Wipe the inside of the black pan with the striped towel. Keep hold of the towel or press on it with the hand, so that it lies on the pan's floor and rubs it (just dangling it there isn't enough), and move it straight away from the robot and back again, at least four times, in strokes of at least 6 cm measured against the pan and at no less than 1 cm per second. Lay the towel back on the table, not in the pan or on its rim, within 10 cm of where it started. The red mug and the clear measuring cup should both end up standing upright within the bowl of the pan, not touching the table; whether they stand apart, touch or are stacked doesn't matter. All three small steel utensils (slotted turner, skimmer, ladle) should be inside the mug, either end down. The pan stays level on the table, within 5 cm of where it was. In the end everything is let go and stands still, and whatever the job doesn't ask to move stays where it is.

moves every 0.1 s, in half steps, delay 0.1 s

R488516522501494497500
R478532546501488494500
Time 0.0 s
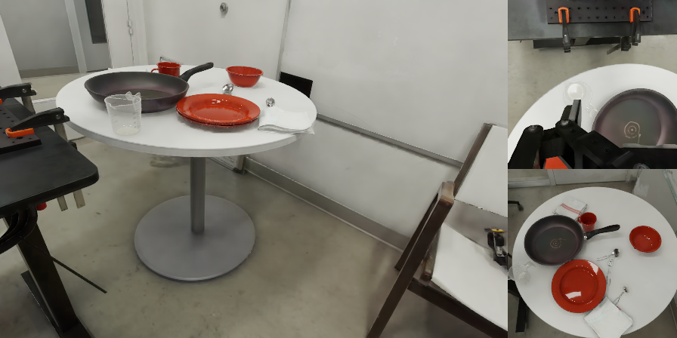C532 R413485415470595495428481567088e338396350

R475536553503488493500
R471546565503484491460
R470550570503484491460
R467554577503484491460
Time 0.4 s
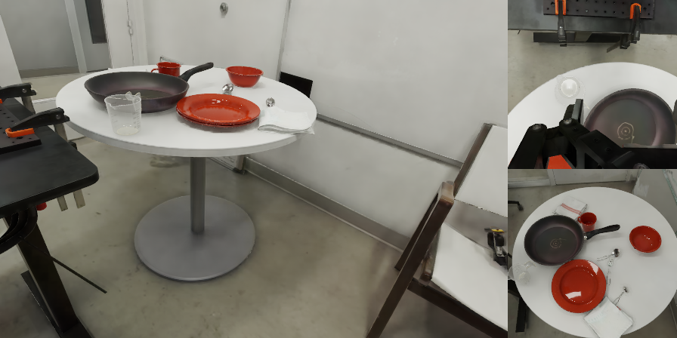C532 R409490422473596493423483562079e338396351

R473542561504488492470
R474542563504488492480
R472544567504488492490
R469550576505486489500
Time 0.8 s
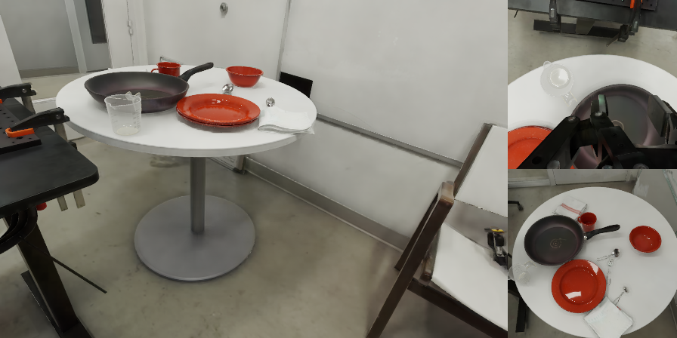C532 R405497431477597492417485554044e340395353

R472542562504490492500
R471544565503490493500
R472546567504488492500
R469550576503486491500
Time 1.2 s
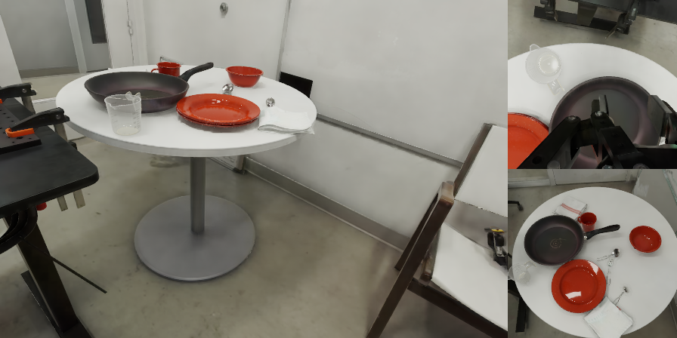C532 R400503440482598492413488547043e343395357

R474542563504490492500
R471544565504490492500
R472546569504488492500
R467550577503486491500
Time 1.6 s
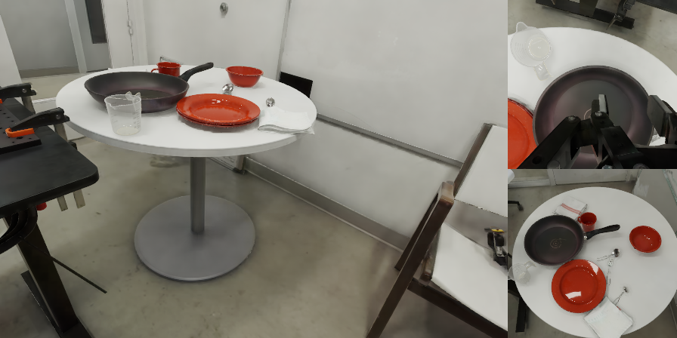C532 R396510449486599492409491540043e346394363

R473542564503490493500
R472544567503488493500
R474544570503488491500
R472548581505486489500
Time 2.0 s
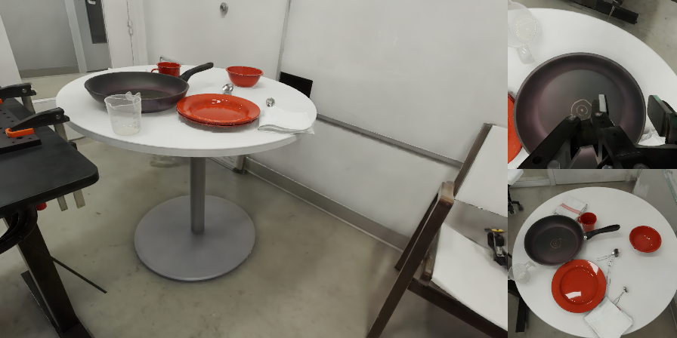C532 R391517457490599492406493533043e348394369

R479538569503488491500
R480540571501486490500
R482542574502486489500
R479548584502484489500
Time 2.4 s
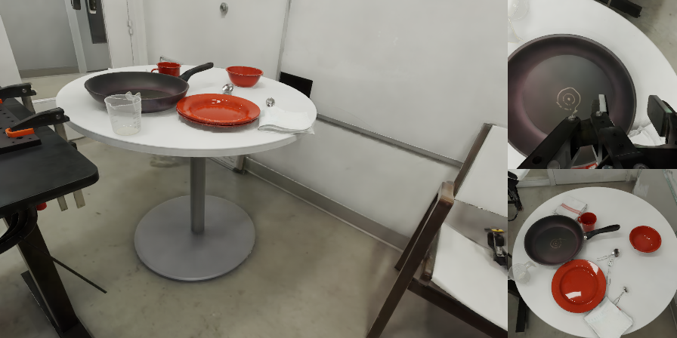C532 R386523466494600493404496526043e351394377

R482540570502488489500
R480544571502486489500
R479546577502486489500
R474550584504484488500
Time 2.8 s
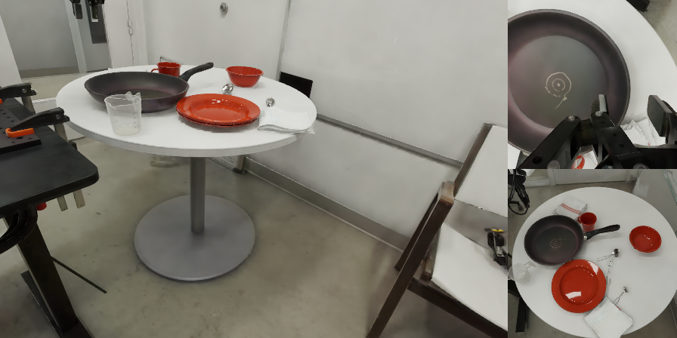C532 R382529474498600494402500518043e354396385

R480540571503488491500
R478544575503486491500
R479546577503486491500
R476552586505484489500
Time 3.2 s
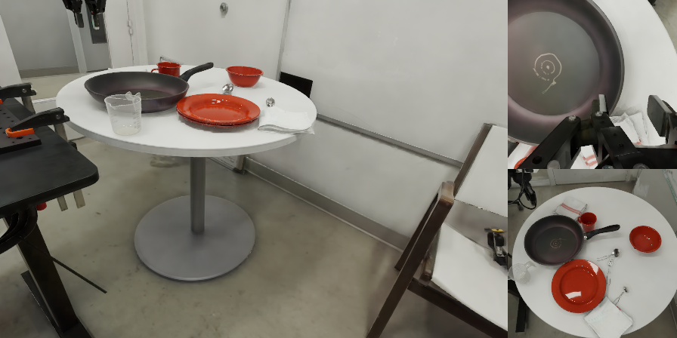C532 R378536483503600494401504510043e357399394

R478542572504488492500
R476546576504486492500
R476548579503486491500
R474552587505484489500
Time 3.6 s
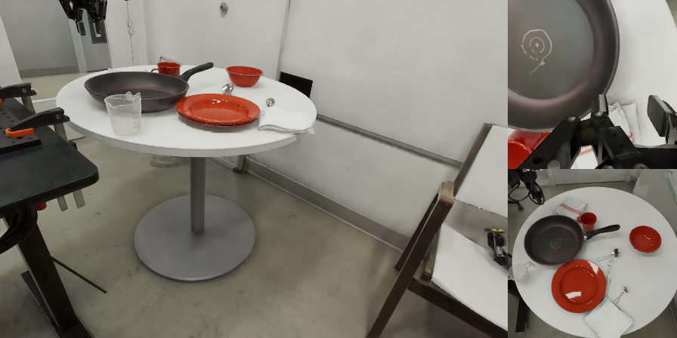C532 R374542492507600496400507502043e359403403

R478544575503488491500
R478548575503486491500
R480552578505486489500
R478556587507484488500
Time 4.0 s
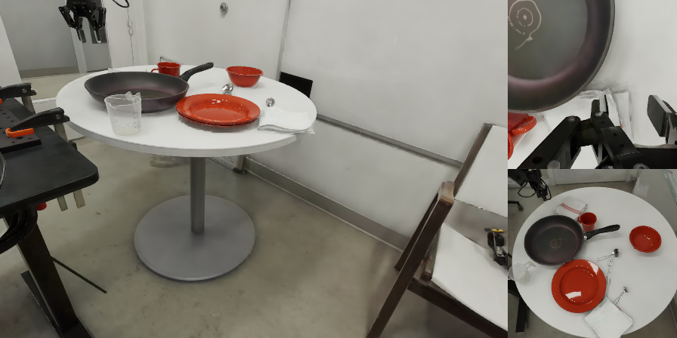C532 R369549500511599497401510494043e360408412

R484548573506488491500
R482552574505486489500
R483554579505484489500
R482556584507484488500
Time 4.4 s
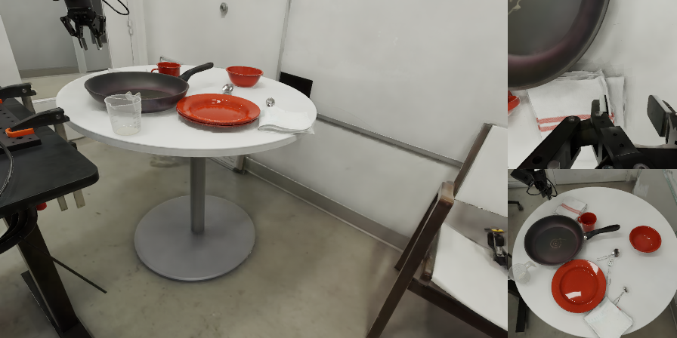C532 R365556509514599499402514486043e359414421

R484548573506486491500
R490550564506488491500
R496546555506488491500
R501542548506490491500
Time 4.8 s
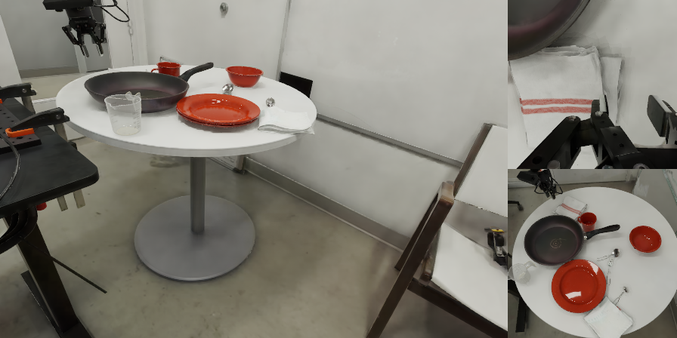C532 R362563516517598501404517479043e358421428

R500536543506492491500
R501530538506494491500
R502524535507494493500
R502520532506494494500
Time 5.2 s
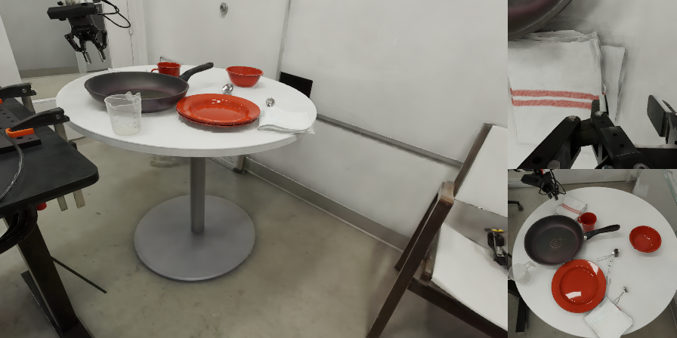C532 R361569520520598503405520475043e357426432

R503518529506496494500
R503516529506496494500
R502516528506496494500
R502512525507496496500
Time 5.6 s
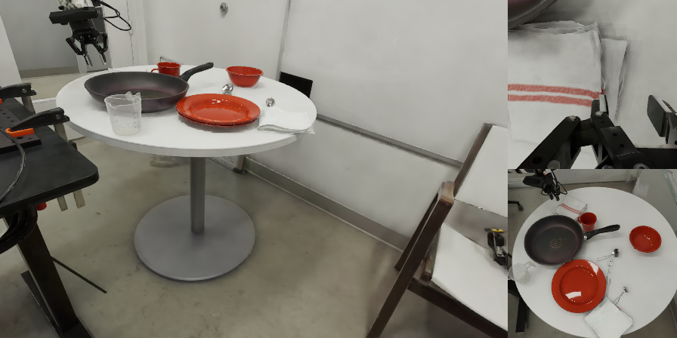C532 R361572522521598504406521473043e356428434

R503506522505498497500
R503502519505498497500
R505500518505500497500
R506498516505500497500
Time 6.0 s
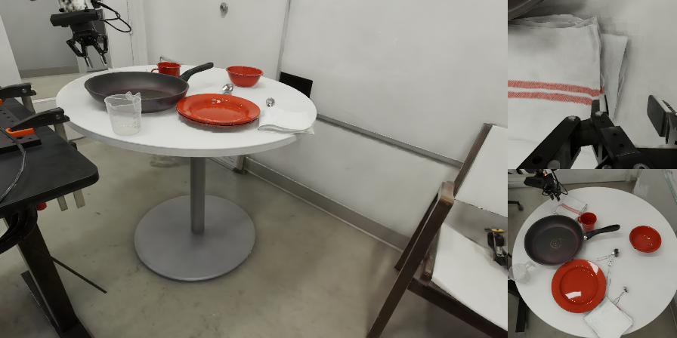C532 R360573523521598504406521472043e356430435

R506498516
R503500512
R501500509
R501502504
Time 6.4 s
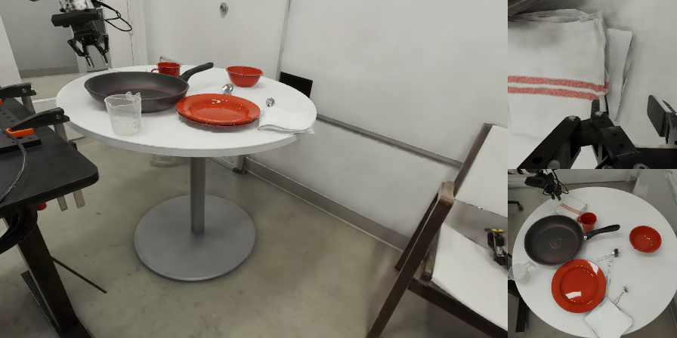C532 R361573524522597506407523472043e355430435

hold
hold
hold
hold
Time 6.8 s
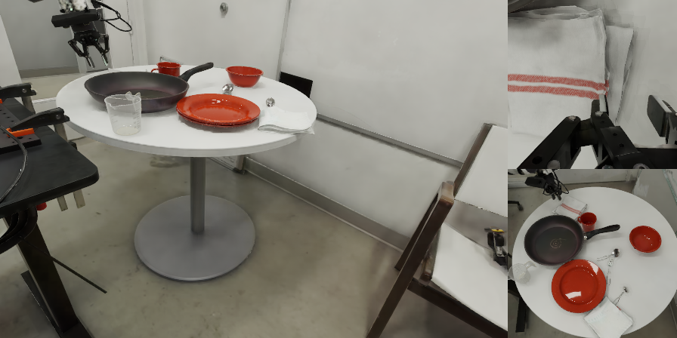C532 R361573525523597506407524472043e355431436

hold
R502504499
R502510499500498500500
R503514498
R503518498
R503520498500498500500
R504518499
R503518501
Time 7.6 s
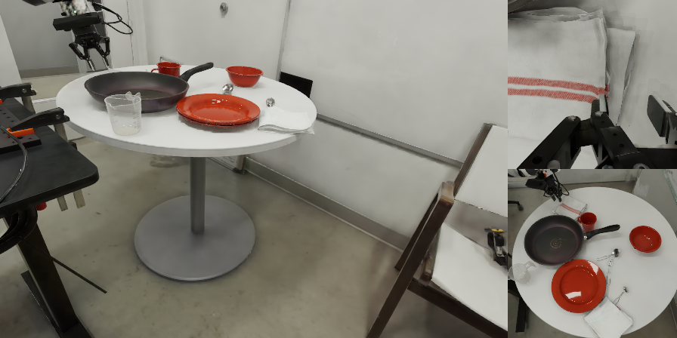C532 R362575524523597507407524471043e355432437

R503518501500498500500
R503518501
R501518502
R501520502
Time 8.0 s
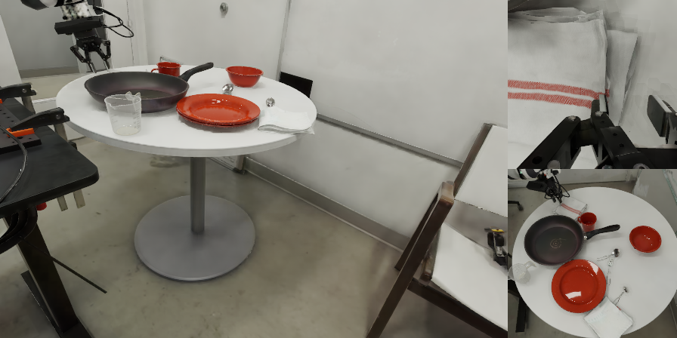C532 R362578524522597507407523471043e355433437

R501518502
R501518502
R499520503
R499516503
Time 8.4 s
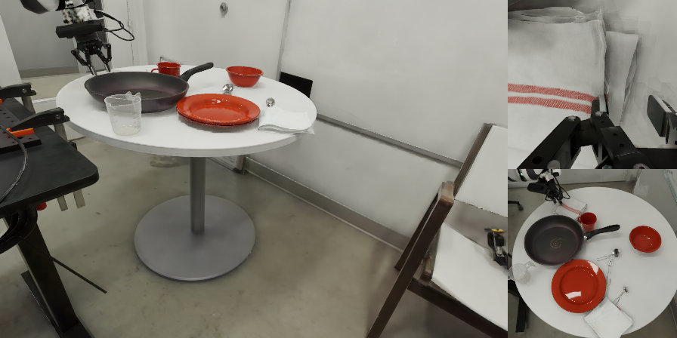C532 R362581524522597507407523470043e355435438

R499518503
R498520501
R498522501
R498526501
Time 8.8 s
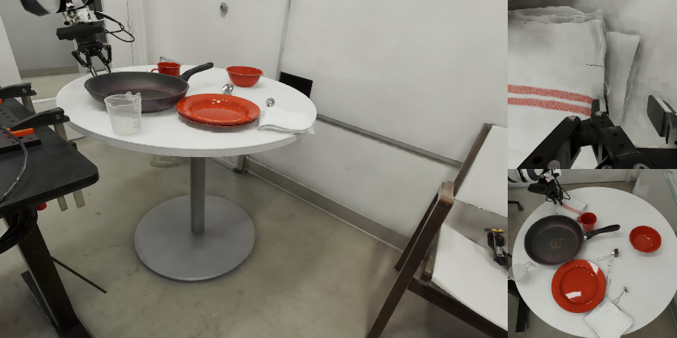C532 R363582524523597507408524470043e355436439

R499530498
R499532498
R499534496
R499536496
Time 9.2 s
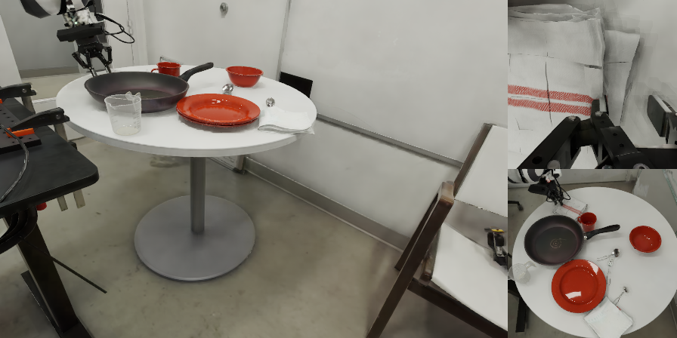C532 R362583525523597508408524470043e355437440

R501538494
R501540494
R500500500500500500500
R500500500
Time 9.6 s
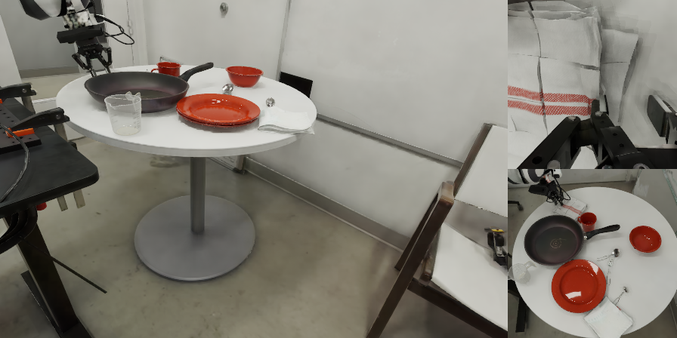C532 R362584525523597508408524470043e354438440

hold
hold
R501502497500500500460
R501502497500500500460
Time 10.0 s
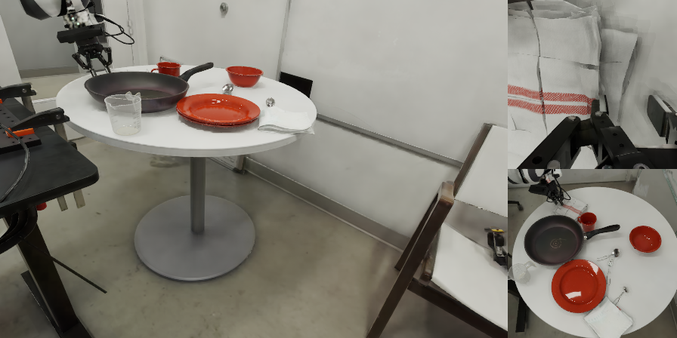C532 R362584526523597508408524470042e354438440

R501502497500500500460
R497504495498500501470
R493504493498500501481
R491506489498500501489
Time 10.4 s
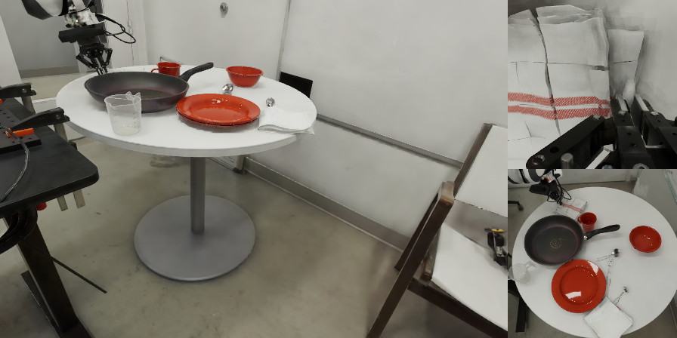C532 R363583527524597509408525471010e354438440

R492508488498500501491
R493508490498500501491
R495506489498500501491
R496506491
R496506491
R496506491
R496506491
R496506491
R496506491
R496506491
R496506491
R496506491
R496506491
R496506491
R496506491
R494478506498502501491
R493450522498504501491
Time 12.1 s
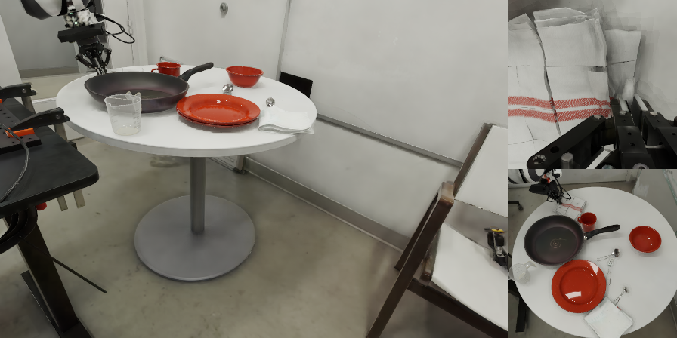C532 R362583527524597509408525470009e354437440

R501404523498512501491
R514360522497520502491
R527328516496524501491
R527358504496518501491
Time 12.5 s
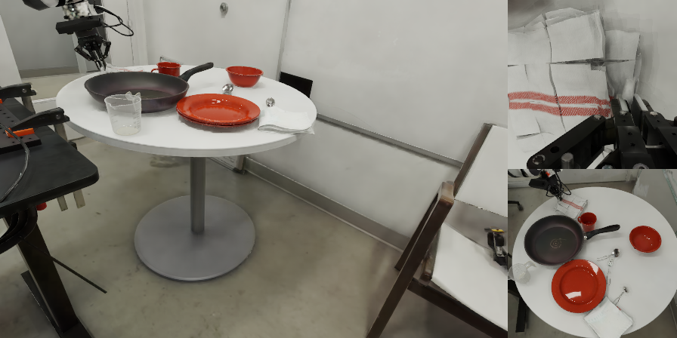C532 R362574530524597508406525476009e354434438

R527356497494516502491
R527356489495518503491
R529344486493520504491
R542332472493526504491
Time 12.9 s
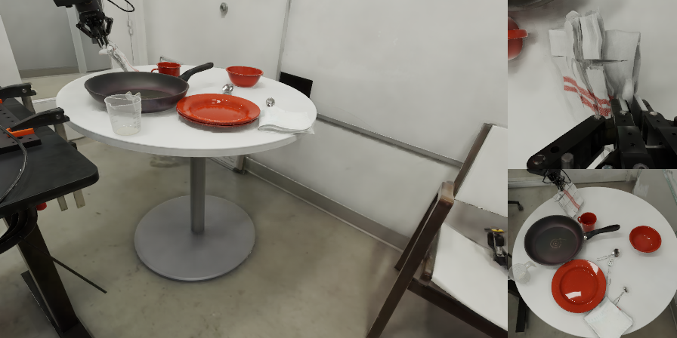C532 R366555533525597506404526486009e355425432

R551328461493528504491
R558360442495528503491
R559392427495526503491
R558422413496526505491
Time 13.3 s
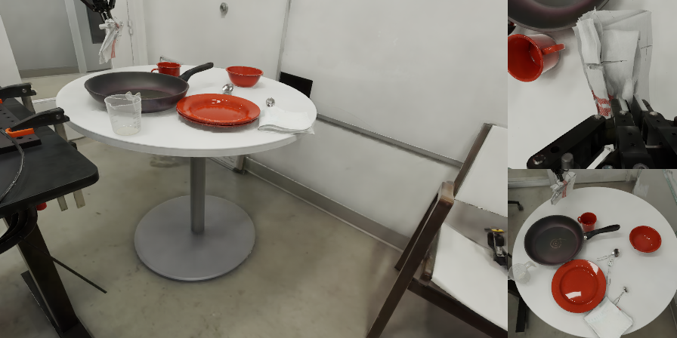C532 R374535530526597502403526499009e356416423

R543450423494520506491
R542464419496520505491
R543472413496520505491
R548474403495522503491
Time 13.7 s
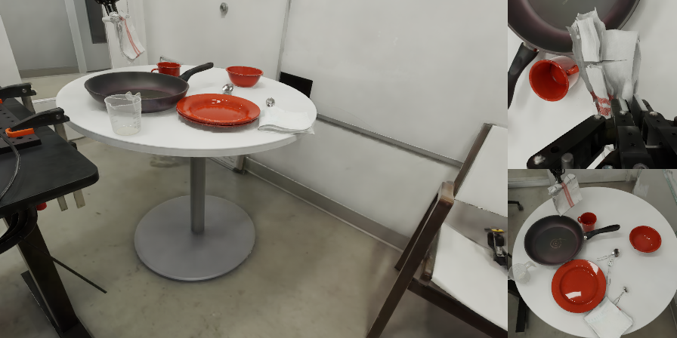C532 R382529522525597499404525509009e357411417

R539474418498518504491
R541474417499518503491
R542476415501520504491
R547480408501522504491
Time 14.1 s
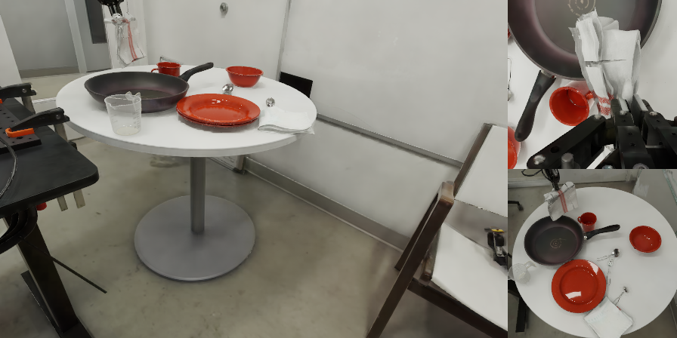C532 R389529512525597494405526517009e358407412

R537480425503516505491
R539480426503516505491
R540480423503518505491
R547482416503520505491
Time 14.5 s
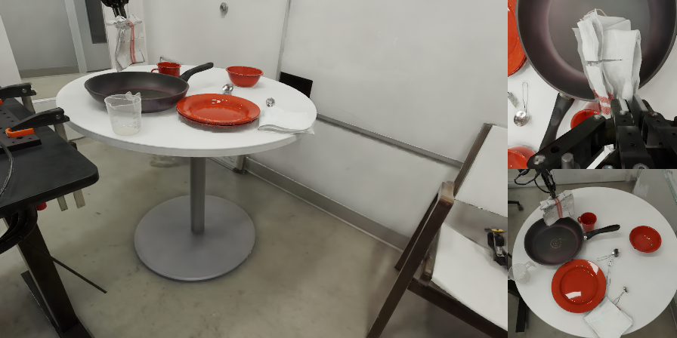C532 R396529502524597491407526525009e359404407

R536482431505516504491
R539482428505518504491
R539482426505518504491
R545482417505520504491
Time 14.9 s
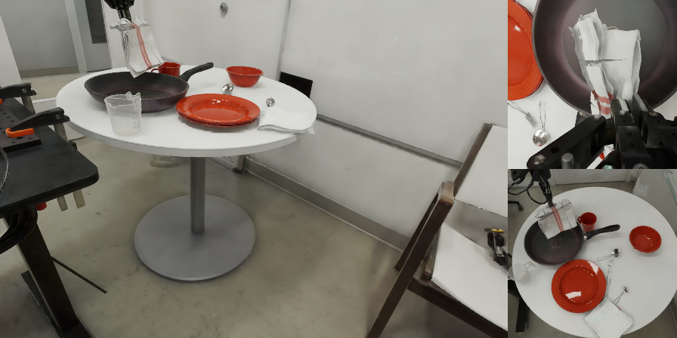C532 R404530492523597489409526533009e360402402

R536482431505516504491
R537482430505518504491
R538482427504518502491
R545482420504520502491
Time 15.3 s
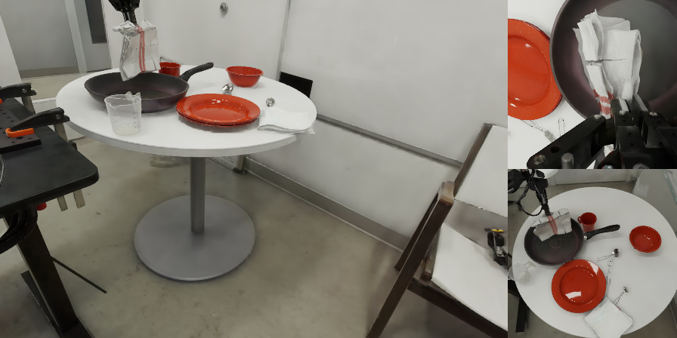C532 R411530482522597487412526541009e361400398

R536482435504516502491
R539482433504516502491
R542484429504516502491
R549484422504520502491
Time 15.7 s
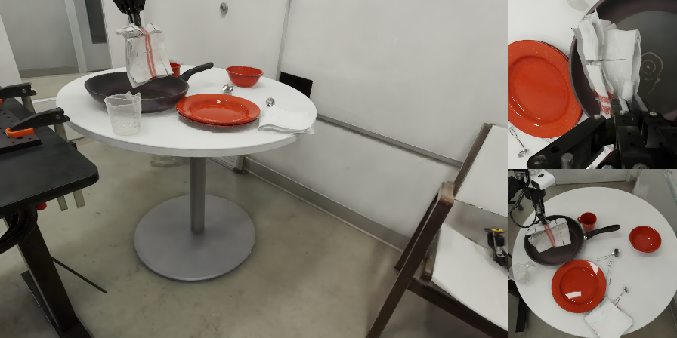C532 R418530472521597485416526548009e362399394

R539484436504516502491
R533498435506516501491
R529514435506516501491
R526520437506516501491
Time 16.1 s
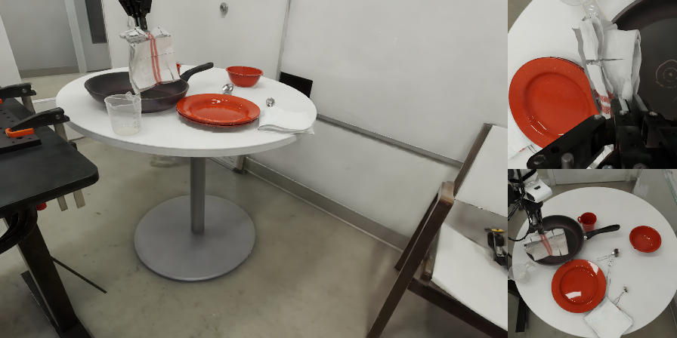C532 R425531463519597483421525556009e363398391

R497532463503512501491
R468538492503506501491
R445548515
R450538519
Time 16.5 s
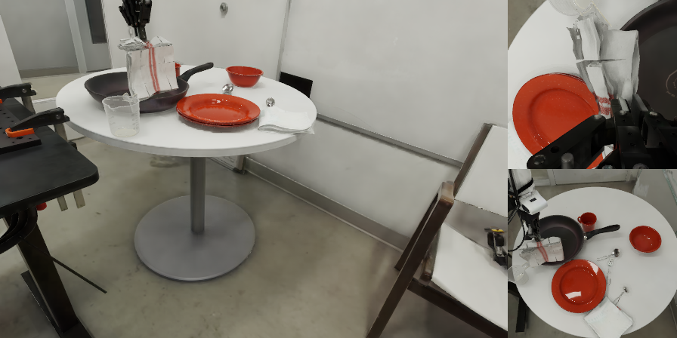C532 R424537458517597483424524561009e364399391

R445536525
R441530530
R431530537
R443520531
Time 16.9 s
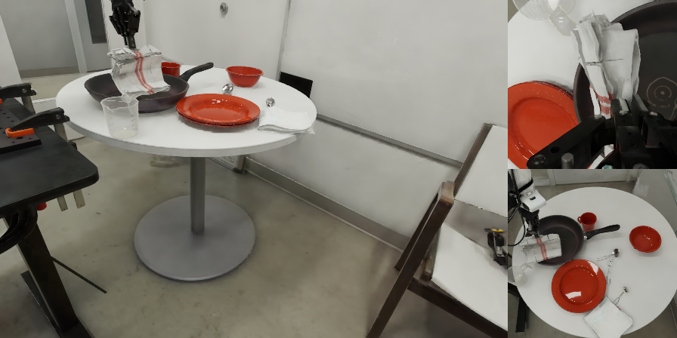C532 R415543461517597483424523561009e364400395

R445528532
R448538534
R446548538
R457540533
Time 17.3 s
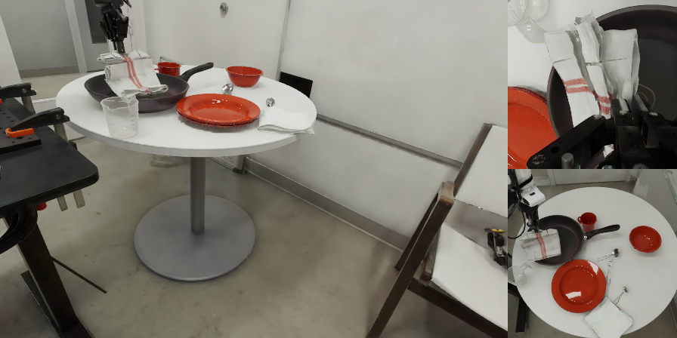C532 R406549466517597484424523561009e363402400

R462546537
R466552542
R464562548
R474548541
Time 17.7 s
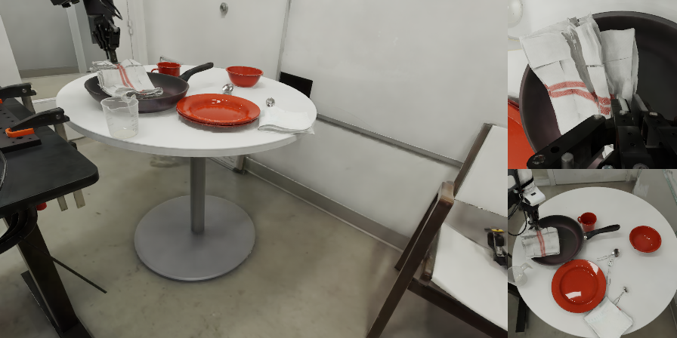C532 R399555469517597484424523561009e363404405

R479554538
R488554532
R491554530
R493544526
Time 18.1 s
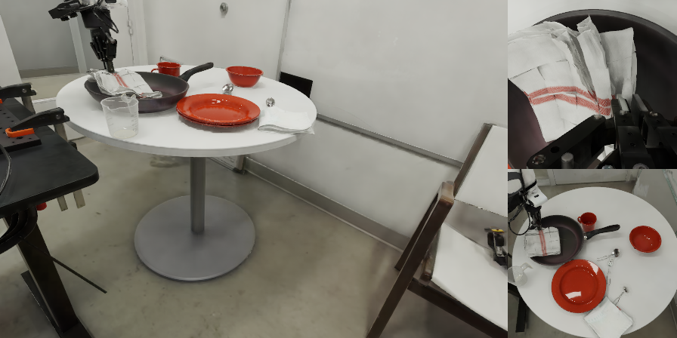C532 R393565473517597484424523561009e364410414

R498540523
R502532521
R505528518
R507522514
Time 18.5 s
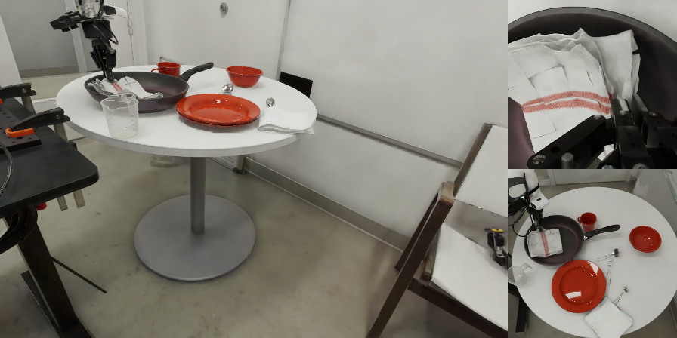C532 R392572475516597483424523561009e364414420

R506518513
R508516512
R508516512
R508516512
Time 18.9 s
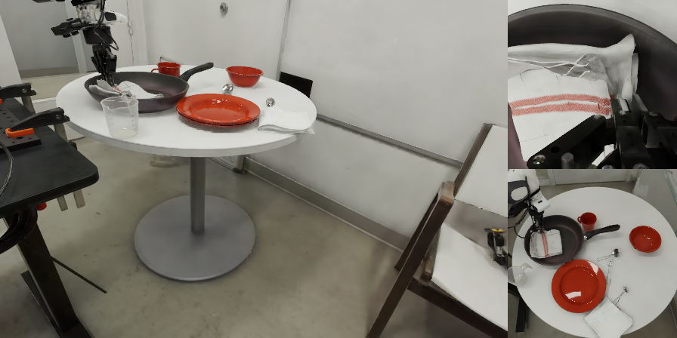C532 R391576475516597483424523561009e365417422

R508512512
R508506512
R507502510
R506498508
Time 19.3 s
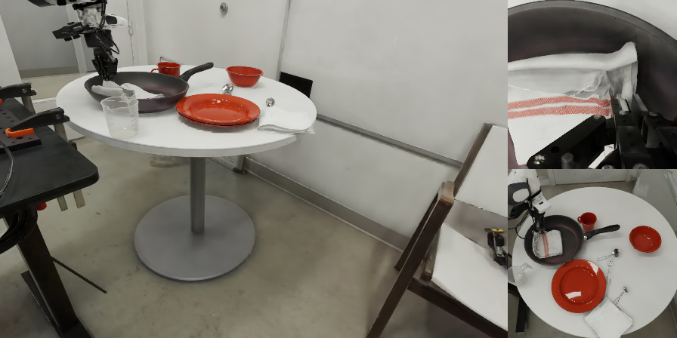C532 R391578475516597483424523561009e365418424

R506498508
R508496509
R508496509
R507496507
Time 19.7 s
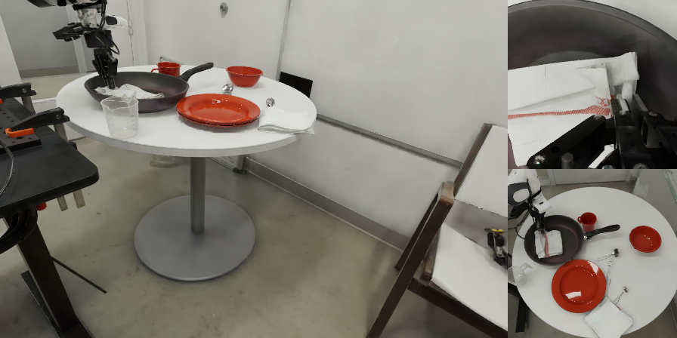C532 R392578476517597484424523561009e365418424

R504498502
hold
hold
hold
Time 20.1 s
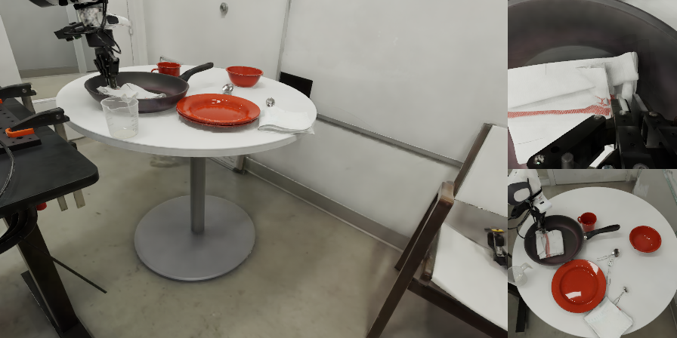C532 R392577477517597484424523561009e365419424

hold
R509508511
R519518521
R538524542
R553528558
R557528560
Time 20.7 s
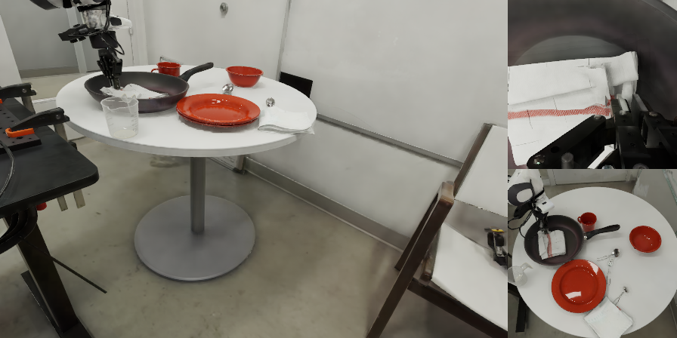C532 R395579480518597485425523561009e366421426

R562526564
R562522567
R554520563496500505491
R543518558496500505491
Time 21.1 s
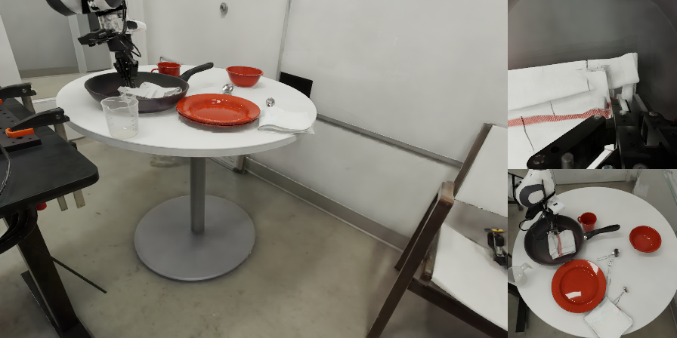C532 R404581489520597486425525561009e369426430

R535518549496500508491
R509518521496500508491
R487518494497500509491
R460518462497500509491
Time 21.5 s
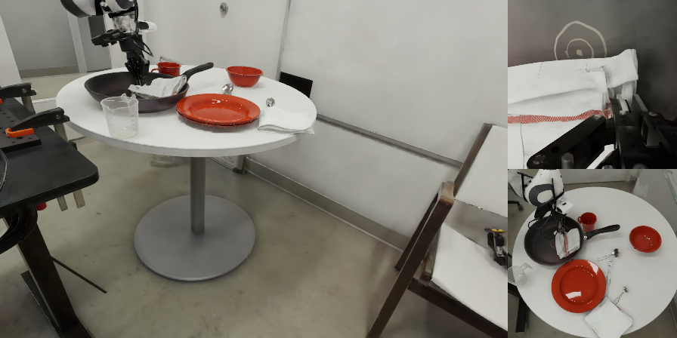C532 R410581495521597485426526562009e371430432

R439516437497500509491
R431514426497500509491
R417512408497500507491
R412510397497500507491
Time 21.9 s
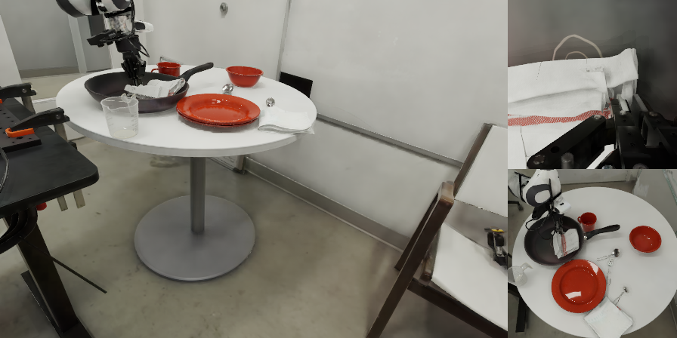C532 R406581492520597485425525561009e370429431

R416508400497500507491
R423506402497502507491
R433504410496502505491
R461504442
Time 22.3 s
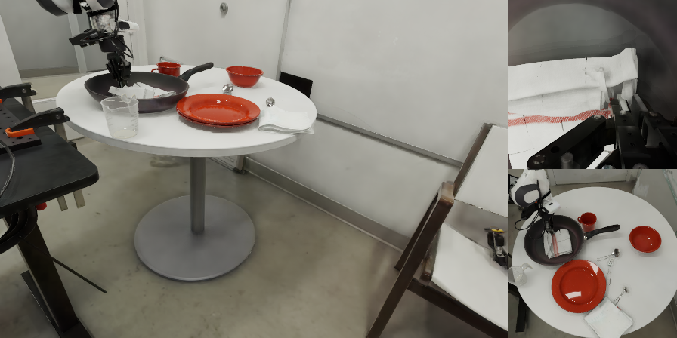C532 R397581483519597485424524561009e366424429

R487504473
R517504511
R539504537
R548506547
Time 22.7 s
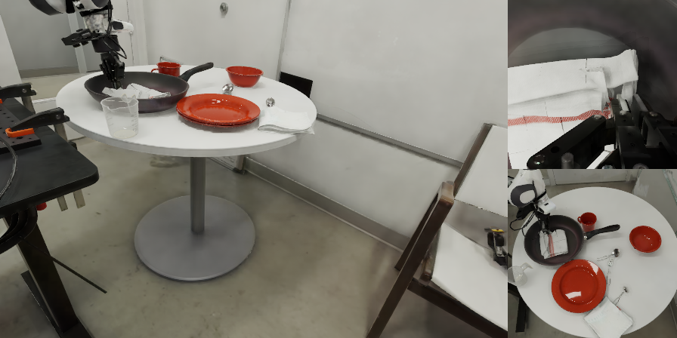C532 R396581481519597485425525561009e365423428

R558510558
R558516565497500507491
R550520560496500508491
R542520556496500508491
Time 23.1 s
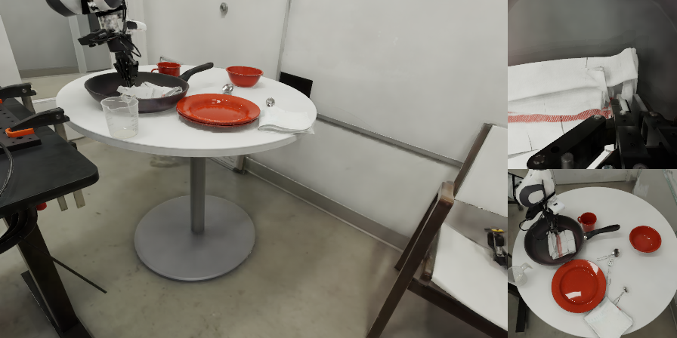C532 R405581489521597485425525562009e368427430

R535520549496500508491
R511520519496500508491
R487520494497500509491
R459518460497498509491
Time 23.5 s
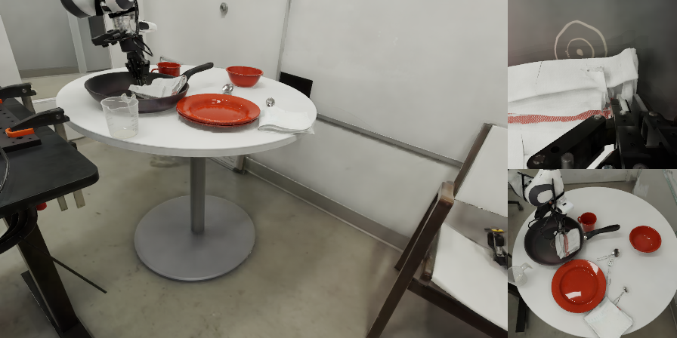C532 R410581495521597485426526562009e370430432

R439516437497498509491
R428514425497498509491
R415512408497500507491
R410510397497500507491
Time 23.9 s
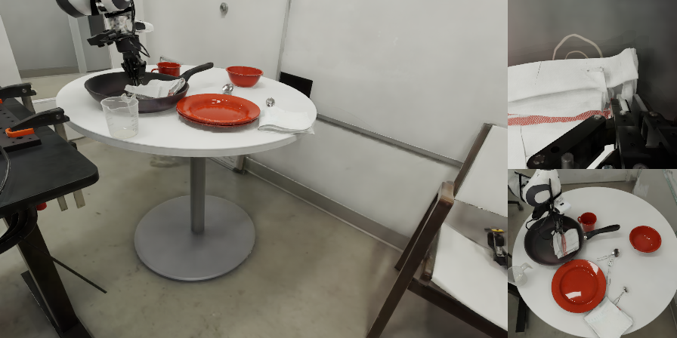C532 R406581493520597485425525561009e369429431

R415508398497502507491
R424506404497502507491
R434504412496502505491
R462504443
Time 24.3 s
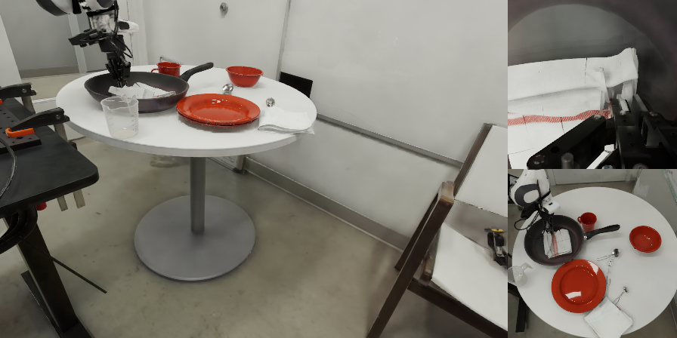C532 R397581484519597485424524561009e366424429

R487502473
R517502508
R539504534
R548506547
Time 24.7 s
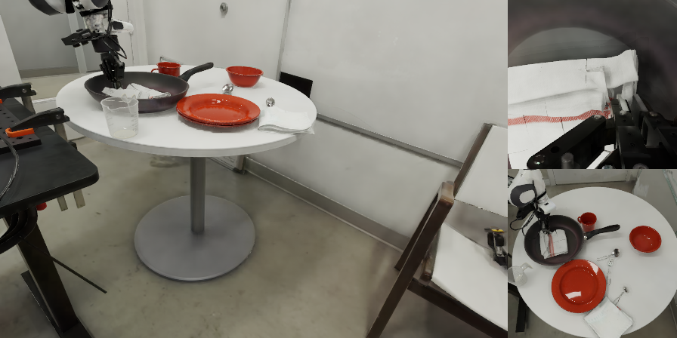C532 R396581481519597485425525561009e365423429

R558510558
R558516565497500507491
R551518562496500508491
R542518556496500508491
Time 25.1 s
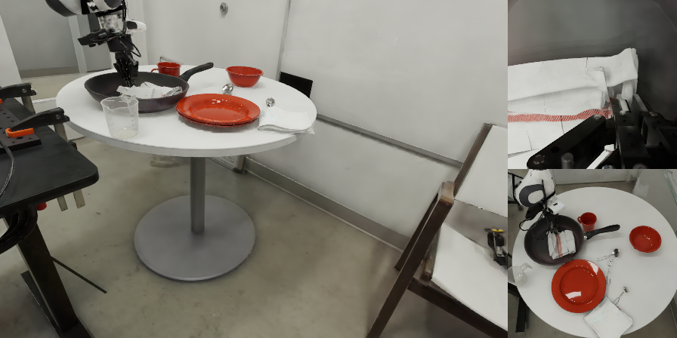C532 R404581489521597485425525561009e368427431

R535520549496500508491
R509518521496500508491
R487518494497500509491
R459518460497500509491
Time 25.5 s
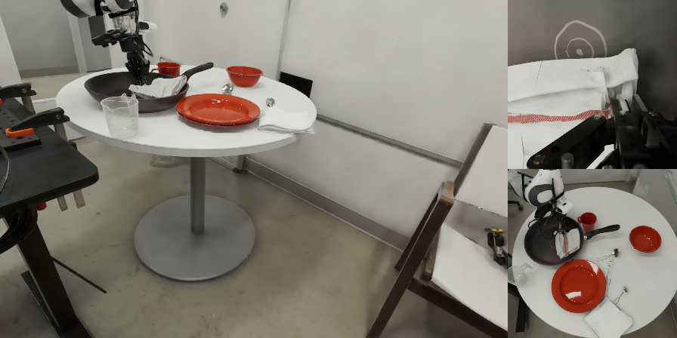C532 R410581496521597485426526562009e370430432

R439516437497500509491
R428514425497500509491
R415512408498500508491
R410510397497500507491
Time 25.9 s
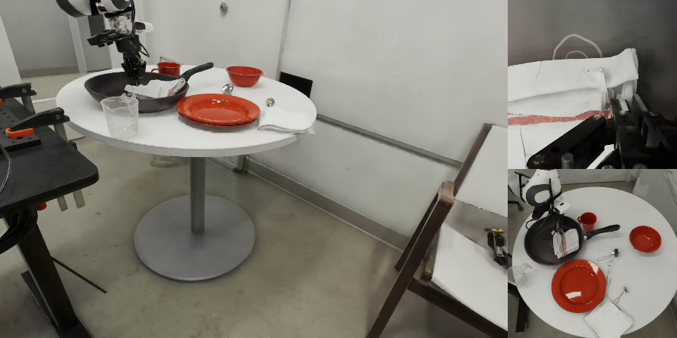C532 R406581493520597485425525561009e369429432

R417508397496500505491
R423506402496502505491
R434506412496502505491
R462504443
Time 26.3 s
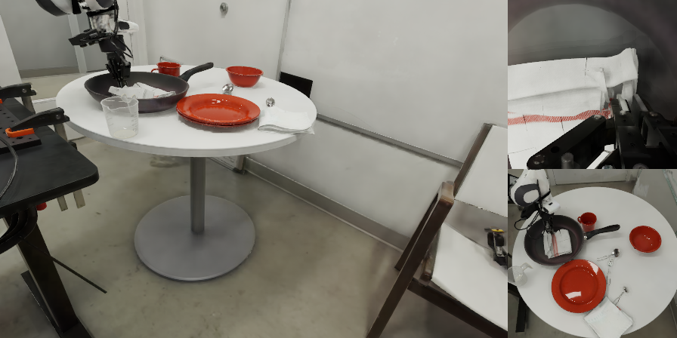C532 R397581483520597485424525561009e365424429

R487504473
R517504508
R538504535
R547506545
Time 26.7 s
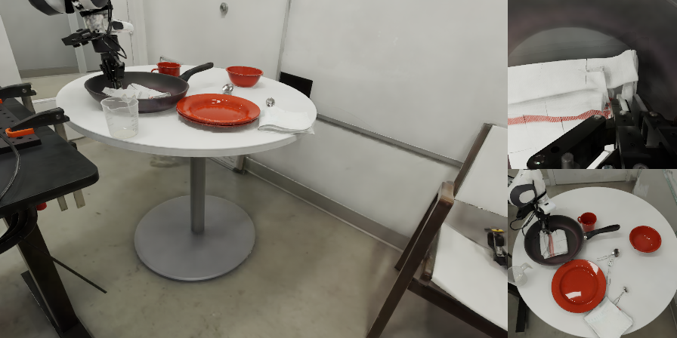C532 R396581481520597485425525561009e364423429

R558510558
R558516565497500507491
R549518563496500508491
R542518556496500508491
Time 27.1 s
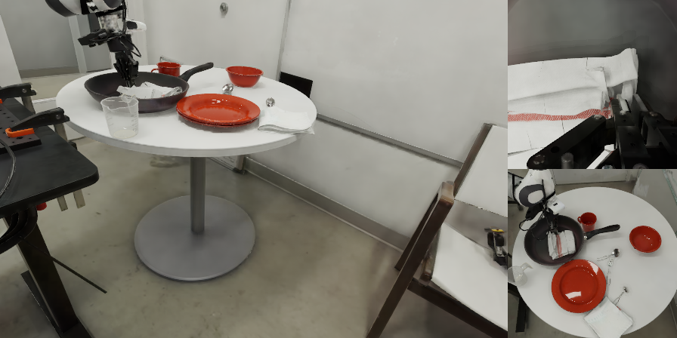C532 R405581489521597485425525562009e367427431

R535518549496500508491
R509518521496500508491
R487518494497500509491
R459518460497498509491
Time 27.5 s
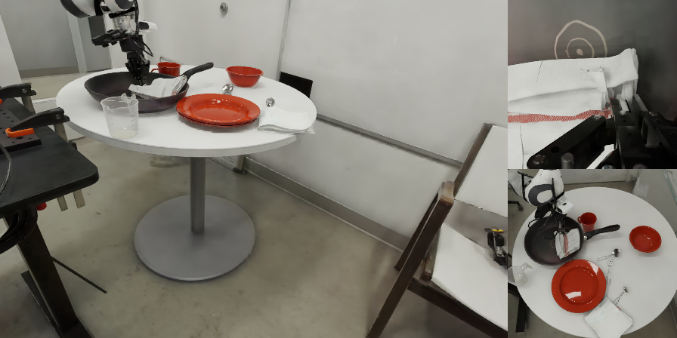C532 R410581496521597485426526562009e369430433

R439516437497498509491
R428514425497498509491
R415512408498500508491
R411510396497500507491
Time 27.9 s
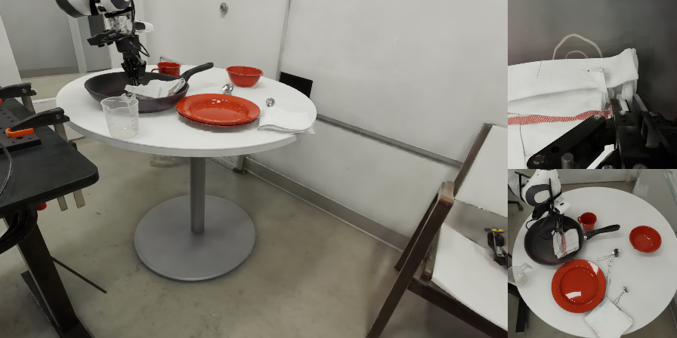C532 R406581493520597485425525561009e368429432

R417508397496502505491
R423506402496502505491
R434504412496502505491
R462502443
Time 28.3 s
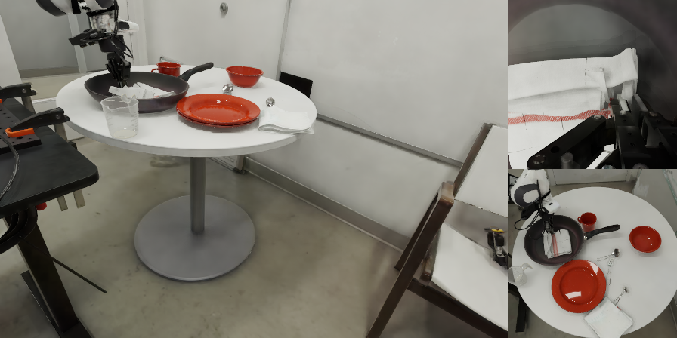C532 R397581483520597485424525561009e364424430

R487502473
R518502509
R538504535
R548506547
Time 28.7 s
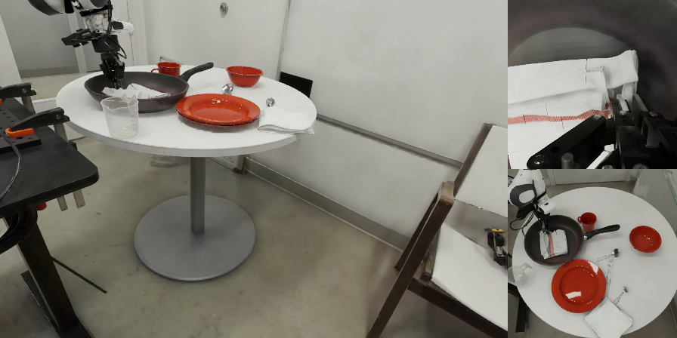C532 R396581481520597485425525561009e364423429

R558512558
R558516565497500507491
R550520560496500508491
R542520556496500508491
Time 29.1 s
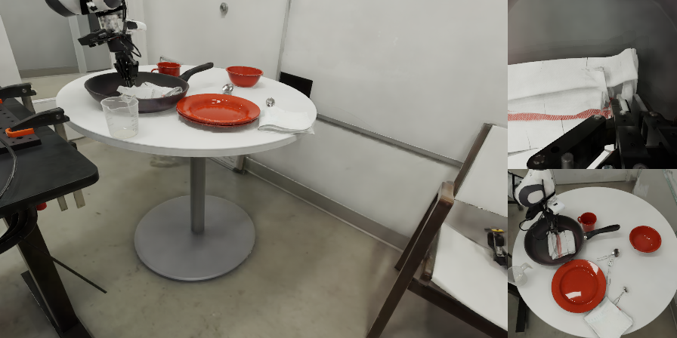C532 R405581489521597485425525561009e367427431

R535522549496500508491
R509520521496500508491
R487520494497500509491
R457518461497500509491
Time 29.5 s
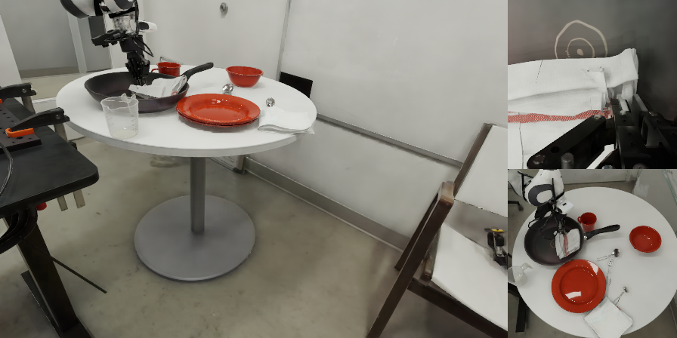C532 R410581495521597485426526562009e369431433

R439516437497500509491
R428514425497500509491
R421512413498500508491
R422510412497500507491
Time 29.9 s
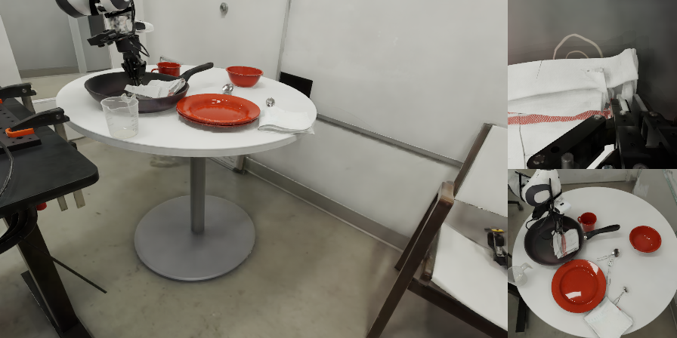C532 R407581493520597485425525561009e368429432

R431510414497500507491
R438508421496502505491
R449506431
R460504443
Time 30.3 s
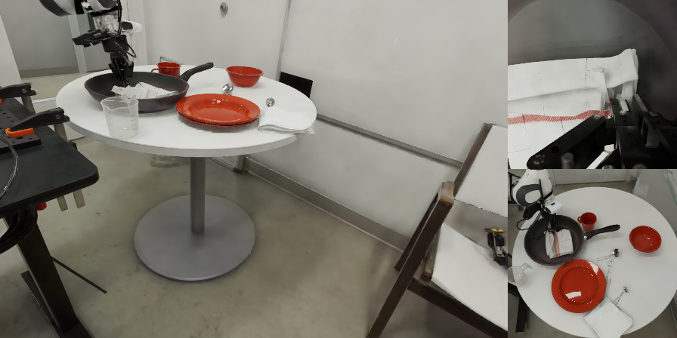C532 R399581485519597485424525561009e365425430

R466504448
R469504453
R471502457
R471502457
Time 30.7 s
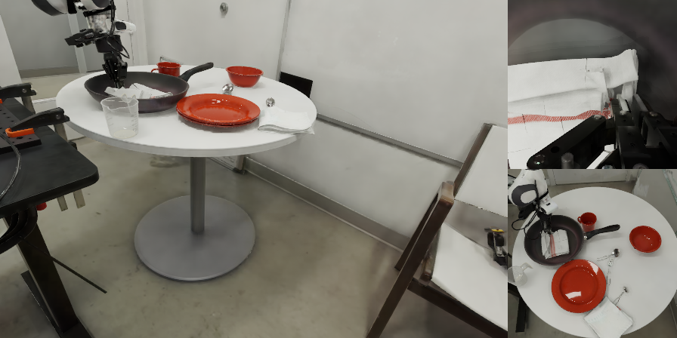C532 R396581482519597484425525561009e363423429

R471502457
R473502460
R477502465
R480502470
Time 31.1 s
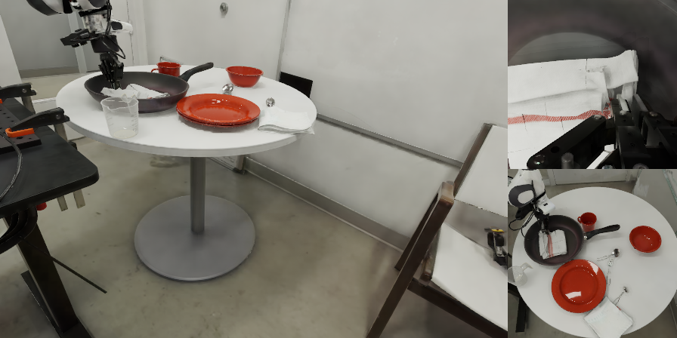C532 R394581479519597484425525561009e363423429

R485502474
R486502476
R500500500500500500491
hold
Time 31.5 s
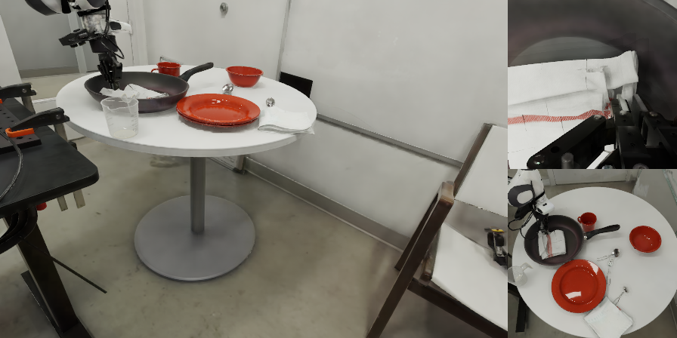C532 R394582479519597484425525561009e362422428

hold
hold
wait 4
R502452503
R503406505
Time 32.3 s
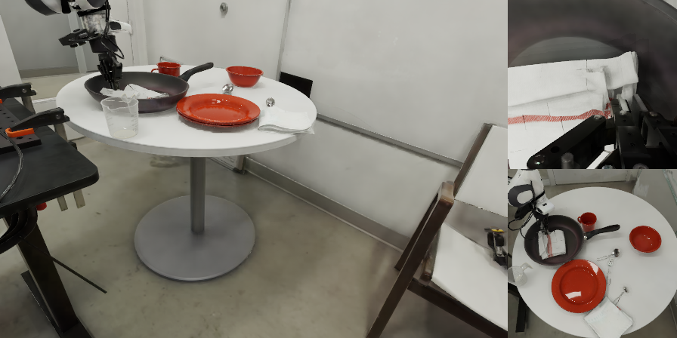C532 R394581479519597484425525561009e362421428

R506360506
R504326502499500503491
R498358494
R492358488500498507491
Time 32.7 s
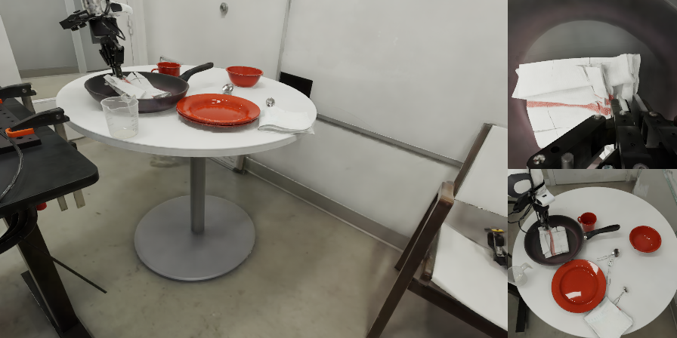C532 R396567482521597485426526562009e361415421

R491358482498498508491
R491346494498498508491
R492334506499498510491
R488344539499498510491
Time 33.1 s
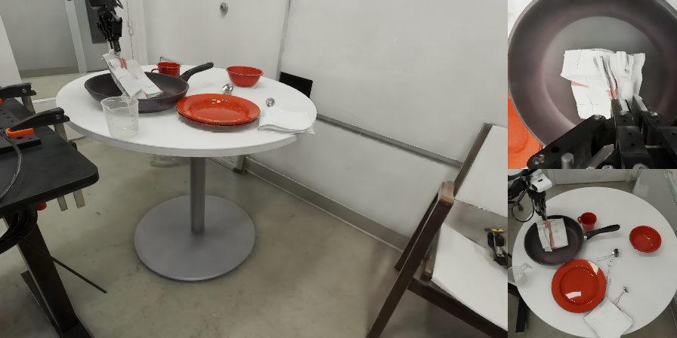C532 R397548483521597486426525562009e359406409

R486360572502498511491
R482404592502496511491
R480446600499496510491
R483478600497496509491
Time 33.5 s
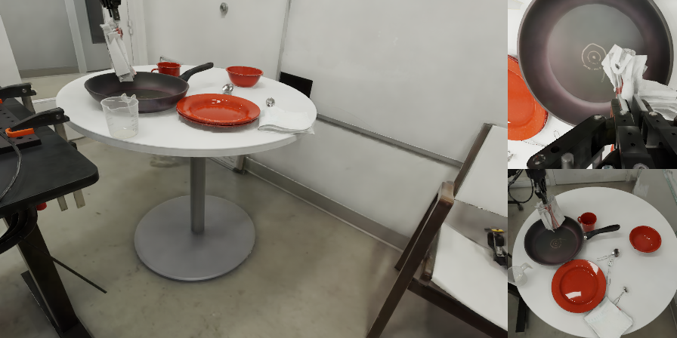C532 R395528493519598489425522563009e357402402

R487496578497498509491
R486506584497498509491
R485506589497498509491
R483504600497496509491
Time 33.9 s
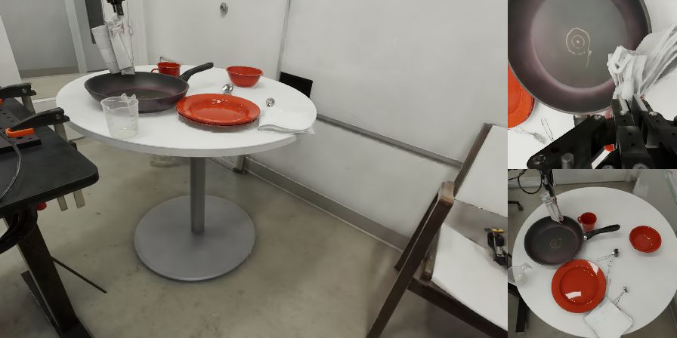C532 R394527504518598490425520563009e358405409

R483500583497496509491
R479518581497496509491
R474534577497496509491
R469544580497496509491
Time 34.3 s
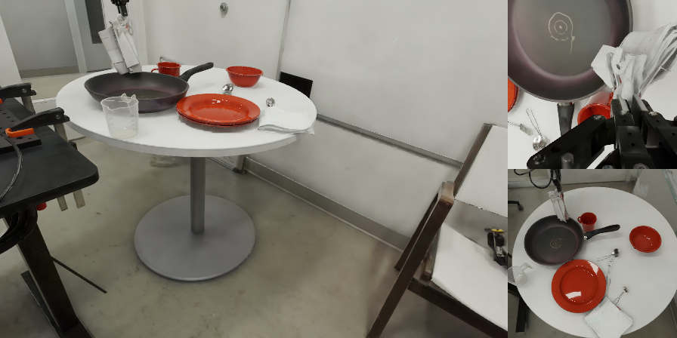C532 R393529516517598490425519563009e359411417

R457556577497498509491
R448562570496498508491
R441564563496500508491
R453546548497500507491
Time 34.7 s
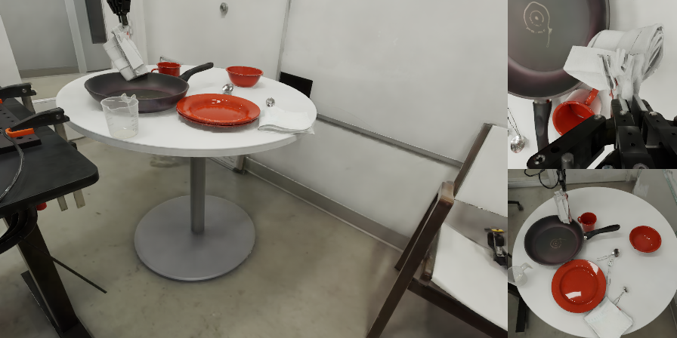C532 R388538525516598490423518562009e358418425

R448536552497502507491
R441530556499502506491
R432530564499502506491
R441524552497502507491
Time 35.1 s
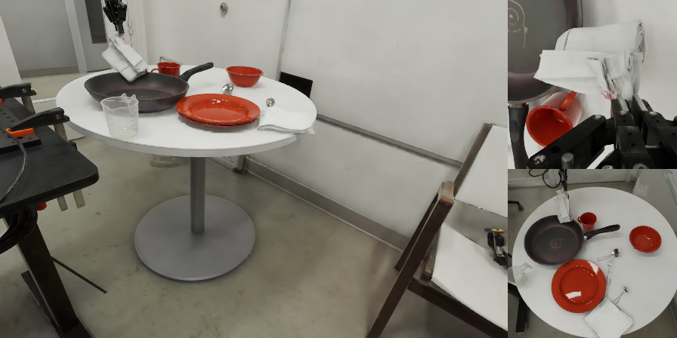C532 R381545531516598490423519561009e357425432

R441532552497502507491
R443542552497502507491
R440550554497504507491
R451542545497504507491
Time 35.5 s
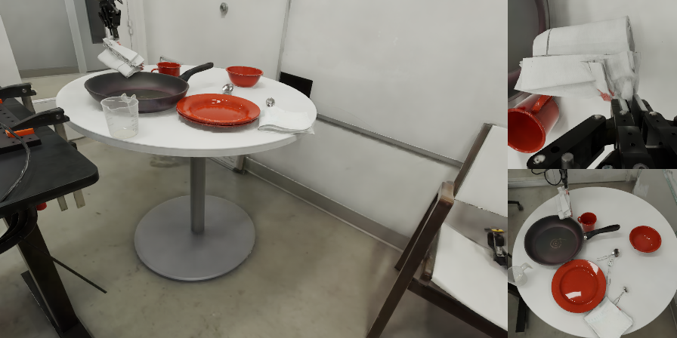C532 R373550538516598491423519561009e354432437

R451550545497504507491
R452556544497502507491
R449562546497502507491
R454572543496502508491
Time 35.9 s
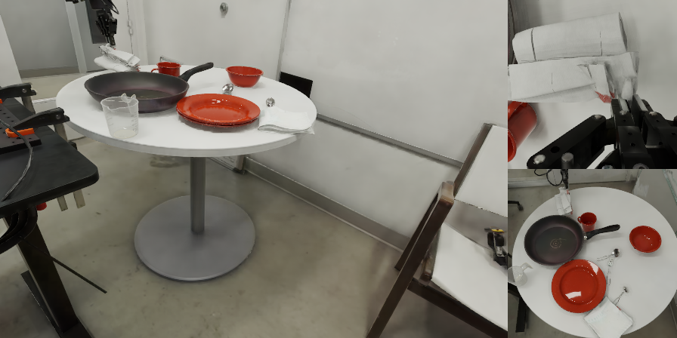C532 R367558542516598491423519561009e352439441

R460572537496504508491
R468566531497504507491
R478546524497504507491
R482536519498502508491
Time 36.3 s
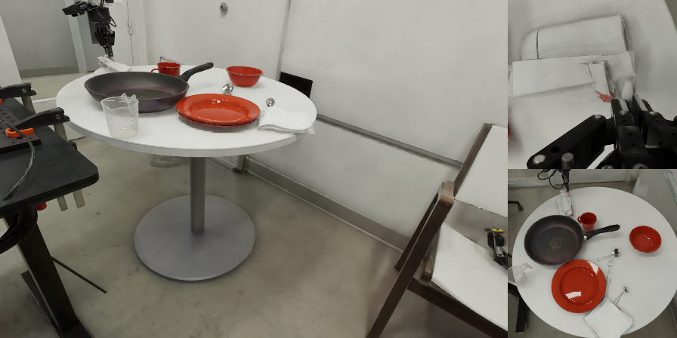C532 R362570547516598490423519561009e350451446

R487528516498502508491
R487524513498502508491
R488520511498502508491
R488518511498502508491
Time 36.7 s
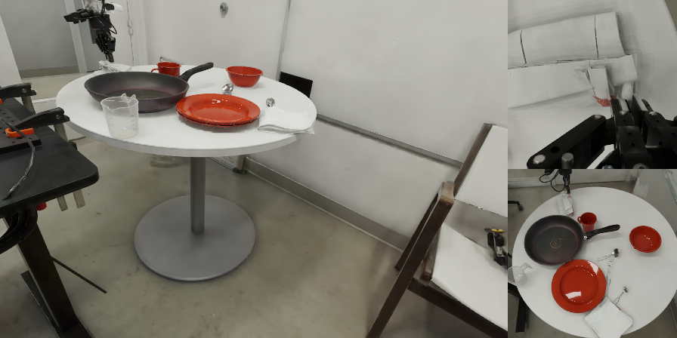C532 R361575548516598490423519561009e350456447

R487518509498502508491
R486520507497502507491
R487520506497502507491
R489518505497502507491
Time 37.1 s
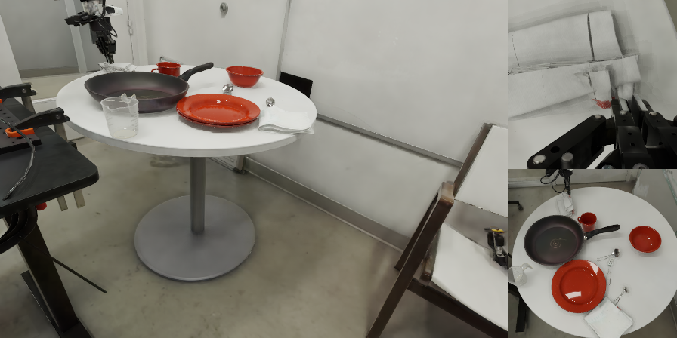C532 R360577549516598490423519561009e349459448

R489514502497504507491
R491510501497504507491
R493508500497504507491
R493506500497502507491
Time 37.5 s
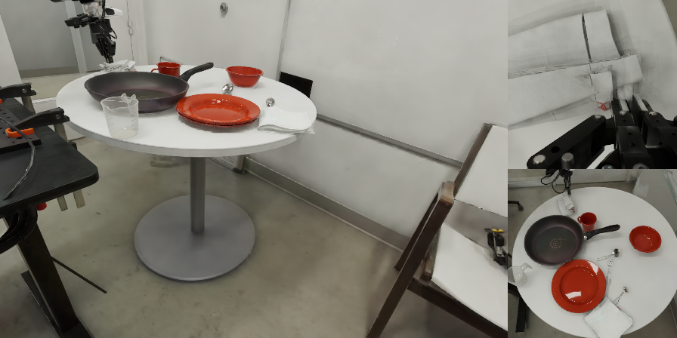C532 R360579549516598490423519561009e349460448

R493506500497502507491
R494504499497502507491
R497502499497500507491
hold
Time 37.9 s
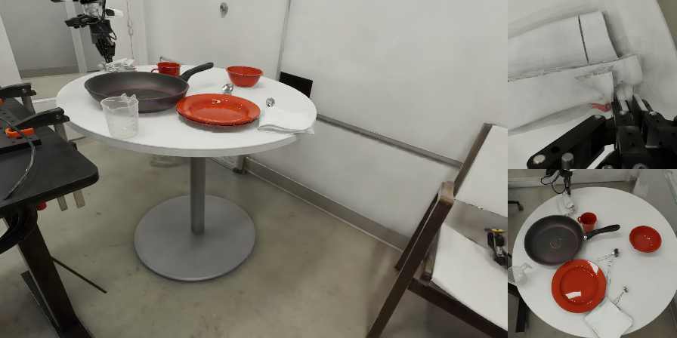C532 R359579550515598489424518562009e349461448

hold
hold
hold
hold
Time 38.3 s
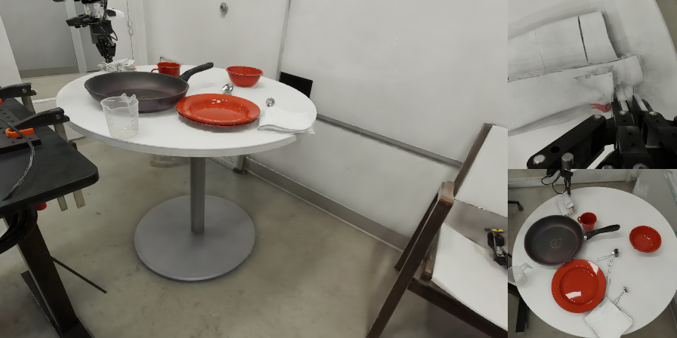C532 R359579550513599489423517562009e350462448

hold
hold
R500500500502500499529
R500500500502500499529
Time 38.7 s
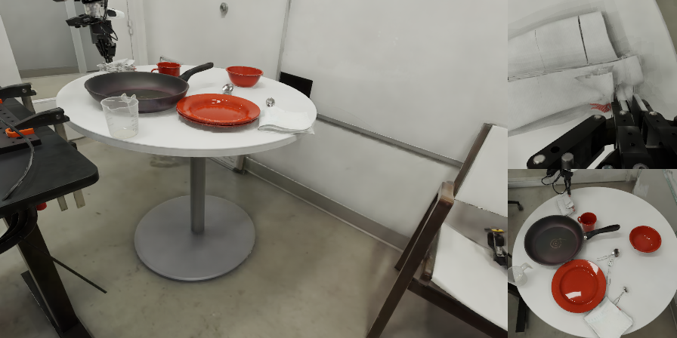C532 R359579549512599489423517562009e350462448

R500500500502500499527
R500498500502500499518
R501496502502500499508
R501496502
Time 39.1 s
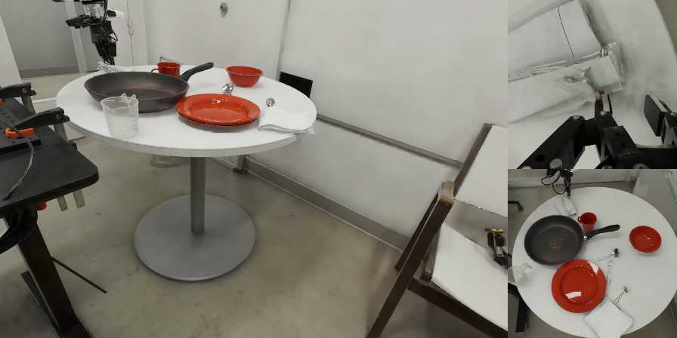C532 R359580549512599489423517561038e350462448

R501496502
R501496502
R501496502
hold
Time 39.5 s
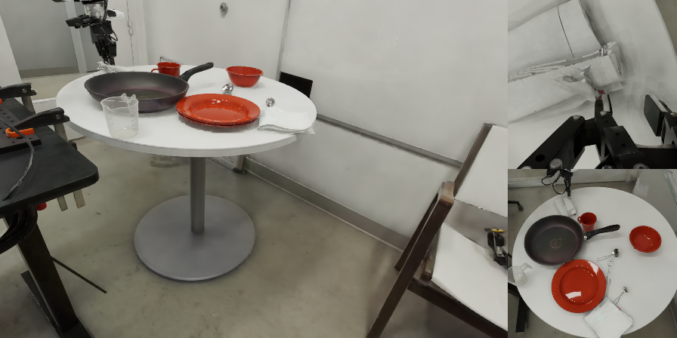C532 R359580550512599489423516562038e350462448

hold
R501496497
R497472499
R496446501
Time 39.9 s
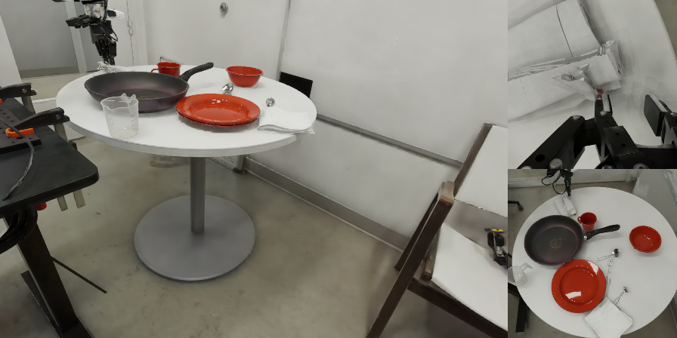C532 R359580550512599489423516562038e350462448

R503418501
R509402496
R537410483496502501500
R560424472497502502500
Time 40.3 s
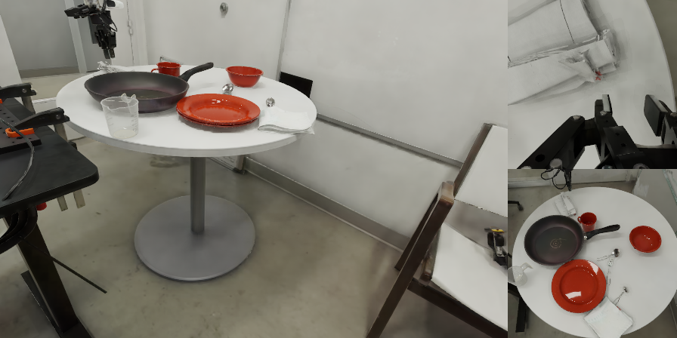C532 R359571552512599492423515562038e350458448

R581438463
R571460462495498503500
R572468464496498505500
R572474467499498506500
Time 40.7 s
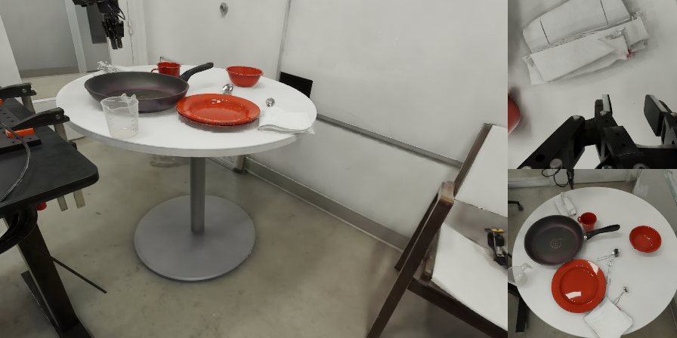C532 R369561550512599492424515563038e354449445

R577474468502498506500
R563478475502498506500
R567480474502498506500
R568480476502498506500
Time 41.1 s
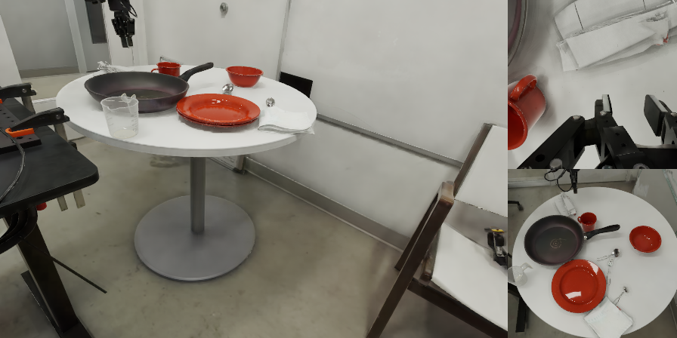C532 R382557546511599492424514563038e360444442

R577482475502498506500
R563486479502498506500
R568488479503498508500
R572492478503498508500
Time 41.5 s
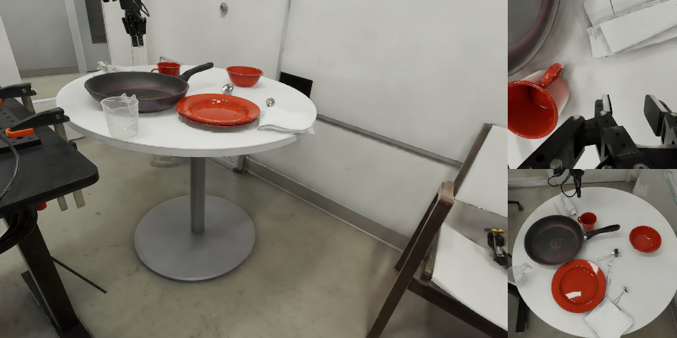C532 R393555543510599493423513563038e364441440

R578492479503498508500
R567494482502498506500
R558500486503498505500
R545506489503498505500
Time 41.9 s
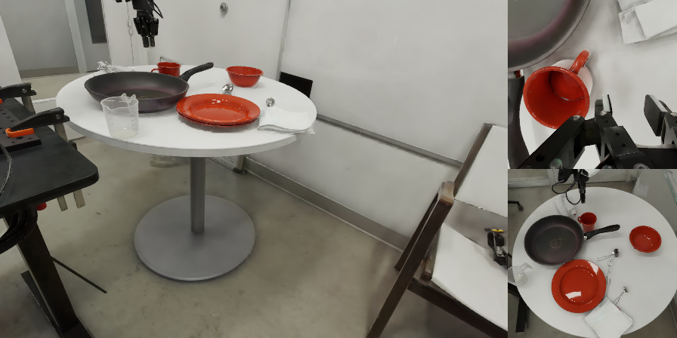C532 R405554540508599493423511563038e369440438

R538508492503498505500
R532510493503498505500
R528508496503498505500
R523508499503498505500
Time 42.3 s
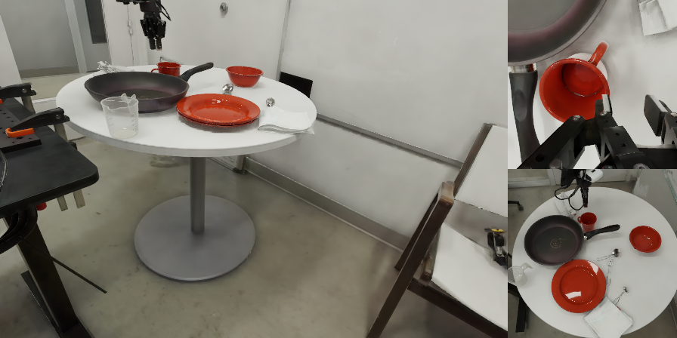C532 R411555538507600494423509563038e372440437

R519508499
R517508501
R518510502
R518510502
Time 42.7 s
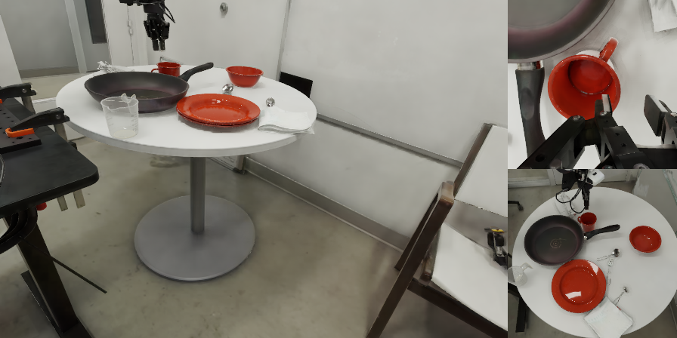C532 R414555537507600495423509563038e373440437

R515510504
R509510506
R506510508
R501510509
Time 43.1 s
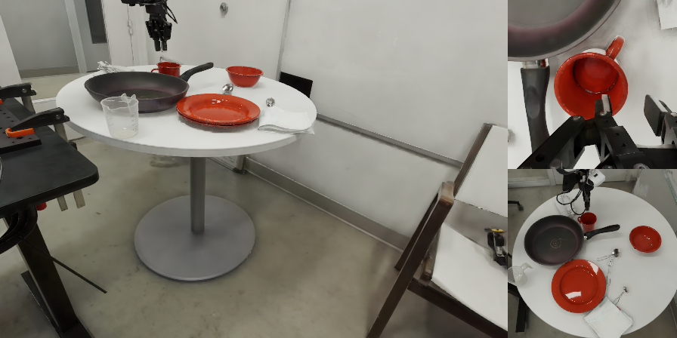C532 R416555536507600495423509563038e374440437

R501510509
R501510509
R503508508
R506506508
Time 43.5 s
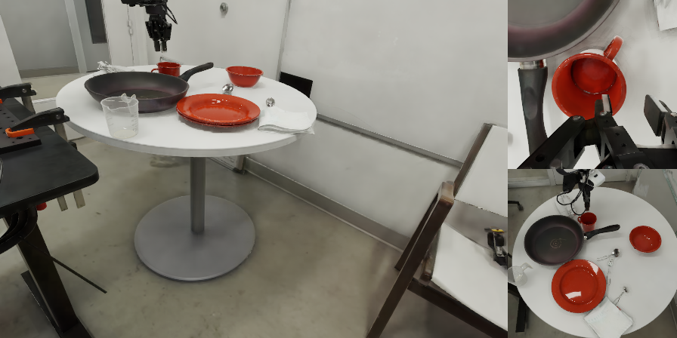C532 R415556536506600495423507563038e374440437

R506502508
R504500507
R503498505
hold
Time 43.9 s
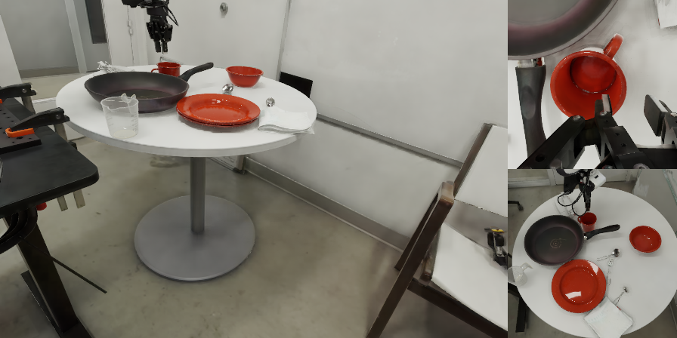C532 R416557537505600496422507563038e374441437

hold
hold
hold
hold
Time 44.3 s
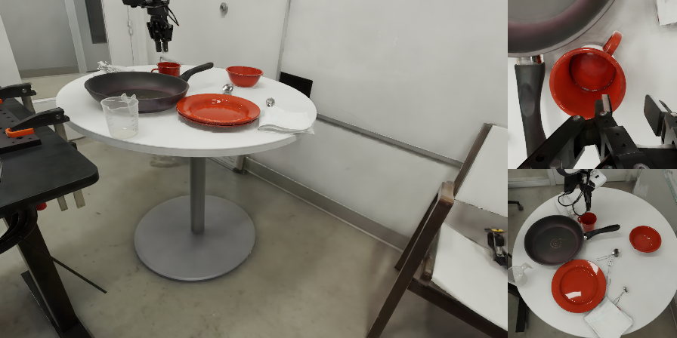C532 R416557537506600496422507563038e375441437

R499524496
R498544494497500502500
R500558493
R501548497
R503542501
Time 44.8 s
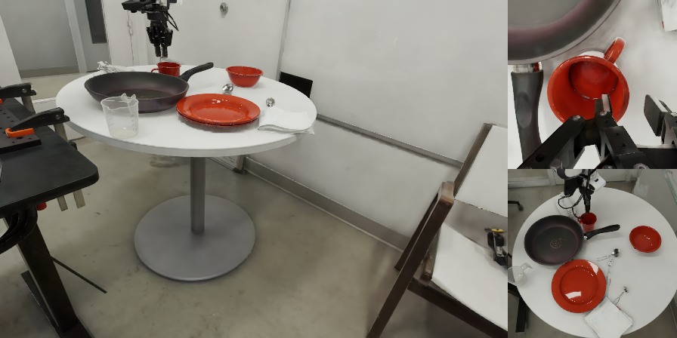C532 R416562536505600494422507563038e375444438

R503534505
R504530507
R504526507
R504524507
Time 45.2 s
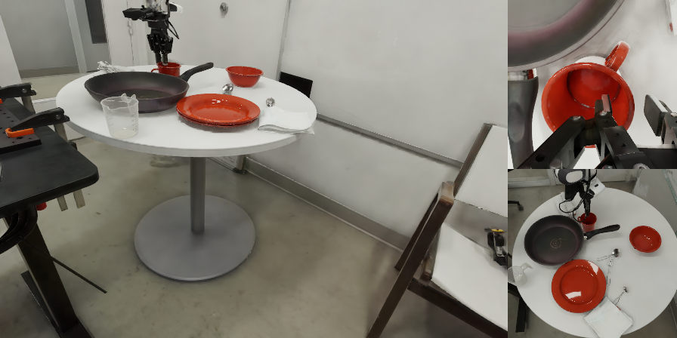C532 R416567535504600493422507563038e376447439

R503522505
R503520505
R503520505
R503516505
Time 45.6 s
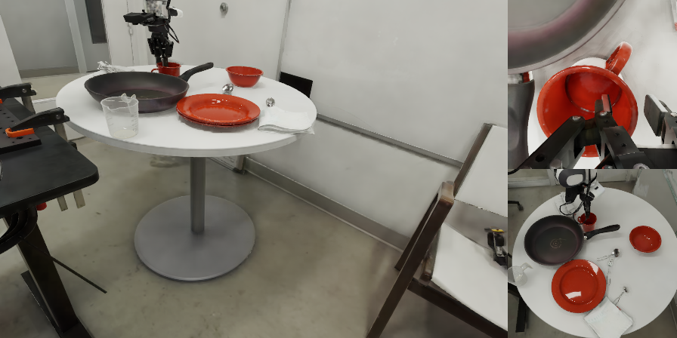C532 R416571535504600493422507563038e376449440

R502510506
R502506506
R502502506504500499462
R502500506504500499462
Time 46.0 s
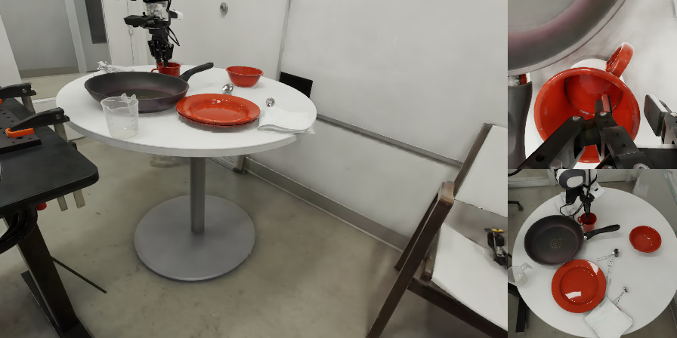C532 R416572535504600494422507563036e376450440

R501500504503500501466
R500502500501500502477
R499502498500500500487
R499502498500500500495
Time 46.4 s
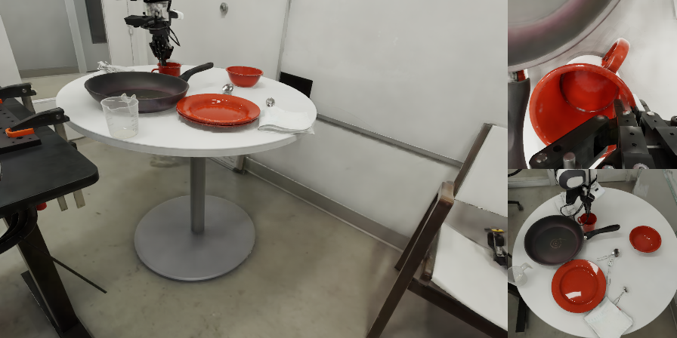C532 R416572536504600495422507563005e376450440

R499502498500500500495
R499502498500500500495
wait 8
R499482498
R499462498
R501436504503498501496
R501410512506496498496
R495378496506496498496
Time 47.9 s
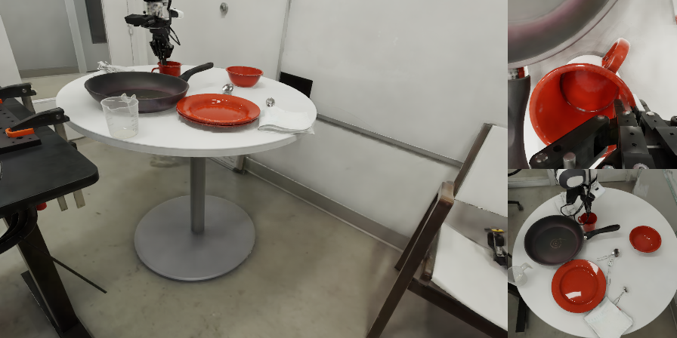C532 R417570537505600496422506563004e376449440

R490354478
R483368442
R477390415
R471414395494500502496
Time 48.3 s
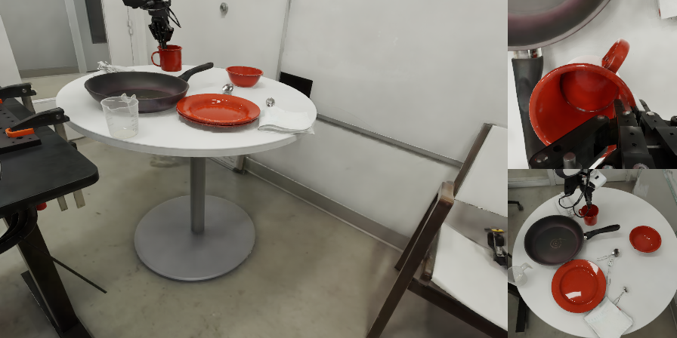C532 R417555537506600500422504562004e375439436

R468442384494500502496
R468462380
R469474379
R471490380497500499496
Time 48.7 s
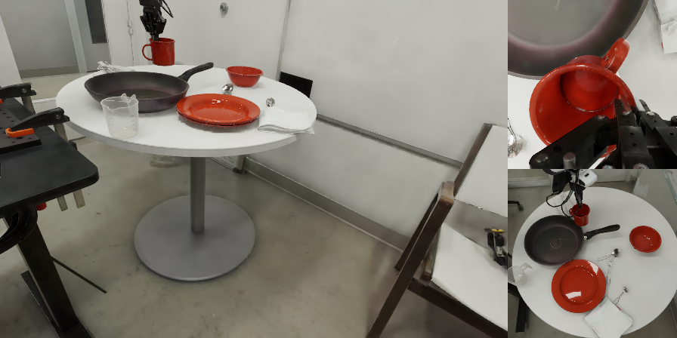C532 R413549524505600498422505562004e372426428

R474500382
R478506387496500498496
R482520397
R484530405
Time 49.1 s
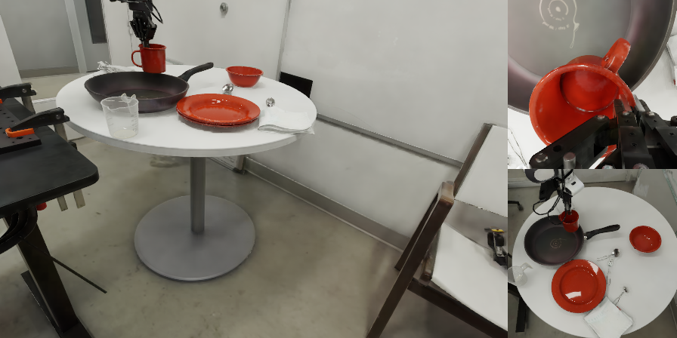C532 R409553510503600497422504562004e371419423

R487530420
R492534438498502497496
R499530455
R504524471
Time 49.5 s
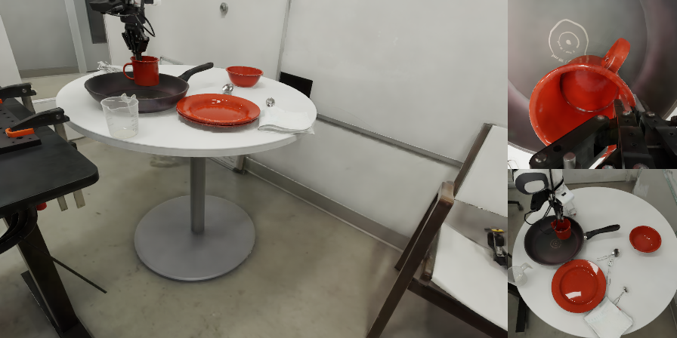C532 R406562499503600496422505562004e371418421

R507522486
R511520495
R512518499
R514516503
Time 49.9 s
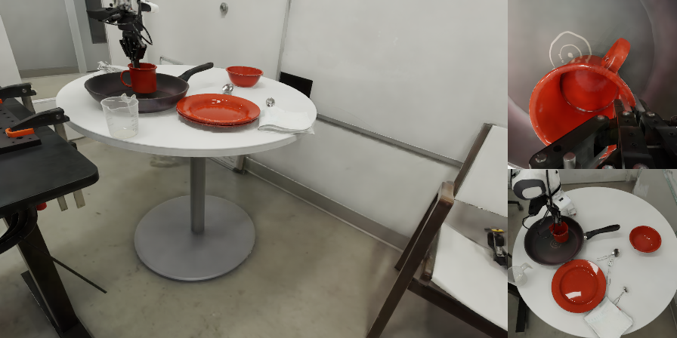C532 R405567496503600496422505562004e371419422

R514510503
R515510504
R516508506
R516510506
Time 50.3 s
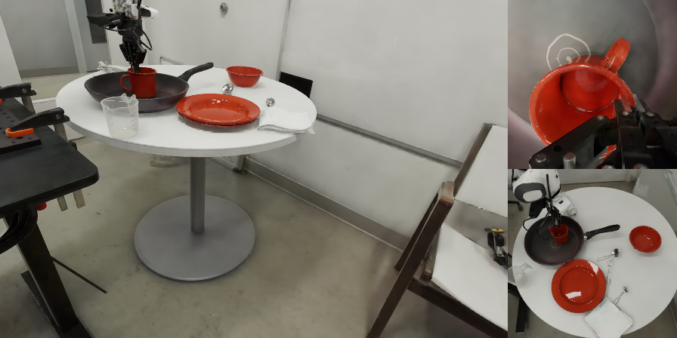C532 R405570495503600496422504562004e372420424

R516504509
R514502507
R514502507
R516502506
R516502506
R514502507
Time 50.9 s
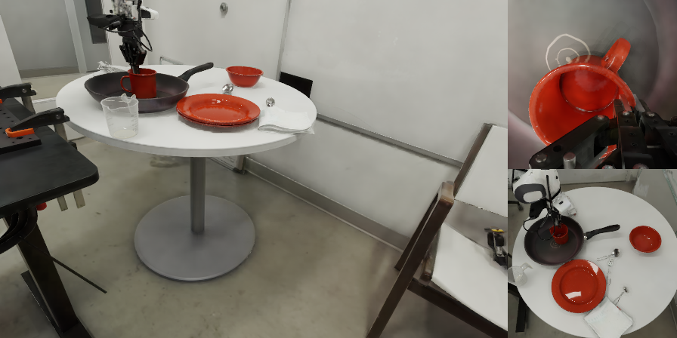C532 R405570495503600496422505562004e372421424

R514502507
R511502505
R508502504
R506502501
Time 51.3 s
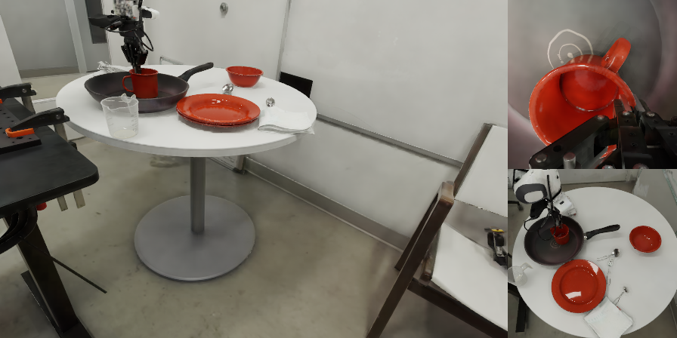C532 R406570496504600497422505563004e372421424

R503502501
hold
hold
hold
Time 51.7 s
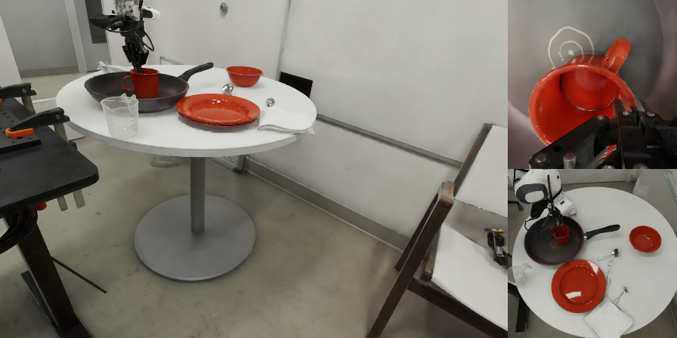C532 R407570496505600497423506563004e372421424

hold
R499502498498500501526
R499502498498500501526
R499502498498500501523
R498496501498500501513
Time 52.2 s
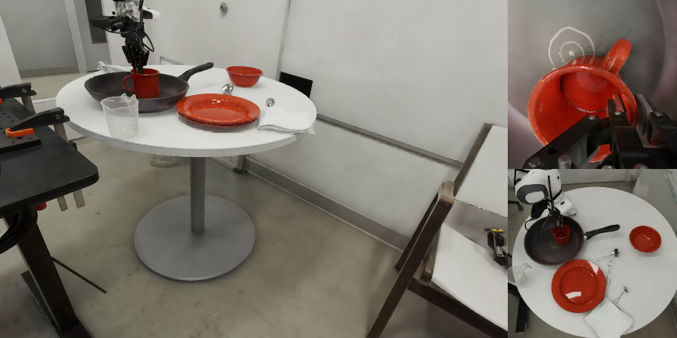C532 R407571496505600496423506563021e372422425

R498492501
R498490501
R496490498
R496492498
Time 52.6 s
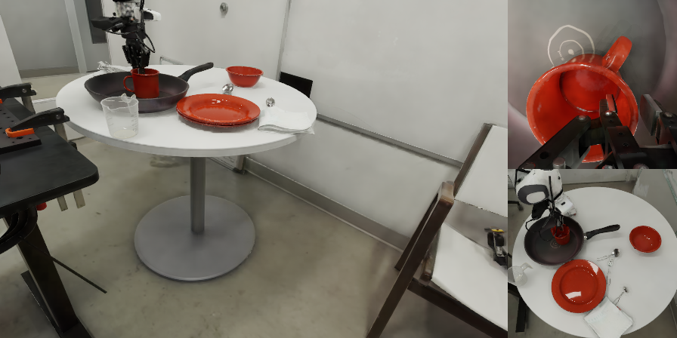C532 R407572497505600496423506563030e372422425

R495492496
R495492496
R496494498
R496494498
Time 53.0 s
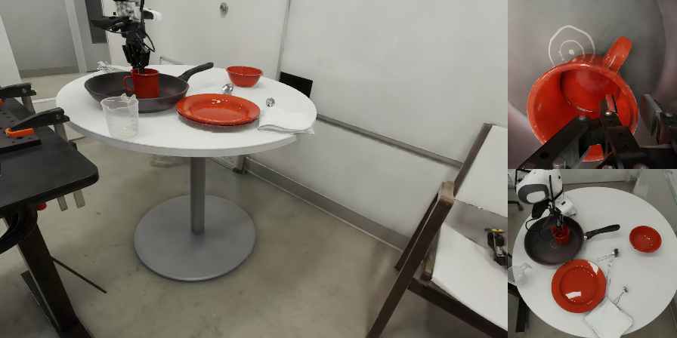C532 R407571497505600495423507563030e372422425

R496472498
R494450499
R494426494
R493412490500498500500
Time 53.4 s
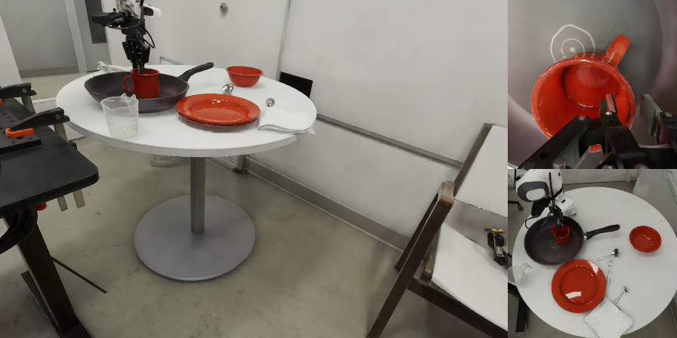C532 R407568497505600495423507563030e371420423

R495418460500494500508
R496432433500490500508
R500448413500488500506
R506462397499488498500
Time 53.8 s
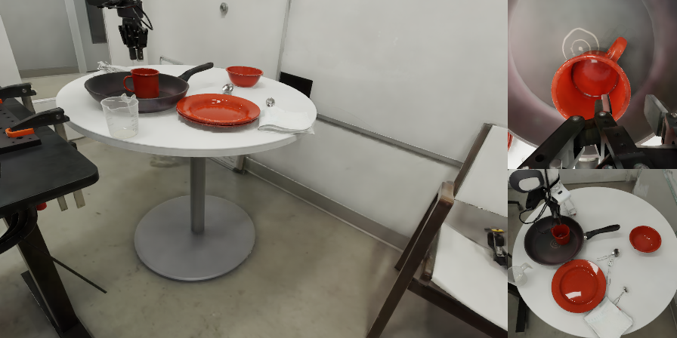C532 R407556494505600495422507562038e369413416

R512472391501488497500
R512476389501488497500
R509484420503490498500
R508486422506488498500
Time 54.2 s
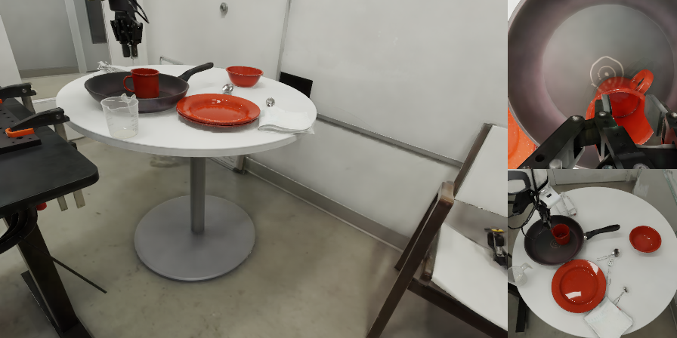C532 R408552479505600492420509559038e367407408

R510488421508488497500
R514488409507486496500
R513490429507490496500
R513488426508490497500
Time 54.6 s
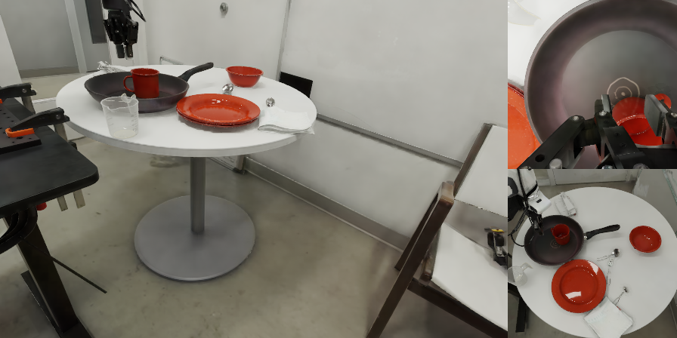C532 R408551468506599492417509556038e366403400

R511488423508488497500
R513490412505486497500
R512490432505490497500
R513490429508490497500
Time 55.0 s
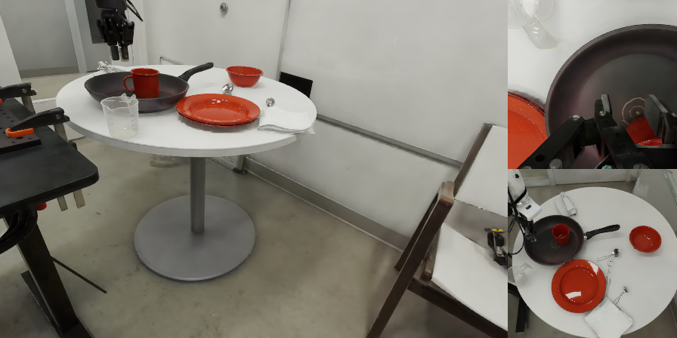C532 R410550456506599491416510553038e365400394

R513492426508488497500
R514494413507488496500
R512494432507490496500
R511496430508490497500
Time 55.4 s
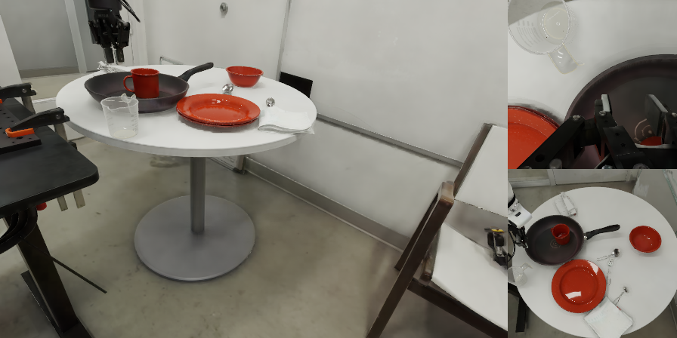C532 R411549444507599491414511550038e363397387

R510500428508488497500
R513502422508488497500
R512502435509490496500
R509506446509490496500
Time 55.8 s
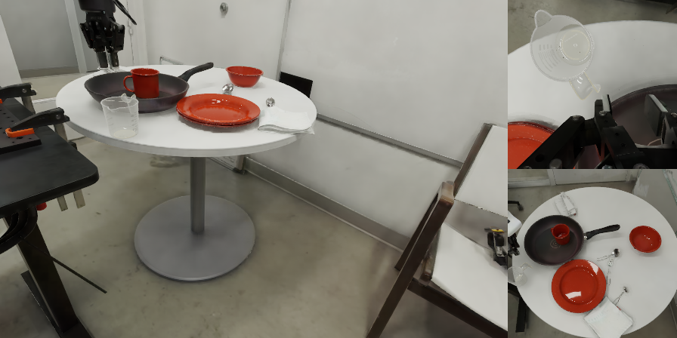C532 R412550433507599491412511547038e362396381

R510508457509490496500
R510510464507490496500
R511512469507490496500
R511510476508492497500
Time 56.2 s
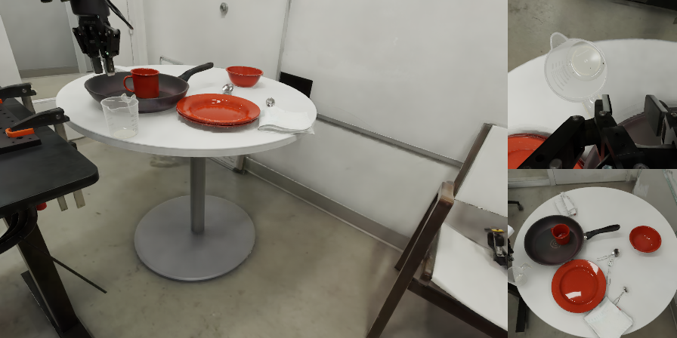C532 R412551426508599492411511544038e362396378

R509508482508494497500
R510508486508496497500
R511508488506494498500
R511508488506496498500
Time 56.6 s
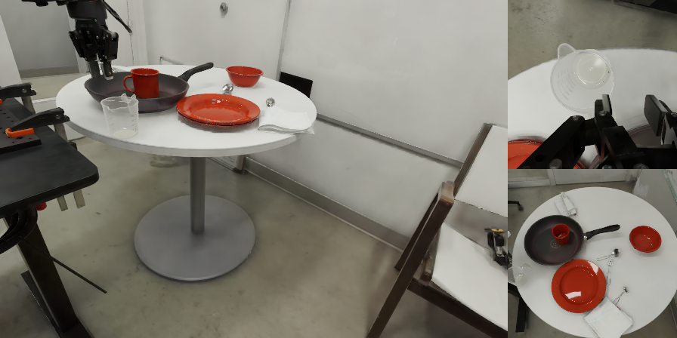C532 R412553421509599492410512542038e363396377

R509508489506496498500
R510506493508496497500
R509506499508496497500
R508504502508498497500
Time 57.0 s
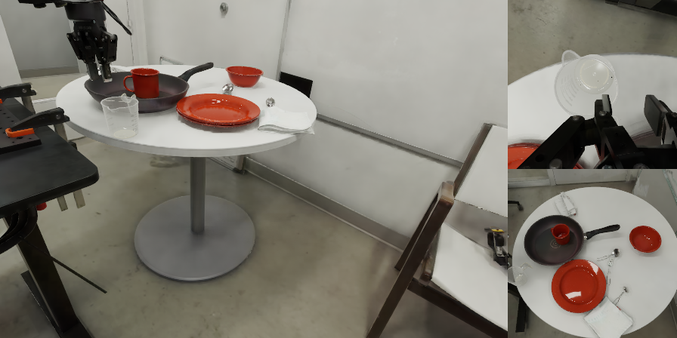C532 R413553419509599492410512541038e363396377

R508504504506498498500
R507504507506498498500
R507504507506500498500
R506504506
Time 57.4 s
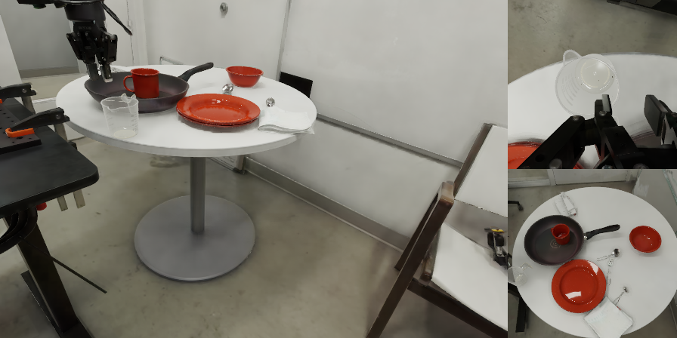C532 R413553419510599493409512540038e364396377

R504504502
R503504501
hold
hold
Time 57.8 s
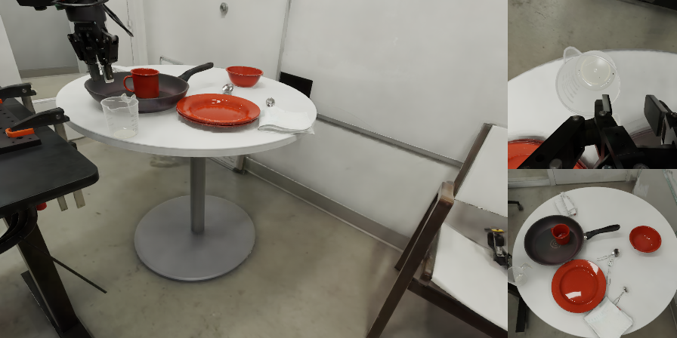C532 R414554419510599495409512541038e364396377

hold
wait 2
R504524499
R507546496
R508560494
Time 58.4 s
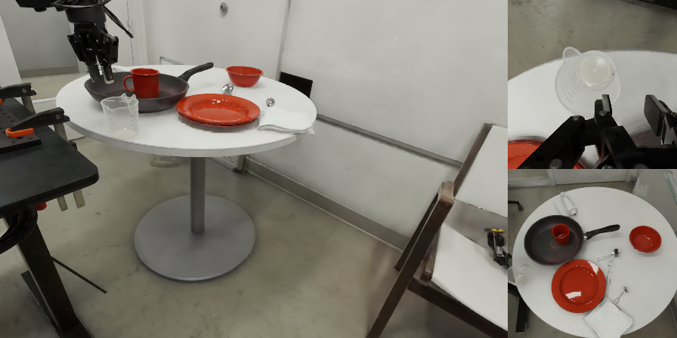C532 R414555419511599495409512540038e366396379

R508554494
R512550499
R514544503
R515538504
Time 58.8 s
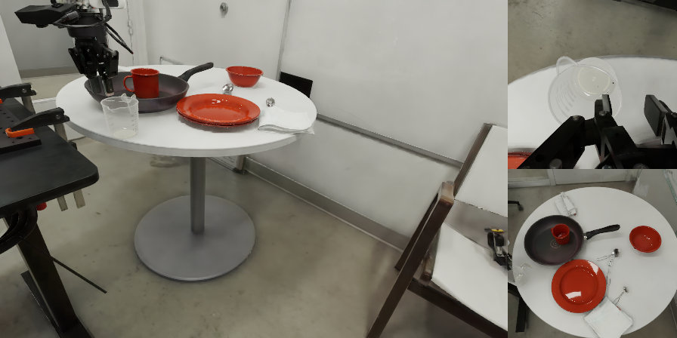C532 R413562418510599495409511540038e372399385

R513534506
R510530508
R508528509
R508526509
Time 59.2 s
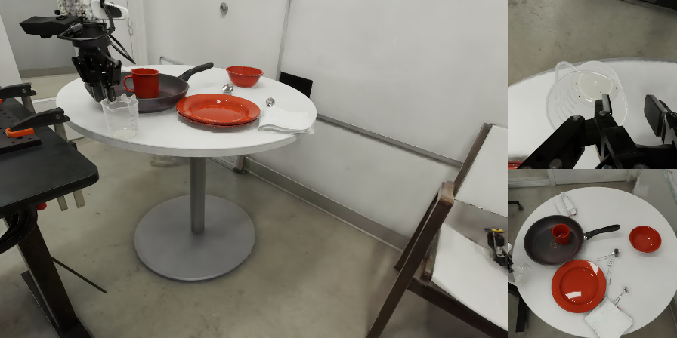C532 R414566417510599495409511541038e377402391

R510524508
R510520508
R510514508
R508510509
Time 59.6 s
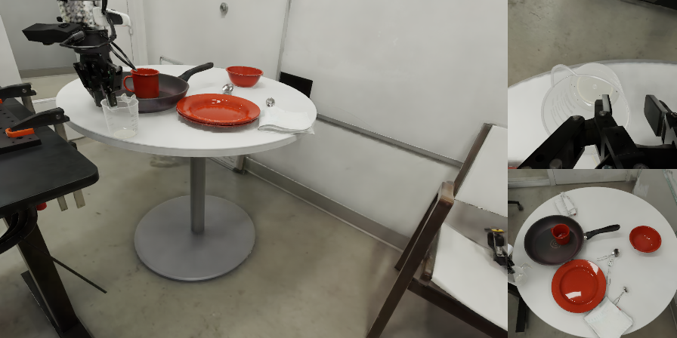C532 R415569417509599495409511541038e379405395

R508504509501498497462
R506502508501498497462
R506500508499500498466
R506500508499500498476e501502502
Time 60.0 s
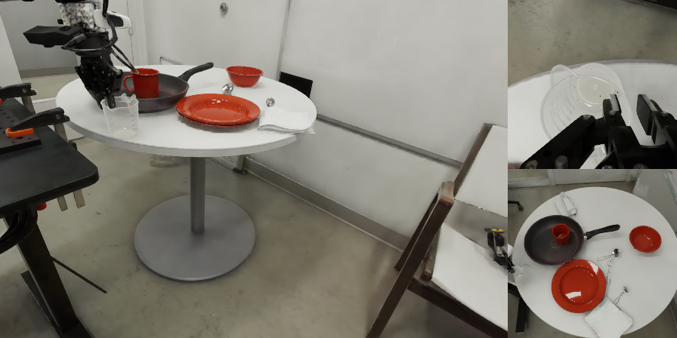C532 R415570417510599495409511540019e379406397

R506500508499500498486
R503502505499500498495
hold
hold
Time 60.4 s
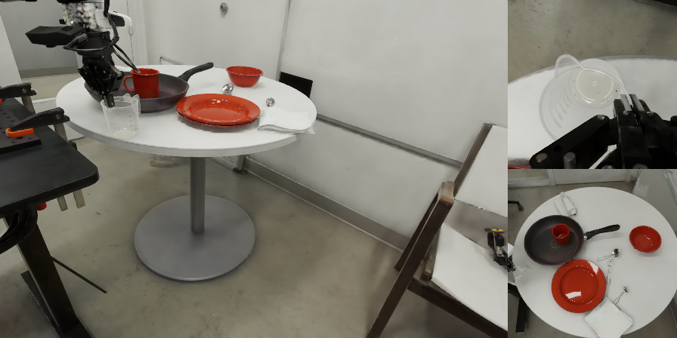C532 R415570418510599496409511540004e380406397

hold
R499500496
R499500496
R499500496
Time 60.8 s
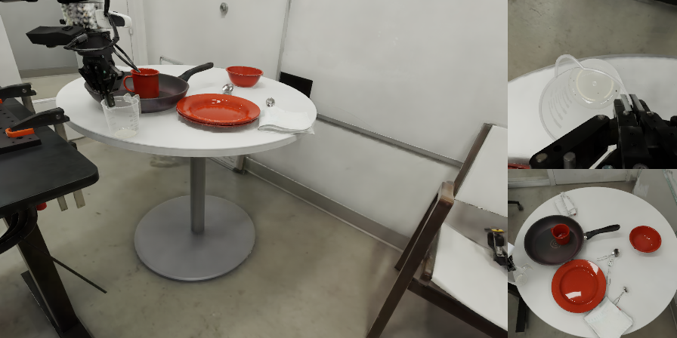C532 R415570419511599496409511540004e379406397

R499500496
R499500496
R501500494
R501500494
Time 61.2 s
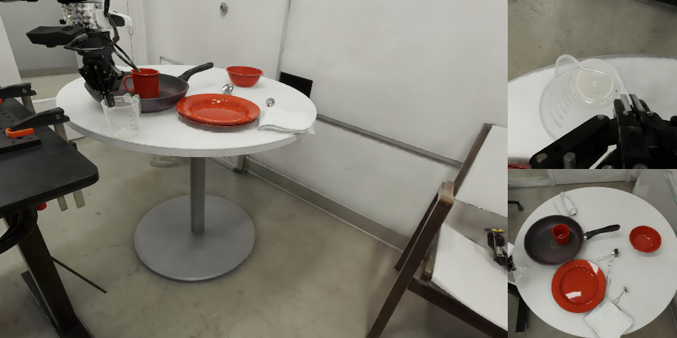C532 R416570418511599495409512540004e379406398

R499500496
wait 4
R499480498
R499460498
R499432506501492502496
R497406514503486501496
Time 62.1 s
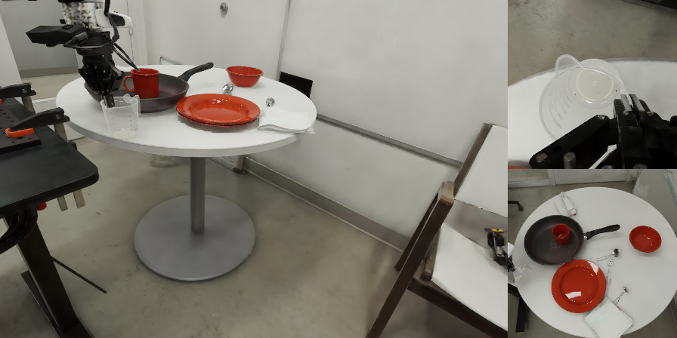C532 R416570418511599494409512540004e379405397

R492388534504470499496
R486380550504458499496
R481394568504452499496
R477410578503450501496
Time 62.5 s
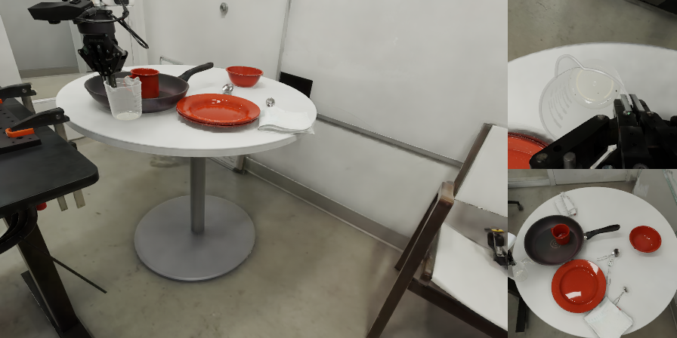C532 R416558424510599494405512528004e370399385

R478436565502460499496
R478454572502460499496
R484464580502456499496
R490472572501464502496
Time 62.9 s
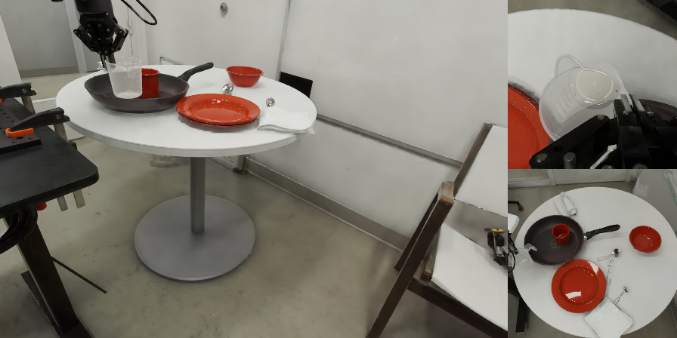C532 R413550434512599496401512507004e362396380

R491490580501460502496
R490508586501456502496
R493514572501464502496
R497534574502468503496
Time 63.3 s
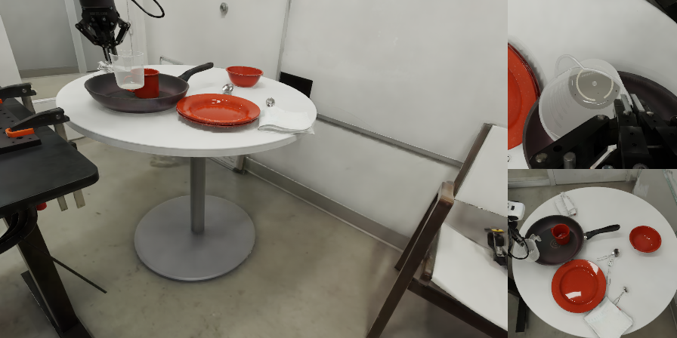C532 R410548443513599498401512488004e362396383

R504548579504468502496
R508556584505468504496
R513564580507472503496
R516562574508476502496
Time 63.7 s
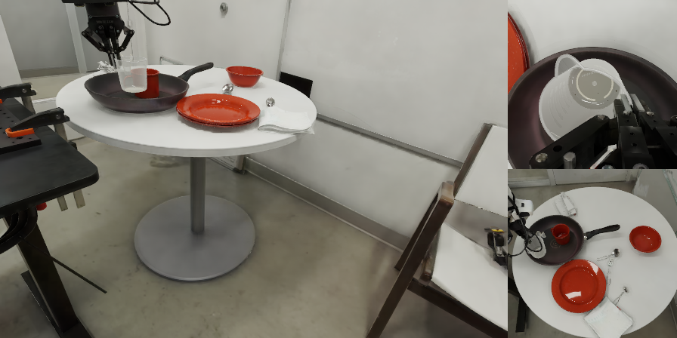C532 R410554451512599498404511474004e367400392

R516556564511480502496
R514538550510484501496
R511530538510488501496
R510524529509492499496
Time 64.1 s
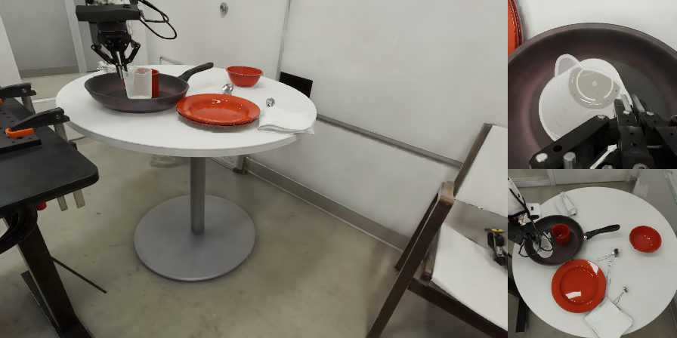C532 R411562457510599500406510467004e372405401

R508522523509494499496
R509520521509496499496
R509516521508496497496
R509514521508498497496
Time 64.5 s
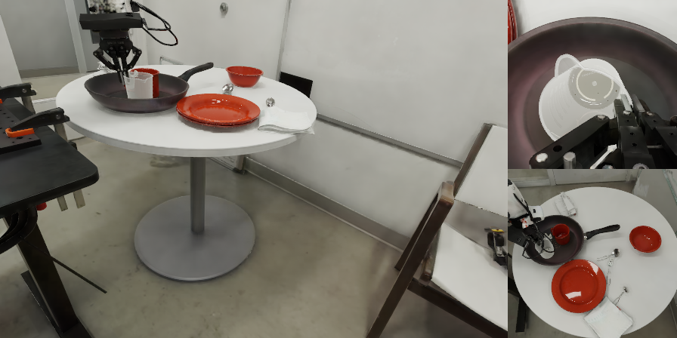C532 R411566458510600501407509465004e374407405

R507514522508498497496
R506514523509498499496
R507508522509498499496
R507504522509500499496
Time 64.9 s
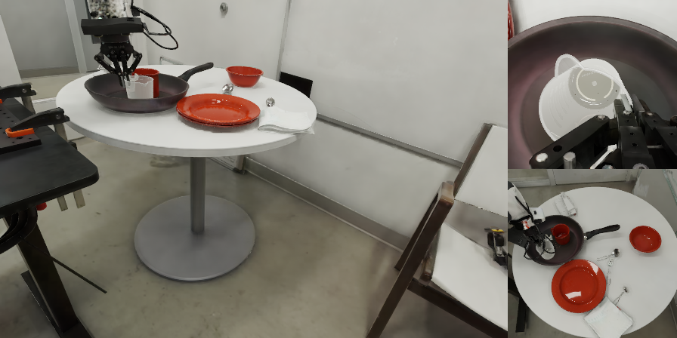C532 R411568458510599501407510464004e375409407

R506506520506500498496
R505504518506500498496
R505504518506500498496
R506504516507500500496
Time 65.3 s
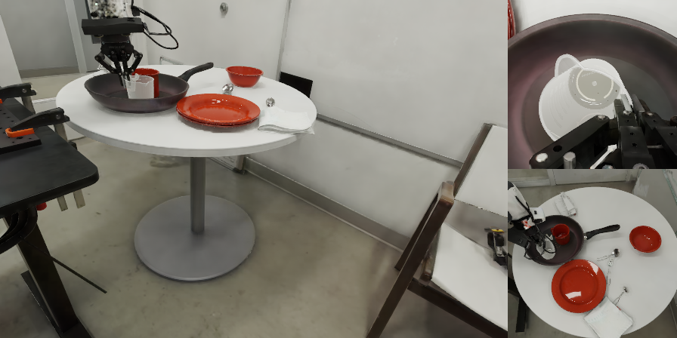C532 R411568458510599501407510464004e375409407

R504504514507500500496
R504504509
R503504505
R502504503
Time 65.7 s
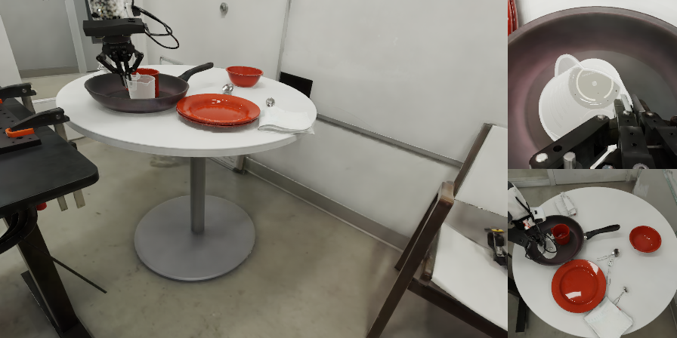C532 R411569460511599503407511464004e375410408

R502504503
R501504502
R501504502500500500526
R501504502500500500526
R501504502500500500523
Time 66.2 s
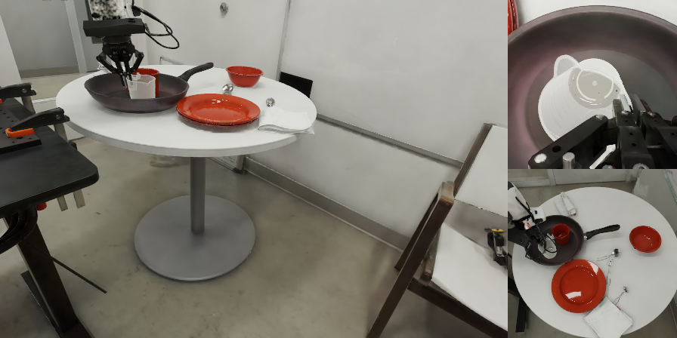C532 R411569460511599503407511464011e376410408

R502498503500500500514
R502494503
R501490502
R500492500
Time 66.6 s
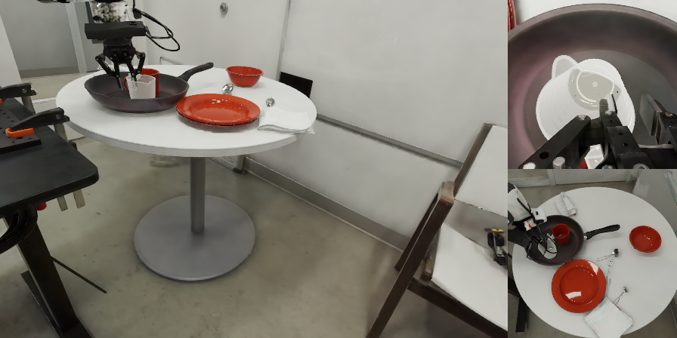C532 R412570460511599503407511464030e376411409

R499492498
R498492497
R498492497
R498492497
R498494497
R496472493
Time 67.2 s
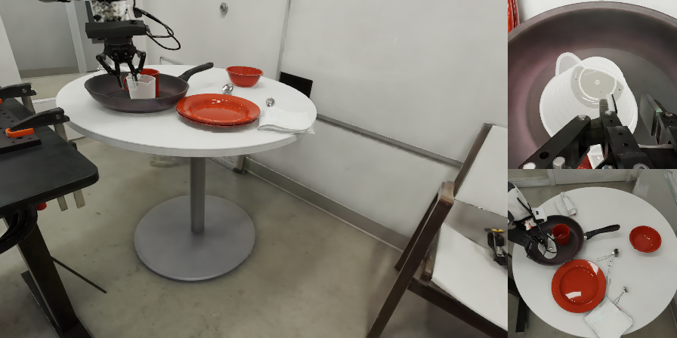C532 R412569461511599504407512464030e376410409

R492450491
R496428493501504502500
R501412497502508503500
R524422511505514504509
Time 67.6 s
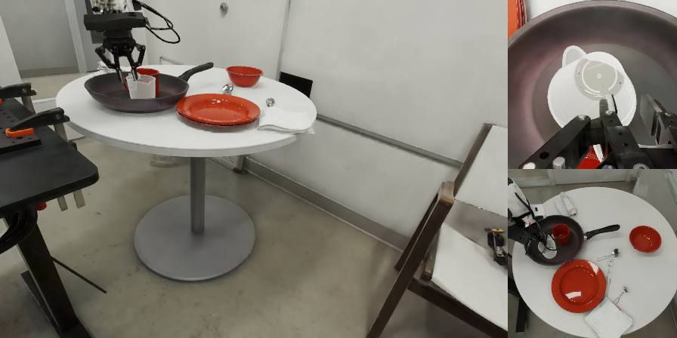C532 R412564462511599505407512466030e375407404

R544438523506520506509
R559456535507522507505
R572474546508524509500
R575488555508522509500
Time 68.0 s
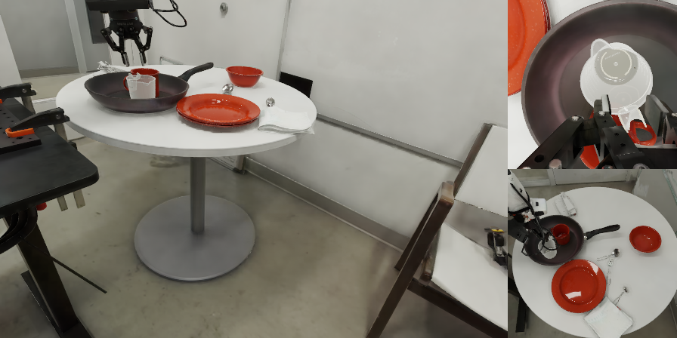C532 R418553465510599508403512477039e373403397

R580498562508522509500
R558512550506516508500
R557524553506514508500
R560534558506516508500
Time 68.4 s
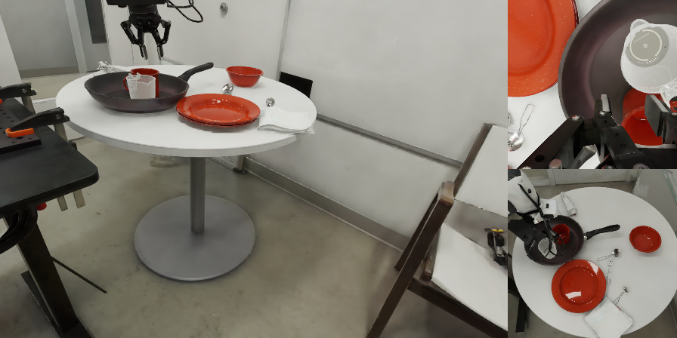C532 R429549472510599511401511489039e376405398

R571538563508520509500
R557536553506516508500
R558542555506518508500
R560546558506518508500
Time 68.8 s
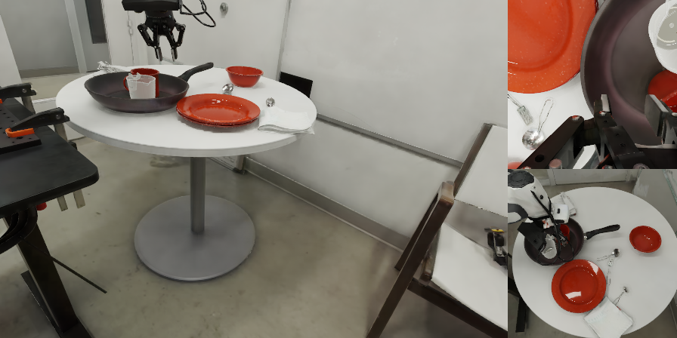C532 R437550478510599514401510497039e381408401

R570550566508522509500
R555546554506518508500
R558552555506518508500
R560556558507520507500
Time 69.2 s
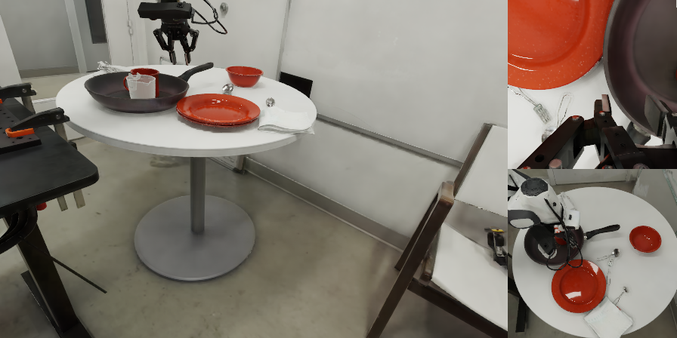C532 R447554485510598517401509507039e387415406

R569558564508522509500
R553552551507518507500
R559556552507518507500
R560560554508520509500
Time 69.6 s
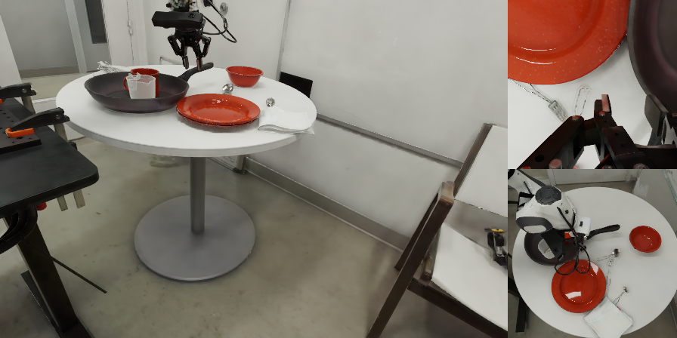C532 R455558491510598519402507516039e393422410

R563562559508520509500
R553558551507516507500
R545560547507516507500
R535560542507514507500
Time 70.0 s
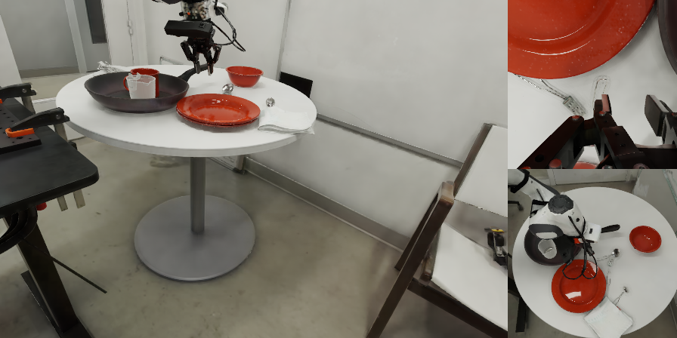C532 R463562497510597522403505524039e398429413

R530558538506514508500
R527554533504512507500e520560530
R522550529504510507500
R518546524503508505500
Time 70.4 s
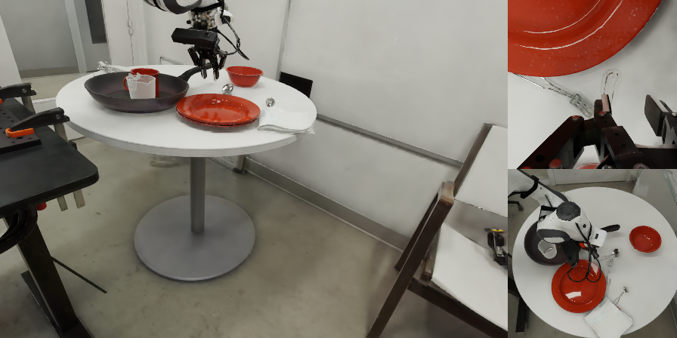C532 R468567501510596524405502531039e401435416

R513542520502506503500
R512542518502506503500
R512540518502506503500
R513540516502506503500
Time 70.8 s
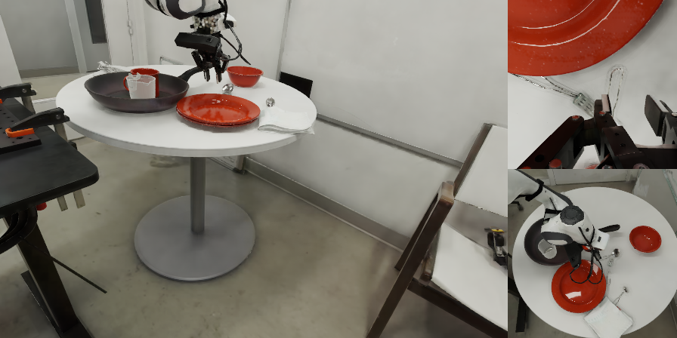C532 R470569502510596525406501533039e402438417

R509536513
R505532511
R503530508
R502528506
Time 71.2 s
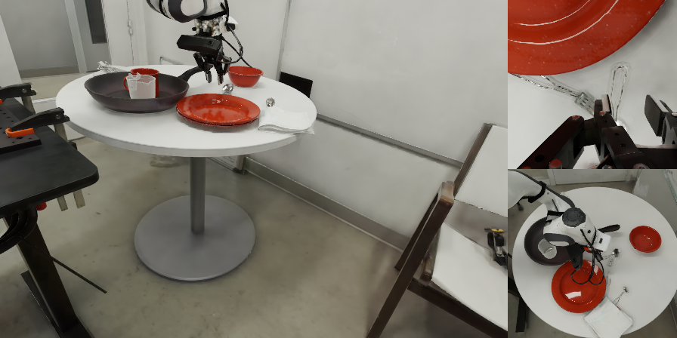C532 R471571504510596526406500535039e403441418

R499524506
R501518504
R499508503
hold
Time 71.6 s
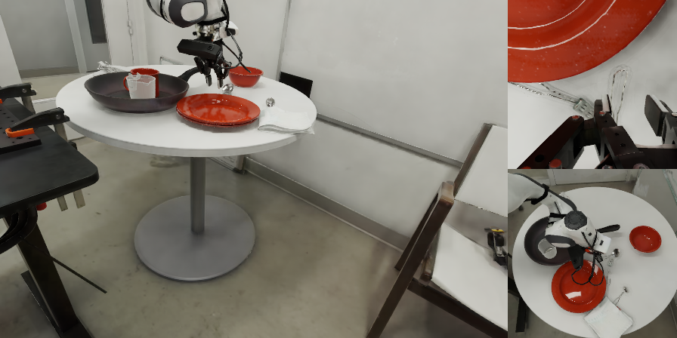C532 R471574505509596526407499537039e403443419

R502496499
R501496497
R499496496
R499498496
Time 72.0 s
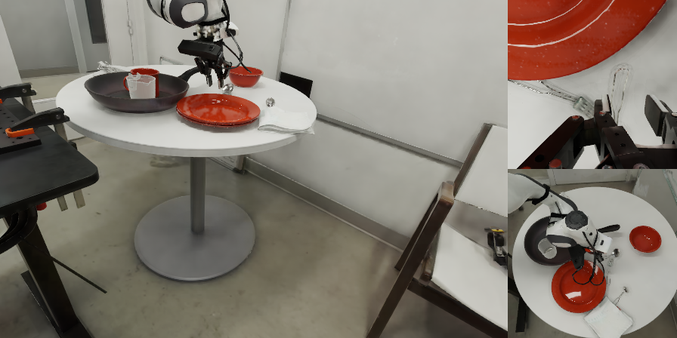C532 R472574505510596526407499536039e403444420

R498498497
R498498497
R498498497
R498498497
R498498497
R498498497
R498498497
R498498497
R498498497
R498498497
R498498497
R498498497
R498498497
hold
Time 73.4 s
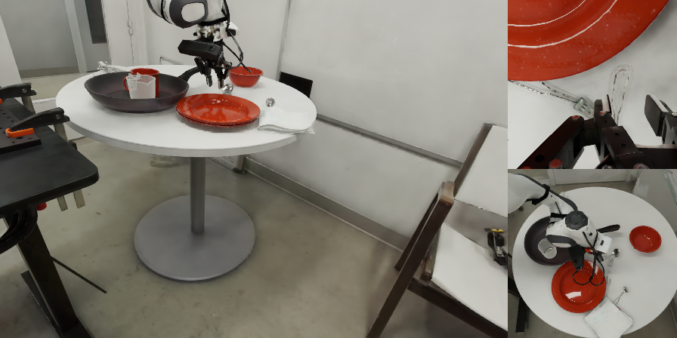C532 R472574505509596526407500536039e403444419

hold
hold
hold
hold
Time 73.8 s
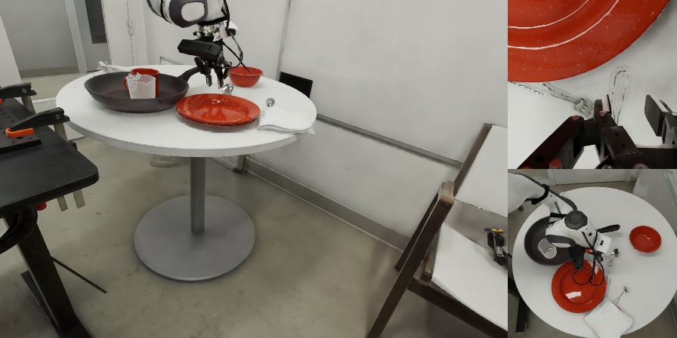C532 R471574504509596526407499536039e403443419

hold
R501506504
R502512506
R503514508
R504520509
R505526511
R506528513
R507530514
R512532518502500496500
R513530520
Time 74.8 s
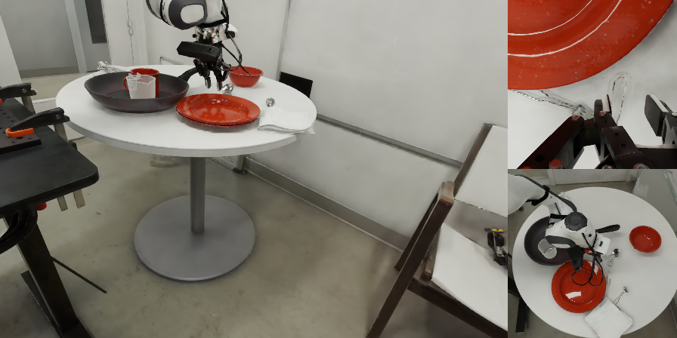C532 R471576503509596525407499536039e403444419

R516532523
R517532525
R518530527504500495500
R518532527504500495500
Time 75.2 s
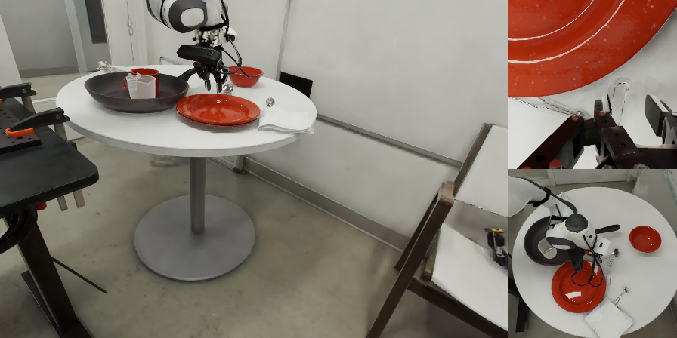C532 R470578503508597525407499536039e404445420

R518534527504500495500
R515530526504500495500
R515530526504500495500
R514530524504500495500
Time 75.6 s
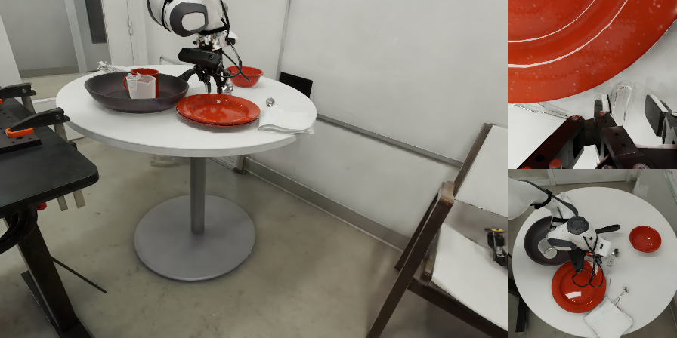C532 R471581504508597525407498536039e404448420

R514530524503500493500
R516530523503500493500
R516532523503500493500
R517532522504500492500
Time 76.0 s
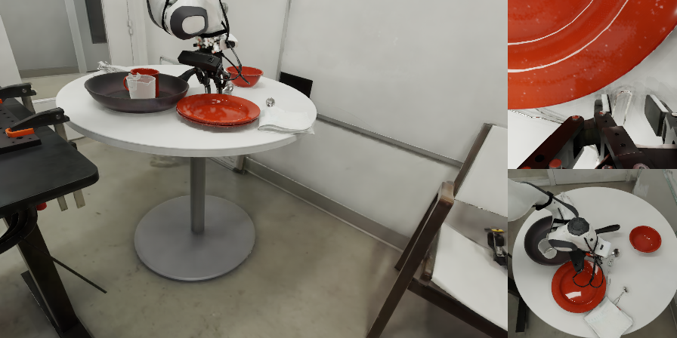C532 R471583504507597525407498536039e405450421

R517532522504500492500
R516532521504500492500
R516532521503500493500
R500500500500500500500
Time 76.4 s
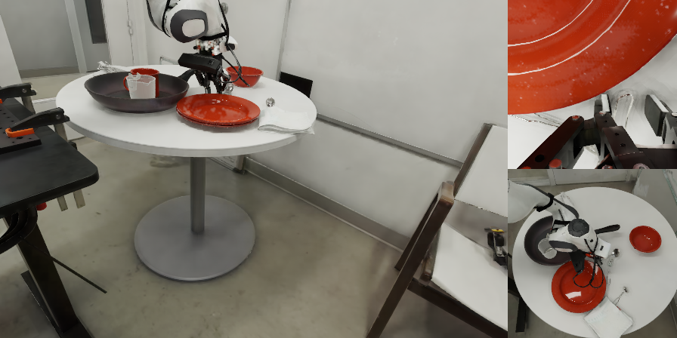C532 R471585504508597525407498536039e405451421

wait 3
R500502500499500498500
R500506500498500497500
R500506500
R500506500
R500506500498500497461
R500506500498500497461
R500506500498500497465
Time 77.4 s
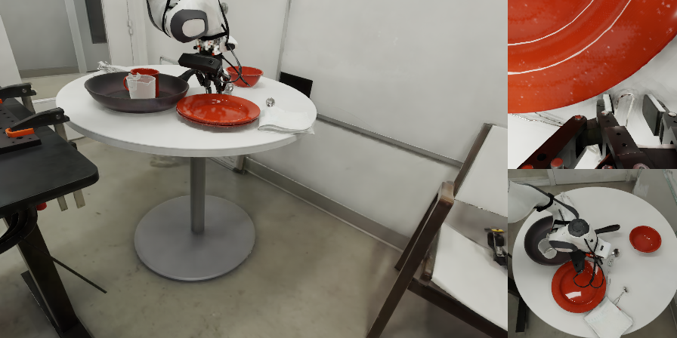C532 R471584504508597525407499536030e405451422

R497506502499500498475
R497508502499500498486
R496506501500502500487
R497506499500502500487
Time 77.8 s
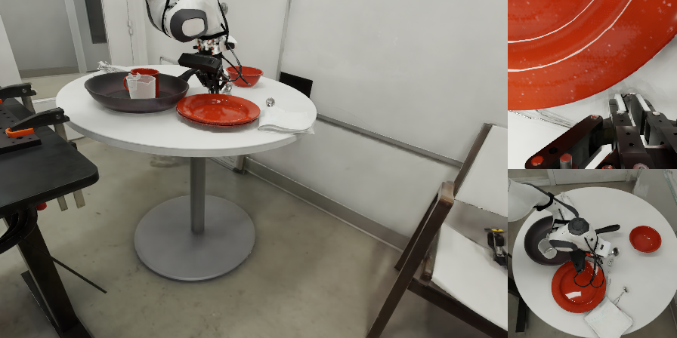C532 R471584504509597524406500535013e404451422

R499506498500502500487
R499506498
R499506498
R499506498
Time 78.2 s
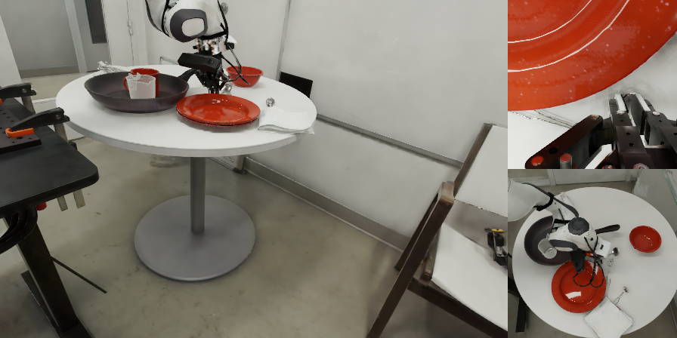C532 R471584505509597524407500536013e404451422

R499506498
R499506498
R499506498
R499506498
R499506498
R499506498
R499506498
R499506498
R499506498
R499486498
R499466498
R492444496494506506490
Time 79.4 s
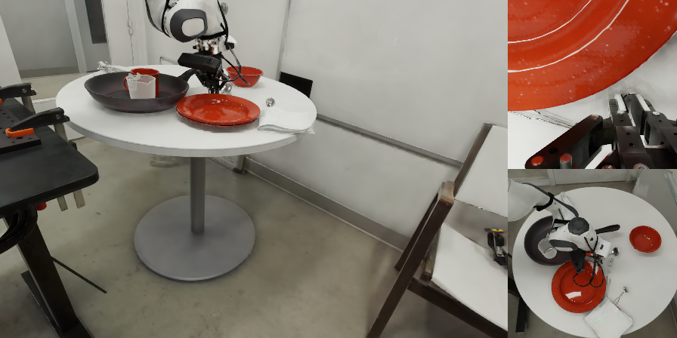C532 R471584504509597524407500536013e404450422

R488422496492510513490
R470404491482518524490
R456394488477524530490
R442394486473528535490
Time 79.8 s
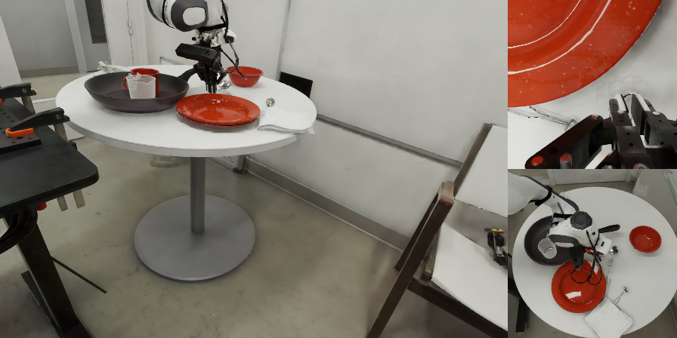C532 R467578503504598518409496541013e402446422

R435400488474530537490
R428408490475532538490
R428414493476532540490
R428416493476532540490
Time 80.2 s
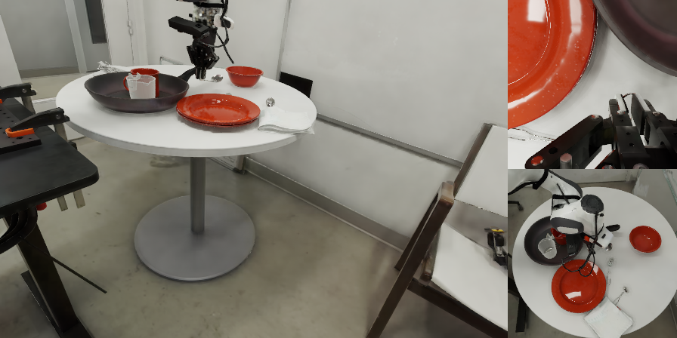C532 R457566500488599503418488556013e398438421

R427416496476532540490
R427416498476532540490
R423416501477532542490
R422416502479532540490
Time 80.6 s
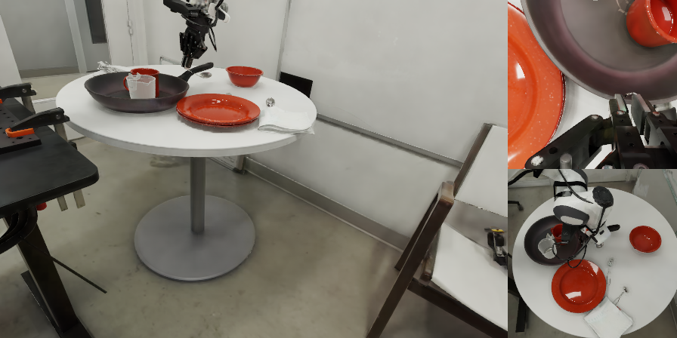C532 R446558496471596493430484569013e396436421

R423416503479532540490
R421416504479530540490
R421416504480530542490
R421418504480532542490
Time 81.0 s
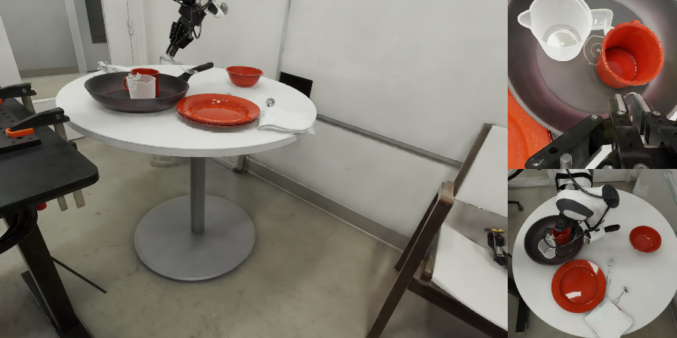C532 R432548493450585485447484583013e396436421

R422418506480532542490
R424420505481532544490
R425420507481532544490
R433428508484530542490
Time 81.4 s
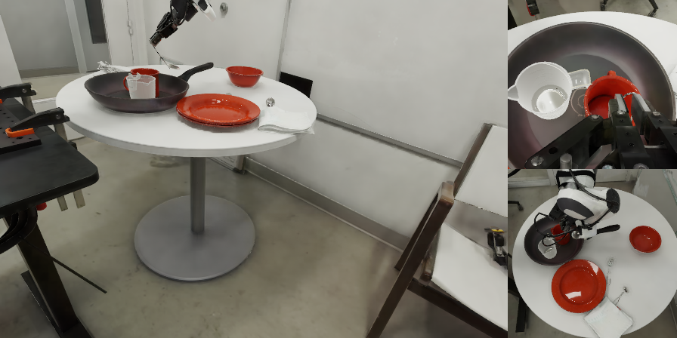C532 R420540490433572483464489593013e397436421

R446438509488526537490
R457448512492522532490
R464456512496518527490
R474462515499512520490
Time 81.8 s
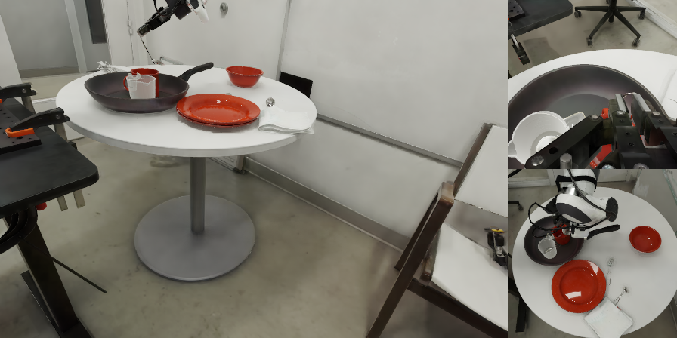C532 R412535489422560485477495597013e398436420

R477468516501512519490
R478470517501512519490
R477472516500514522490
R478474514500514522490
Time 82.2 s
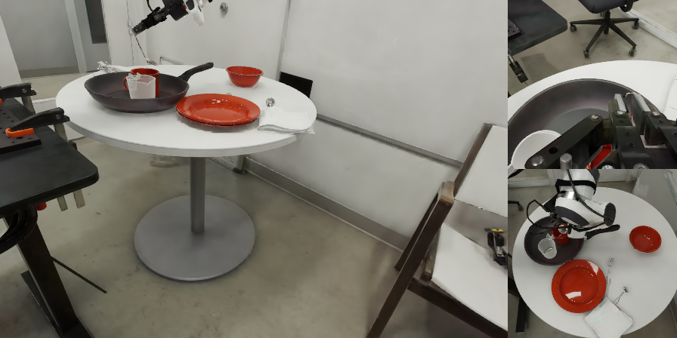C532 R409534488418555487483498598013e399437419

R480474513498514523490
R484472516502512521490
R489472517504510517490
R494470521507508514490
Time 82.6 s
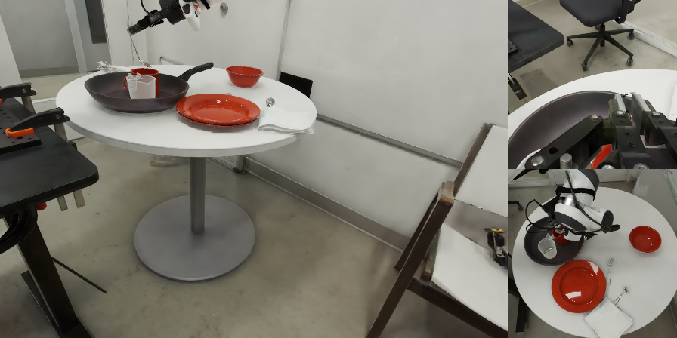C532 R406535487414550489488502599013e400437419

R497468521508506512490
R499468520509504511490
R499468520511504509490
R504472517509502506490
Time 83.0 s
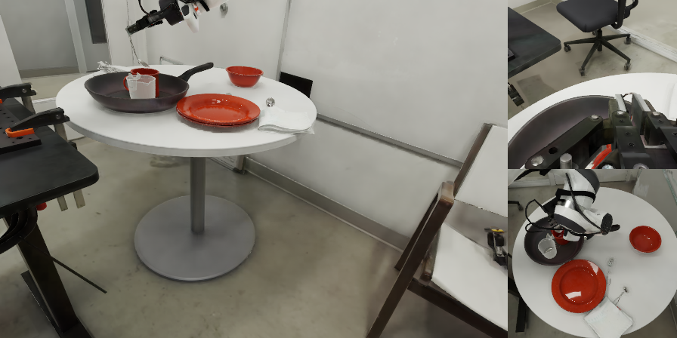C532 R405534488412547490490502599013e400438419

R506480513507500503490
R506488508
R502496503
hold
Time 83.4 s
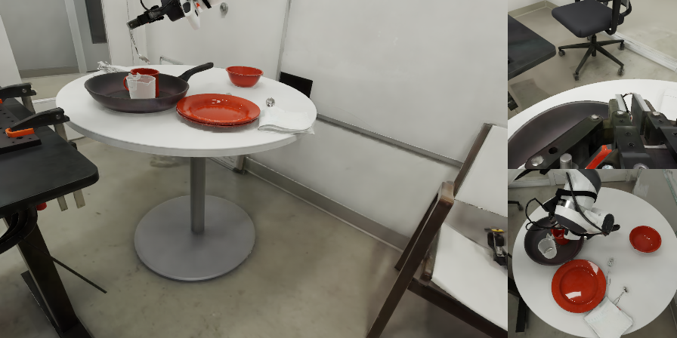C532 R405530490411545493491499600013e401438418

R499504498
R499504498
R499504498
R499504498
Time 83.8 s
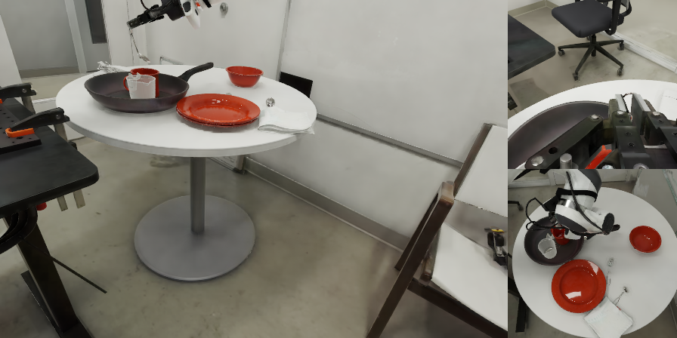C532 R405530490411545493491498600013e401438418

R499504498
R499504498
R499504498
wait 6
R503520498
R506538498
R506556498
R508568502
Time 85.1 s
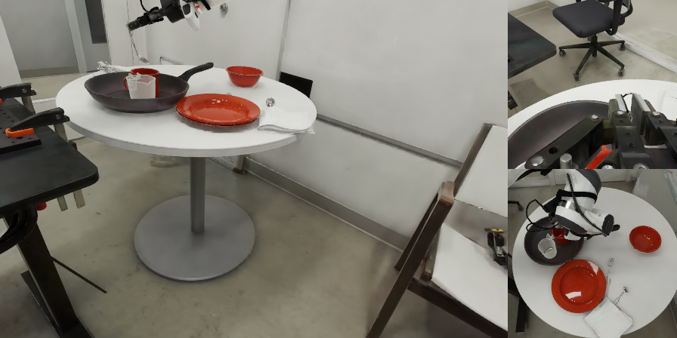C532 R405532489411545492490498600013e401439418

R511574505
R513574508
R511554509
R512550511
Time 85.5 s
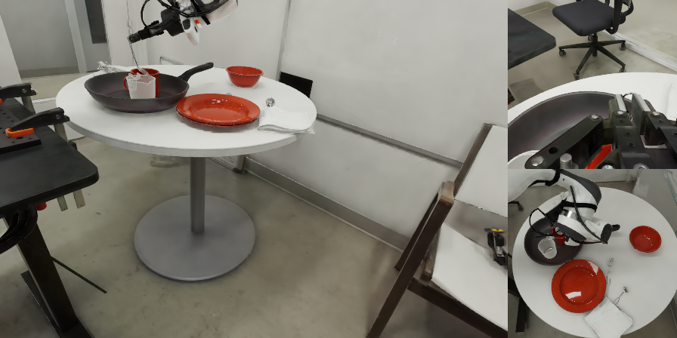C532 R405541489410543492491498600013e403444420

R514544510
R514544510
R513536508
R513534508
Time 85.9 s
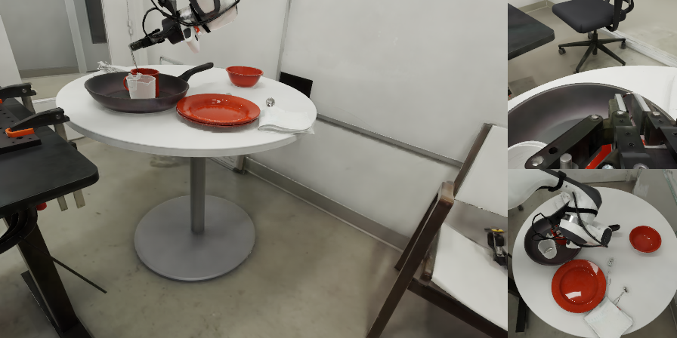C532 R405547489410543492491498600013e404448421

R513530508
R513530508
R512530507
R510532508
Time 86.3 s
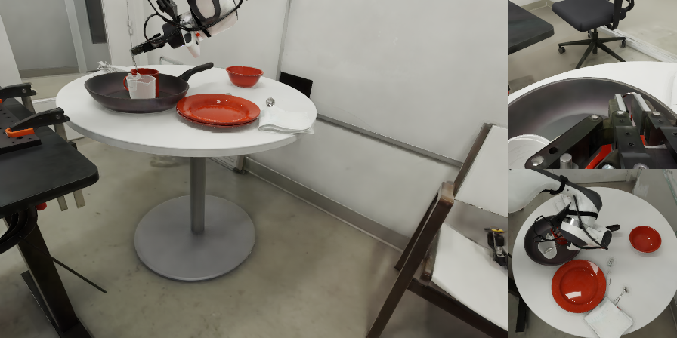C532 R406550489410543492491498600013e404450421

R510532508
R510526508
R510520508
R510514508
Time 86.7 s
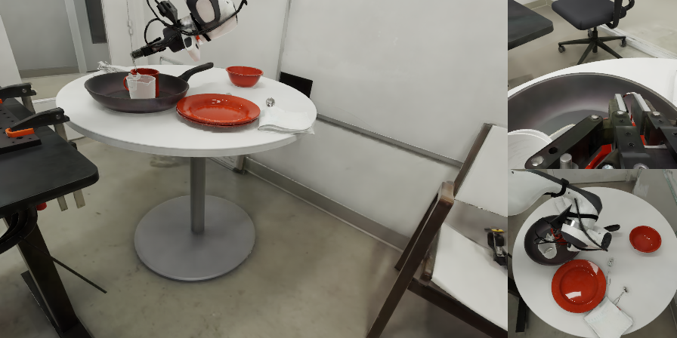C532 R406552489410543492491498600013e405452422

R510512508
R509508506
R505506504
R501504502
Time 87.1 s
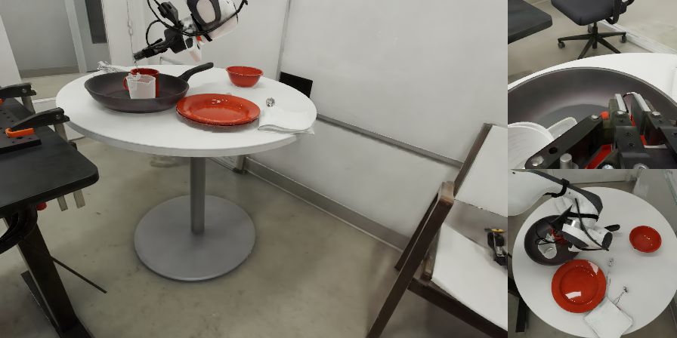C532 R407554490411545492490498600013e405453422

hold
hold
hold
hold
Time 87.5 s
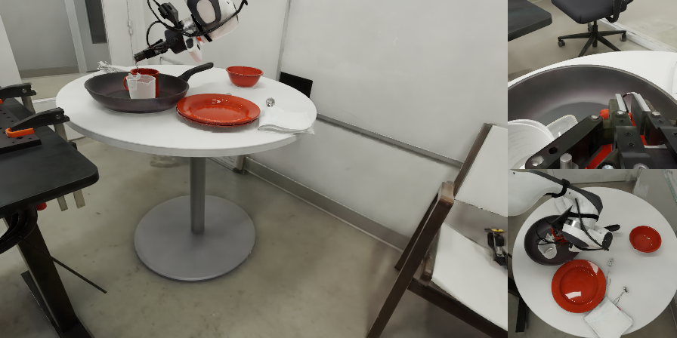C532 R407554490411546492490498600013e405453422

hold
R498498501498502501523
R498498501498502501523
R498498501498502501522
R498498501498502501513
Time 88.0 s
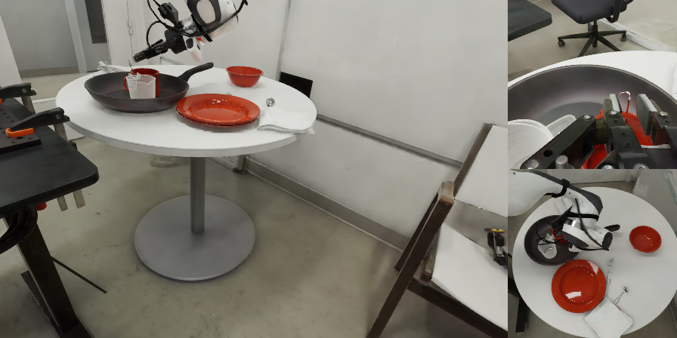C532 R407554490411546492490498600027e405453422

hold
hold
hold
hold
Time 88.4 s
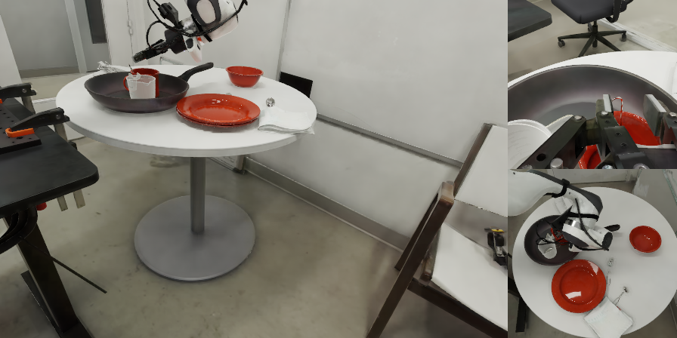C532 R407554490411546492490498600036e405453422

hold
hold
hold
hold
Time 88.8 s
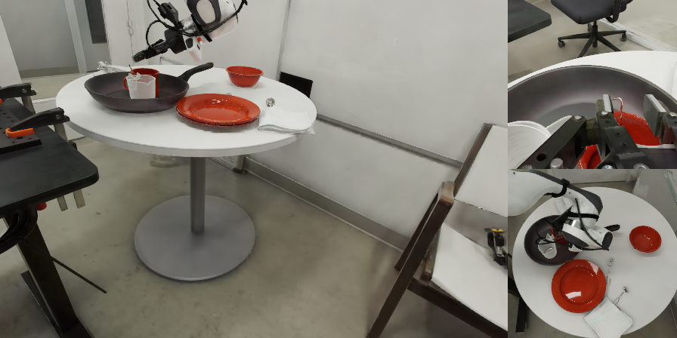C532 R407554490411546492491499600036e405453422

R520482501
R540466502
R560452503506496498500
R572444503508492494500
R585456498516484487500
R592468494522476478500
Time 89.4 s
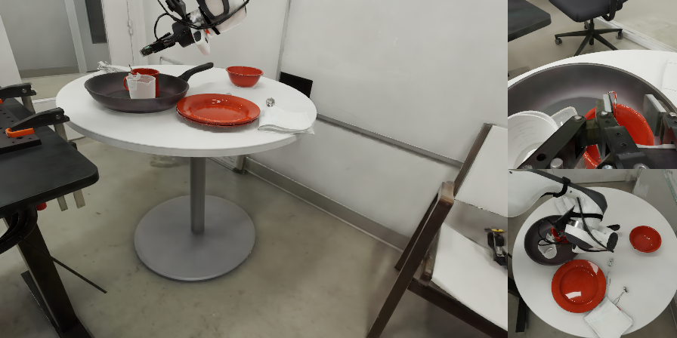C532 R415548491412548494491496600036e406453421

R597486491529468471500
R599496487532464469500
R603506484534464468500
R605512485533464466500
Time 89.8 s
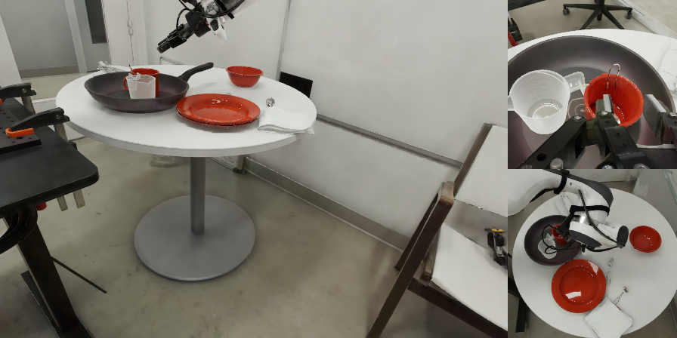C532 R429545490421560492479486597036e408453420

R579514488524474474500
R579514488524474474500
R583516488527472472500
R569512488522474476500
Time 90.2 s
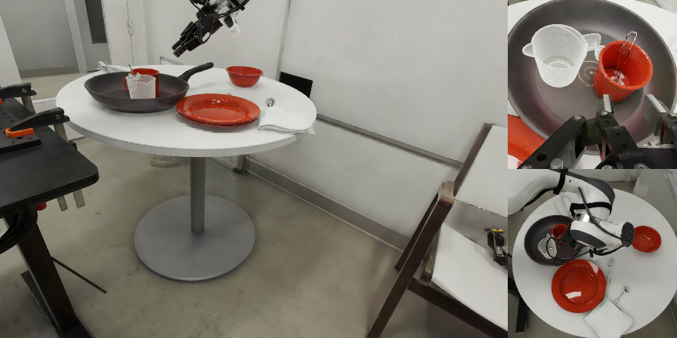C532 R441546489430571492466477591036e408453419

R575510483524474474500
R584508482527470472500
R568502483521474477500
R573502480522474476500
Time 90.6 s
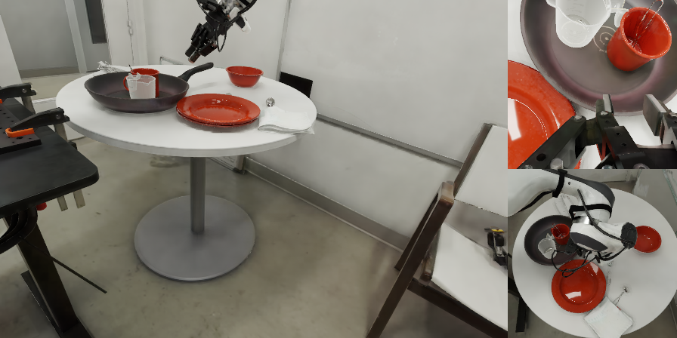C532 R452549489440580495454471584036e409453418

R579506478524472472500
R565506478519474475500
R567508474521472474500
R574508474523470473500
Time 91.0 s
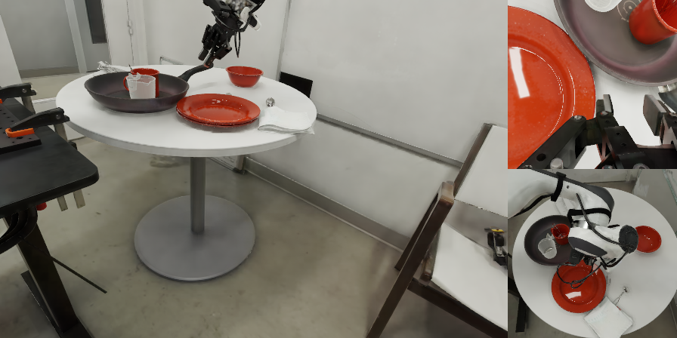C532 R463551488450587500443467575036e410452416

R561506476518474476500
R566508473519474475500
R573512473523472473500
R558508476518474476500
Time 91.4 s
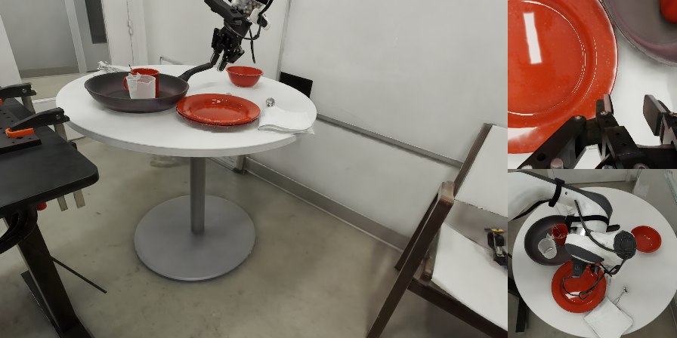C532 R474554487460592506433467566036e411451414

R563510472519472475500
R570512475522470471500
R556508479518474476500
R560512479519472475500
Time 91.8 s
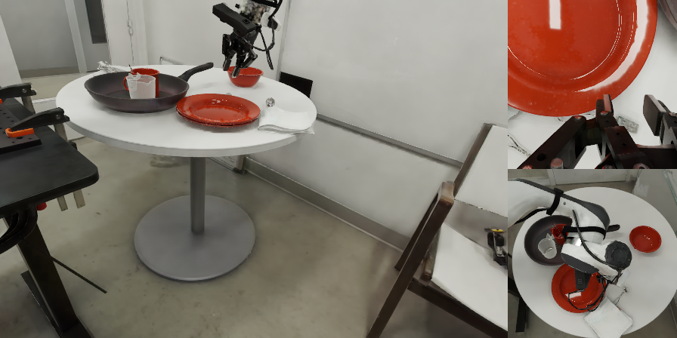C532 R485557485471595513423469555036e413450411

R566514480523470473500
R555512485519474478500
R561518483522472476500
R570526487524470472500
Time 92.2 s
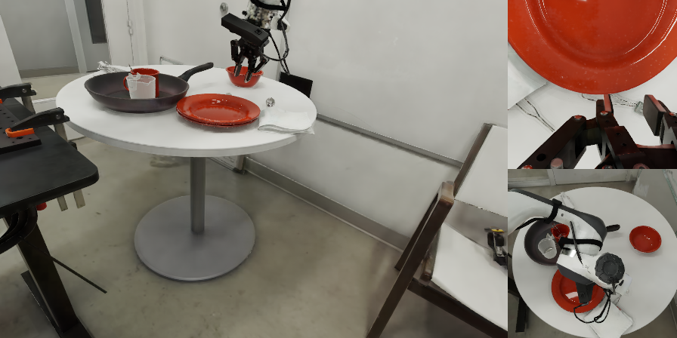C532 R495559483481596520415473545036e415451408

R558524490521474477500
R564532491522474476500
R569534495526472473500
R560526501523476477500
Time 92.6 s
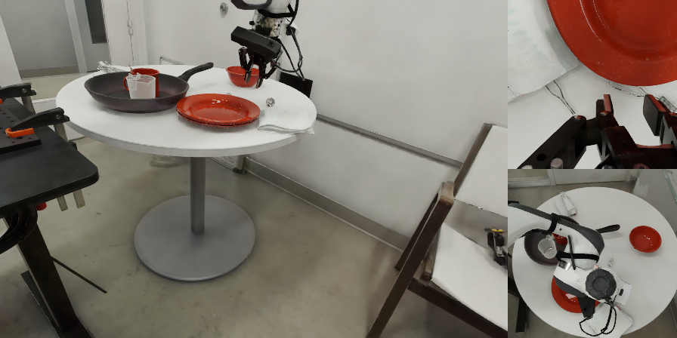C532 R505563480489595529408480533036e418453405

R560528501523476477500
R560528503521478477500
R558526507521478477500
R549524508518480481500
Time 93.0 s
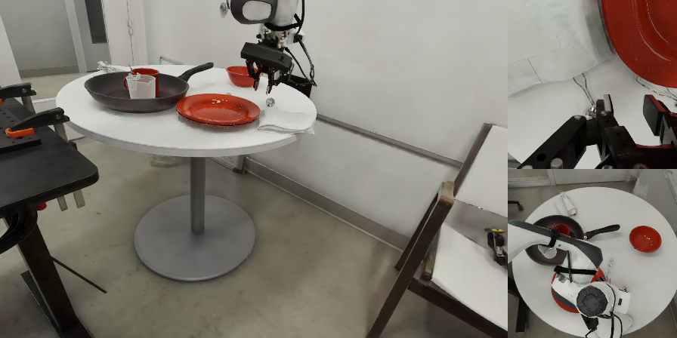C532 R513567479496593537404486523036e421458401

R541524511517482482500
R535522513515484483500
R529520512515484483500
R525518512513484484500
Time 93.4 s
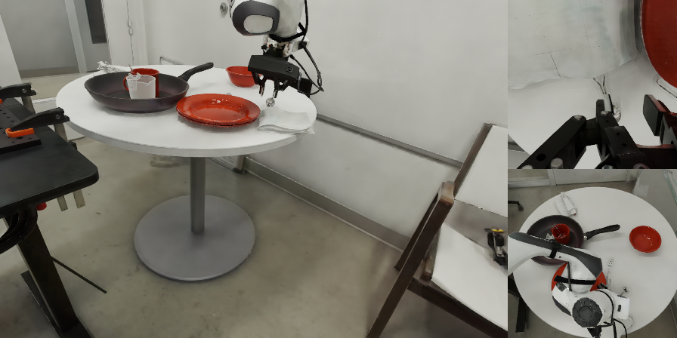C532 R518570479499590544402491516036e423463399

R524516511512486485500
R523516509512486485500
R523516509510488486500
R520514508508488487500
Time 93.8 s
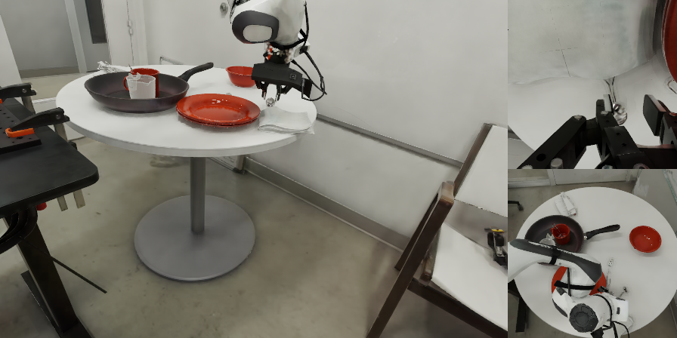C532 R520572480502588548401495512036e424466397

R516510509506490491500
R511506509504492492500
R508502509504494492500
R506502508503494493500
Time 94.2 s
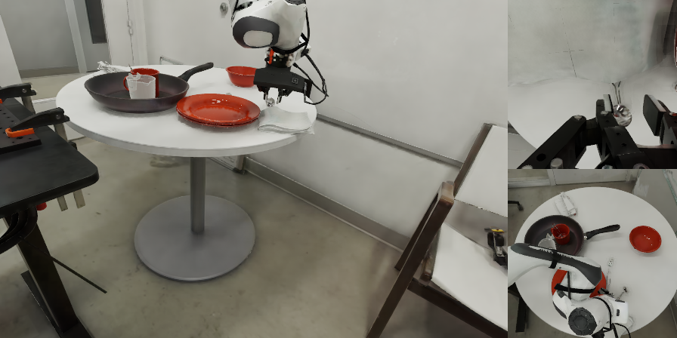C532 R521574480502587550401497510036e424469397

R506502506503494493500
R505502504501494494500
R504502502
R502502503
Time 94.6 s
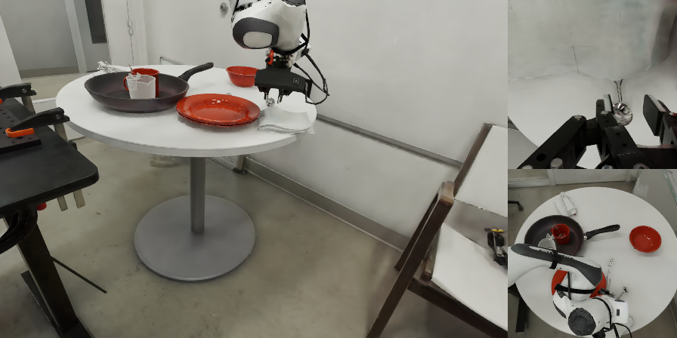C532 R522574480503586551400499508036e424469397

hold
hold
hold
hold
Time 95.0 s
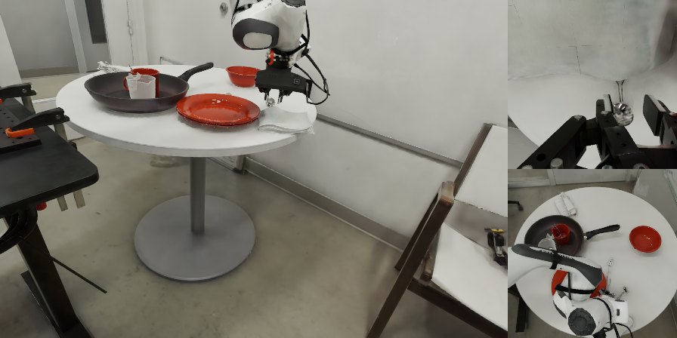C532 R522574481503586551400500507036e424470397

hold
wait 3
R501512504498504501500
R502522513497506499500
R502530518496506501500
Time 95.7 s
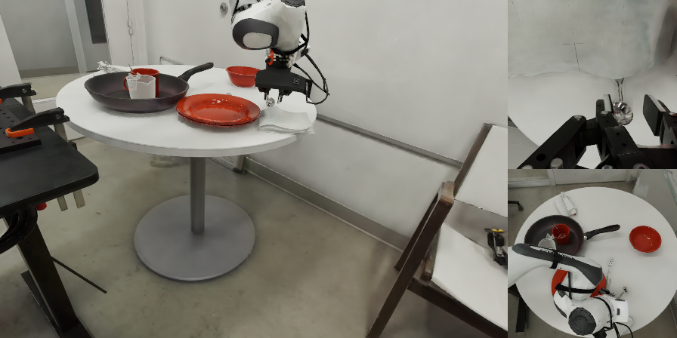C532 R522574481504586551400500507036e424471397

R502534518496508501500
R506530516496506501500
R507522507497506499500
R508518502
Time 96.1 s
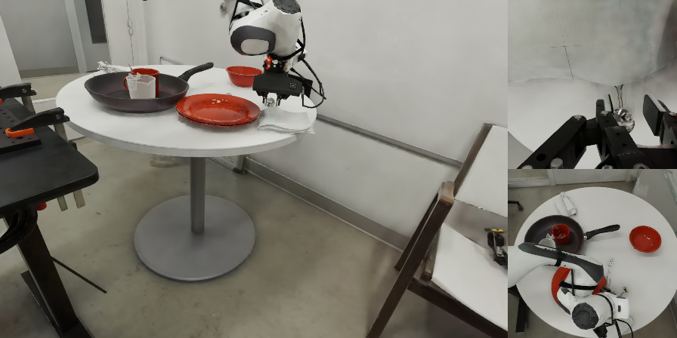C532 R522578484504586550400500508036e423475400

R507516500
R506518498
R506520501
R504518499
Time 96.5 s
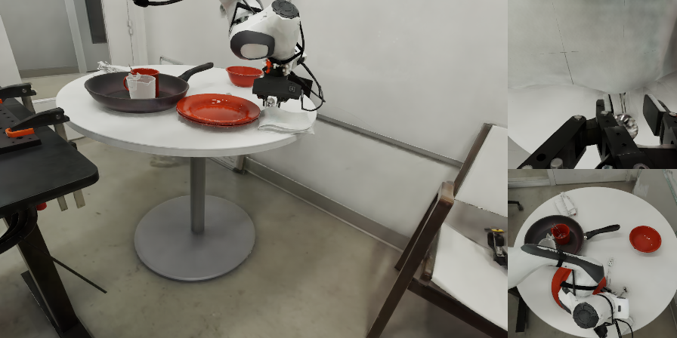C532 R522581485505586551400501509036e423478401

R504512499
R503508498
R503504498
R502502496
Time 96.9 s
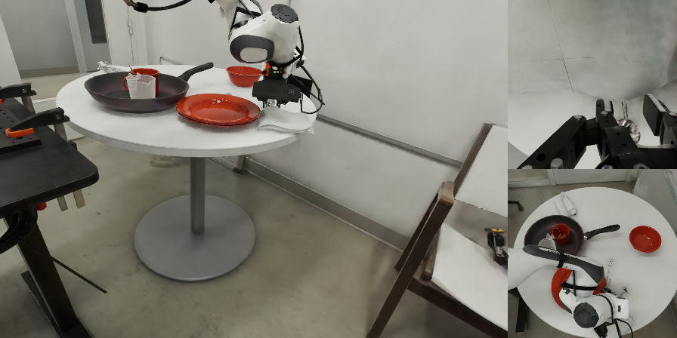C532 R522582485506586551400501509036e423480401

R502502496
R501502494
R499502496
R498502497
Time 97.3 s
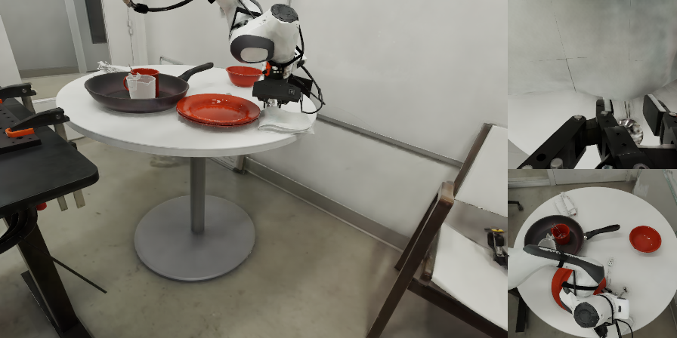C532 R523582485506586550401501511036e423481401

R496502498
R496500498
hold
hold
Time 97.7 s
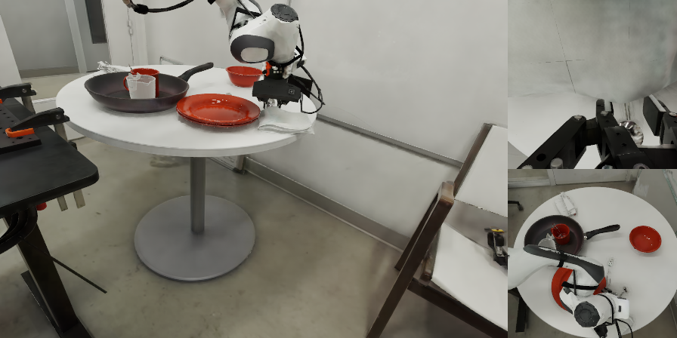C532 R523583485506587550401501511036e423481401

R499504498
R499508498
R499514498
R499516498
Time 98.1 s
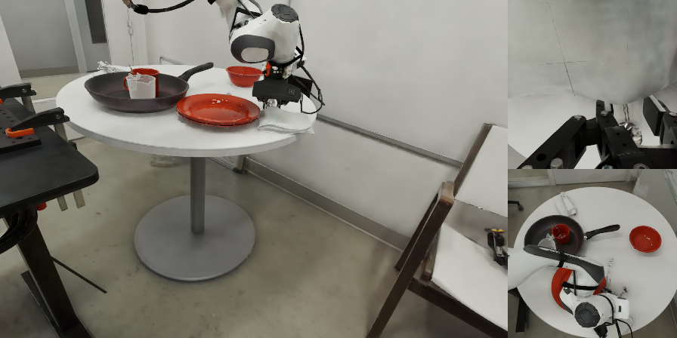C532 R523583485506587549401500510036e423481401

R499518498
R497518499
R496524498
R494528499
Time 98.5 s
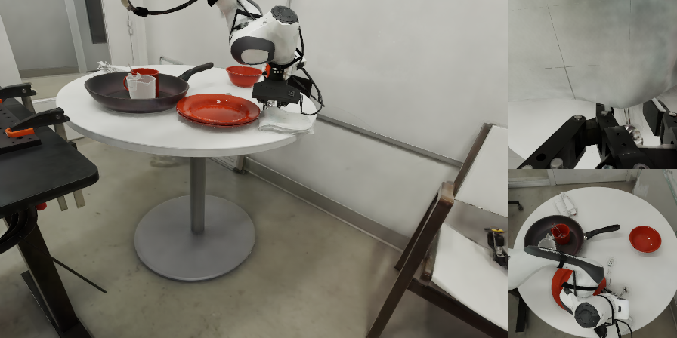C532 R523584484506587549401500511036e422482401

R500500500
hold
hold
hold
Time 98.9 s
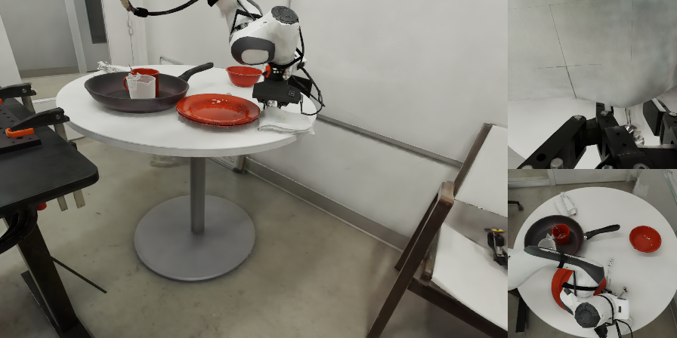C532 R523584485506587549401501511036e422482402

R500502500
R500506500
R500506500501500502464
R500506500501500502464
R498506501501500502468
R497506499500500500479
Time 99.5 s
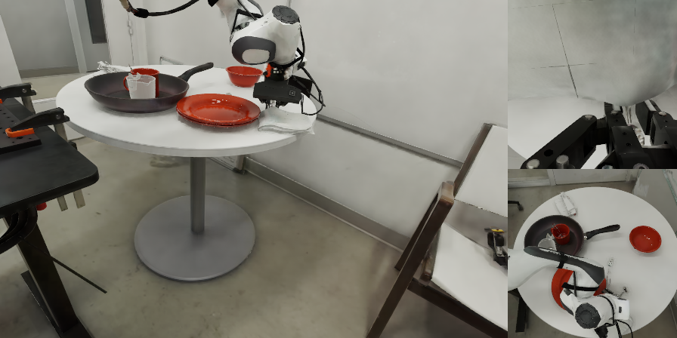C532 R523584484505587550401500510018e422483402

R497508499500500500485
R497508499500500500485
R497508499500500500485
R497508499
R497506499
R497506499
R497506499
R497506499
R497506499
R497506499
R497506499
R497506499
R497506499
R497506499
R497506499
R495504511500504500490
R494502521500508500490
R491500530500514500490
R491498537500518500490
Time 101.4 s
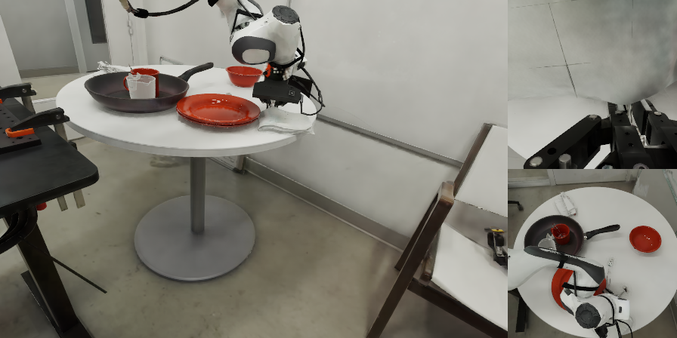C532 R523584485505587550401499512015e422483402

R491498537499528498490
R491496533498534497490
R489496524498540497490
R483496514499540498490
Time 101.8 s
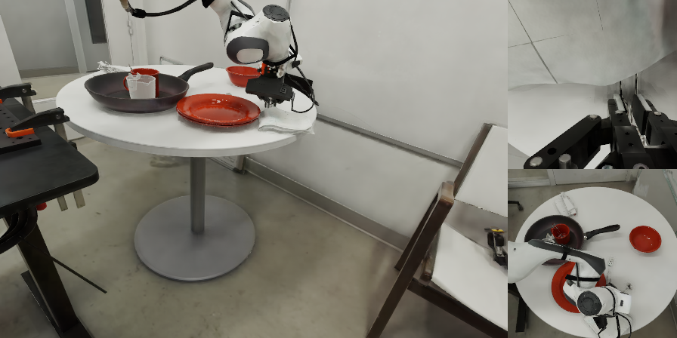C532 R522584491512587549403500525015e420483406

R480496506498542501490
R477496498499542503490
R480496492498532504490
R481496486498520504490
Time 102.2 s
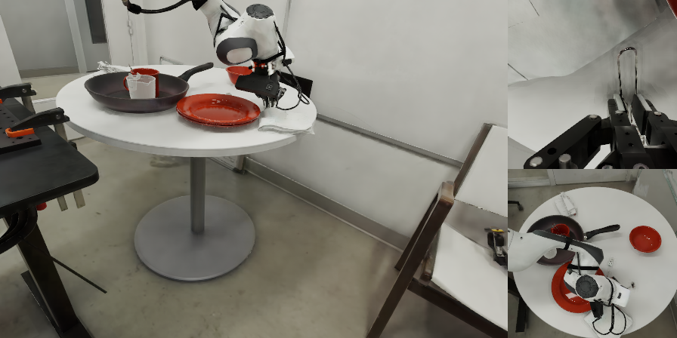C532 R521584495522586546409501542015e418480410

R485496481498510504520
R488496479499506503520
R491496479498506501519
R491496479498506501511
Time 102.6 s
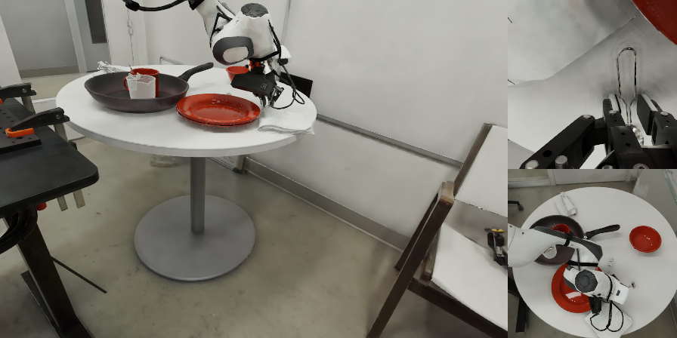C532 R520584496524586545411500546029e417478411

R496494479
R493494483
R492494488
R489496498
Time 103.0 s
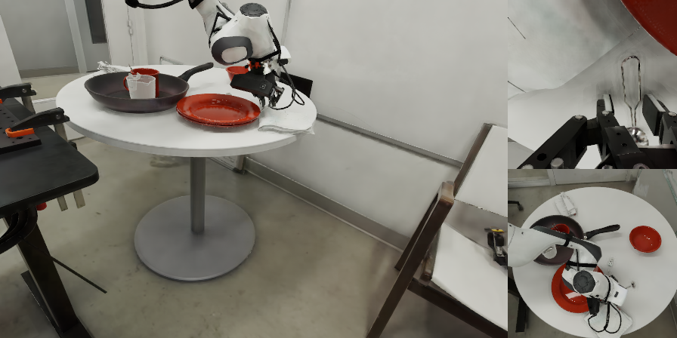C532 R521584493525587543413501549035e418476411

R491498504
R493500504
R496502505
R499502498497490502500
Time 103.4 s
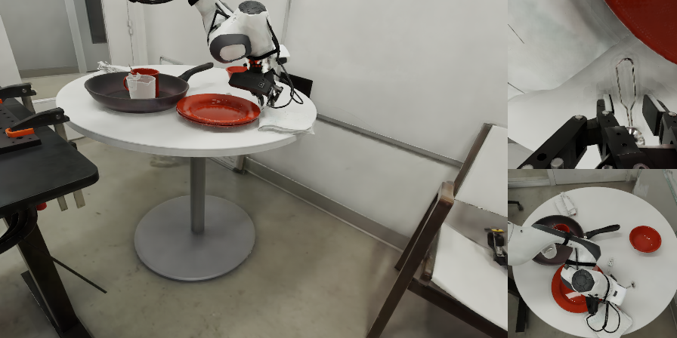C532 R519583493524587543413500549035e418473411

R499500491492482503500
R497498485489476505500
R497496481486470507500
R502494484489476505500
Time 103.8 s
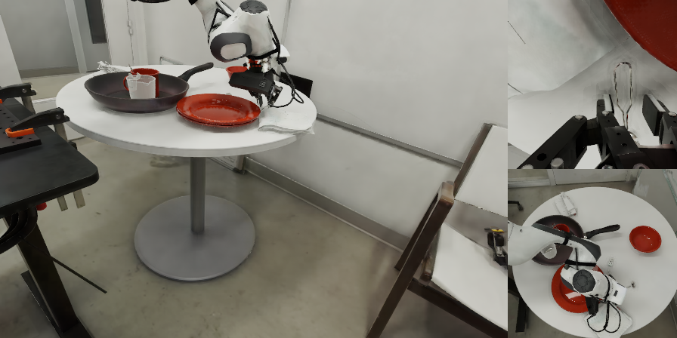C532 R518583492521588542410501544035e418473411

R503496483489474505500
R504498481487472506500
R503500483489476505500
R507500488492484503500
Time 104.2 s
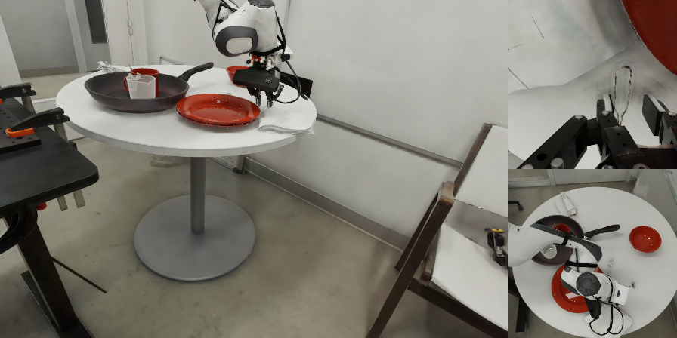C532 R517582490515591539406500535035e418472410

R509502492497490502500
R507504496497492502500
R507504496497492502500
R509504496497492502500
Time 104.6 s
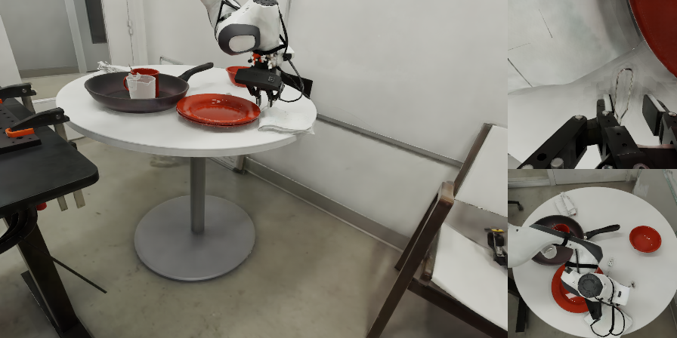C532 R517582489513592538405500532035e418472409

R511502498
R513502501
R511504505
R507502507
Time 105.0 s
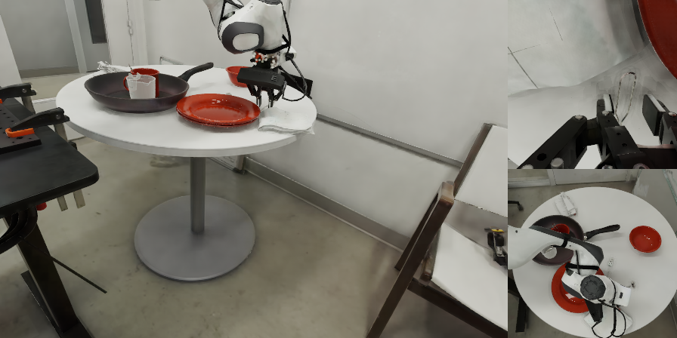C532 R517582488510593536404499529035e419473409

R503502508
R500498507
R499496503
R498496501
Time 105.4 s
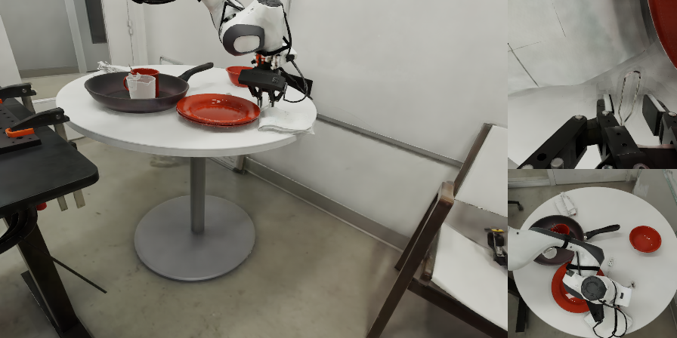C532 R518583489511592537404500529035e419475409

hold
hold
hold
hold
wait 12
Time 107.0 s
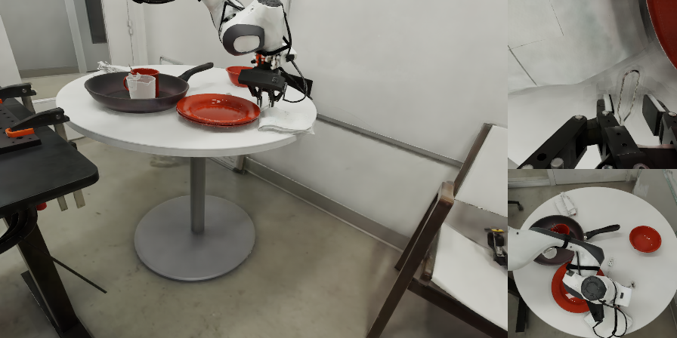C532 R518583489511592537404499529035e419475409

hold
hold
hold
hold
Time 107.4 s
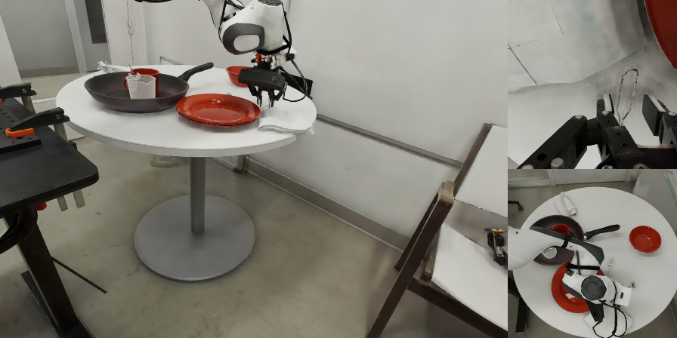C532 R518582489510592537404499529035e419474409

hold
R498504501
R495508503501502497500
R495512503
R498514504
R501514504
R503514505
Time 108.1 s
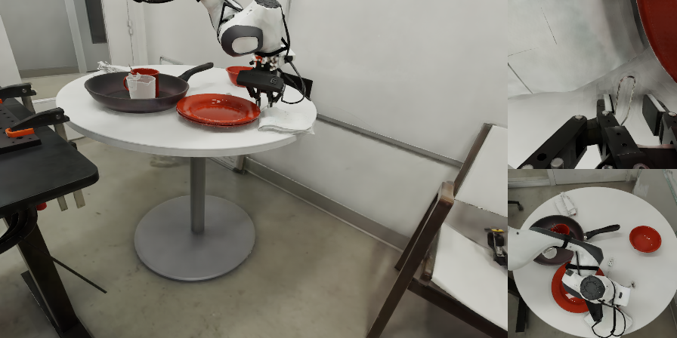C532 R516584488510592537404499529035e419474409

R504516507
R504520507
R504524507
R504530507
R504534507
R504538507
R504542507
R506548506
R500500500500500500500
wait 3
R500504500
R500506500498500497500
R500506500
R500506500
R500506500501500497465
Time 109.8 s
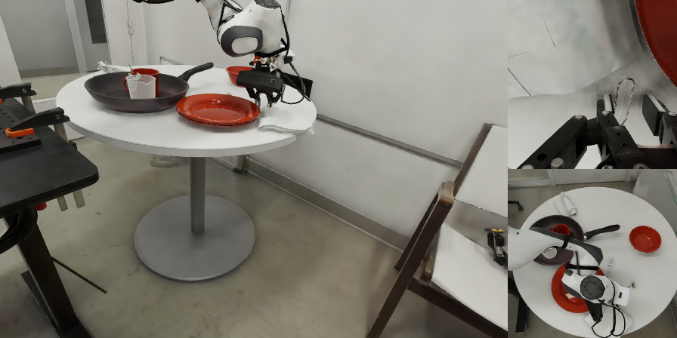C532 R516584488510593537404499529035e419474409

R500506500501500497465
R500506500499500498469
R497506499499500498479
R496506501500500500487
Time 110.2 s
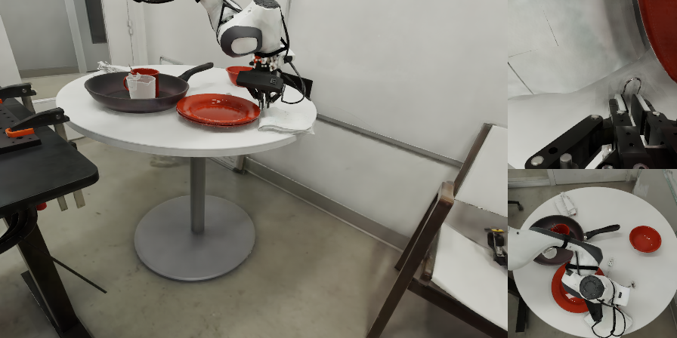C532 R517584488511592537404500529013e419474409

R496506501500500500487
R496506501500500500487
R496506501
R496506501
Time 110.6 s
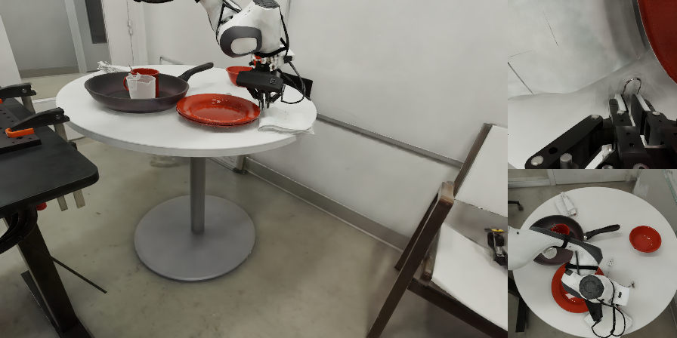C532 R517584488512592537404501529013e419474409

R496506501
R496506501
R496506501
R496506501
R496506501
R496506501
R496506501
R496506501
R496506501
R496506501
R496488501
R496470501
R488444501493500504490
R486418500489502505490
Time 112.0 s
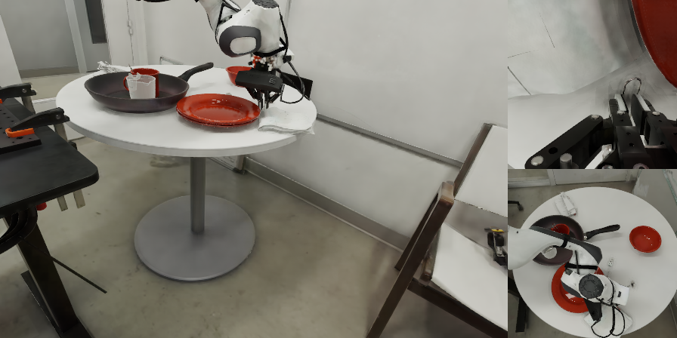C532 R516584488511592536404501529013e418472409

R456394498477504508490
R423382493467506515490
R405392491462506516490
R399404486464508514490
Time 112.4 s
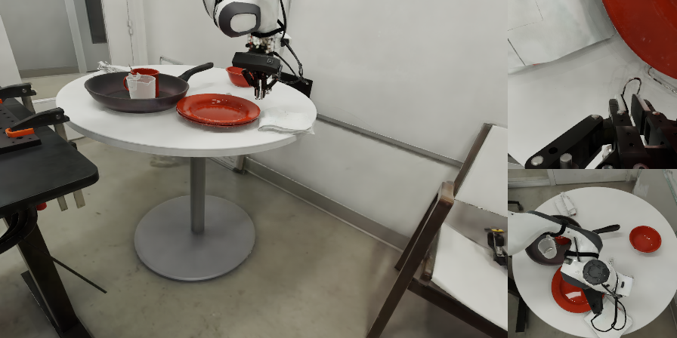C532 R510573490508596528404500528013e415461412

R402422479467508512490
R431446476476508511490
R431452476478508510490
R430452477476508511490
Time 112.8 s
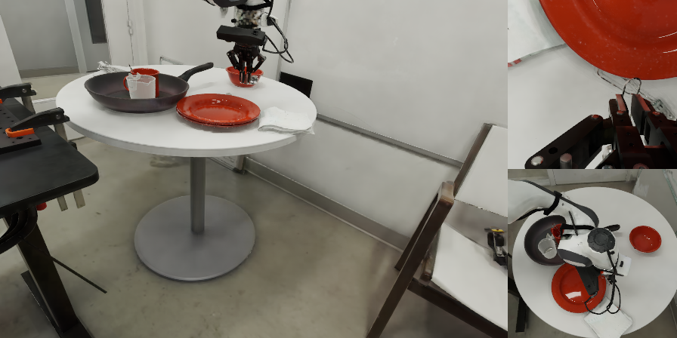C532 R497563489503599514404499529013e408448416

R418448482473508511490
R437452492478506507490
R433448494478506507490
R430448492477506508490
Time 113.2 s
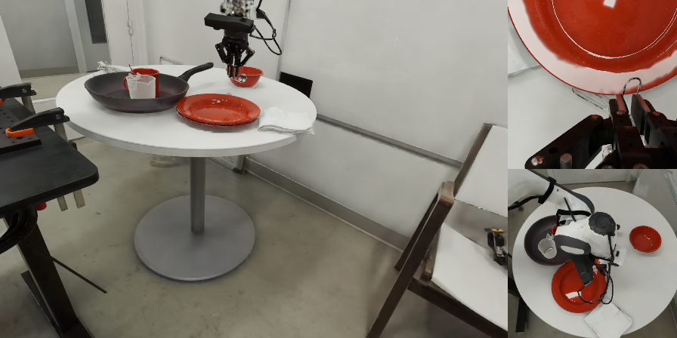C532 R486559487498600503405497530013e403441418

R420446488474508508490
R440452492479506504490
R435450496479506504490
R429450494477506506490
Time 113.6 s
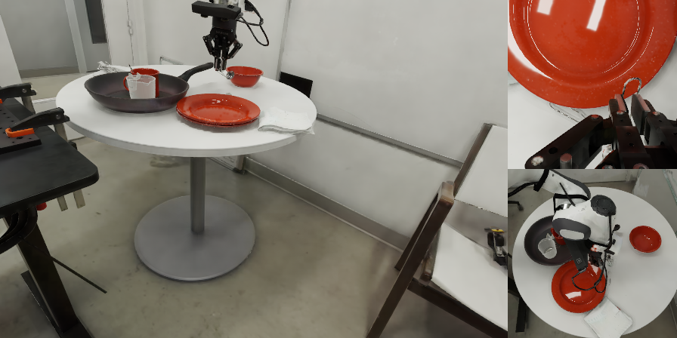C532 R476555486494600493405497531013e399437420

R420446491474508508490
R439454495480506506490
R437452496479506504490
R433452497477506506490
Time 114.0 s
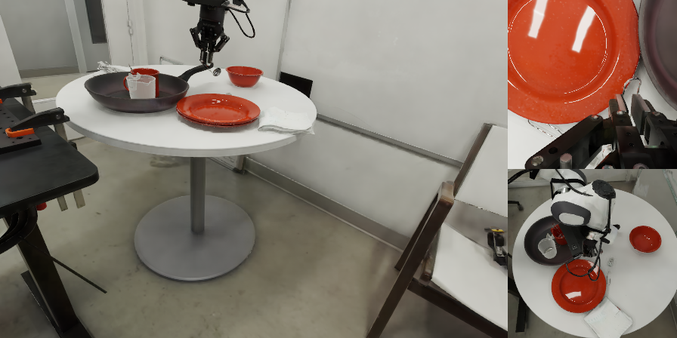C532 R464551485490598482406496533013e393433421

R422448494473506506490
R440454499481506503490
R438452501479506504490
R434452498476506504490
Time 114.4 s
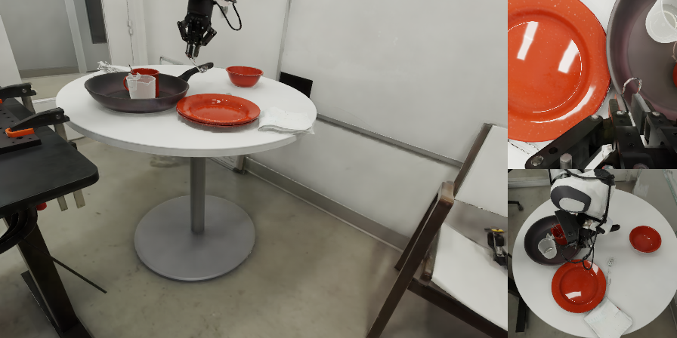C532 R452547484485595472406495534013e390431423

R423448496473506506490
R445454503479506502490
R441454508479506502490
R437452506478506503490
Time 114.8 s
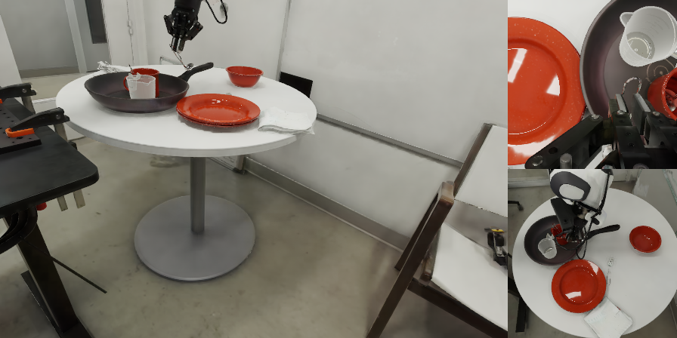C532 R442544482481591462407495535013e386430424

R426448504474506505490
R446454509481504503490
R441458513479504504490
R436460512477504506490
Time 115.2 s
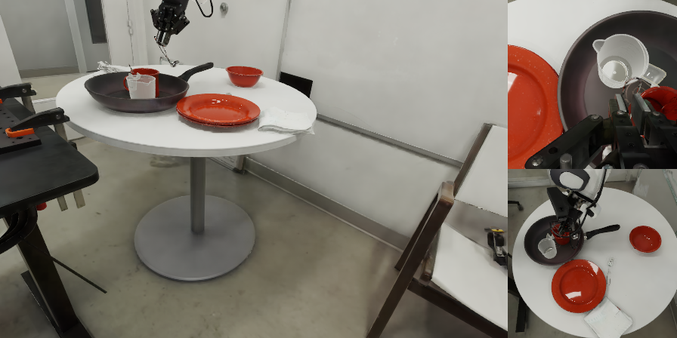C532 R430539480477585452407496537013e383429426

R431462512476506504490
R442468517478504503490
R451476521481504503490
R461484521481504503490
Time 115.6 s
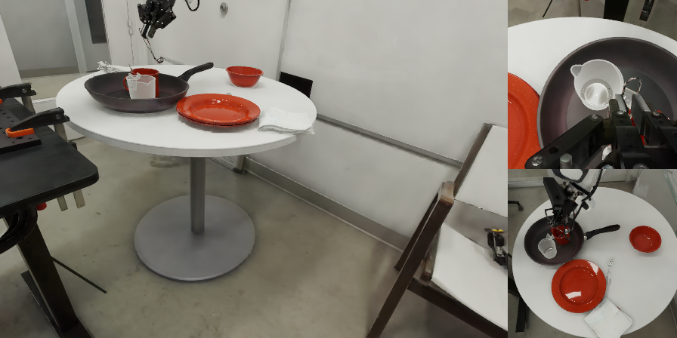C532 R421536479474579444408496538013e380429427

R468492521483506504490
R474494522485506503490
R478494524487506502490
R479492526489504502490
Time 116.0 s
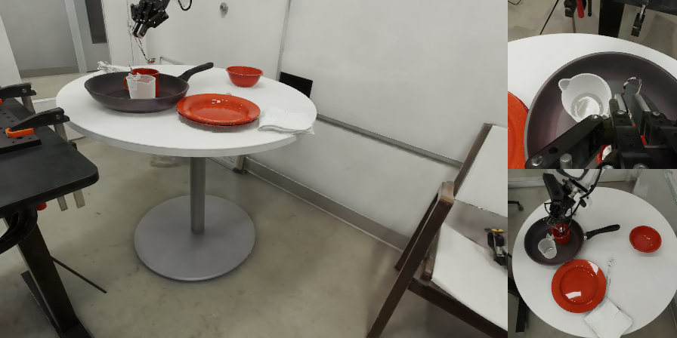C532 R414535478472573437408497539013e379432430

R480490528491504501490
R480490528491504501490
R479490526491506501490
R484490527494506502490
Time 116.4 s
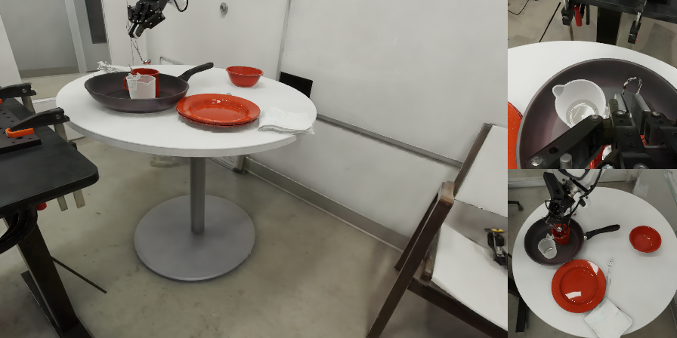C532 R411536478471569434408498539013e379434431

R489490527496506501490
R494490528
R494488528
R494488528
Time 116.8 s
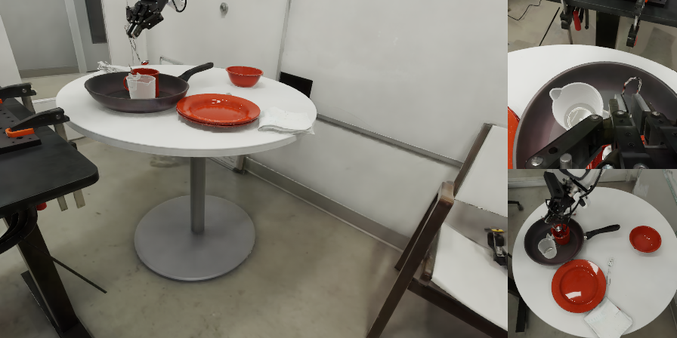C532 R410536478471568433408498539013e379436432

R494488528
R497490528
R501492526
R504490521
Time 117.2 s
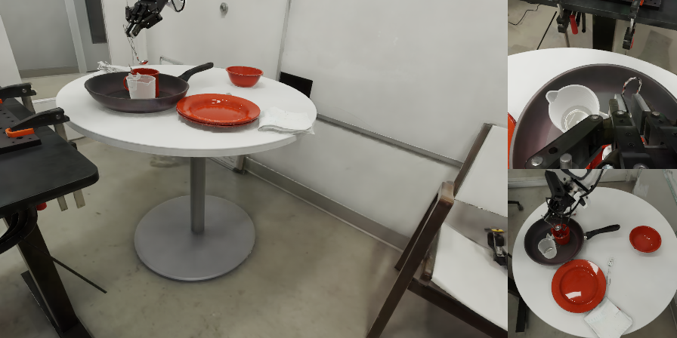C532 R409536479469566432409499541013e379437433

R506490516
R506492508
R502496503
hold
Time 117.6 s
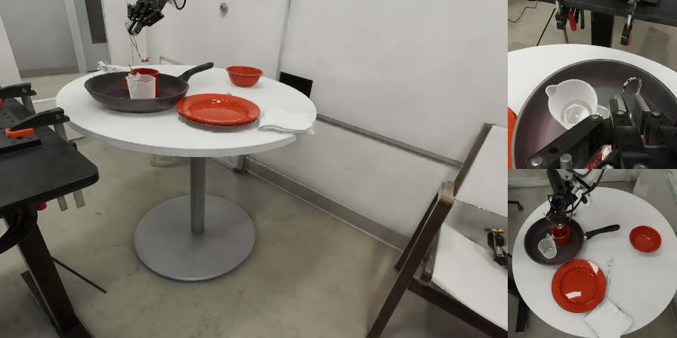C532 R410534482469568433409499541013e380439434

R499502496
R499502496
R499502496
R499500496
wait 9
R501516502
R501536502
R502554503
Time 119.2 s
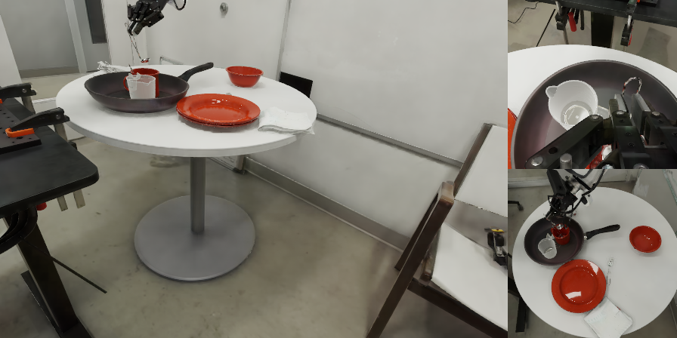C532 R410535481469567433409499541013e380439434

R503568505
R503572508
R504568509
R505560511
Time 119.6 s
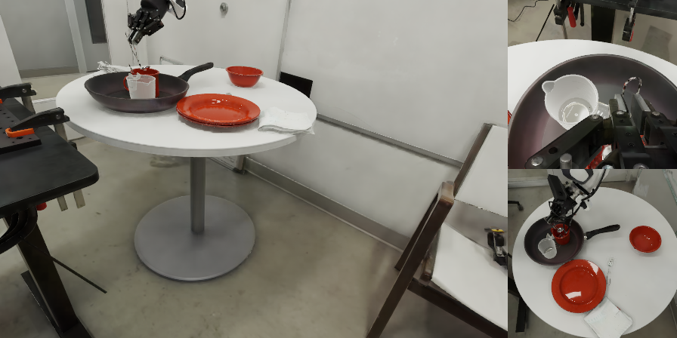C532 R409542480469567433409499541013e380441435

R505544511
R506536513
R507532514
R506532516
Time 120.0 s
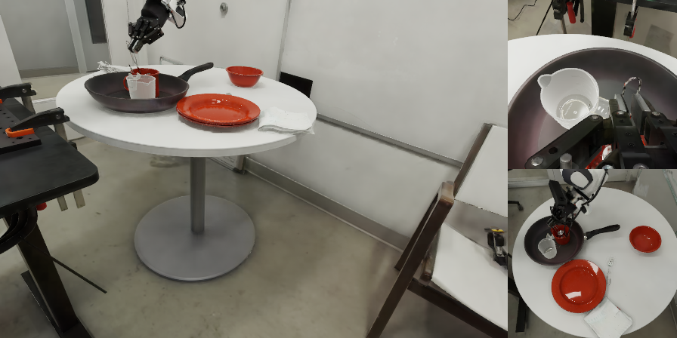C532 R409547480469567432409499541013e381443436

R506534516
R506536516
R506538516
R507532514
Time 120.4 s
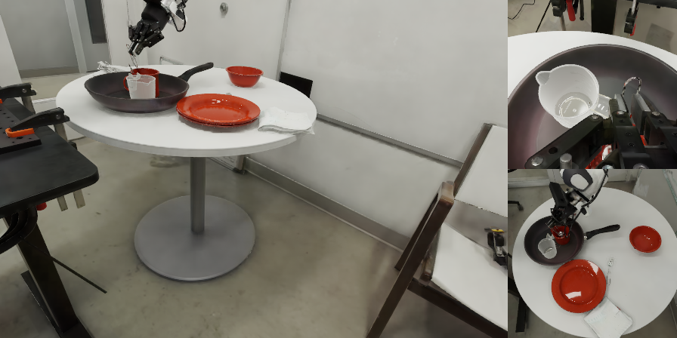C532 R409549480469567432409499541013e381444436

R508526516
R507520517
R507516517
R507516517
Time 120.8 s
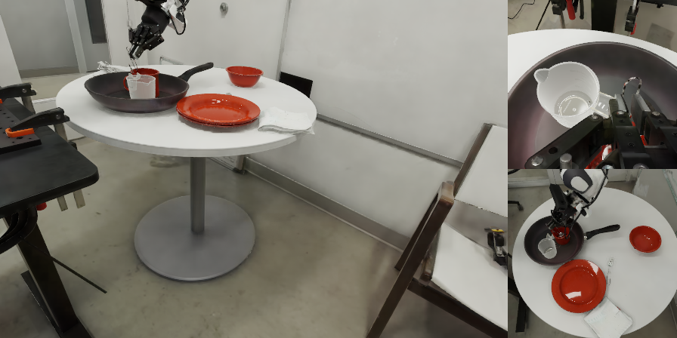C532 R409551480469567432409499541013e381446436

R507516517
R507514514
R505512511
R503508505
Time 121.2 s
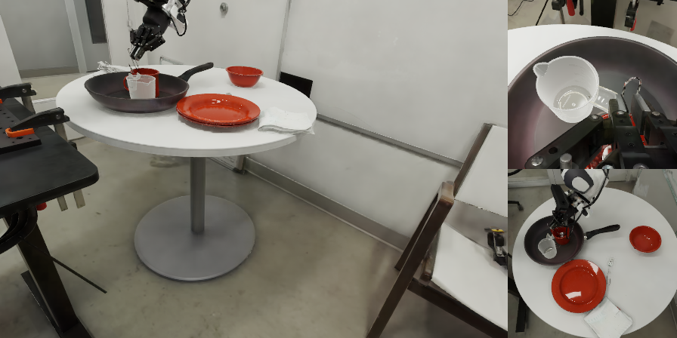C532 R410552481469568433409498541013e381447437

hold
hold
R499496498
R499494498
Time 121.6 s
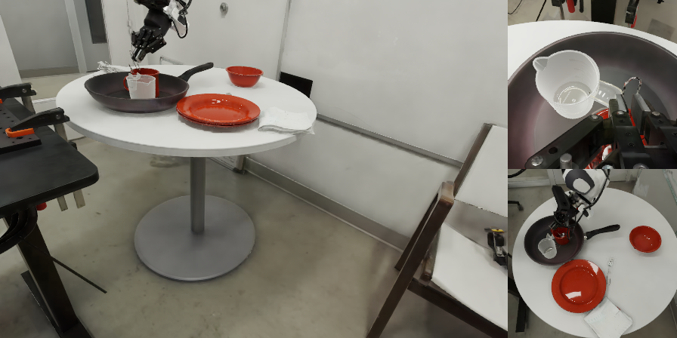C532 R410554482469568433409498541013e382449437

R498496497
R498496497
R498496497
R498496497
R498496497
R498496497
R498496497
R498496497
R498496497
R498496497
R498496497
R498496497
R498496497501498502519
R499496498501498502519
R501498497501498502519
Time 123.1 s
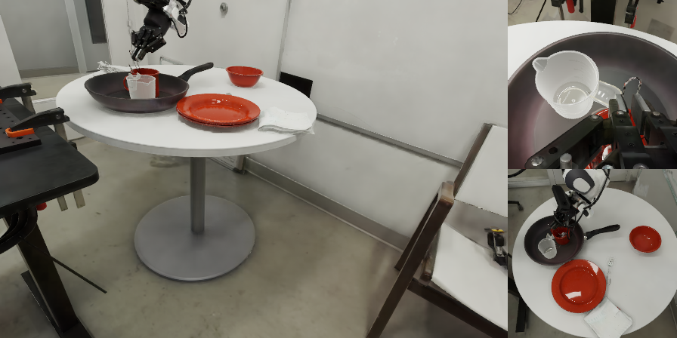C532 R410553482469568433409498541017e382448437

R501498497501498502510
hold
hold
hold
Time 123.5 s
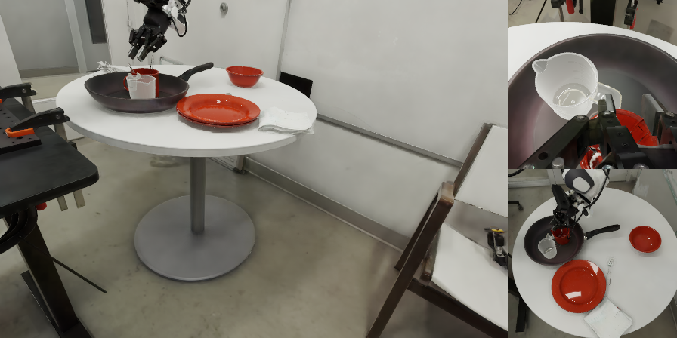C532 R410553482469568433409498541032e382448437

hold
hold
R503502501
R503502501
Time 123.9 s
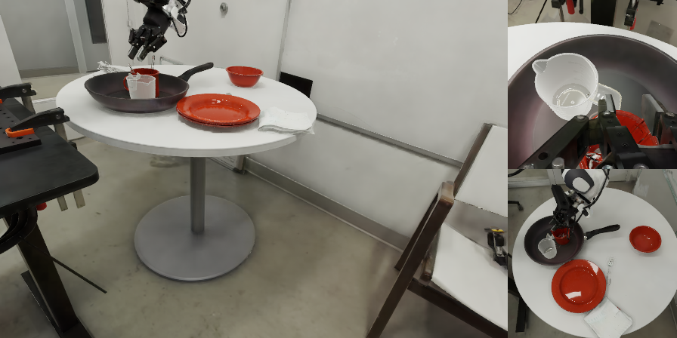C532 R410553482469568433409498540032e382448437

R510484515
R516464531
R527446544504498499500
R536438553507494500500
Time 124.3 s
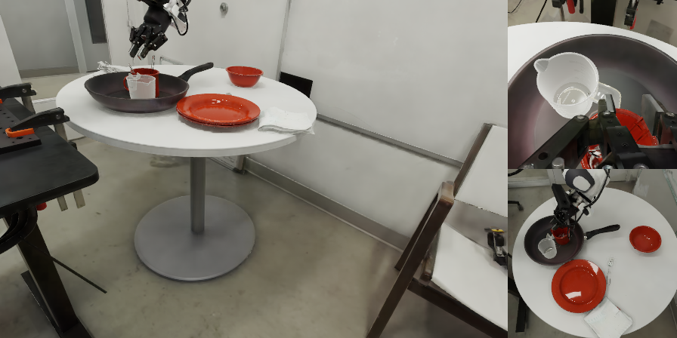C532 R411550483469568434408497540032e382448437

R559458552516484502500
R579482546523478502500
R574502532520478501500
R584520528523478499500
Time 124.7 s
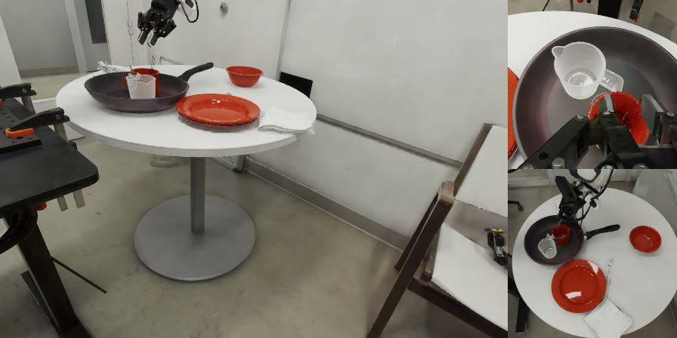C532 R418542489472574438406493534032e383448436

R590530527526474499500
R582530525525476498500
R585532523528476498500
R589534522529474497500
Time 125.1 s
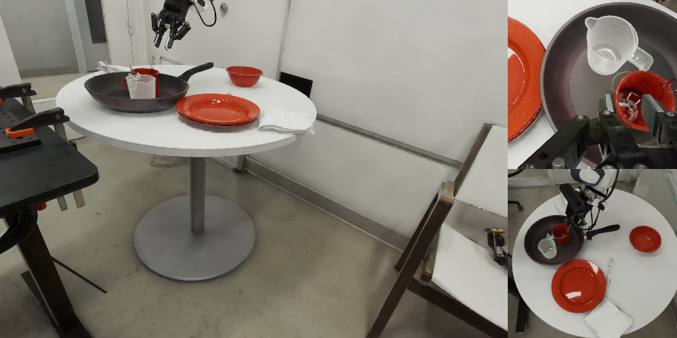C532 R430545492478581446403489522032e386448435

R579530517526476499500
R580530512528476498500
R581530513528474498500
R574526511527476497500
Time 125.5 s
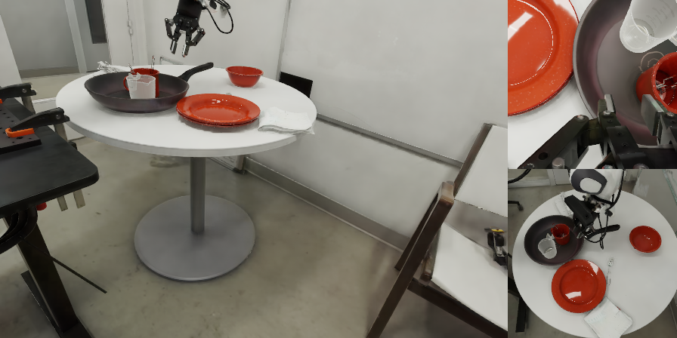C532 R442549495483588456401486509032e390447432

R577528511528476498500
R580532512528474498500
R574530511526476499500
R579534510528476498500
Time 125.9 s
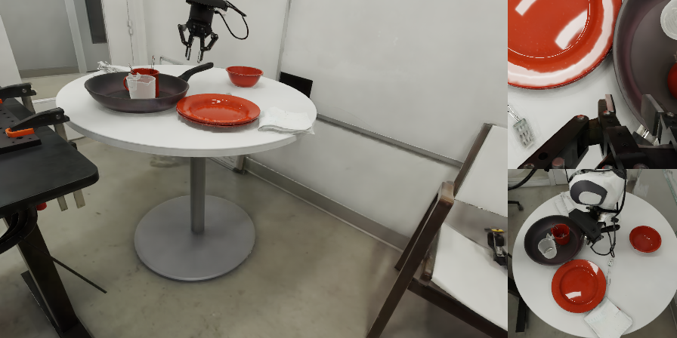C532 R454553497488594468401486496032e394447429

R582540515529474497500
R577540514528476498500
R578546516529476500500
R581552521529476500500
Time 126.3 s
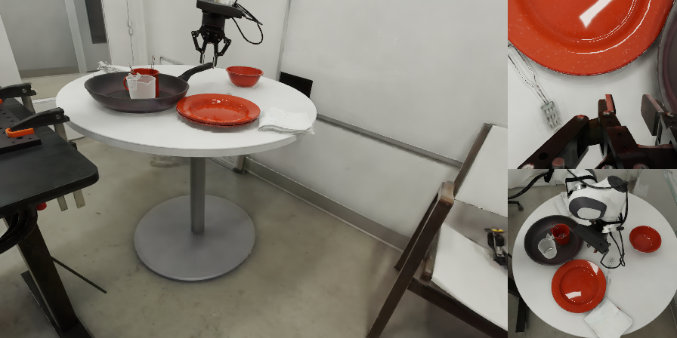C532 R466556497491598480402488482032e399447425

R575552522529478500500
R577556526530478502500
R577556528530478502500
R573552531530480502500
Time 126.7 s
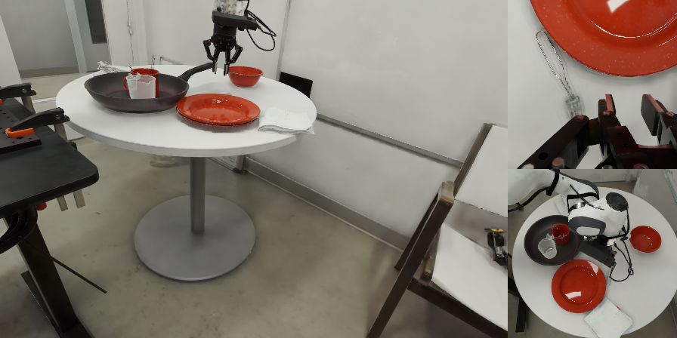C532 R476562497493599492405491470032e404451422

R560546529524484501500
R549544530522486500500
R540542531519488499500
R534542530519490499500
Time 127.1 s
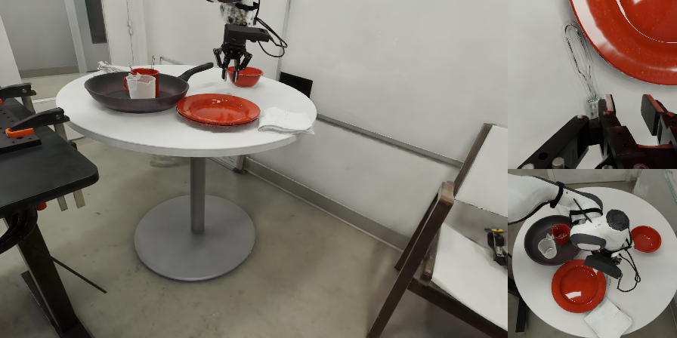C532 R484566498492600502408494461032e409457419

R529540526517492501500
R529536522516492499500
R528534520514494500500
R525532519514494500500
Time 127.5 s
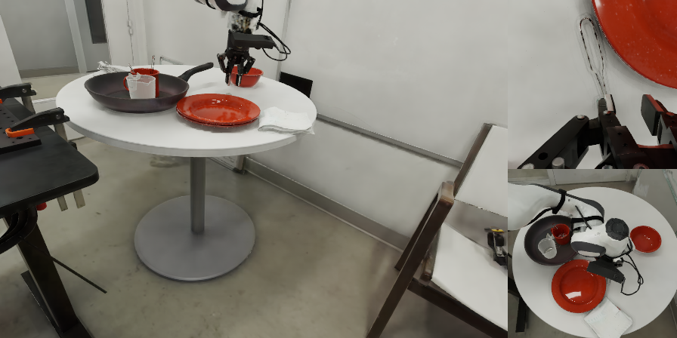C532 R487570500492599507410496456032e411461418

R525532519514494500500
R522530519512496499500
R518526517509498499500
R516522516507500500500
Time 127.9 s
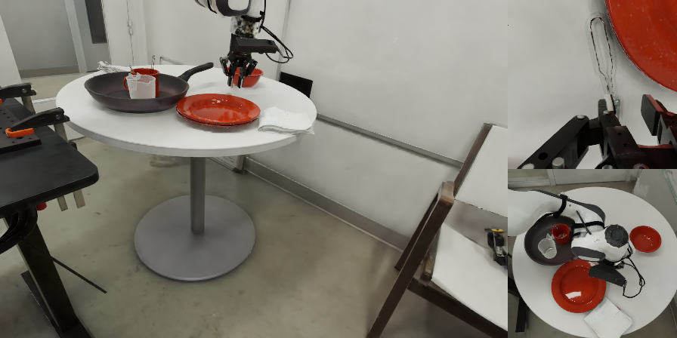C532 R489572500491599511412498453032e412463417

R511518517506500498500
R510516515
R510516515
R511516512
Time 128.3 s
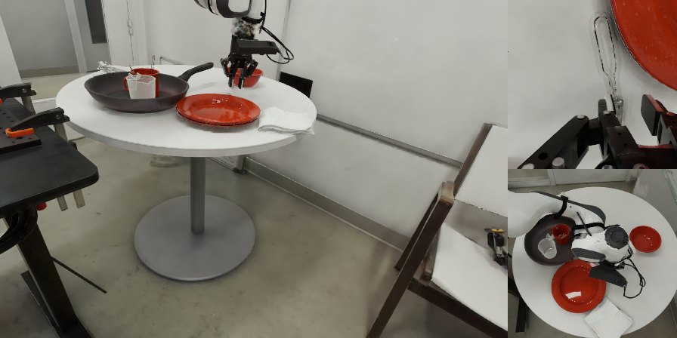C532 R490572501492599512412498453032e412465417

R508512509
R506506506
R503500505
R499496503
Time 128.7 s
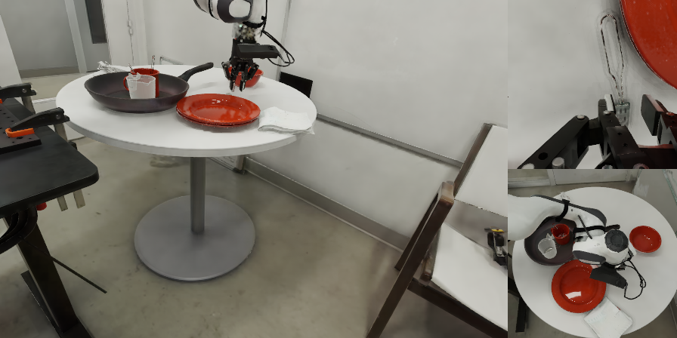C532 R491575502492599514412499453032e413468418

R498494501
R497496499
R496498498
R495498496
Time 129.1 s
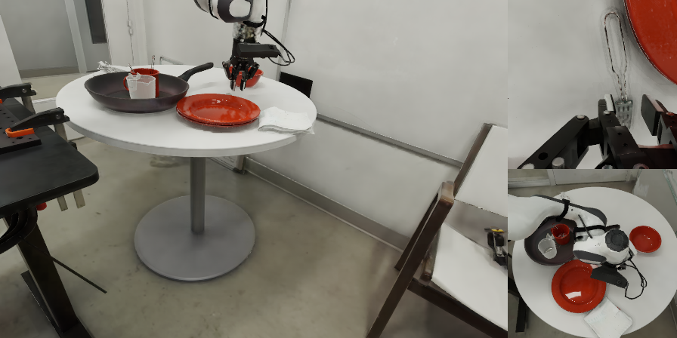C532 R491574503492599515412500453032e413468418

R497498495
R497498495
R497498495
R497498495
R497498495
R497498495
R497498495
R497498495
R498498494
R499498496
R499498496
hold
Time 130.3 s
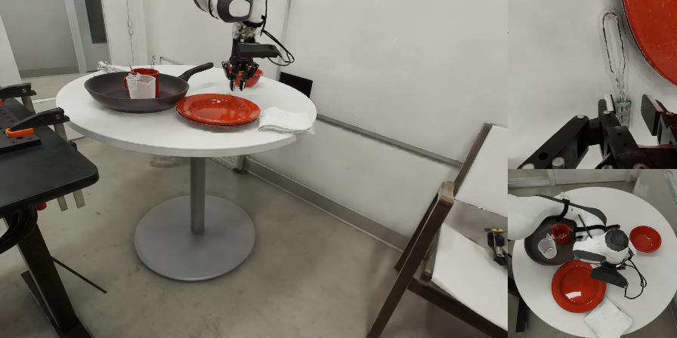C532 R491574503492599514412500453032e413468418

hold
hold
hold
hold
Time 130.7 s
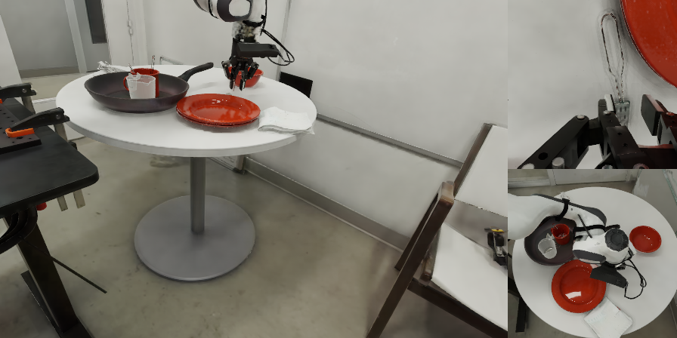C532 R491574502492599514412500453032e413467418

hold
R499514503
R499524503500498500500
R499534503
R501532504
R504534507
R507532510
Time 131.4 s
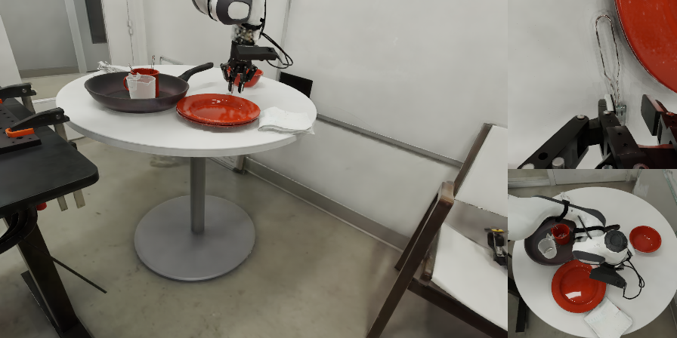C532 R489577501491599513412498453032e413468418

R509530511
R512530514
R514532514
R516530516
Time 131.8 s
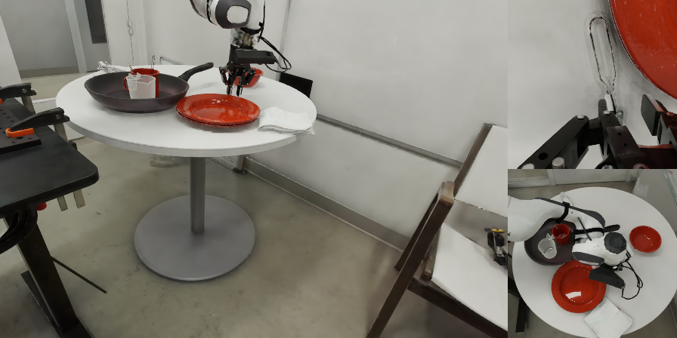C532 R488579501490599512412497453032e413469418

R517526515
R517520515
R516514513
R516512513
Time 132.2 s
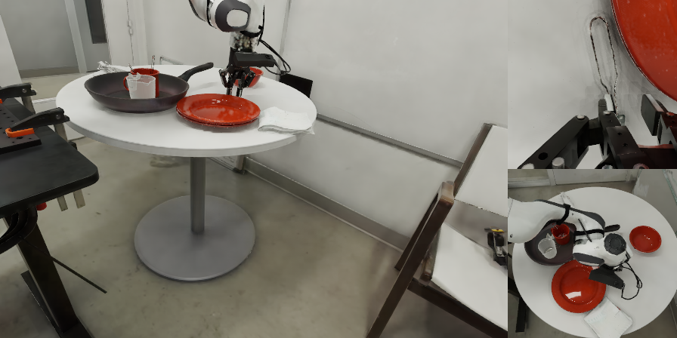C532 R488581501490599512412497453032e412472418

R516512513
R515510512
R515504512
R516498509
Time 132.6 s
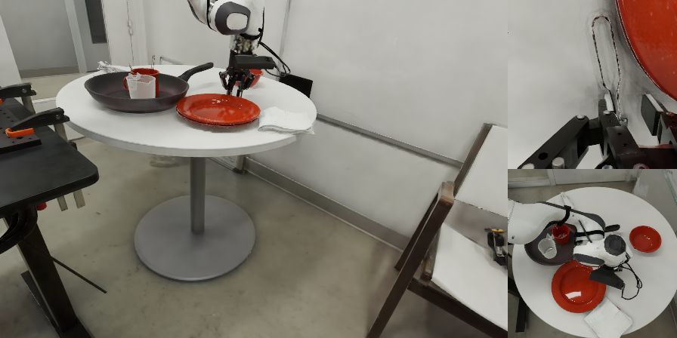C532 R489584502490599513412498452032e412474419

R512492507
R507492503
R502494499
hold
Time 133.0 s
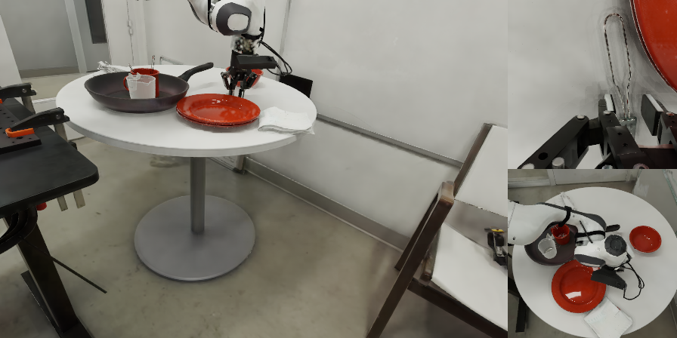C532 R490583503492599514412500452032e412476419

R498500497
R498500497
R498500497
R498500497
R498500497
R498500497
R498500497
R498500497
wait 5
R499500498
R499506498
R499510498
R499512498
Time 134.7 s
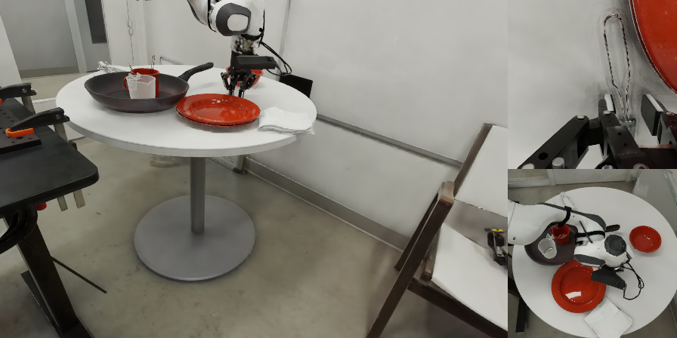C532 R490584503492599514412500452032e412476419

R502516499
R502518499
R502522499
R502524499
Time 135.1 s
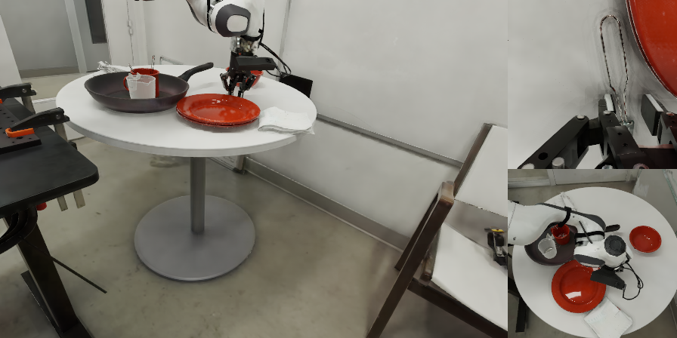C532 R490584502492599513412499452032e412476419

R502526499
R502530499
R501534497
R501538497
R501544497
R498548497
R500500500
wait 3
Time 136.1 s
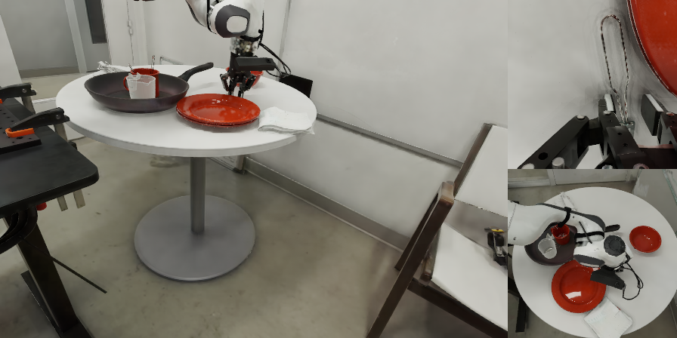C532 R490585503492599514412500452032e412476419

hold
R499502498
R499506498499500503500
R499506498499500503468
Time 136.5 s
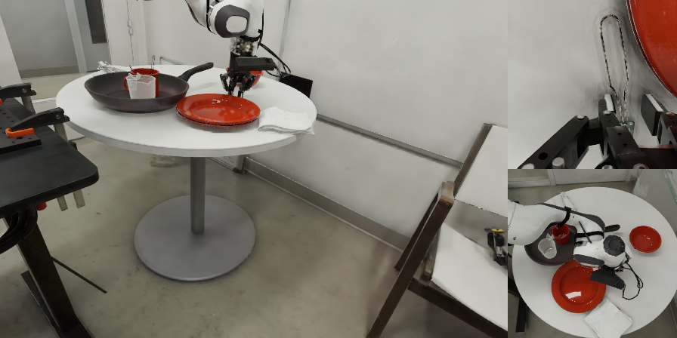C532 R490585503492599514412500452032e412475419

R499506498499500503468
R499506498499500503472
R499506498499500503482
R497506499499500503492
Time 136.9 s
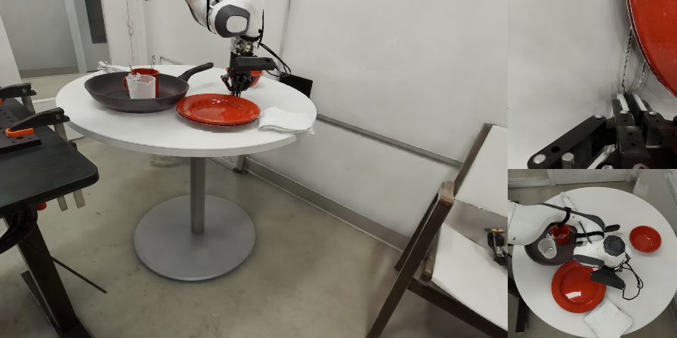C532 R490585503492599514412500452008e412475419

R497506499499500503492
R497506499499500503492
R497506499
R497506499
R500506500
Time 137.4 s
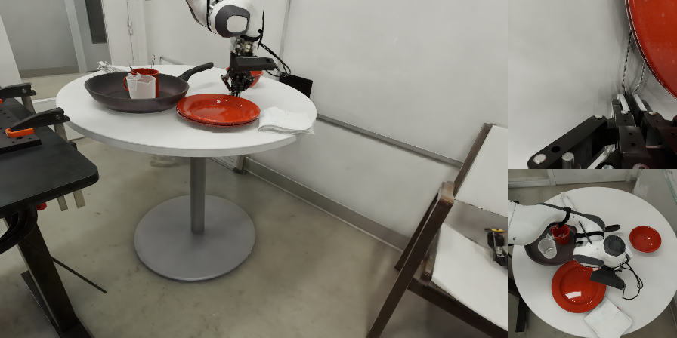C532 R490585502492599513412499452008e412475419

R501506502
R501506502
R501506502
R501506502
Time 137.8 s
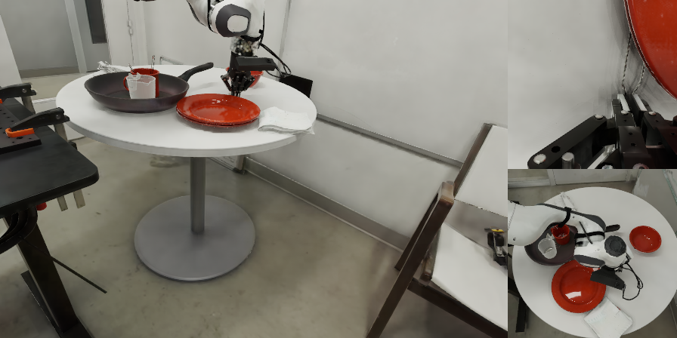C532 R489584502491599513412498452008e412476419

R501506502
R501506502
R501506502
R501506502
R501506502
R502496513501498494493
R504488524501494490493
R500478543499490481493
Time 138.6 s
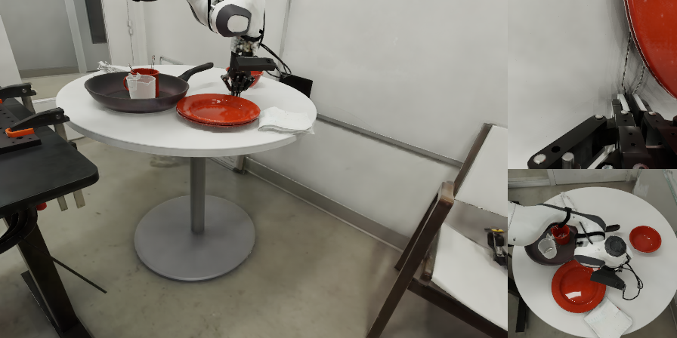C532 R489584502491599513412498452008e412477419

R498470562497486473493
R482446567488484464493
R469424559477486458493
R446398531465490458493
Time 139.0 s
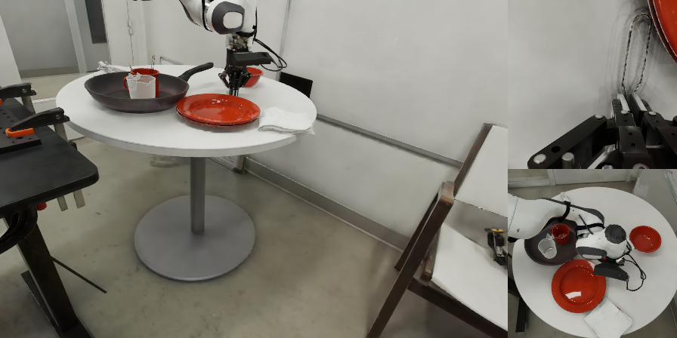C532 R487583509499600509416504445008e409475423

R426380501459494460493
R410370469454498463493
R400368440452502467493
R425398435464504478493
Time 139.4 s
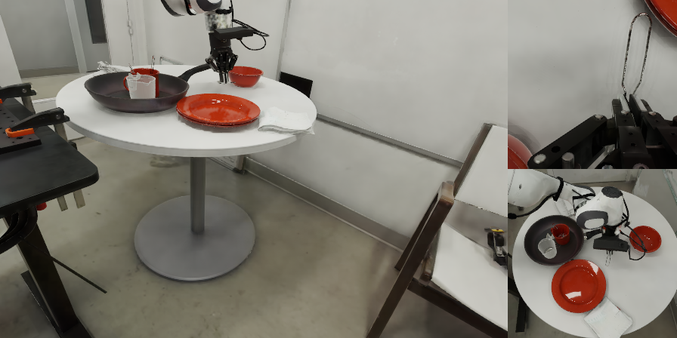C532 R477571514519598490421509439008e398463431

R419402429464506478492
R413404423461508478493
R408408427460506476493
R401412438463506477493
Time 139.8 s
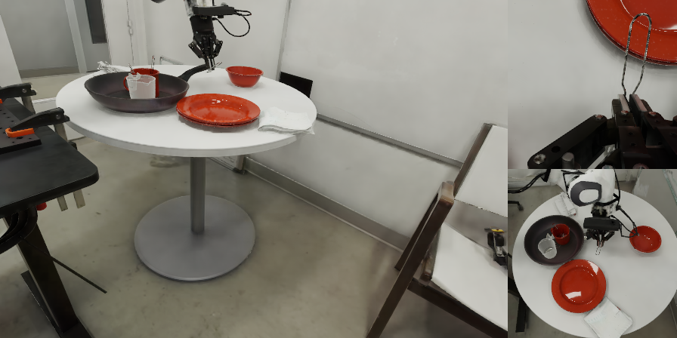C532 R465560508528591470422504438008e387450435

R406416445466504477493
R411422446468506478493
R415428448469506479493
R417432452469504479493
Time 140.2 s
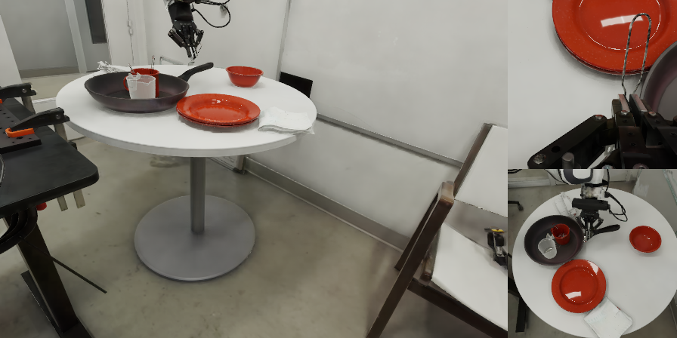C532 R450551503537580453421500438008e376444438

R415436456469504479493
R415440458468504478493
R417442462471504478493
R420450462471504478493
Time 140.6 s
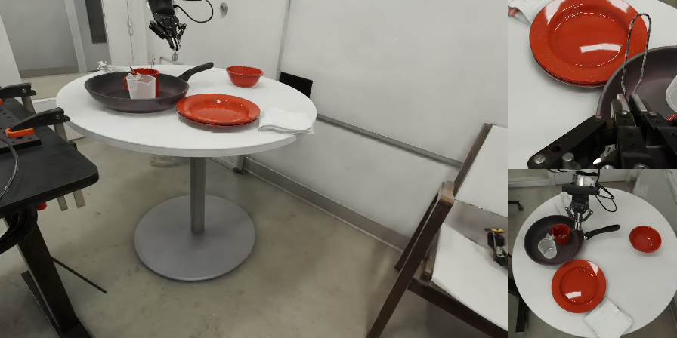C532 R437544498542568440420496440008e367443440

R426460465471502478493
R437470467474502479493
R455478475479502483493
R466486482482502483493
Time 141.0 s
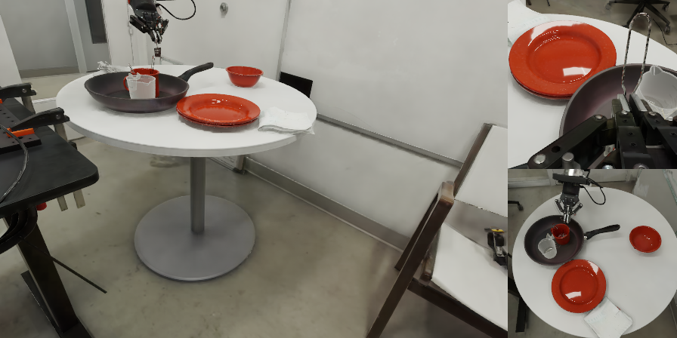C532 R424540493547554430419493441008e360444442

R477488487486502486493
R482490491487502487493
R484492494489502488493
R486490497491500489493
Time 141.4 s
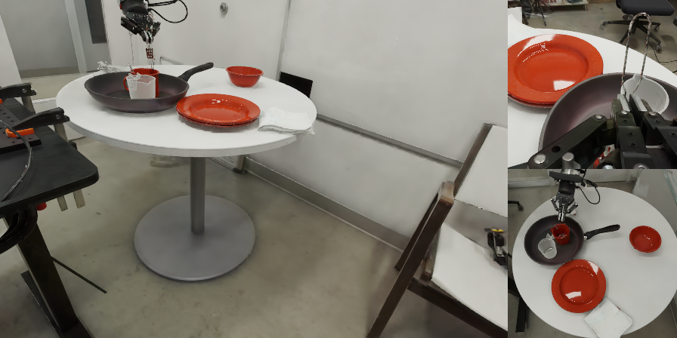C532 R419540490549545425419491442008e356448444

R487490499492500488493
R487490499492500488493
R487490499492500488493
R491488501494500492493
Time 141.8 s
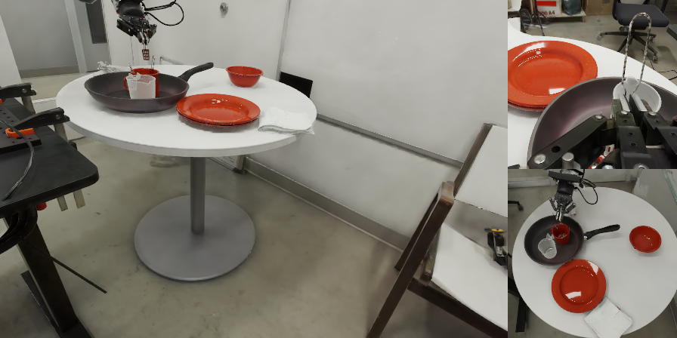C532 R416541489550539423418491443008e355451446

R497488502497500492493
R502486503500500493493
R505484504
R505484504
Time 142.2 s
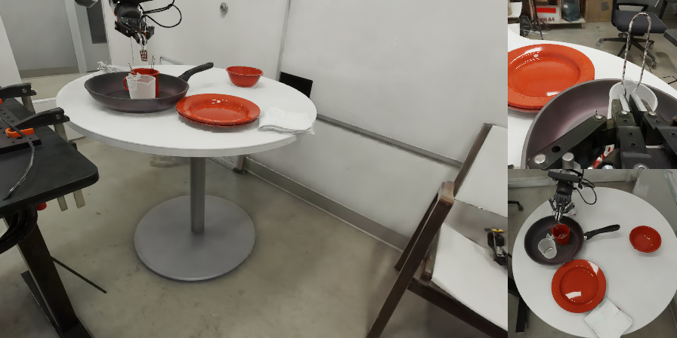C532 R415541489551536422418490443008e354454446

R504484502
R501486502
R500490500
R497494499
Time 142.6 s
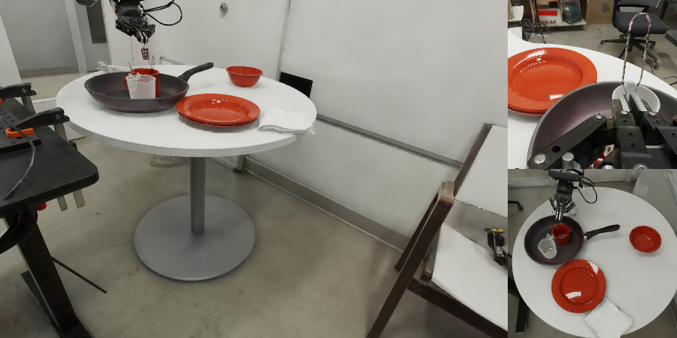C532 R416540489551535422418493443008e353454446

R499496498
hold
hold
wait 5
R499502496
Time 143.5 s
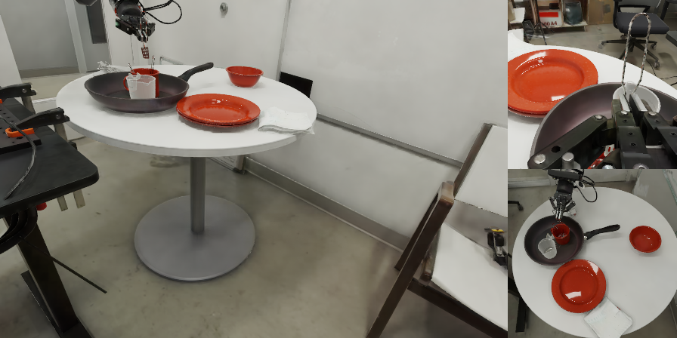C532 R416539490552535422418494443008e353453446

R499502496
R498502497
hold
hold
hold
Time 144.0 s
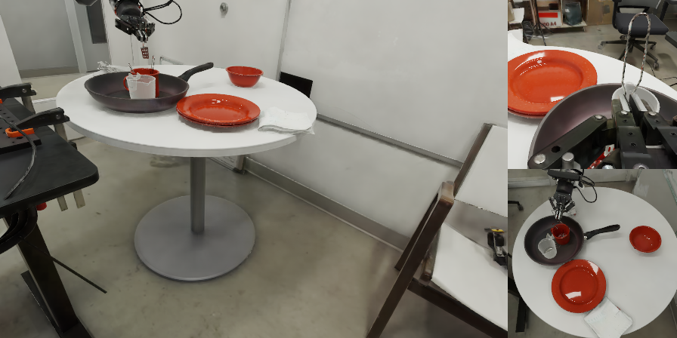C532 R416539489552535422418493443008e353453446

hold
R498522501
R497540499
R497558499
R500572500
R502578503504500502492
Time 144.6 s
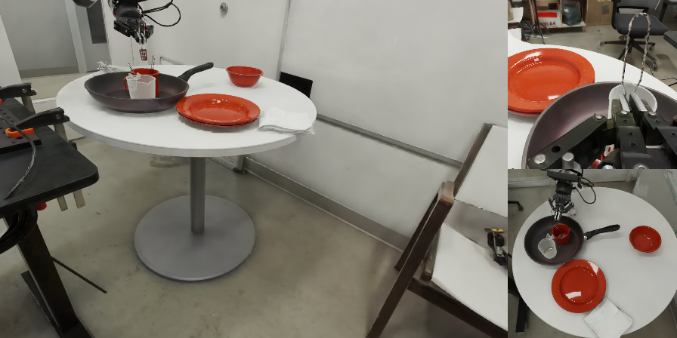C532 R415542488551534421418492443008e353454446

R503576505
R503568508506502501493
R502550511506502501493
R502544513507502500493
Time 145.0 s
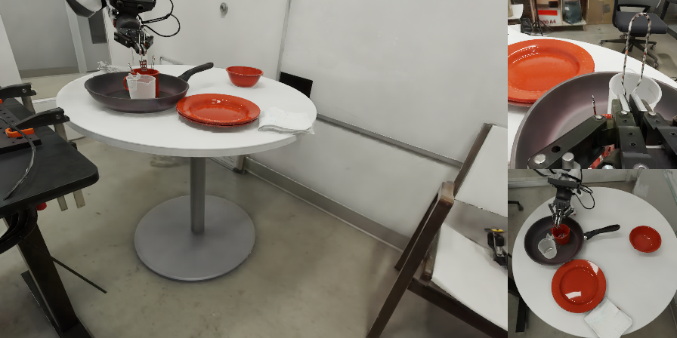C532 R415549487552534422419492442008e353457447

R501542516507502500493
R501542516506502501493
R503544515506502501493
R503546515506502501493
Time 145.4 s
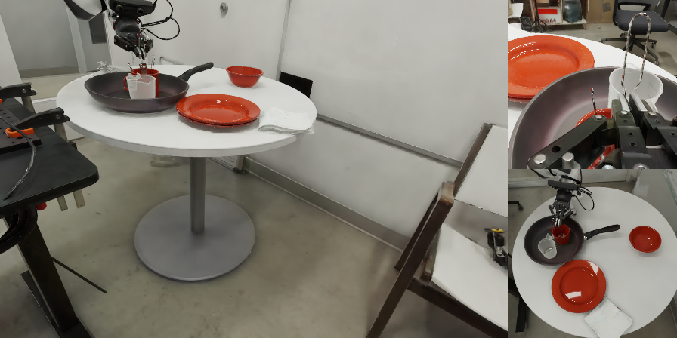C532 R414552487552534422419492442008e353459448

R504548514506502501493
R503542515506502501493
R503534515506502501493
R503530515506502501493
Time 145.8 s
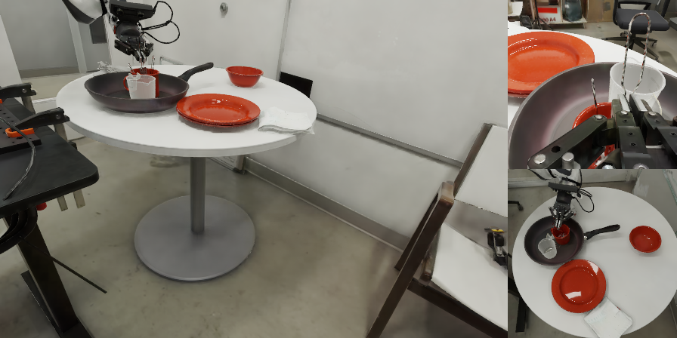C532 R414554487552534422419492442008e353461448

R503526515506502501493
R503526515506502501493
R503526515506504501493
R503522512
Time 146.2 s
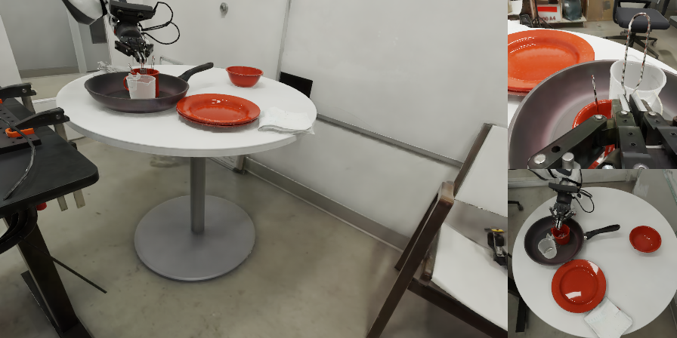C532 R414555487552535422419492442008e353461448

R504516509
R503508505
hold
R498496501
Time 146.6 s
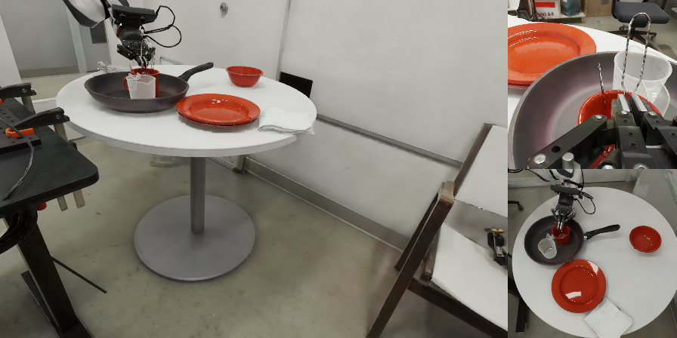C532 R415559488550537422418493444008e354465449

R497494499
R499494498
R498494497
R499494496
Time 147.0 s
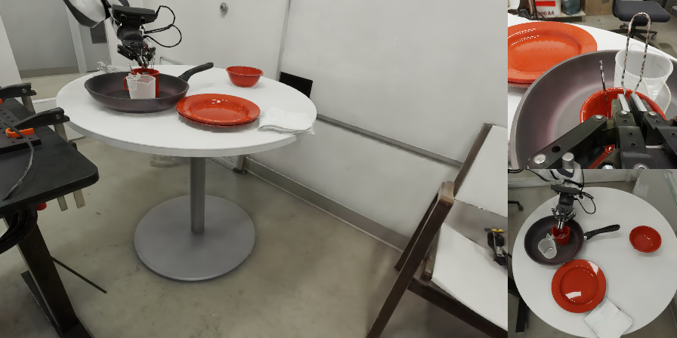C532 R415559489550537422418493443008e355465449

R499494496
R499494496
R499494496
R499494496
R499494496
R498494497
R499496498
R499496498
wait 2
R499498498500498500518
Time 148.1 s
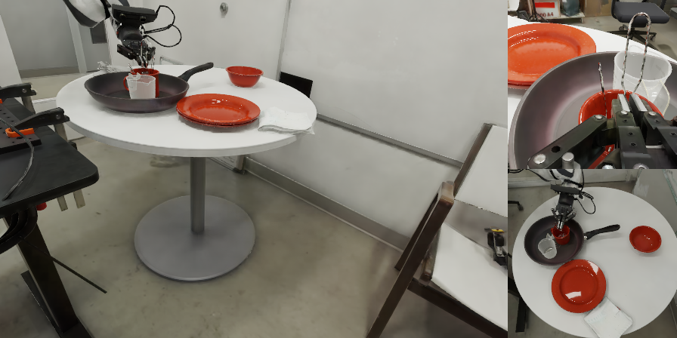C532 R415558489550537422418493444007e354465449

R499498498500498500518
R501498497500498500517
R502498499500500500507
hold
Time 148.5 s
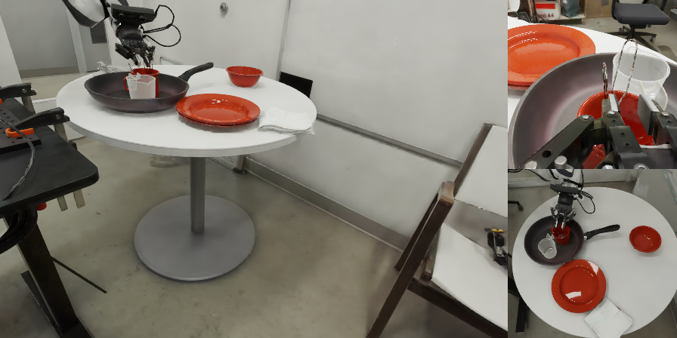C532 R414558488551536422418493444025e354465449

R504502502
R501504502
R501504502
R501504502
R501504502
R501504502
R489490519
R478476536503500501500
R468456550513500508500
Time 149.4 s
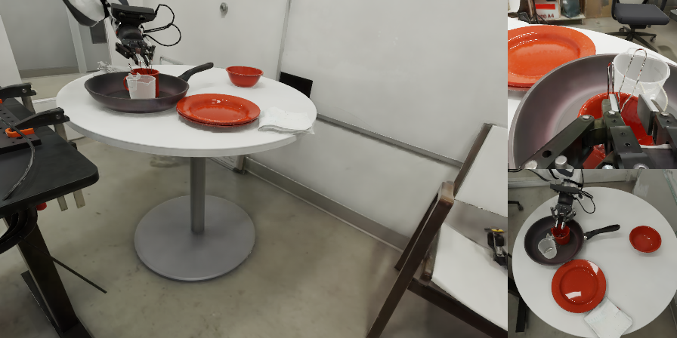C532 R414557489551536422418493443025e354464448

R458442557524502515500
R460436548532506522500
R466436542539506527500
R472442531543508529540
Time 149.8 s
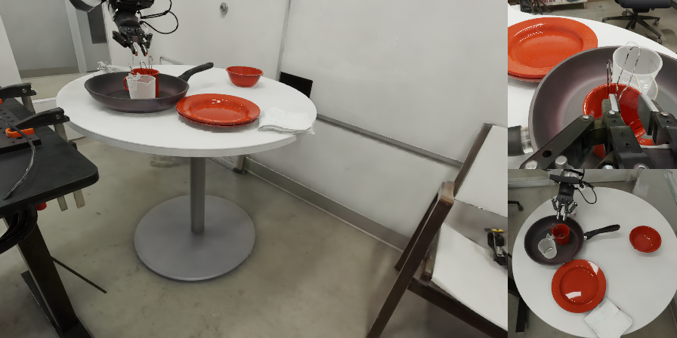C532 R410550497548547426418496443025e353458447

R476448521546508529540
R474450515546508529540
R472450512545508528540
R466450511545508528540
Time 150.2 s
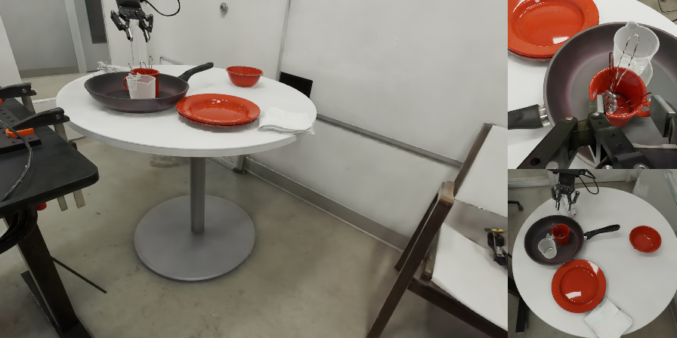C532 R408542503539568438417497445052e356442442

R464450512545508528531
R466450513547508527521
R468448514545508525512
R476464507532506519500
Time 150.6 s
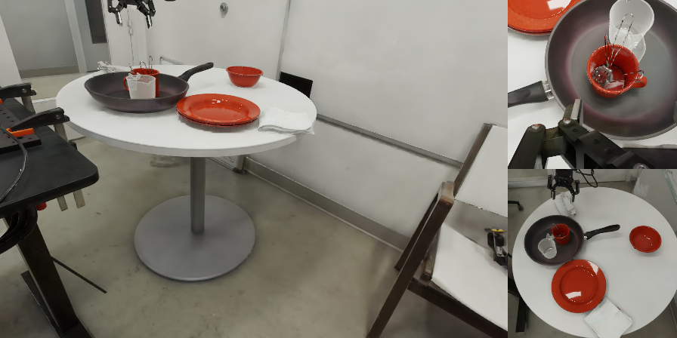C532 R404534507527584454415498447087e359427433

R482478498519504511500
R487494494509500506500
R489506498505500504500
R492508503
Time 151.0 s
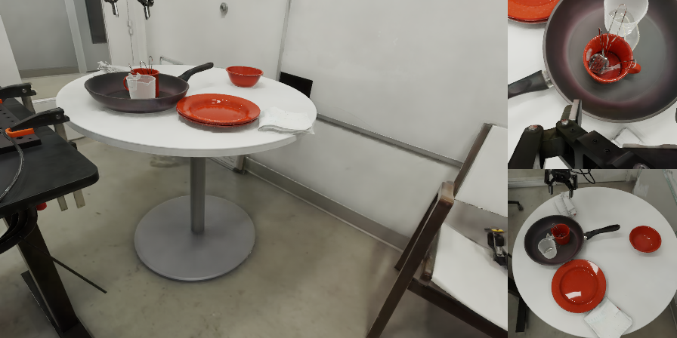C532 R402530507521590461414498449088e360420427

R496506505
R499502506
hold
hold
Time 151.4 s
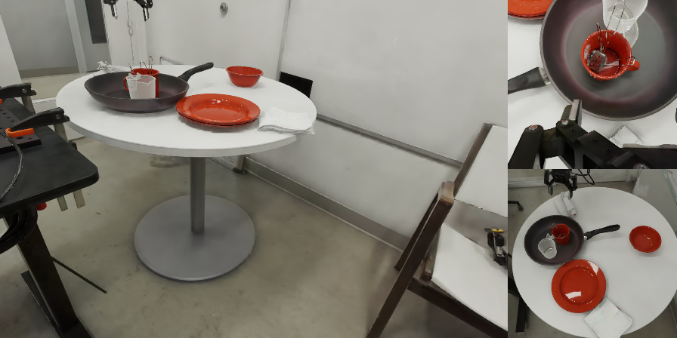C532 R402531507520590463414498448088e360420426

hold
hold
hold
hold
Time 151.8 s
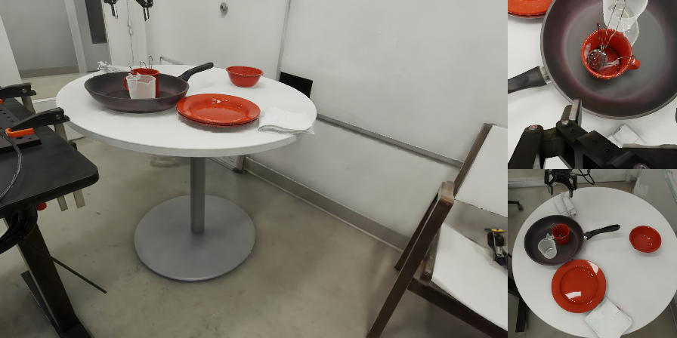C532 R402531507520591463414498449088e361419426

hold
hold
hold
hold
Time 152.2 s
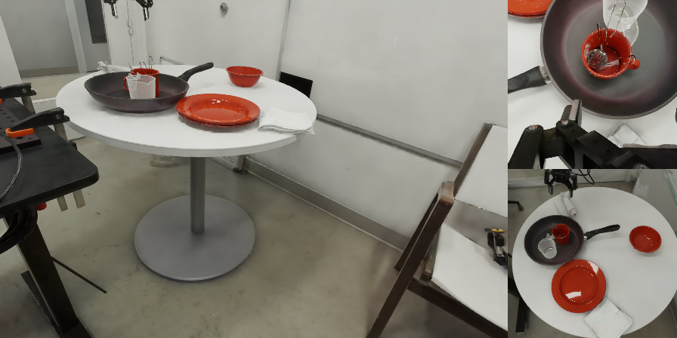C532 R402531507520591463414498449088e361419426

hold
hold
hold
hold
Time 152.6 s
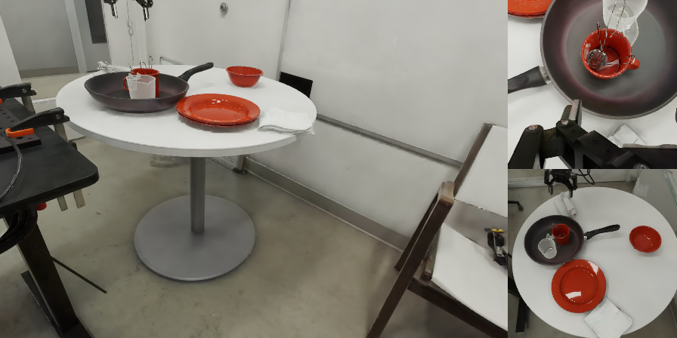C532 R402531507520591463414498449088e361419426

hold
hold
hold
hold
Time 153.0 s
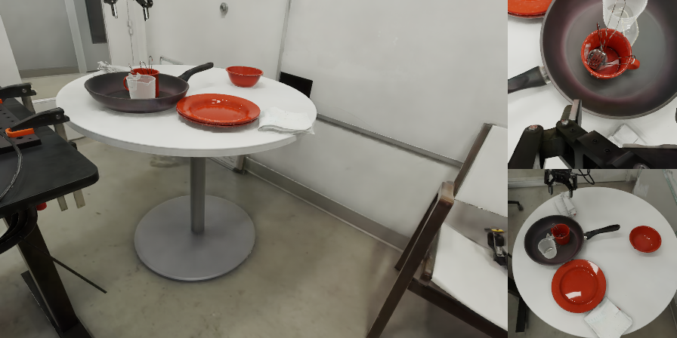C532 R402531507520591463414498449088e361419426

done
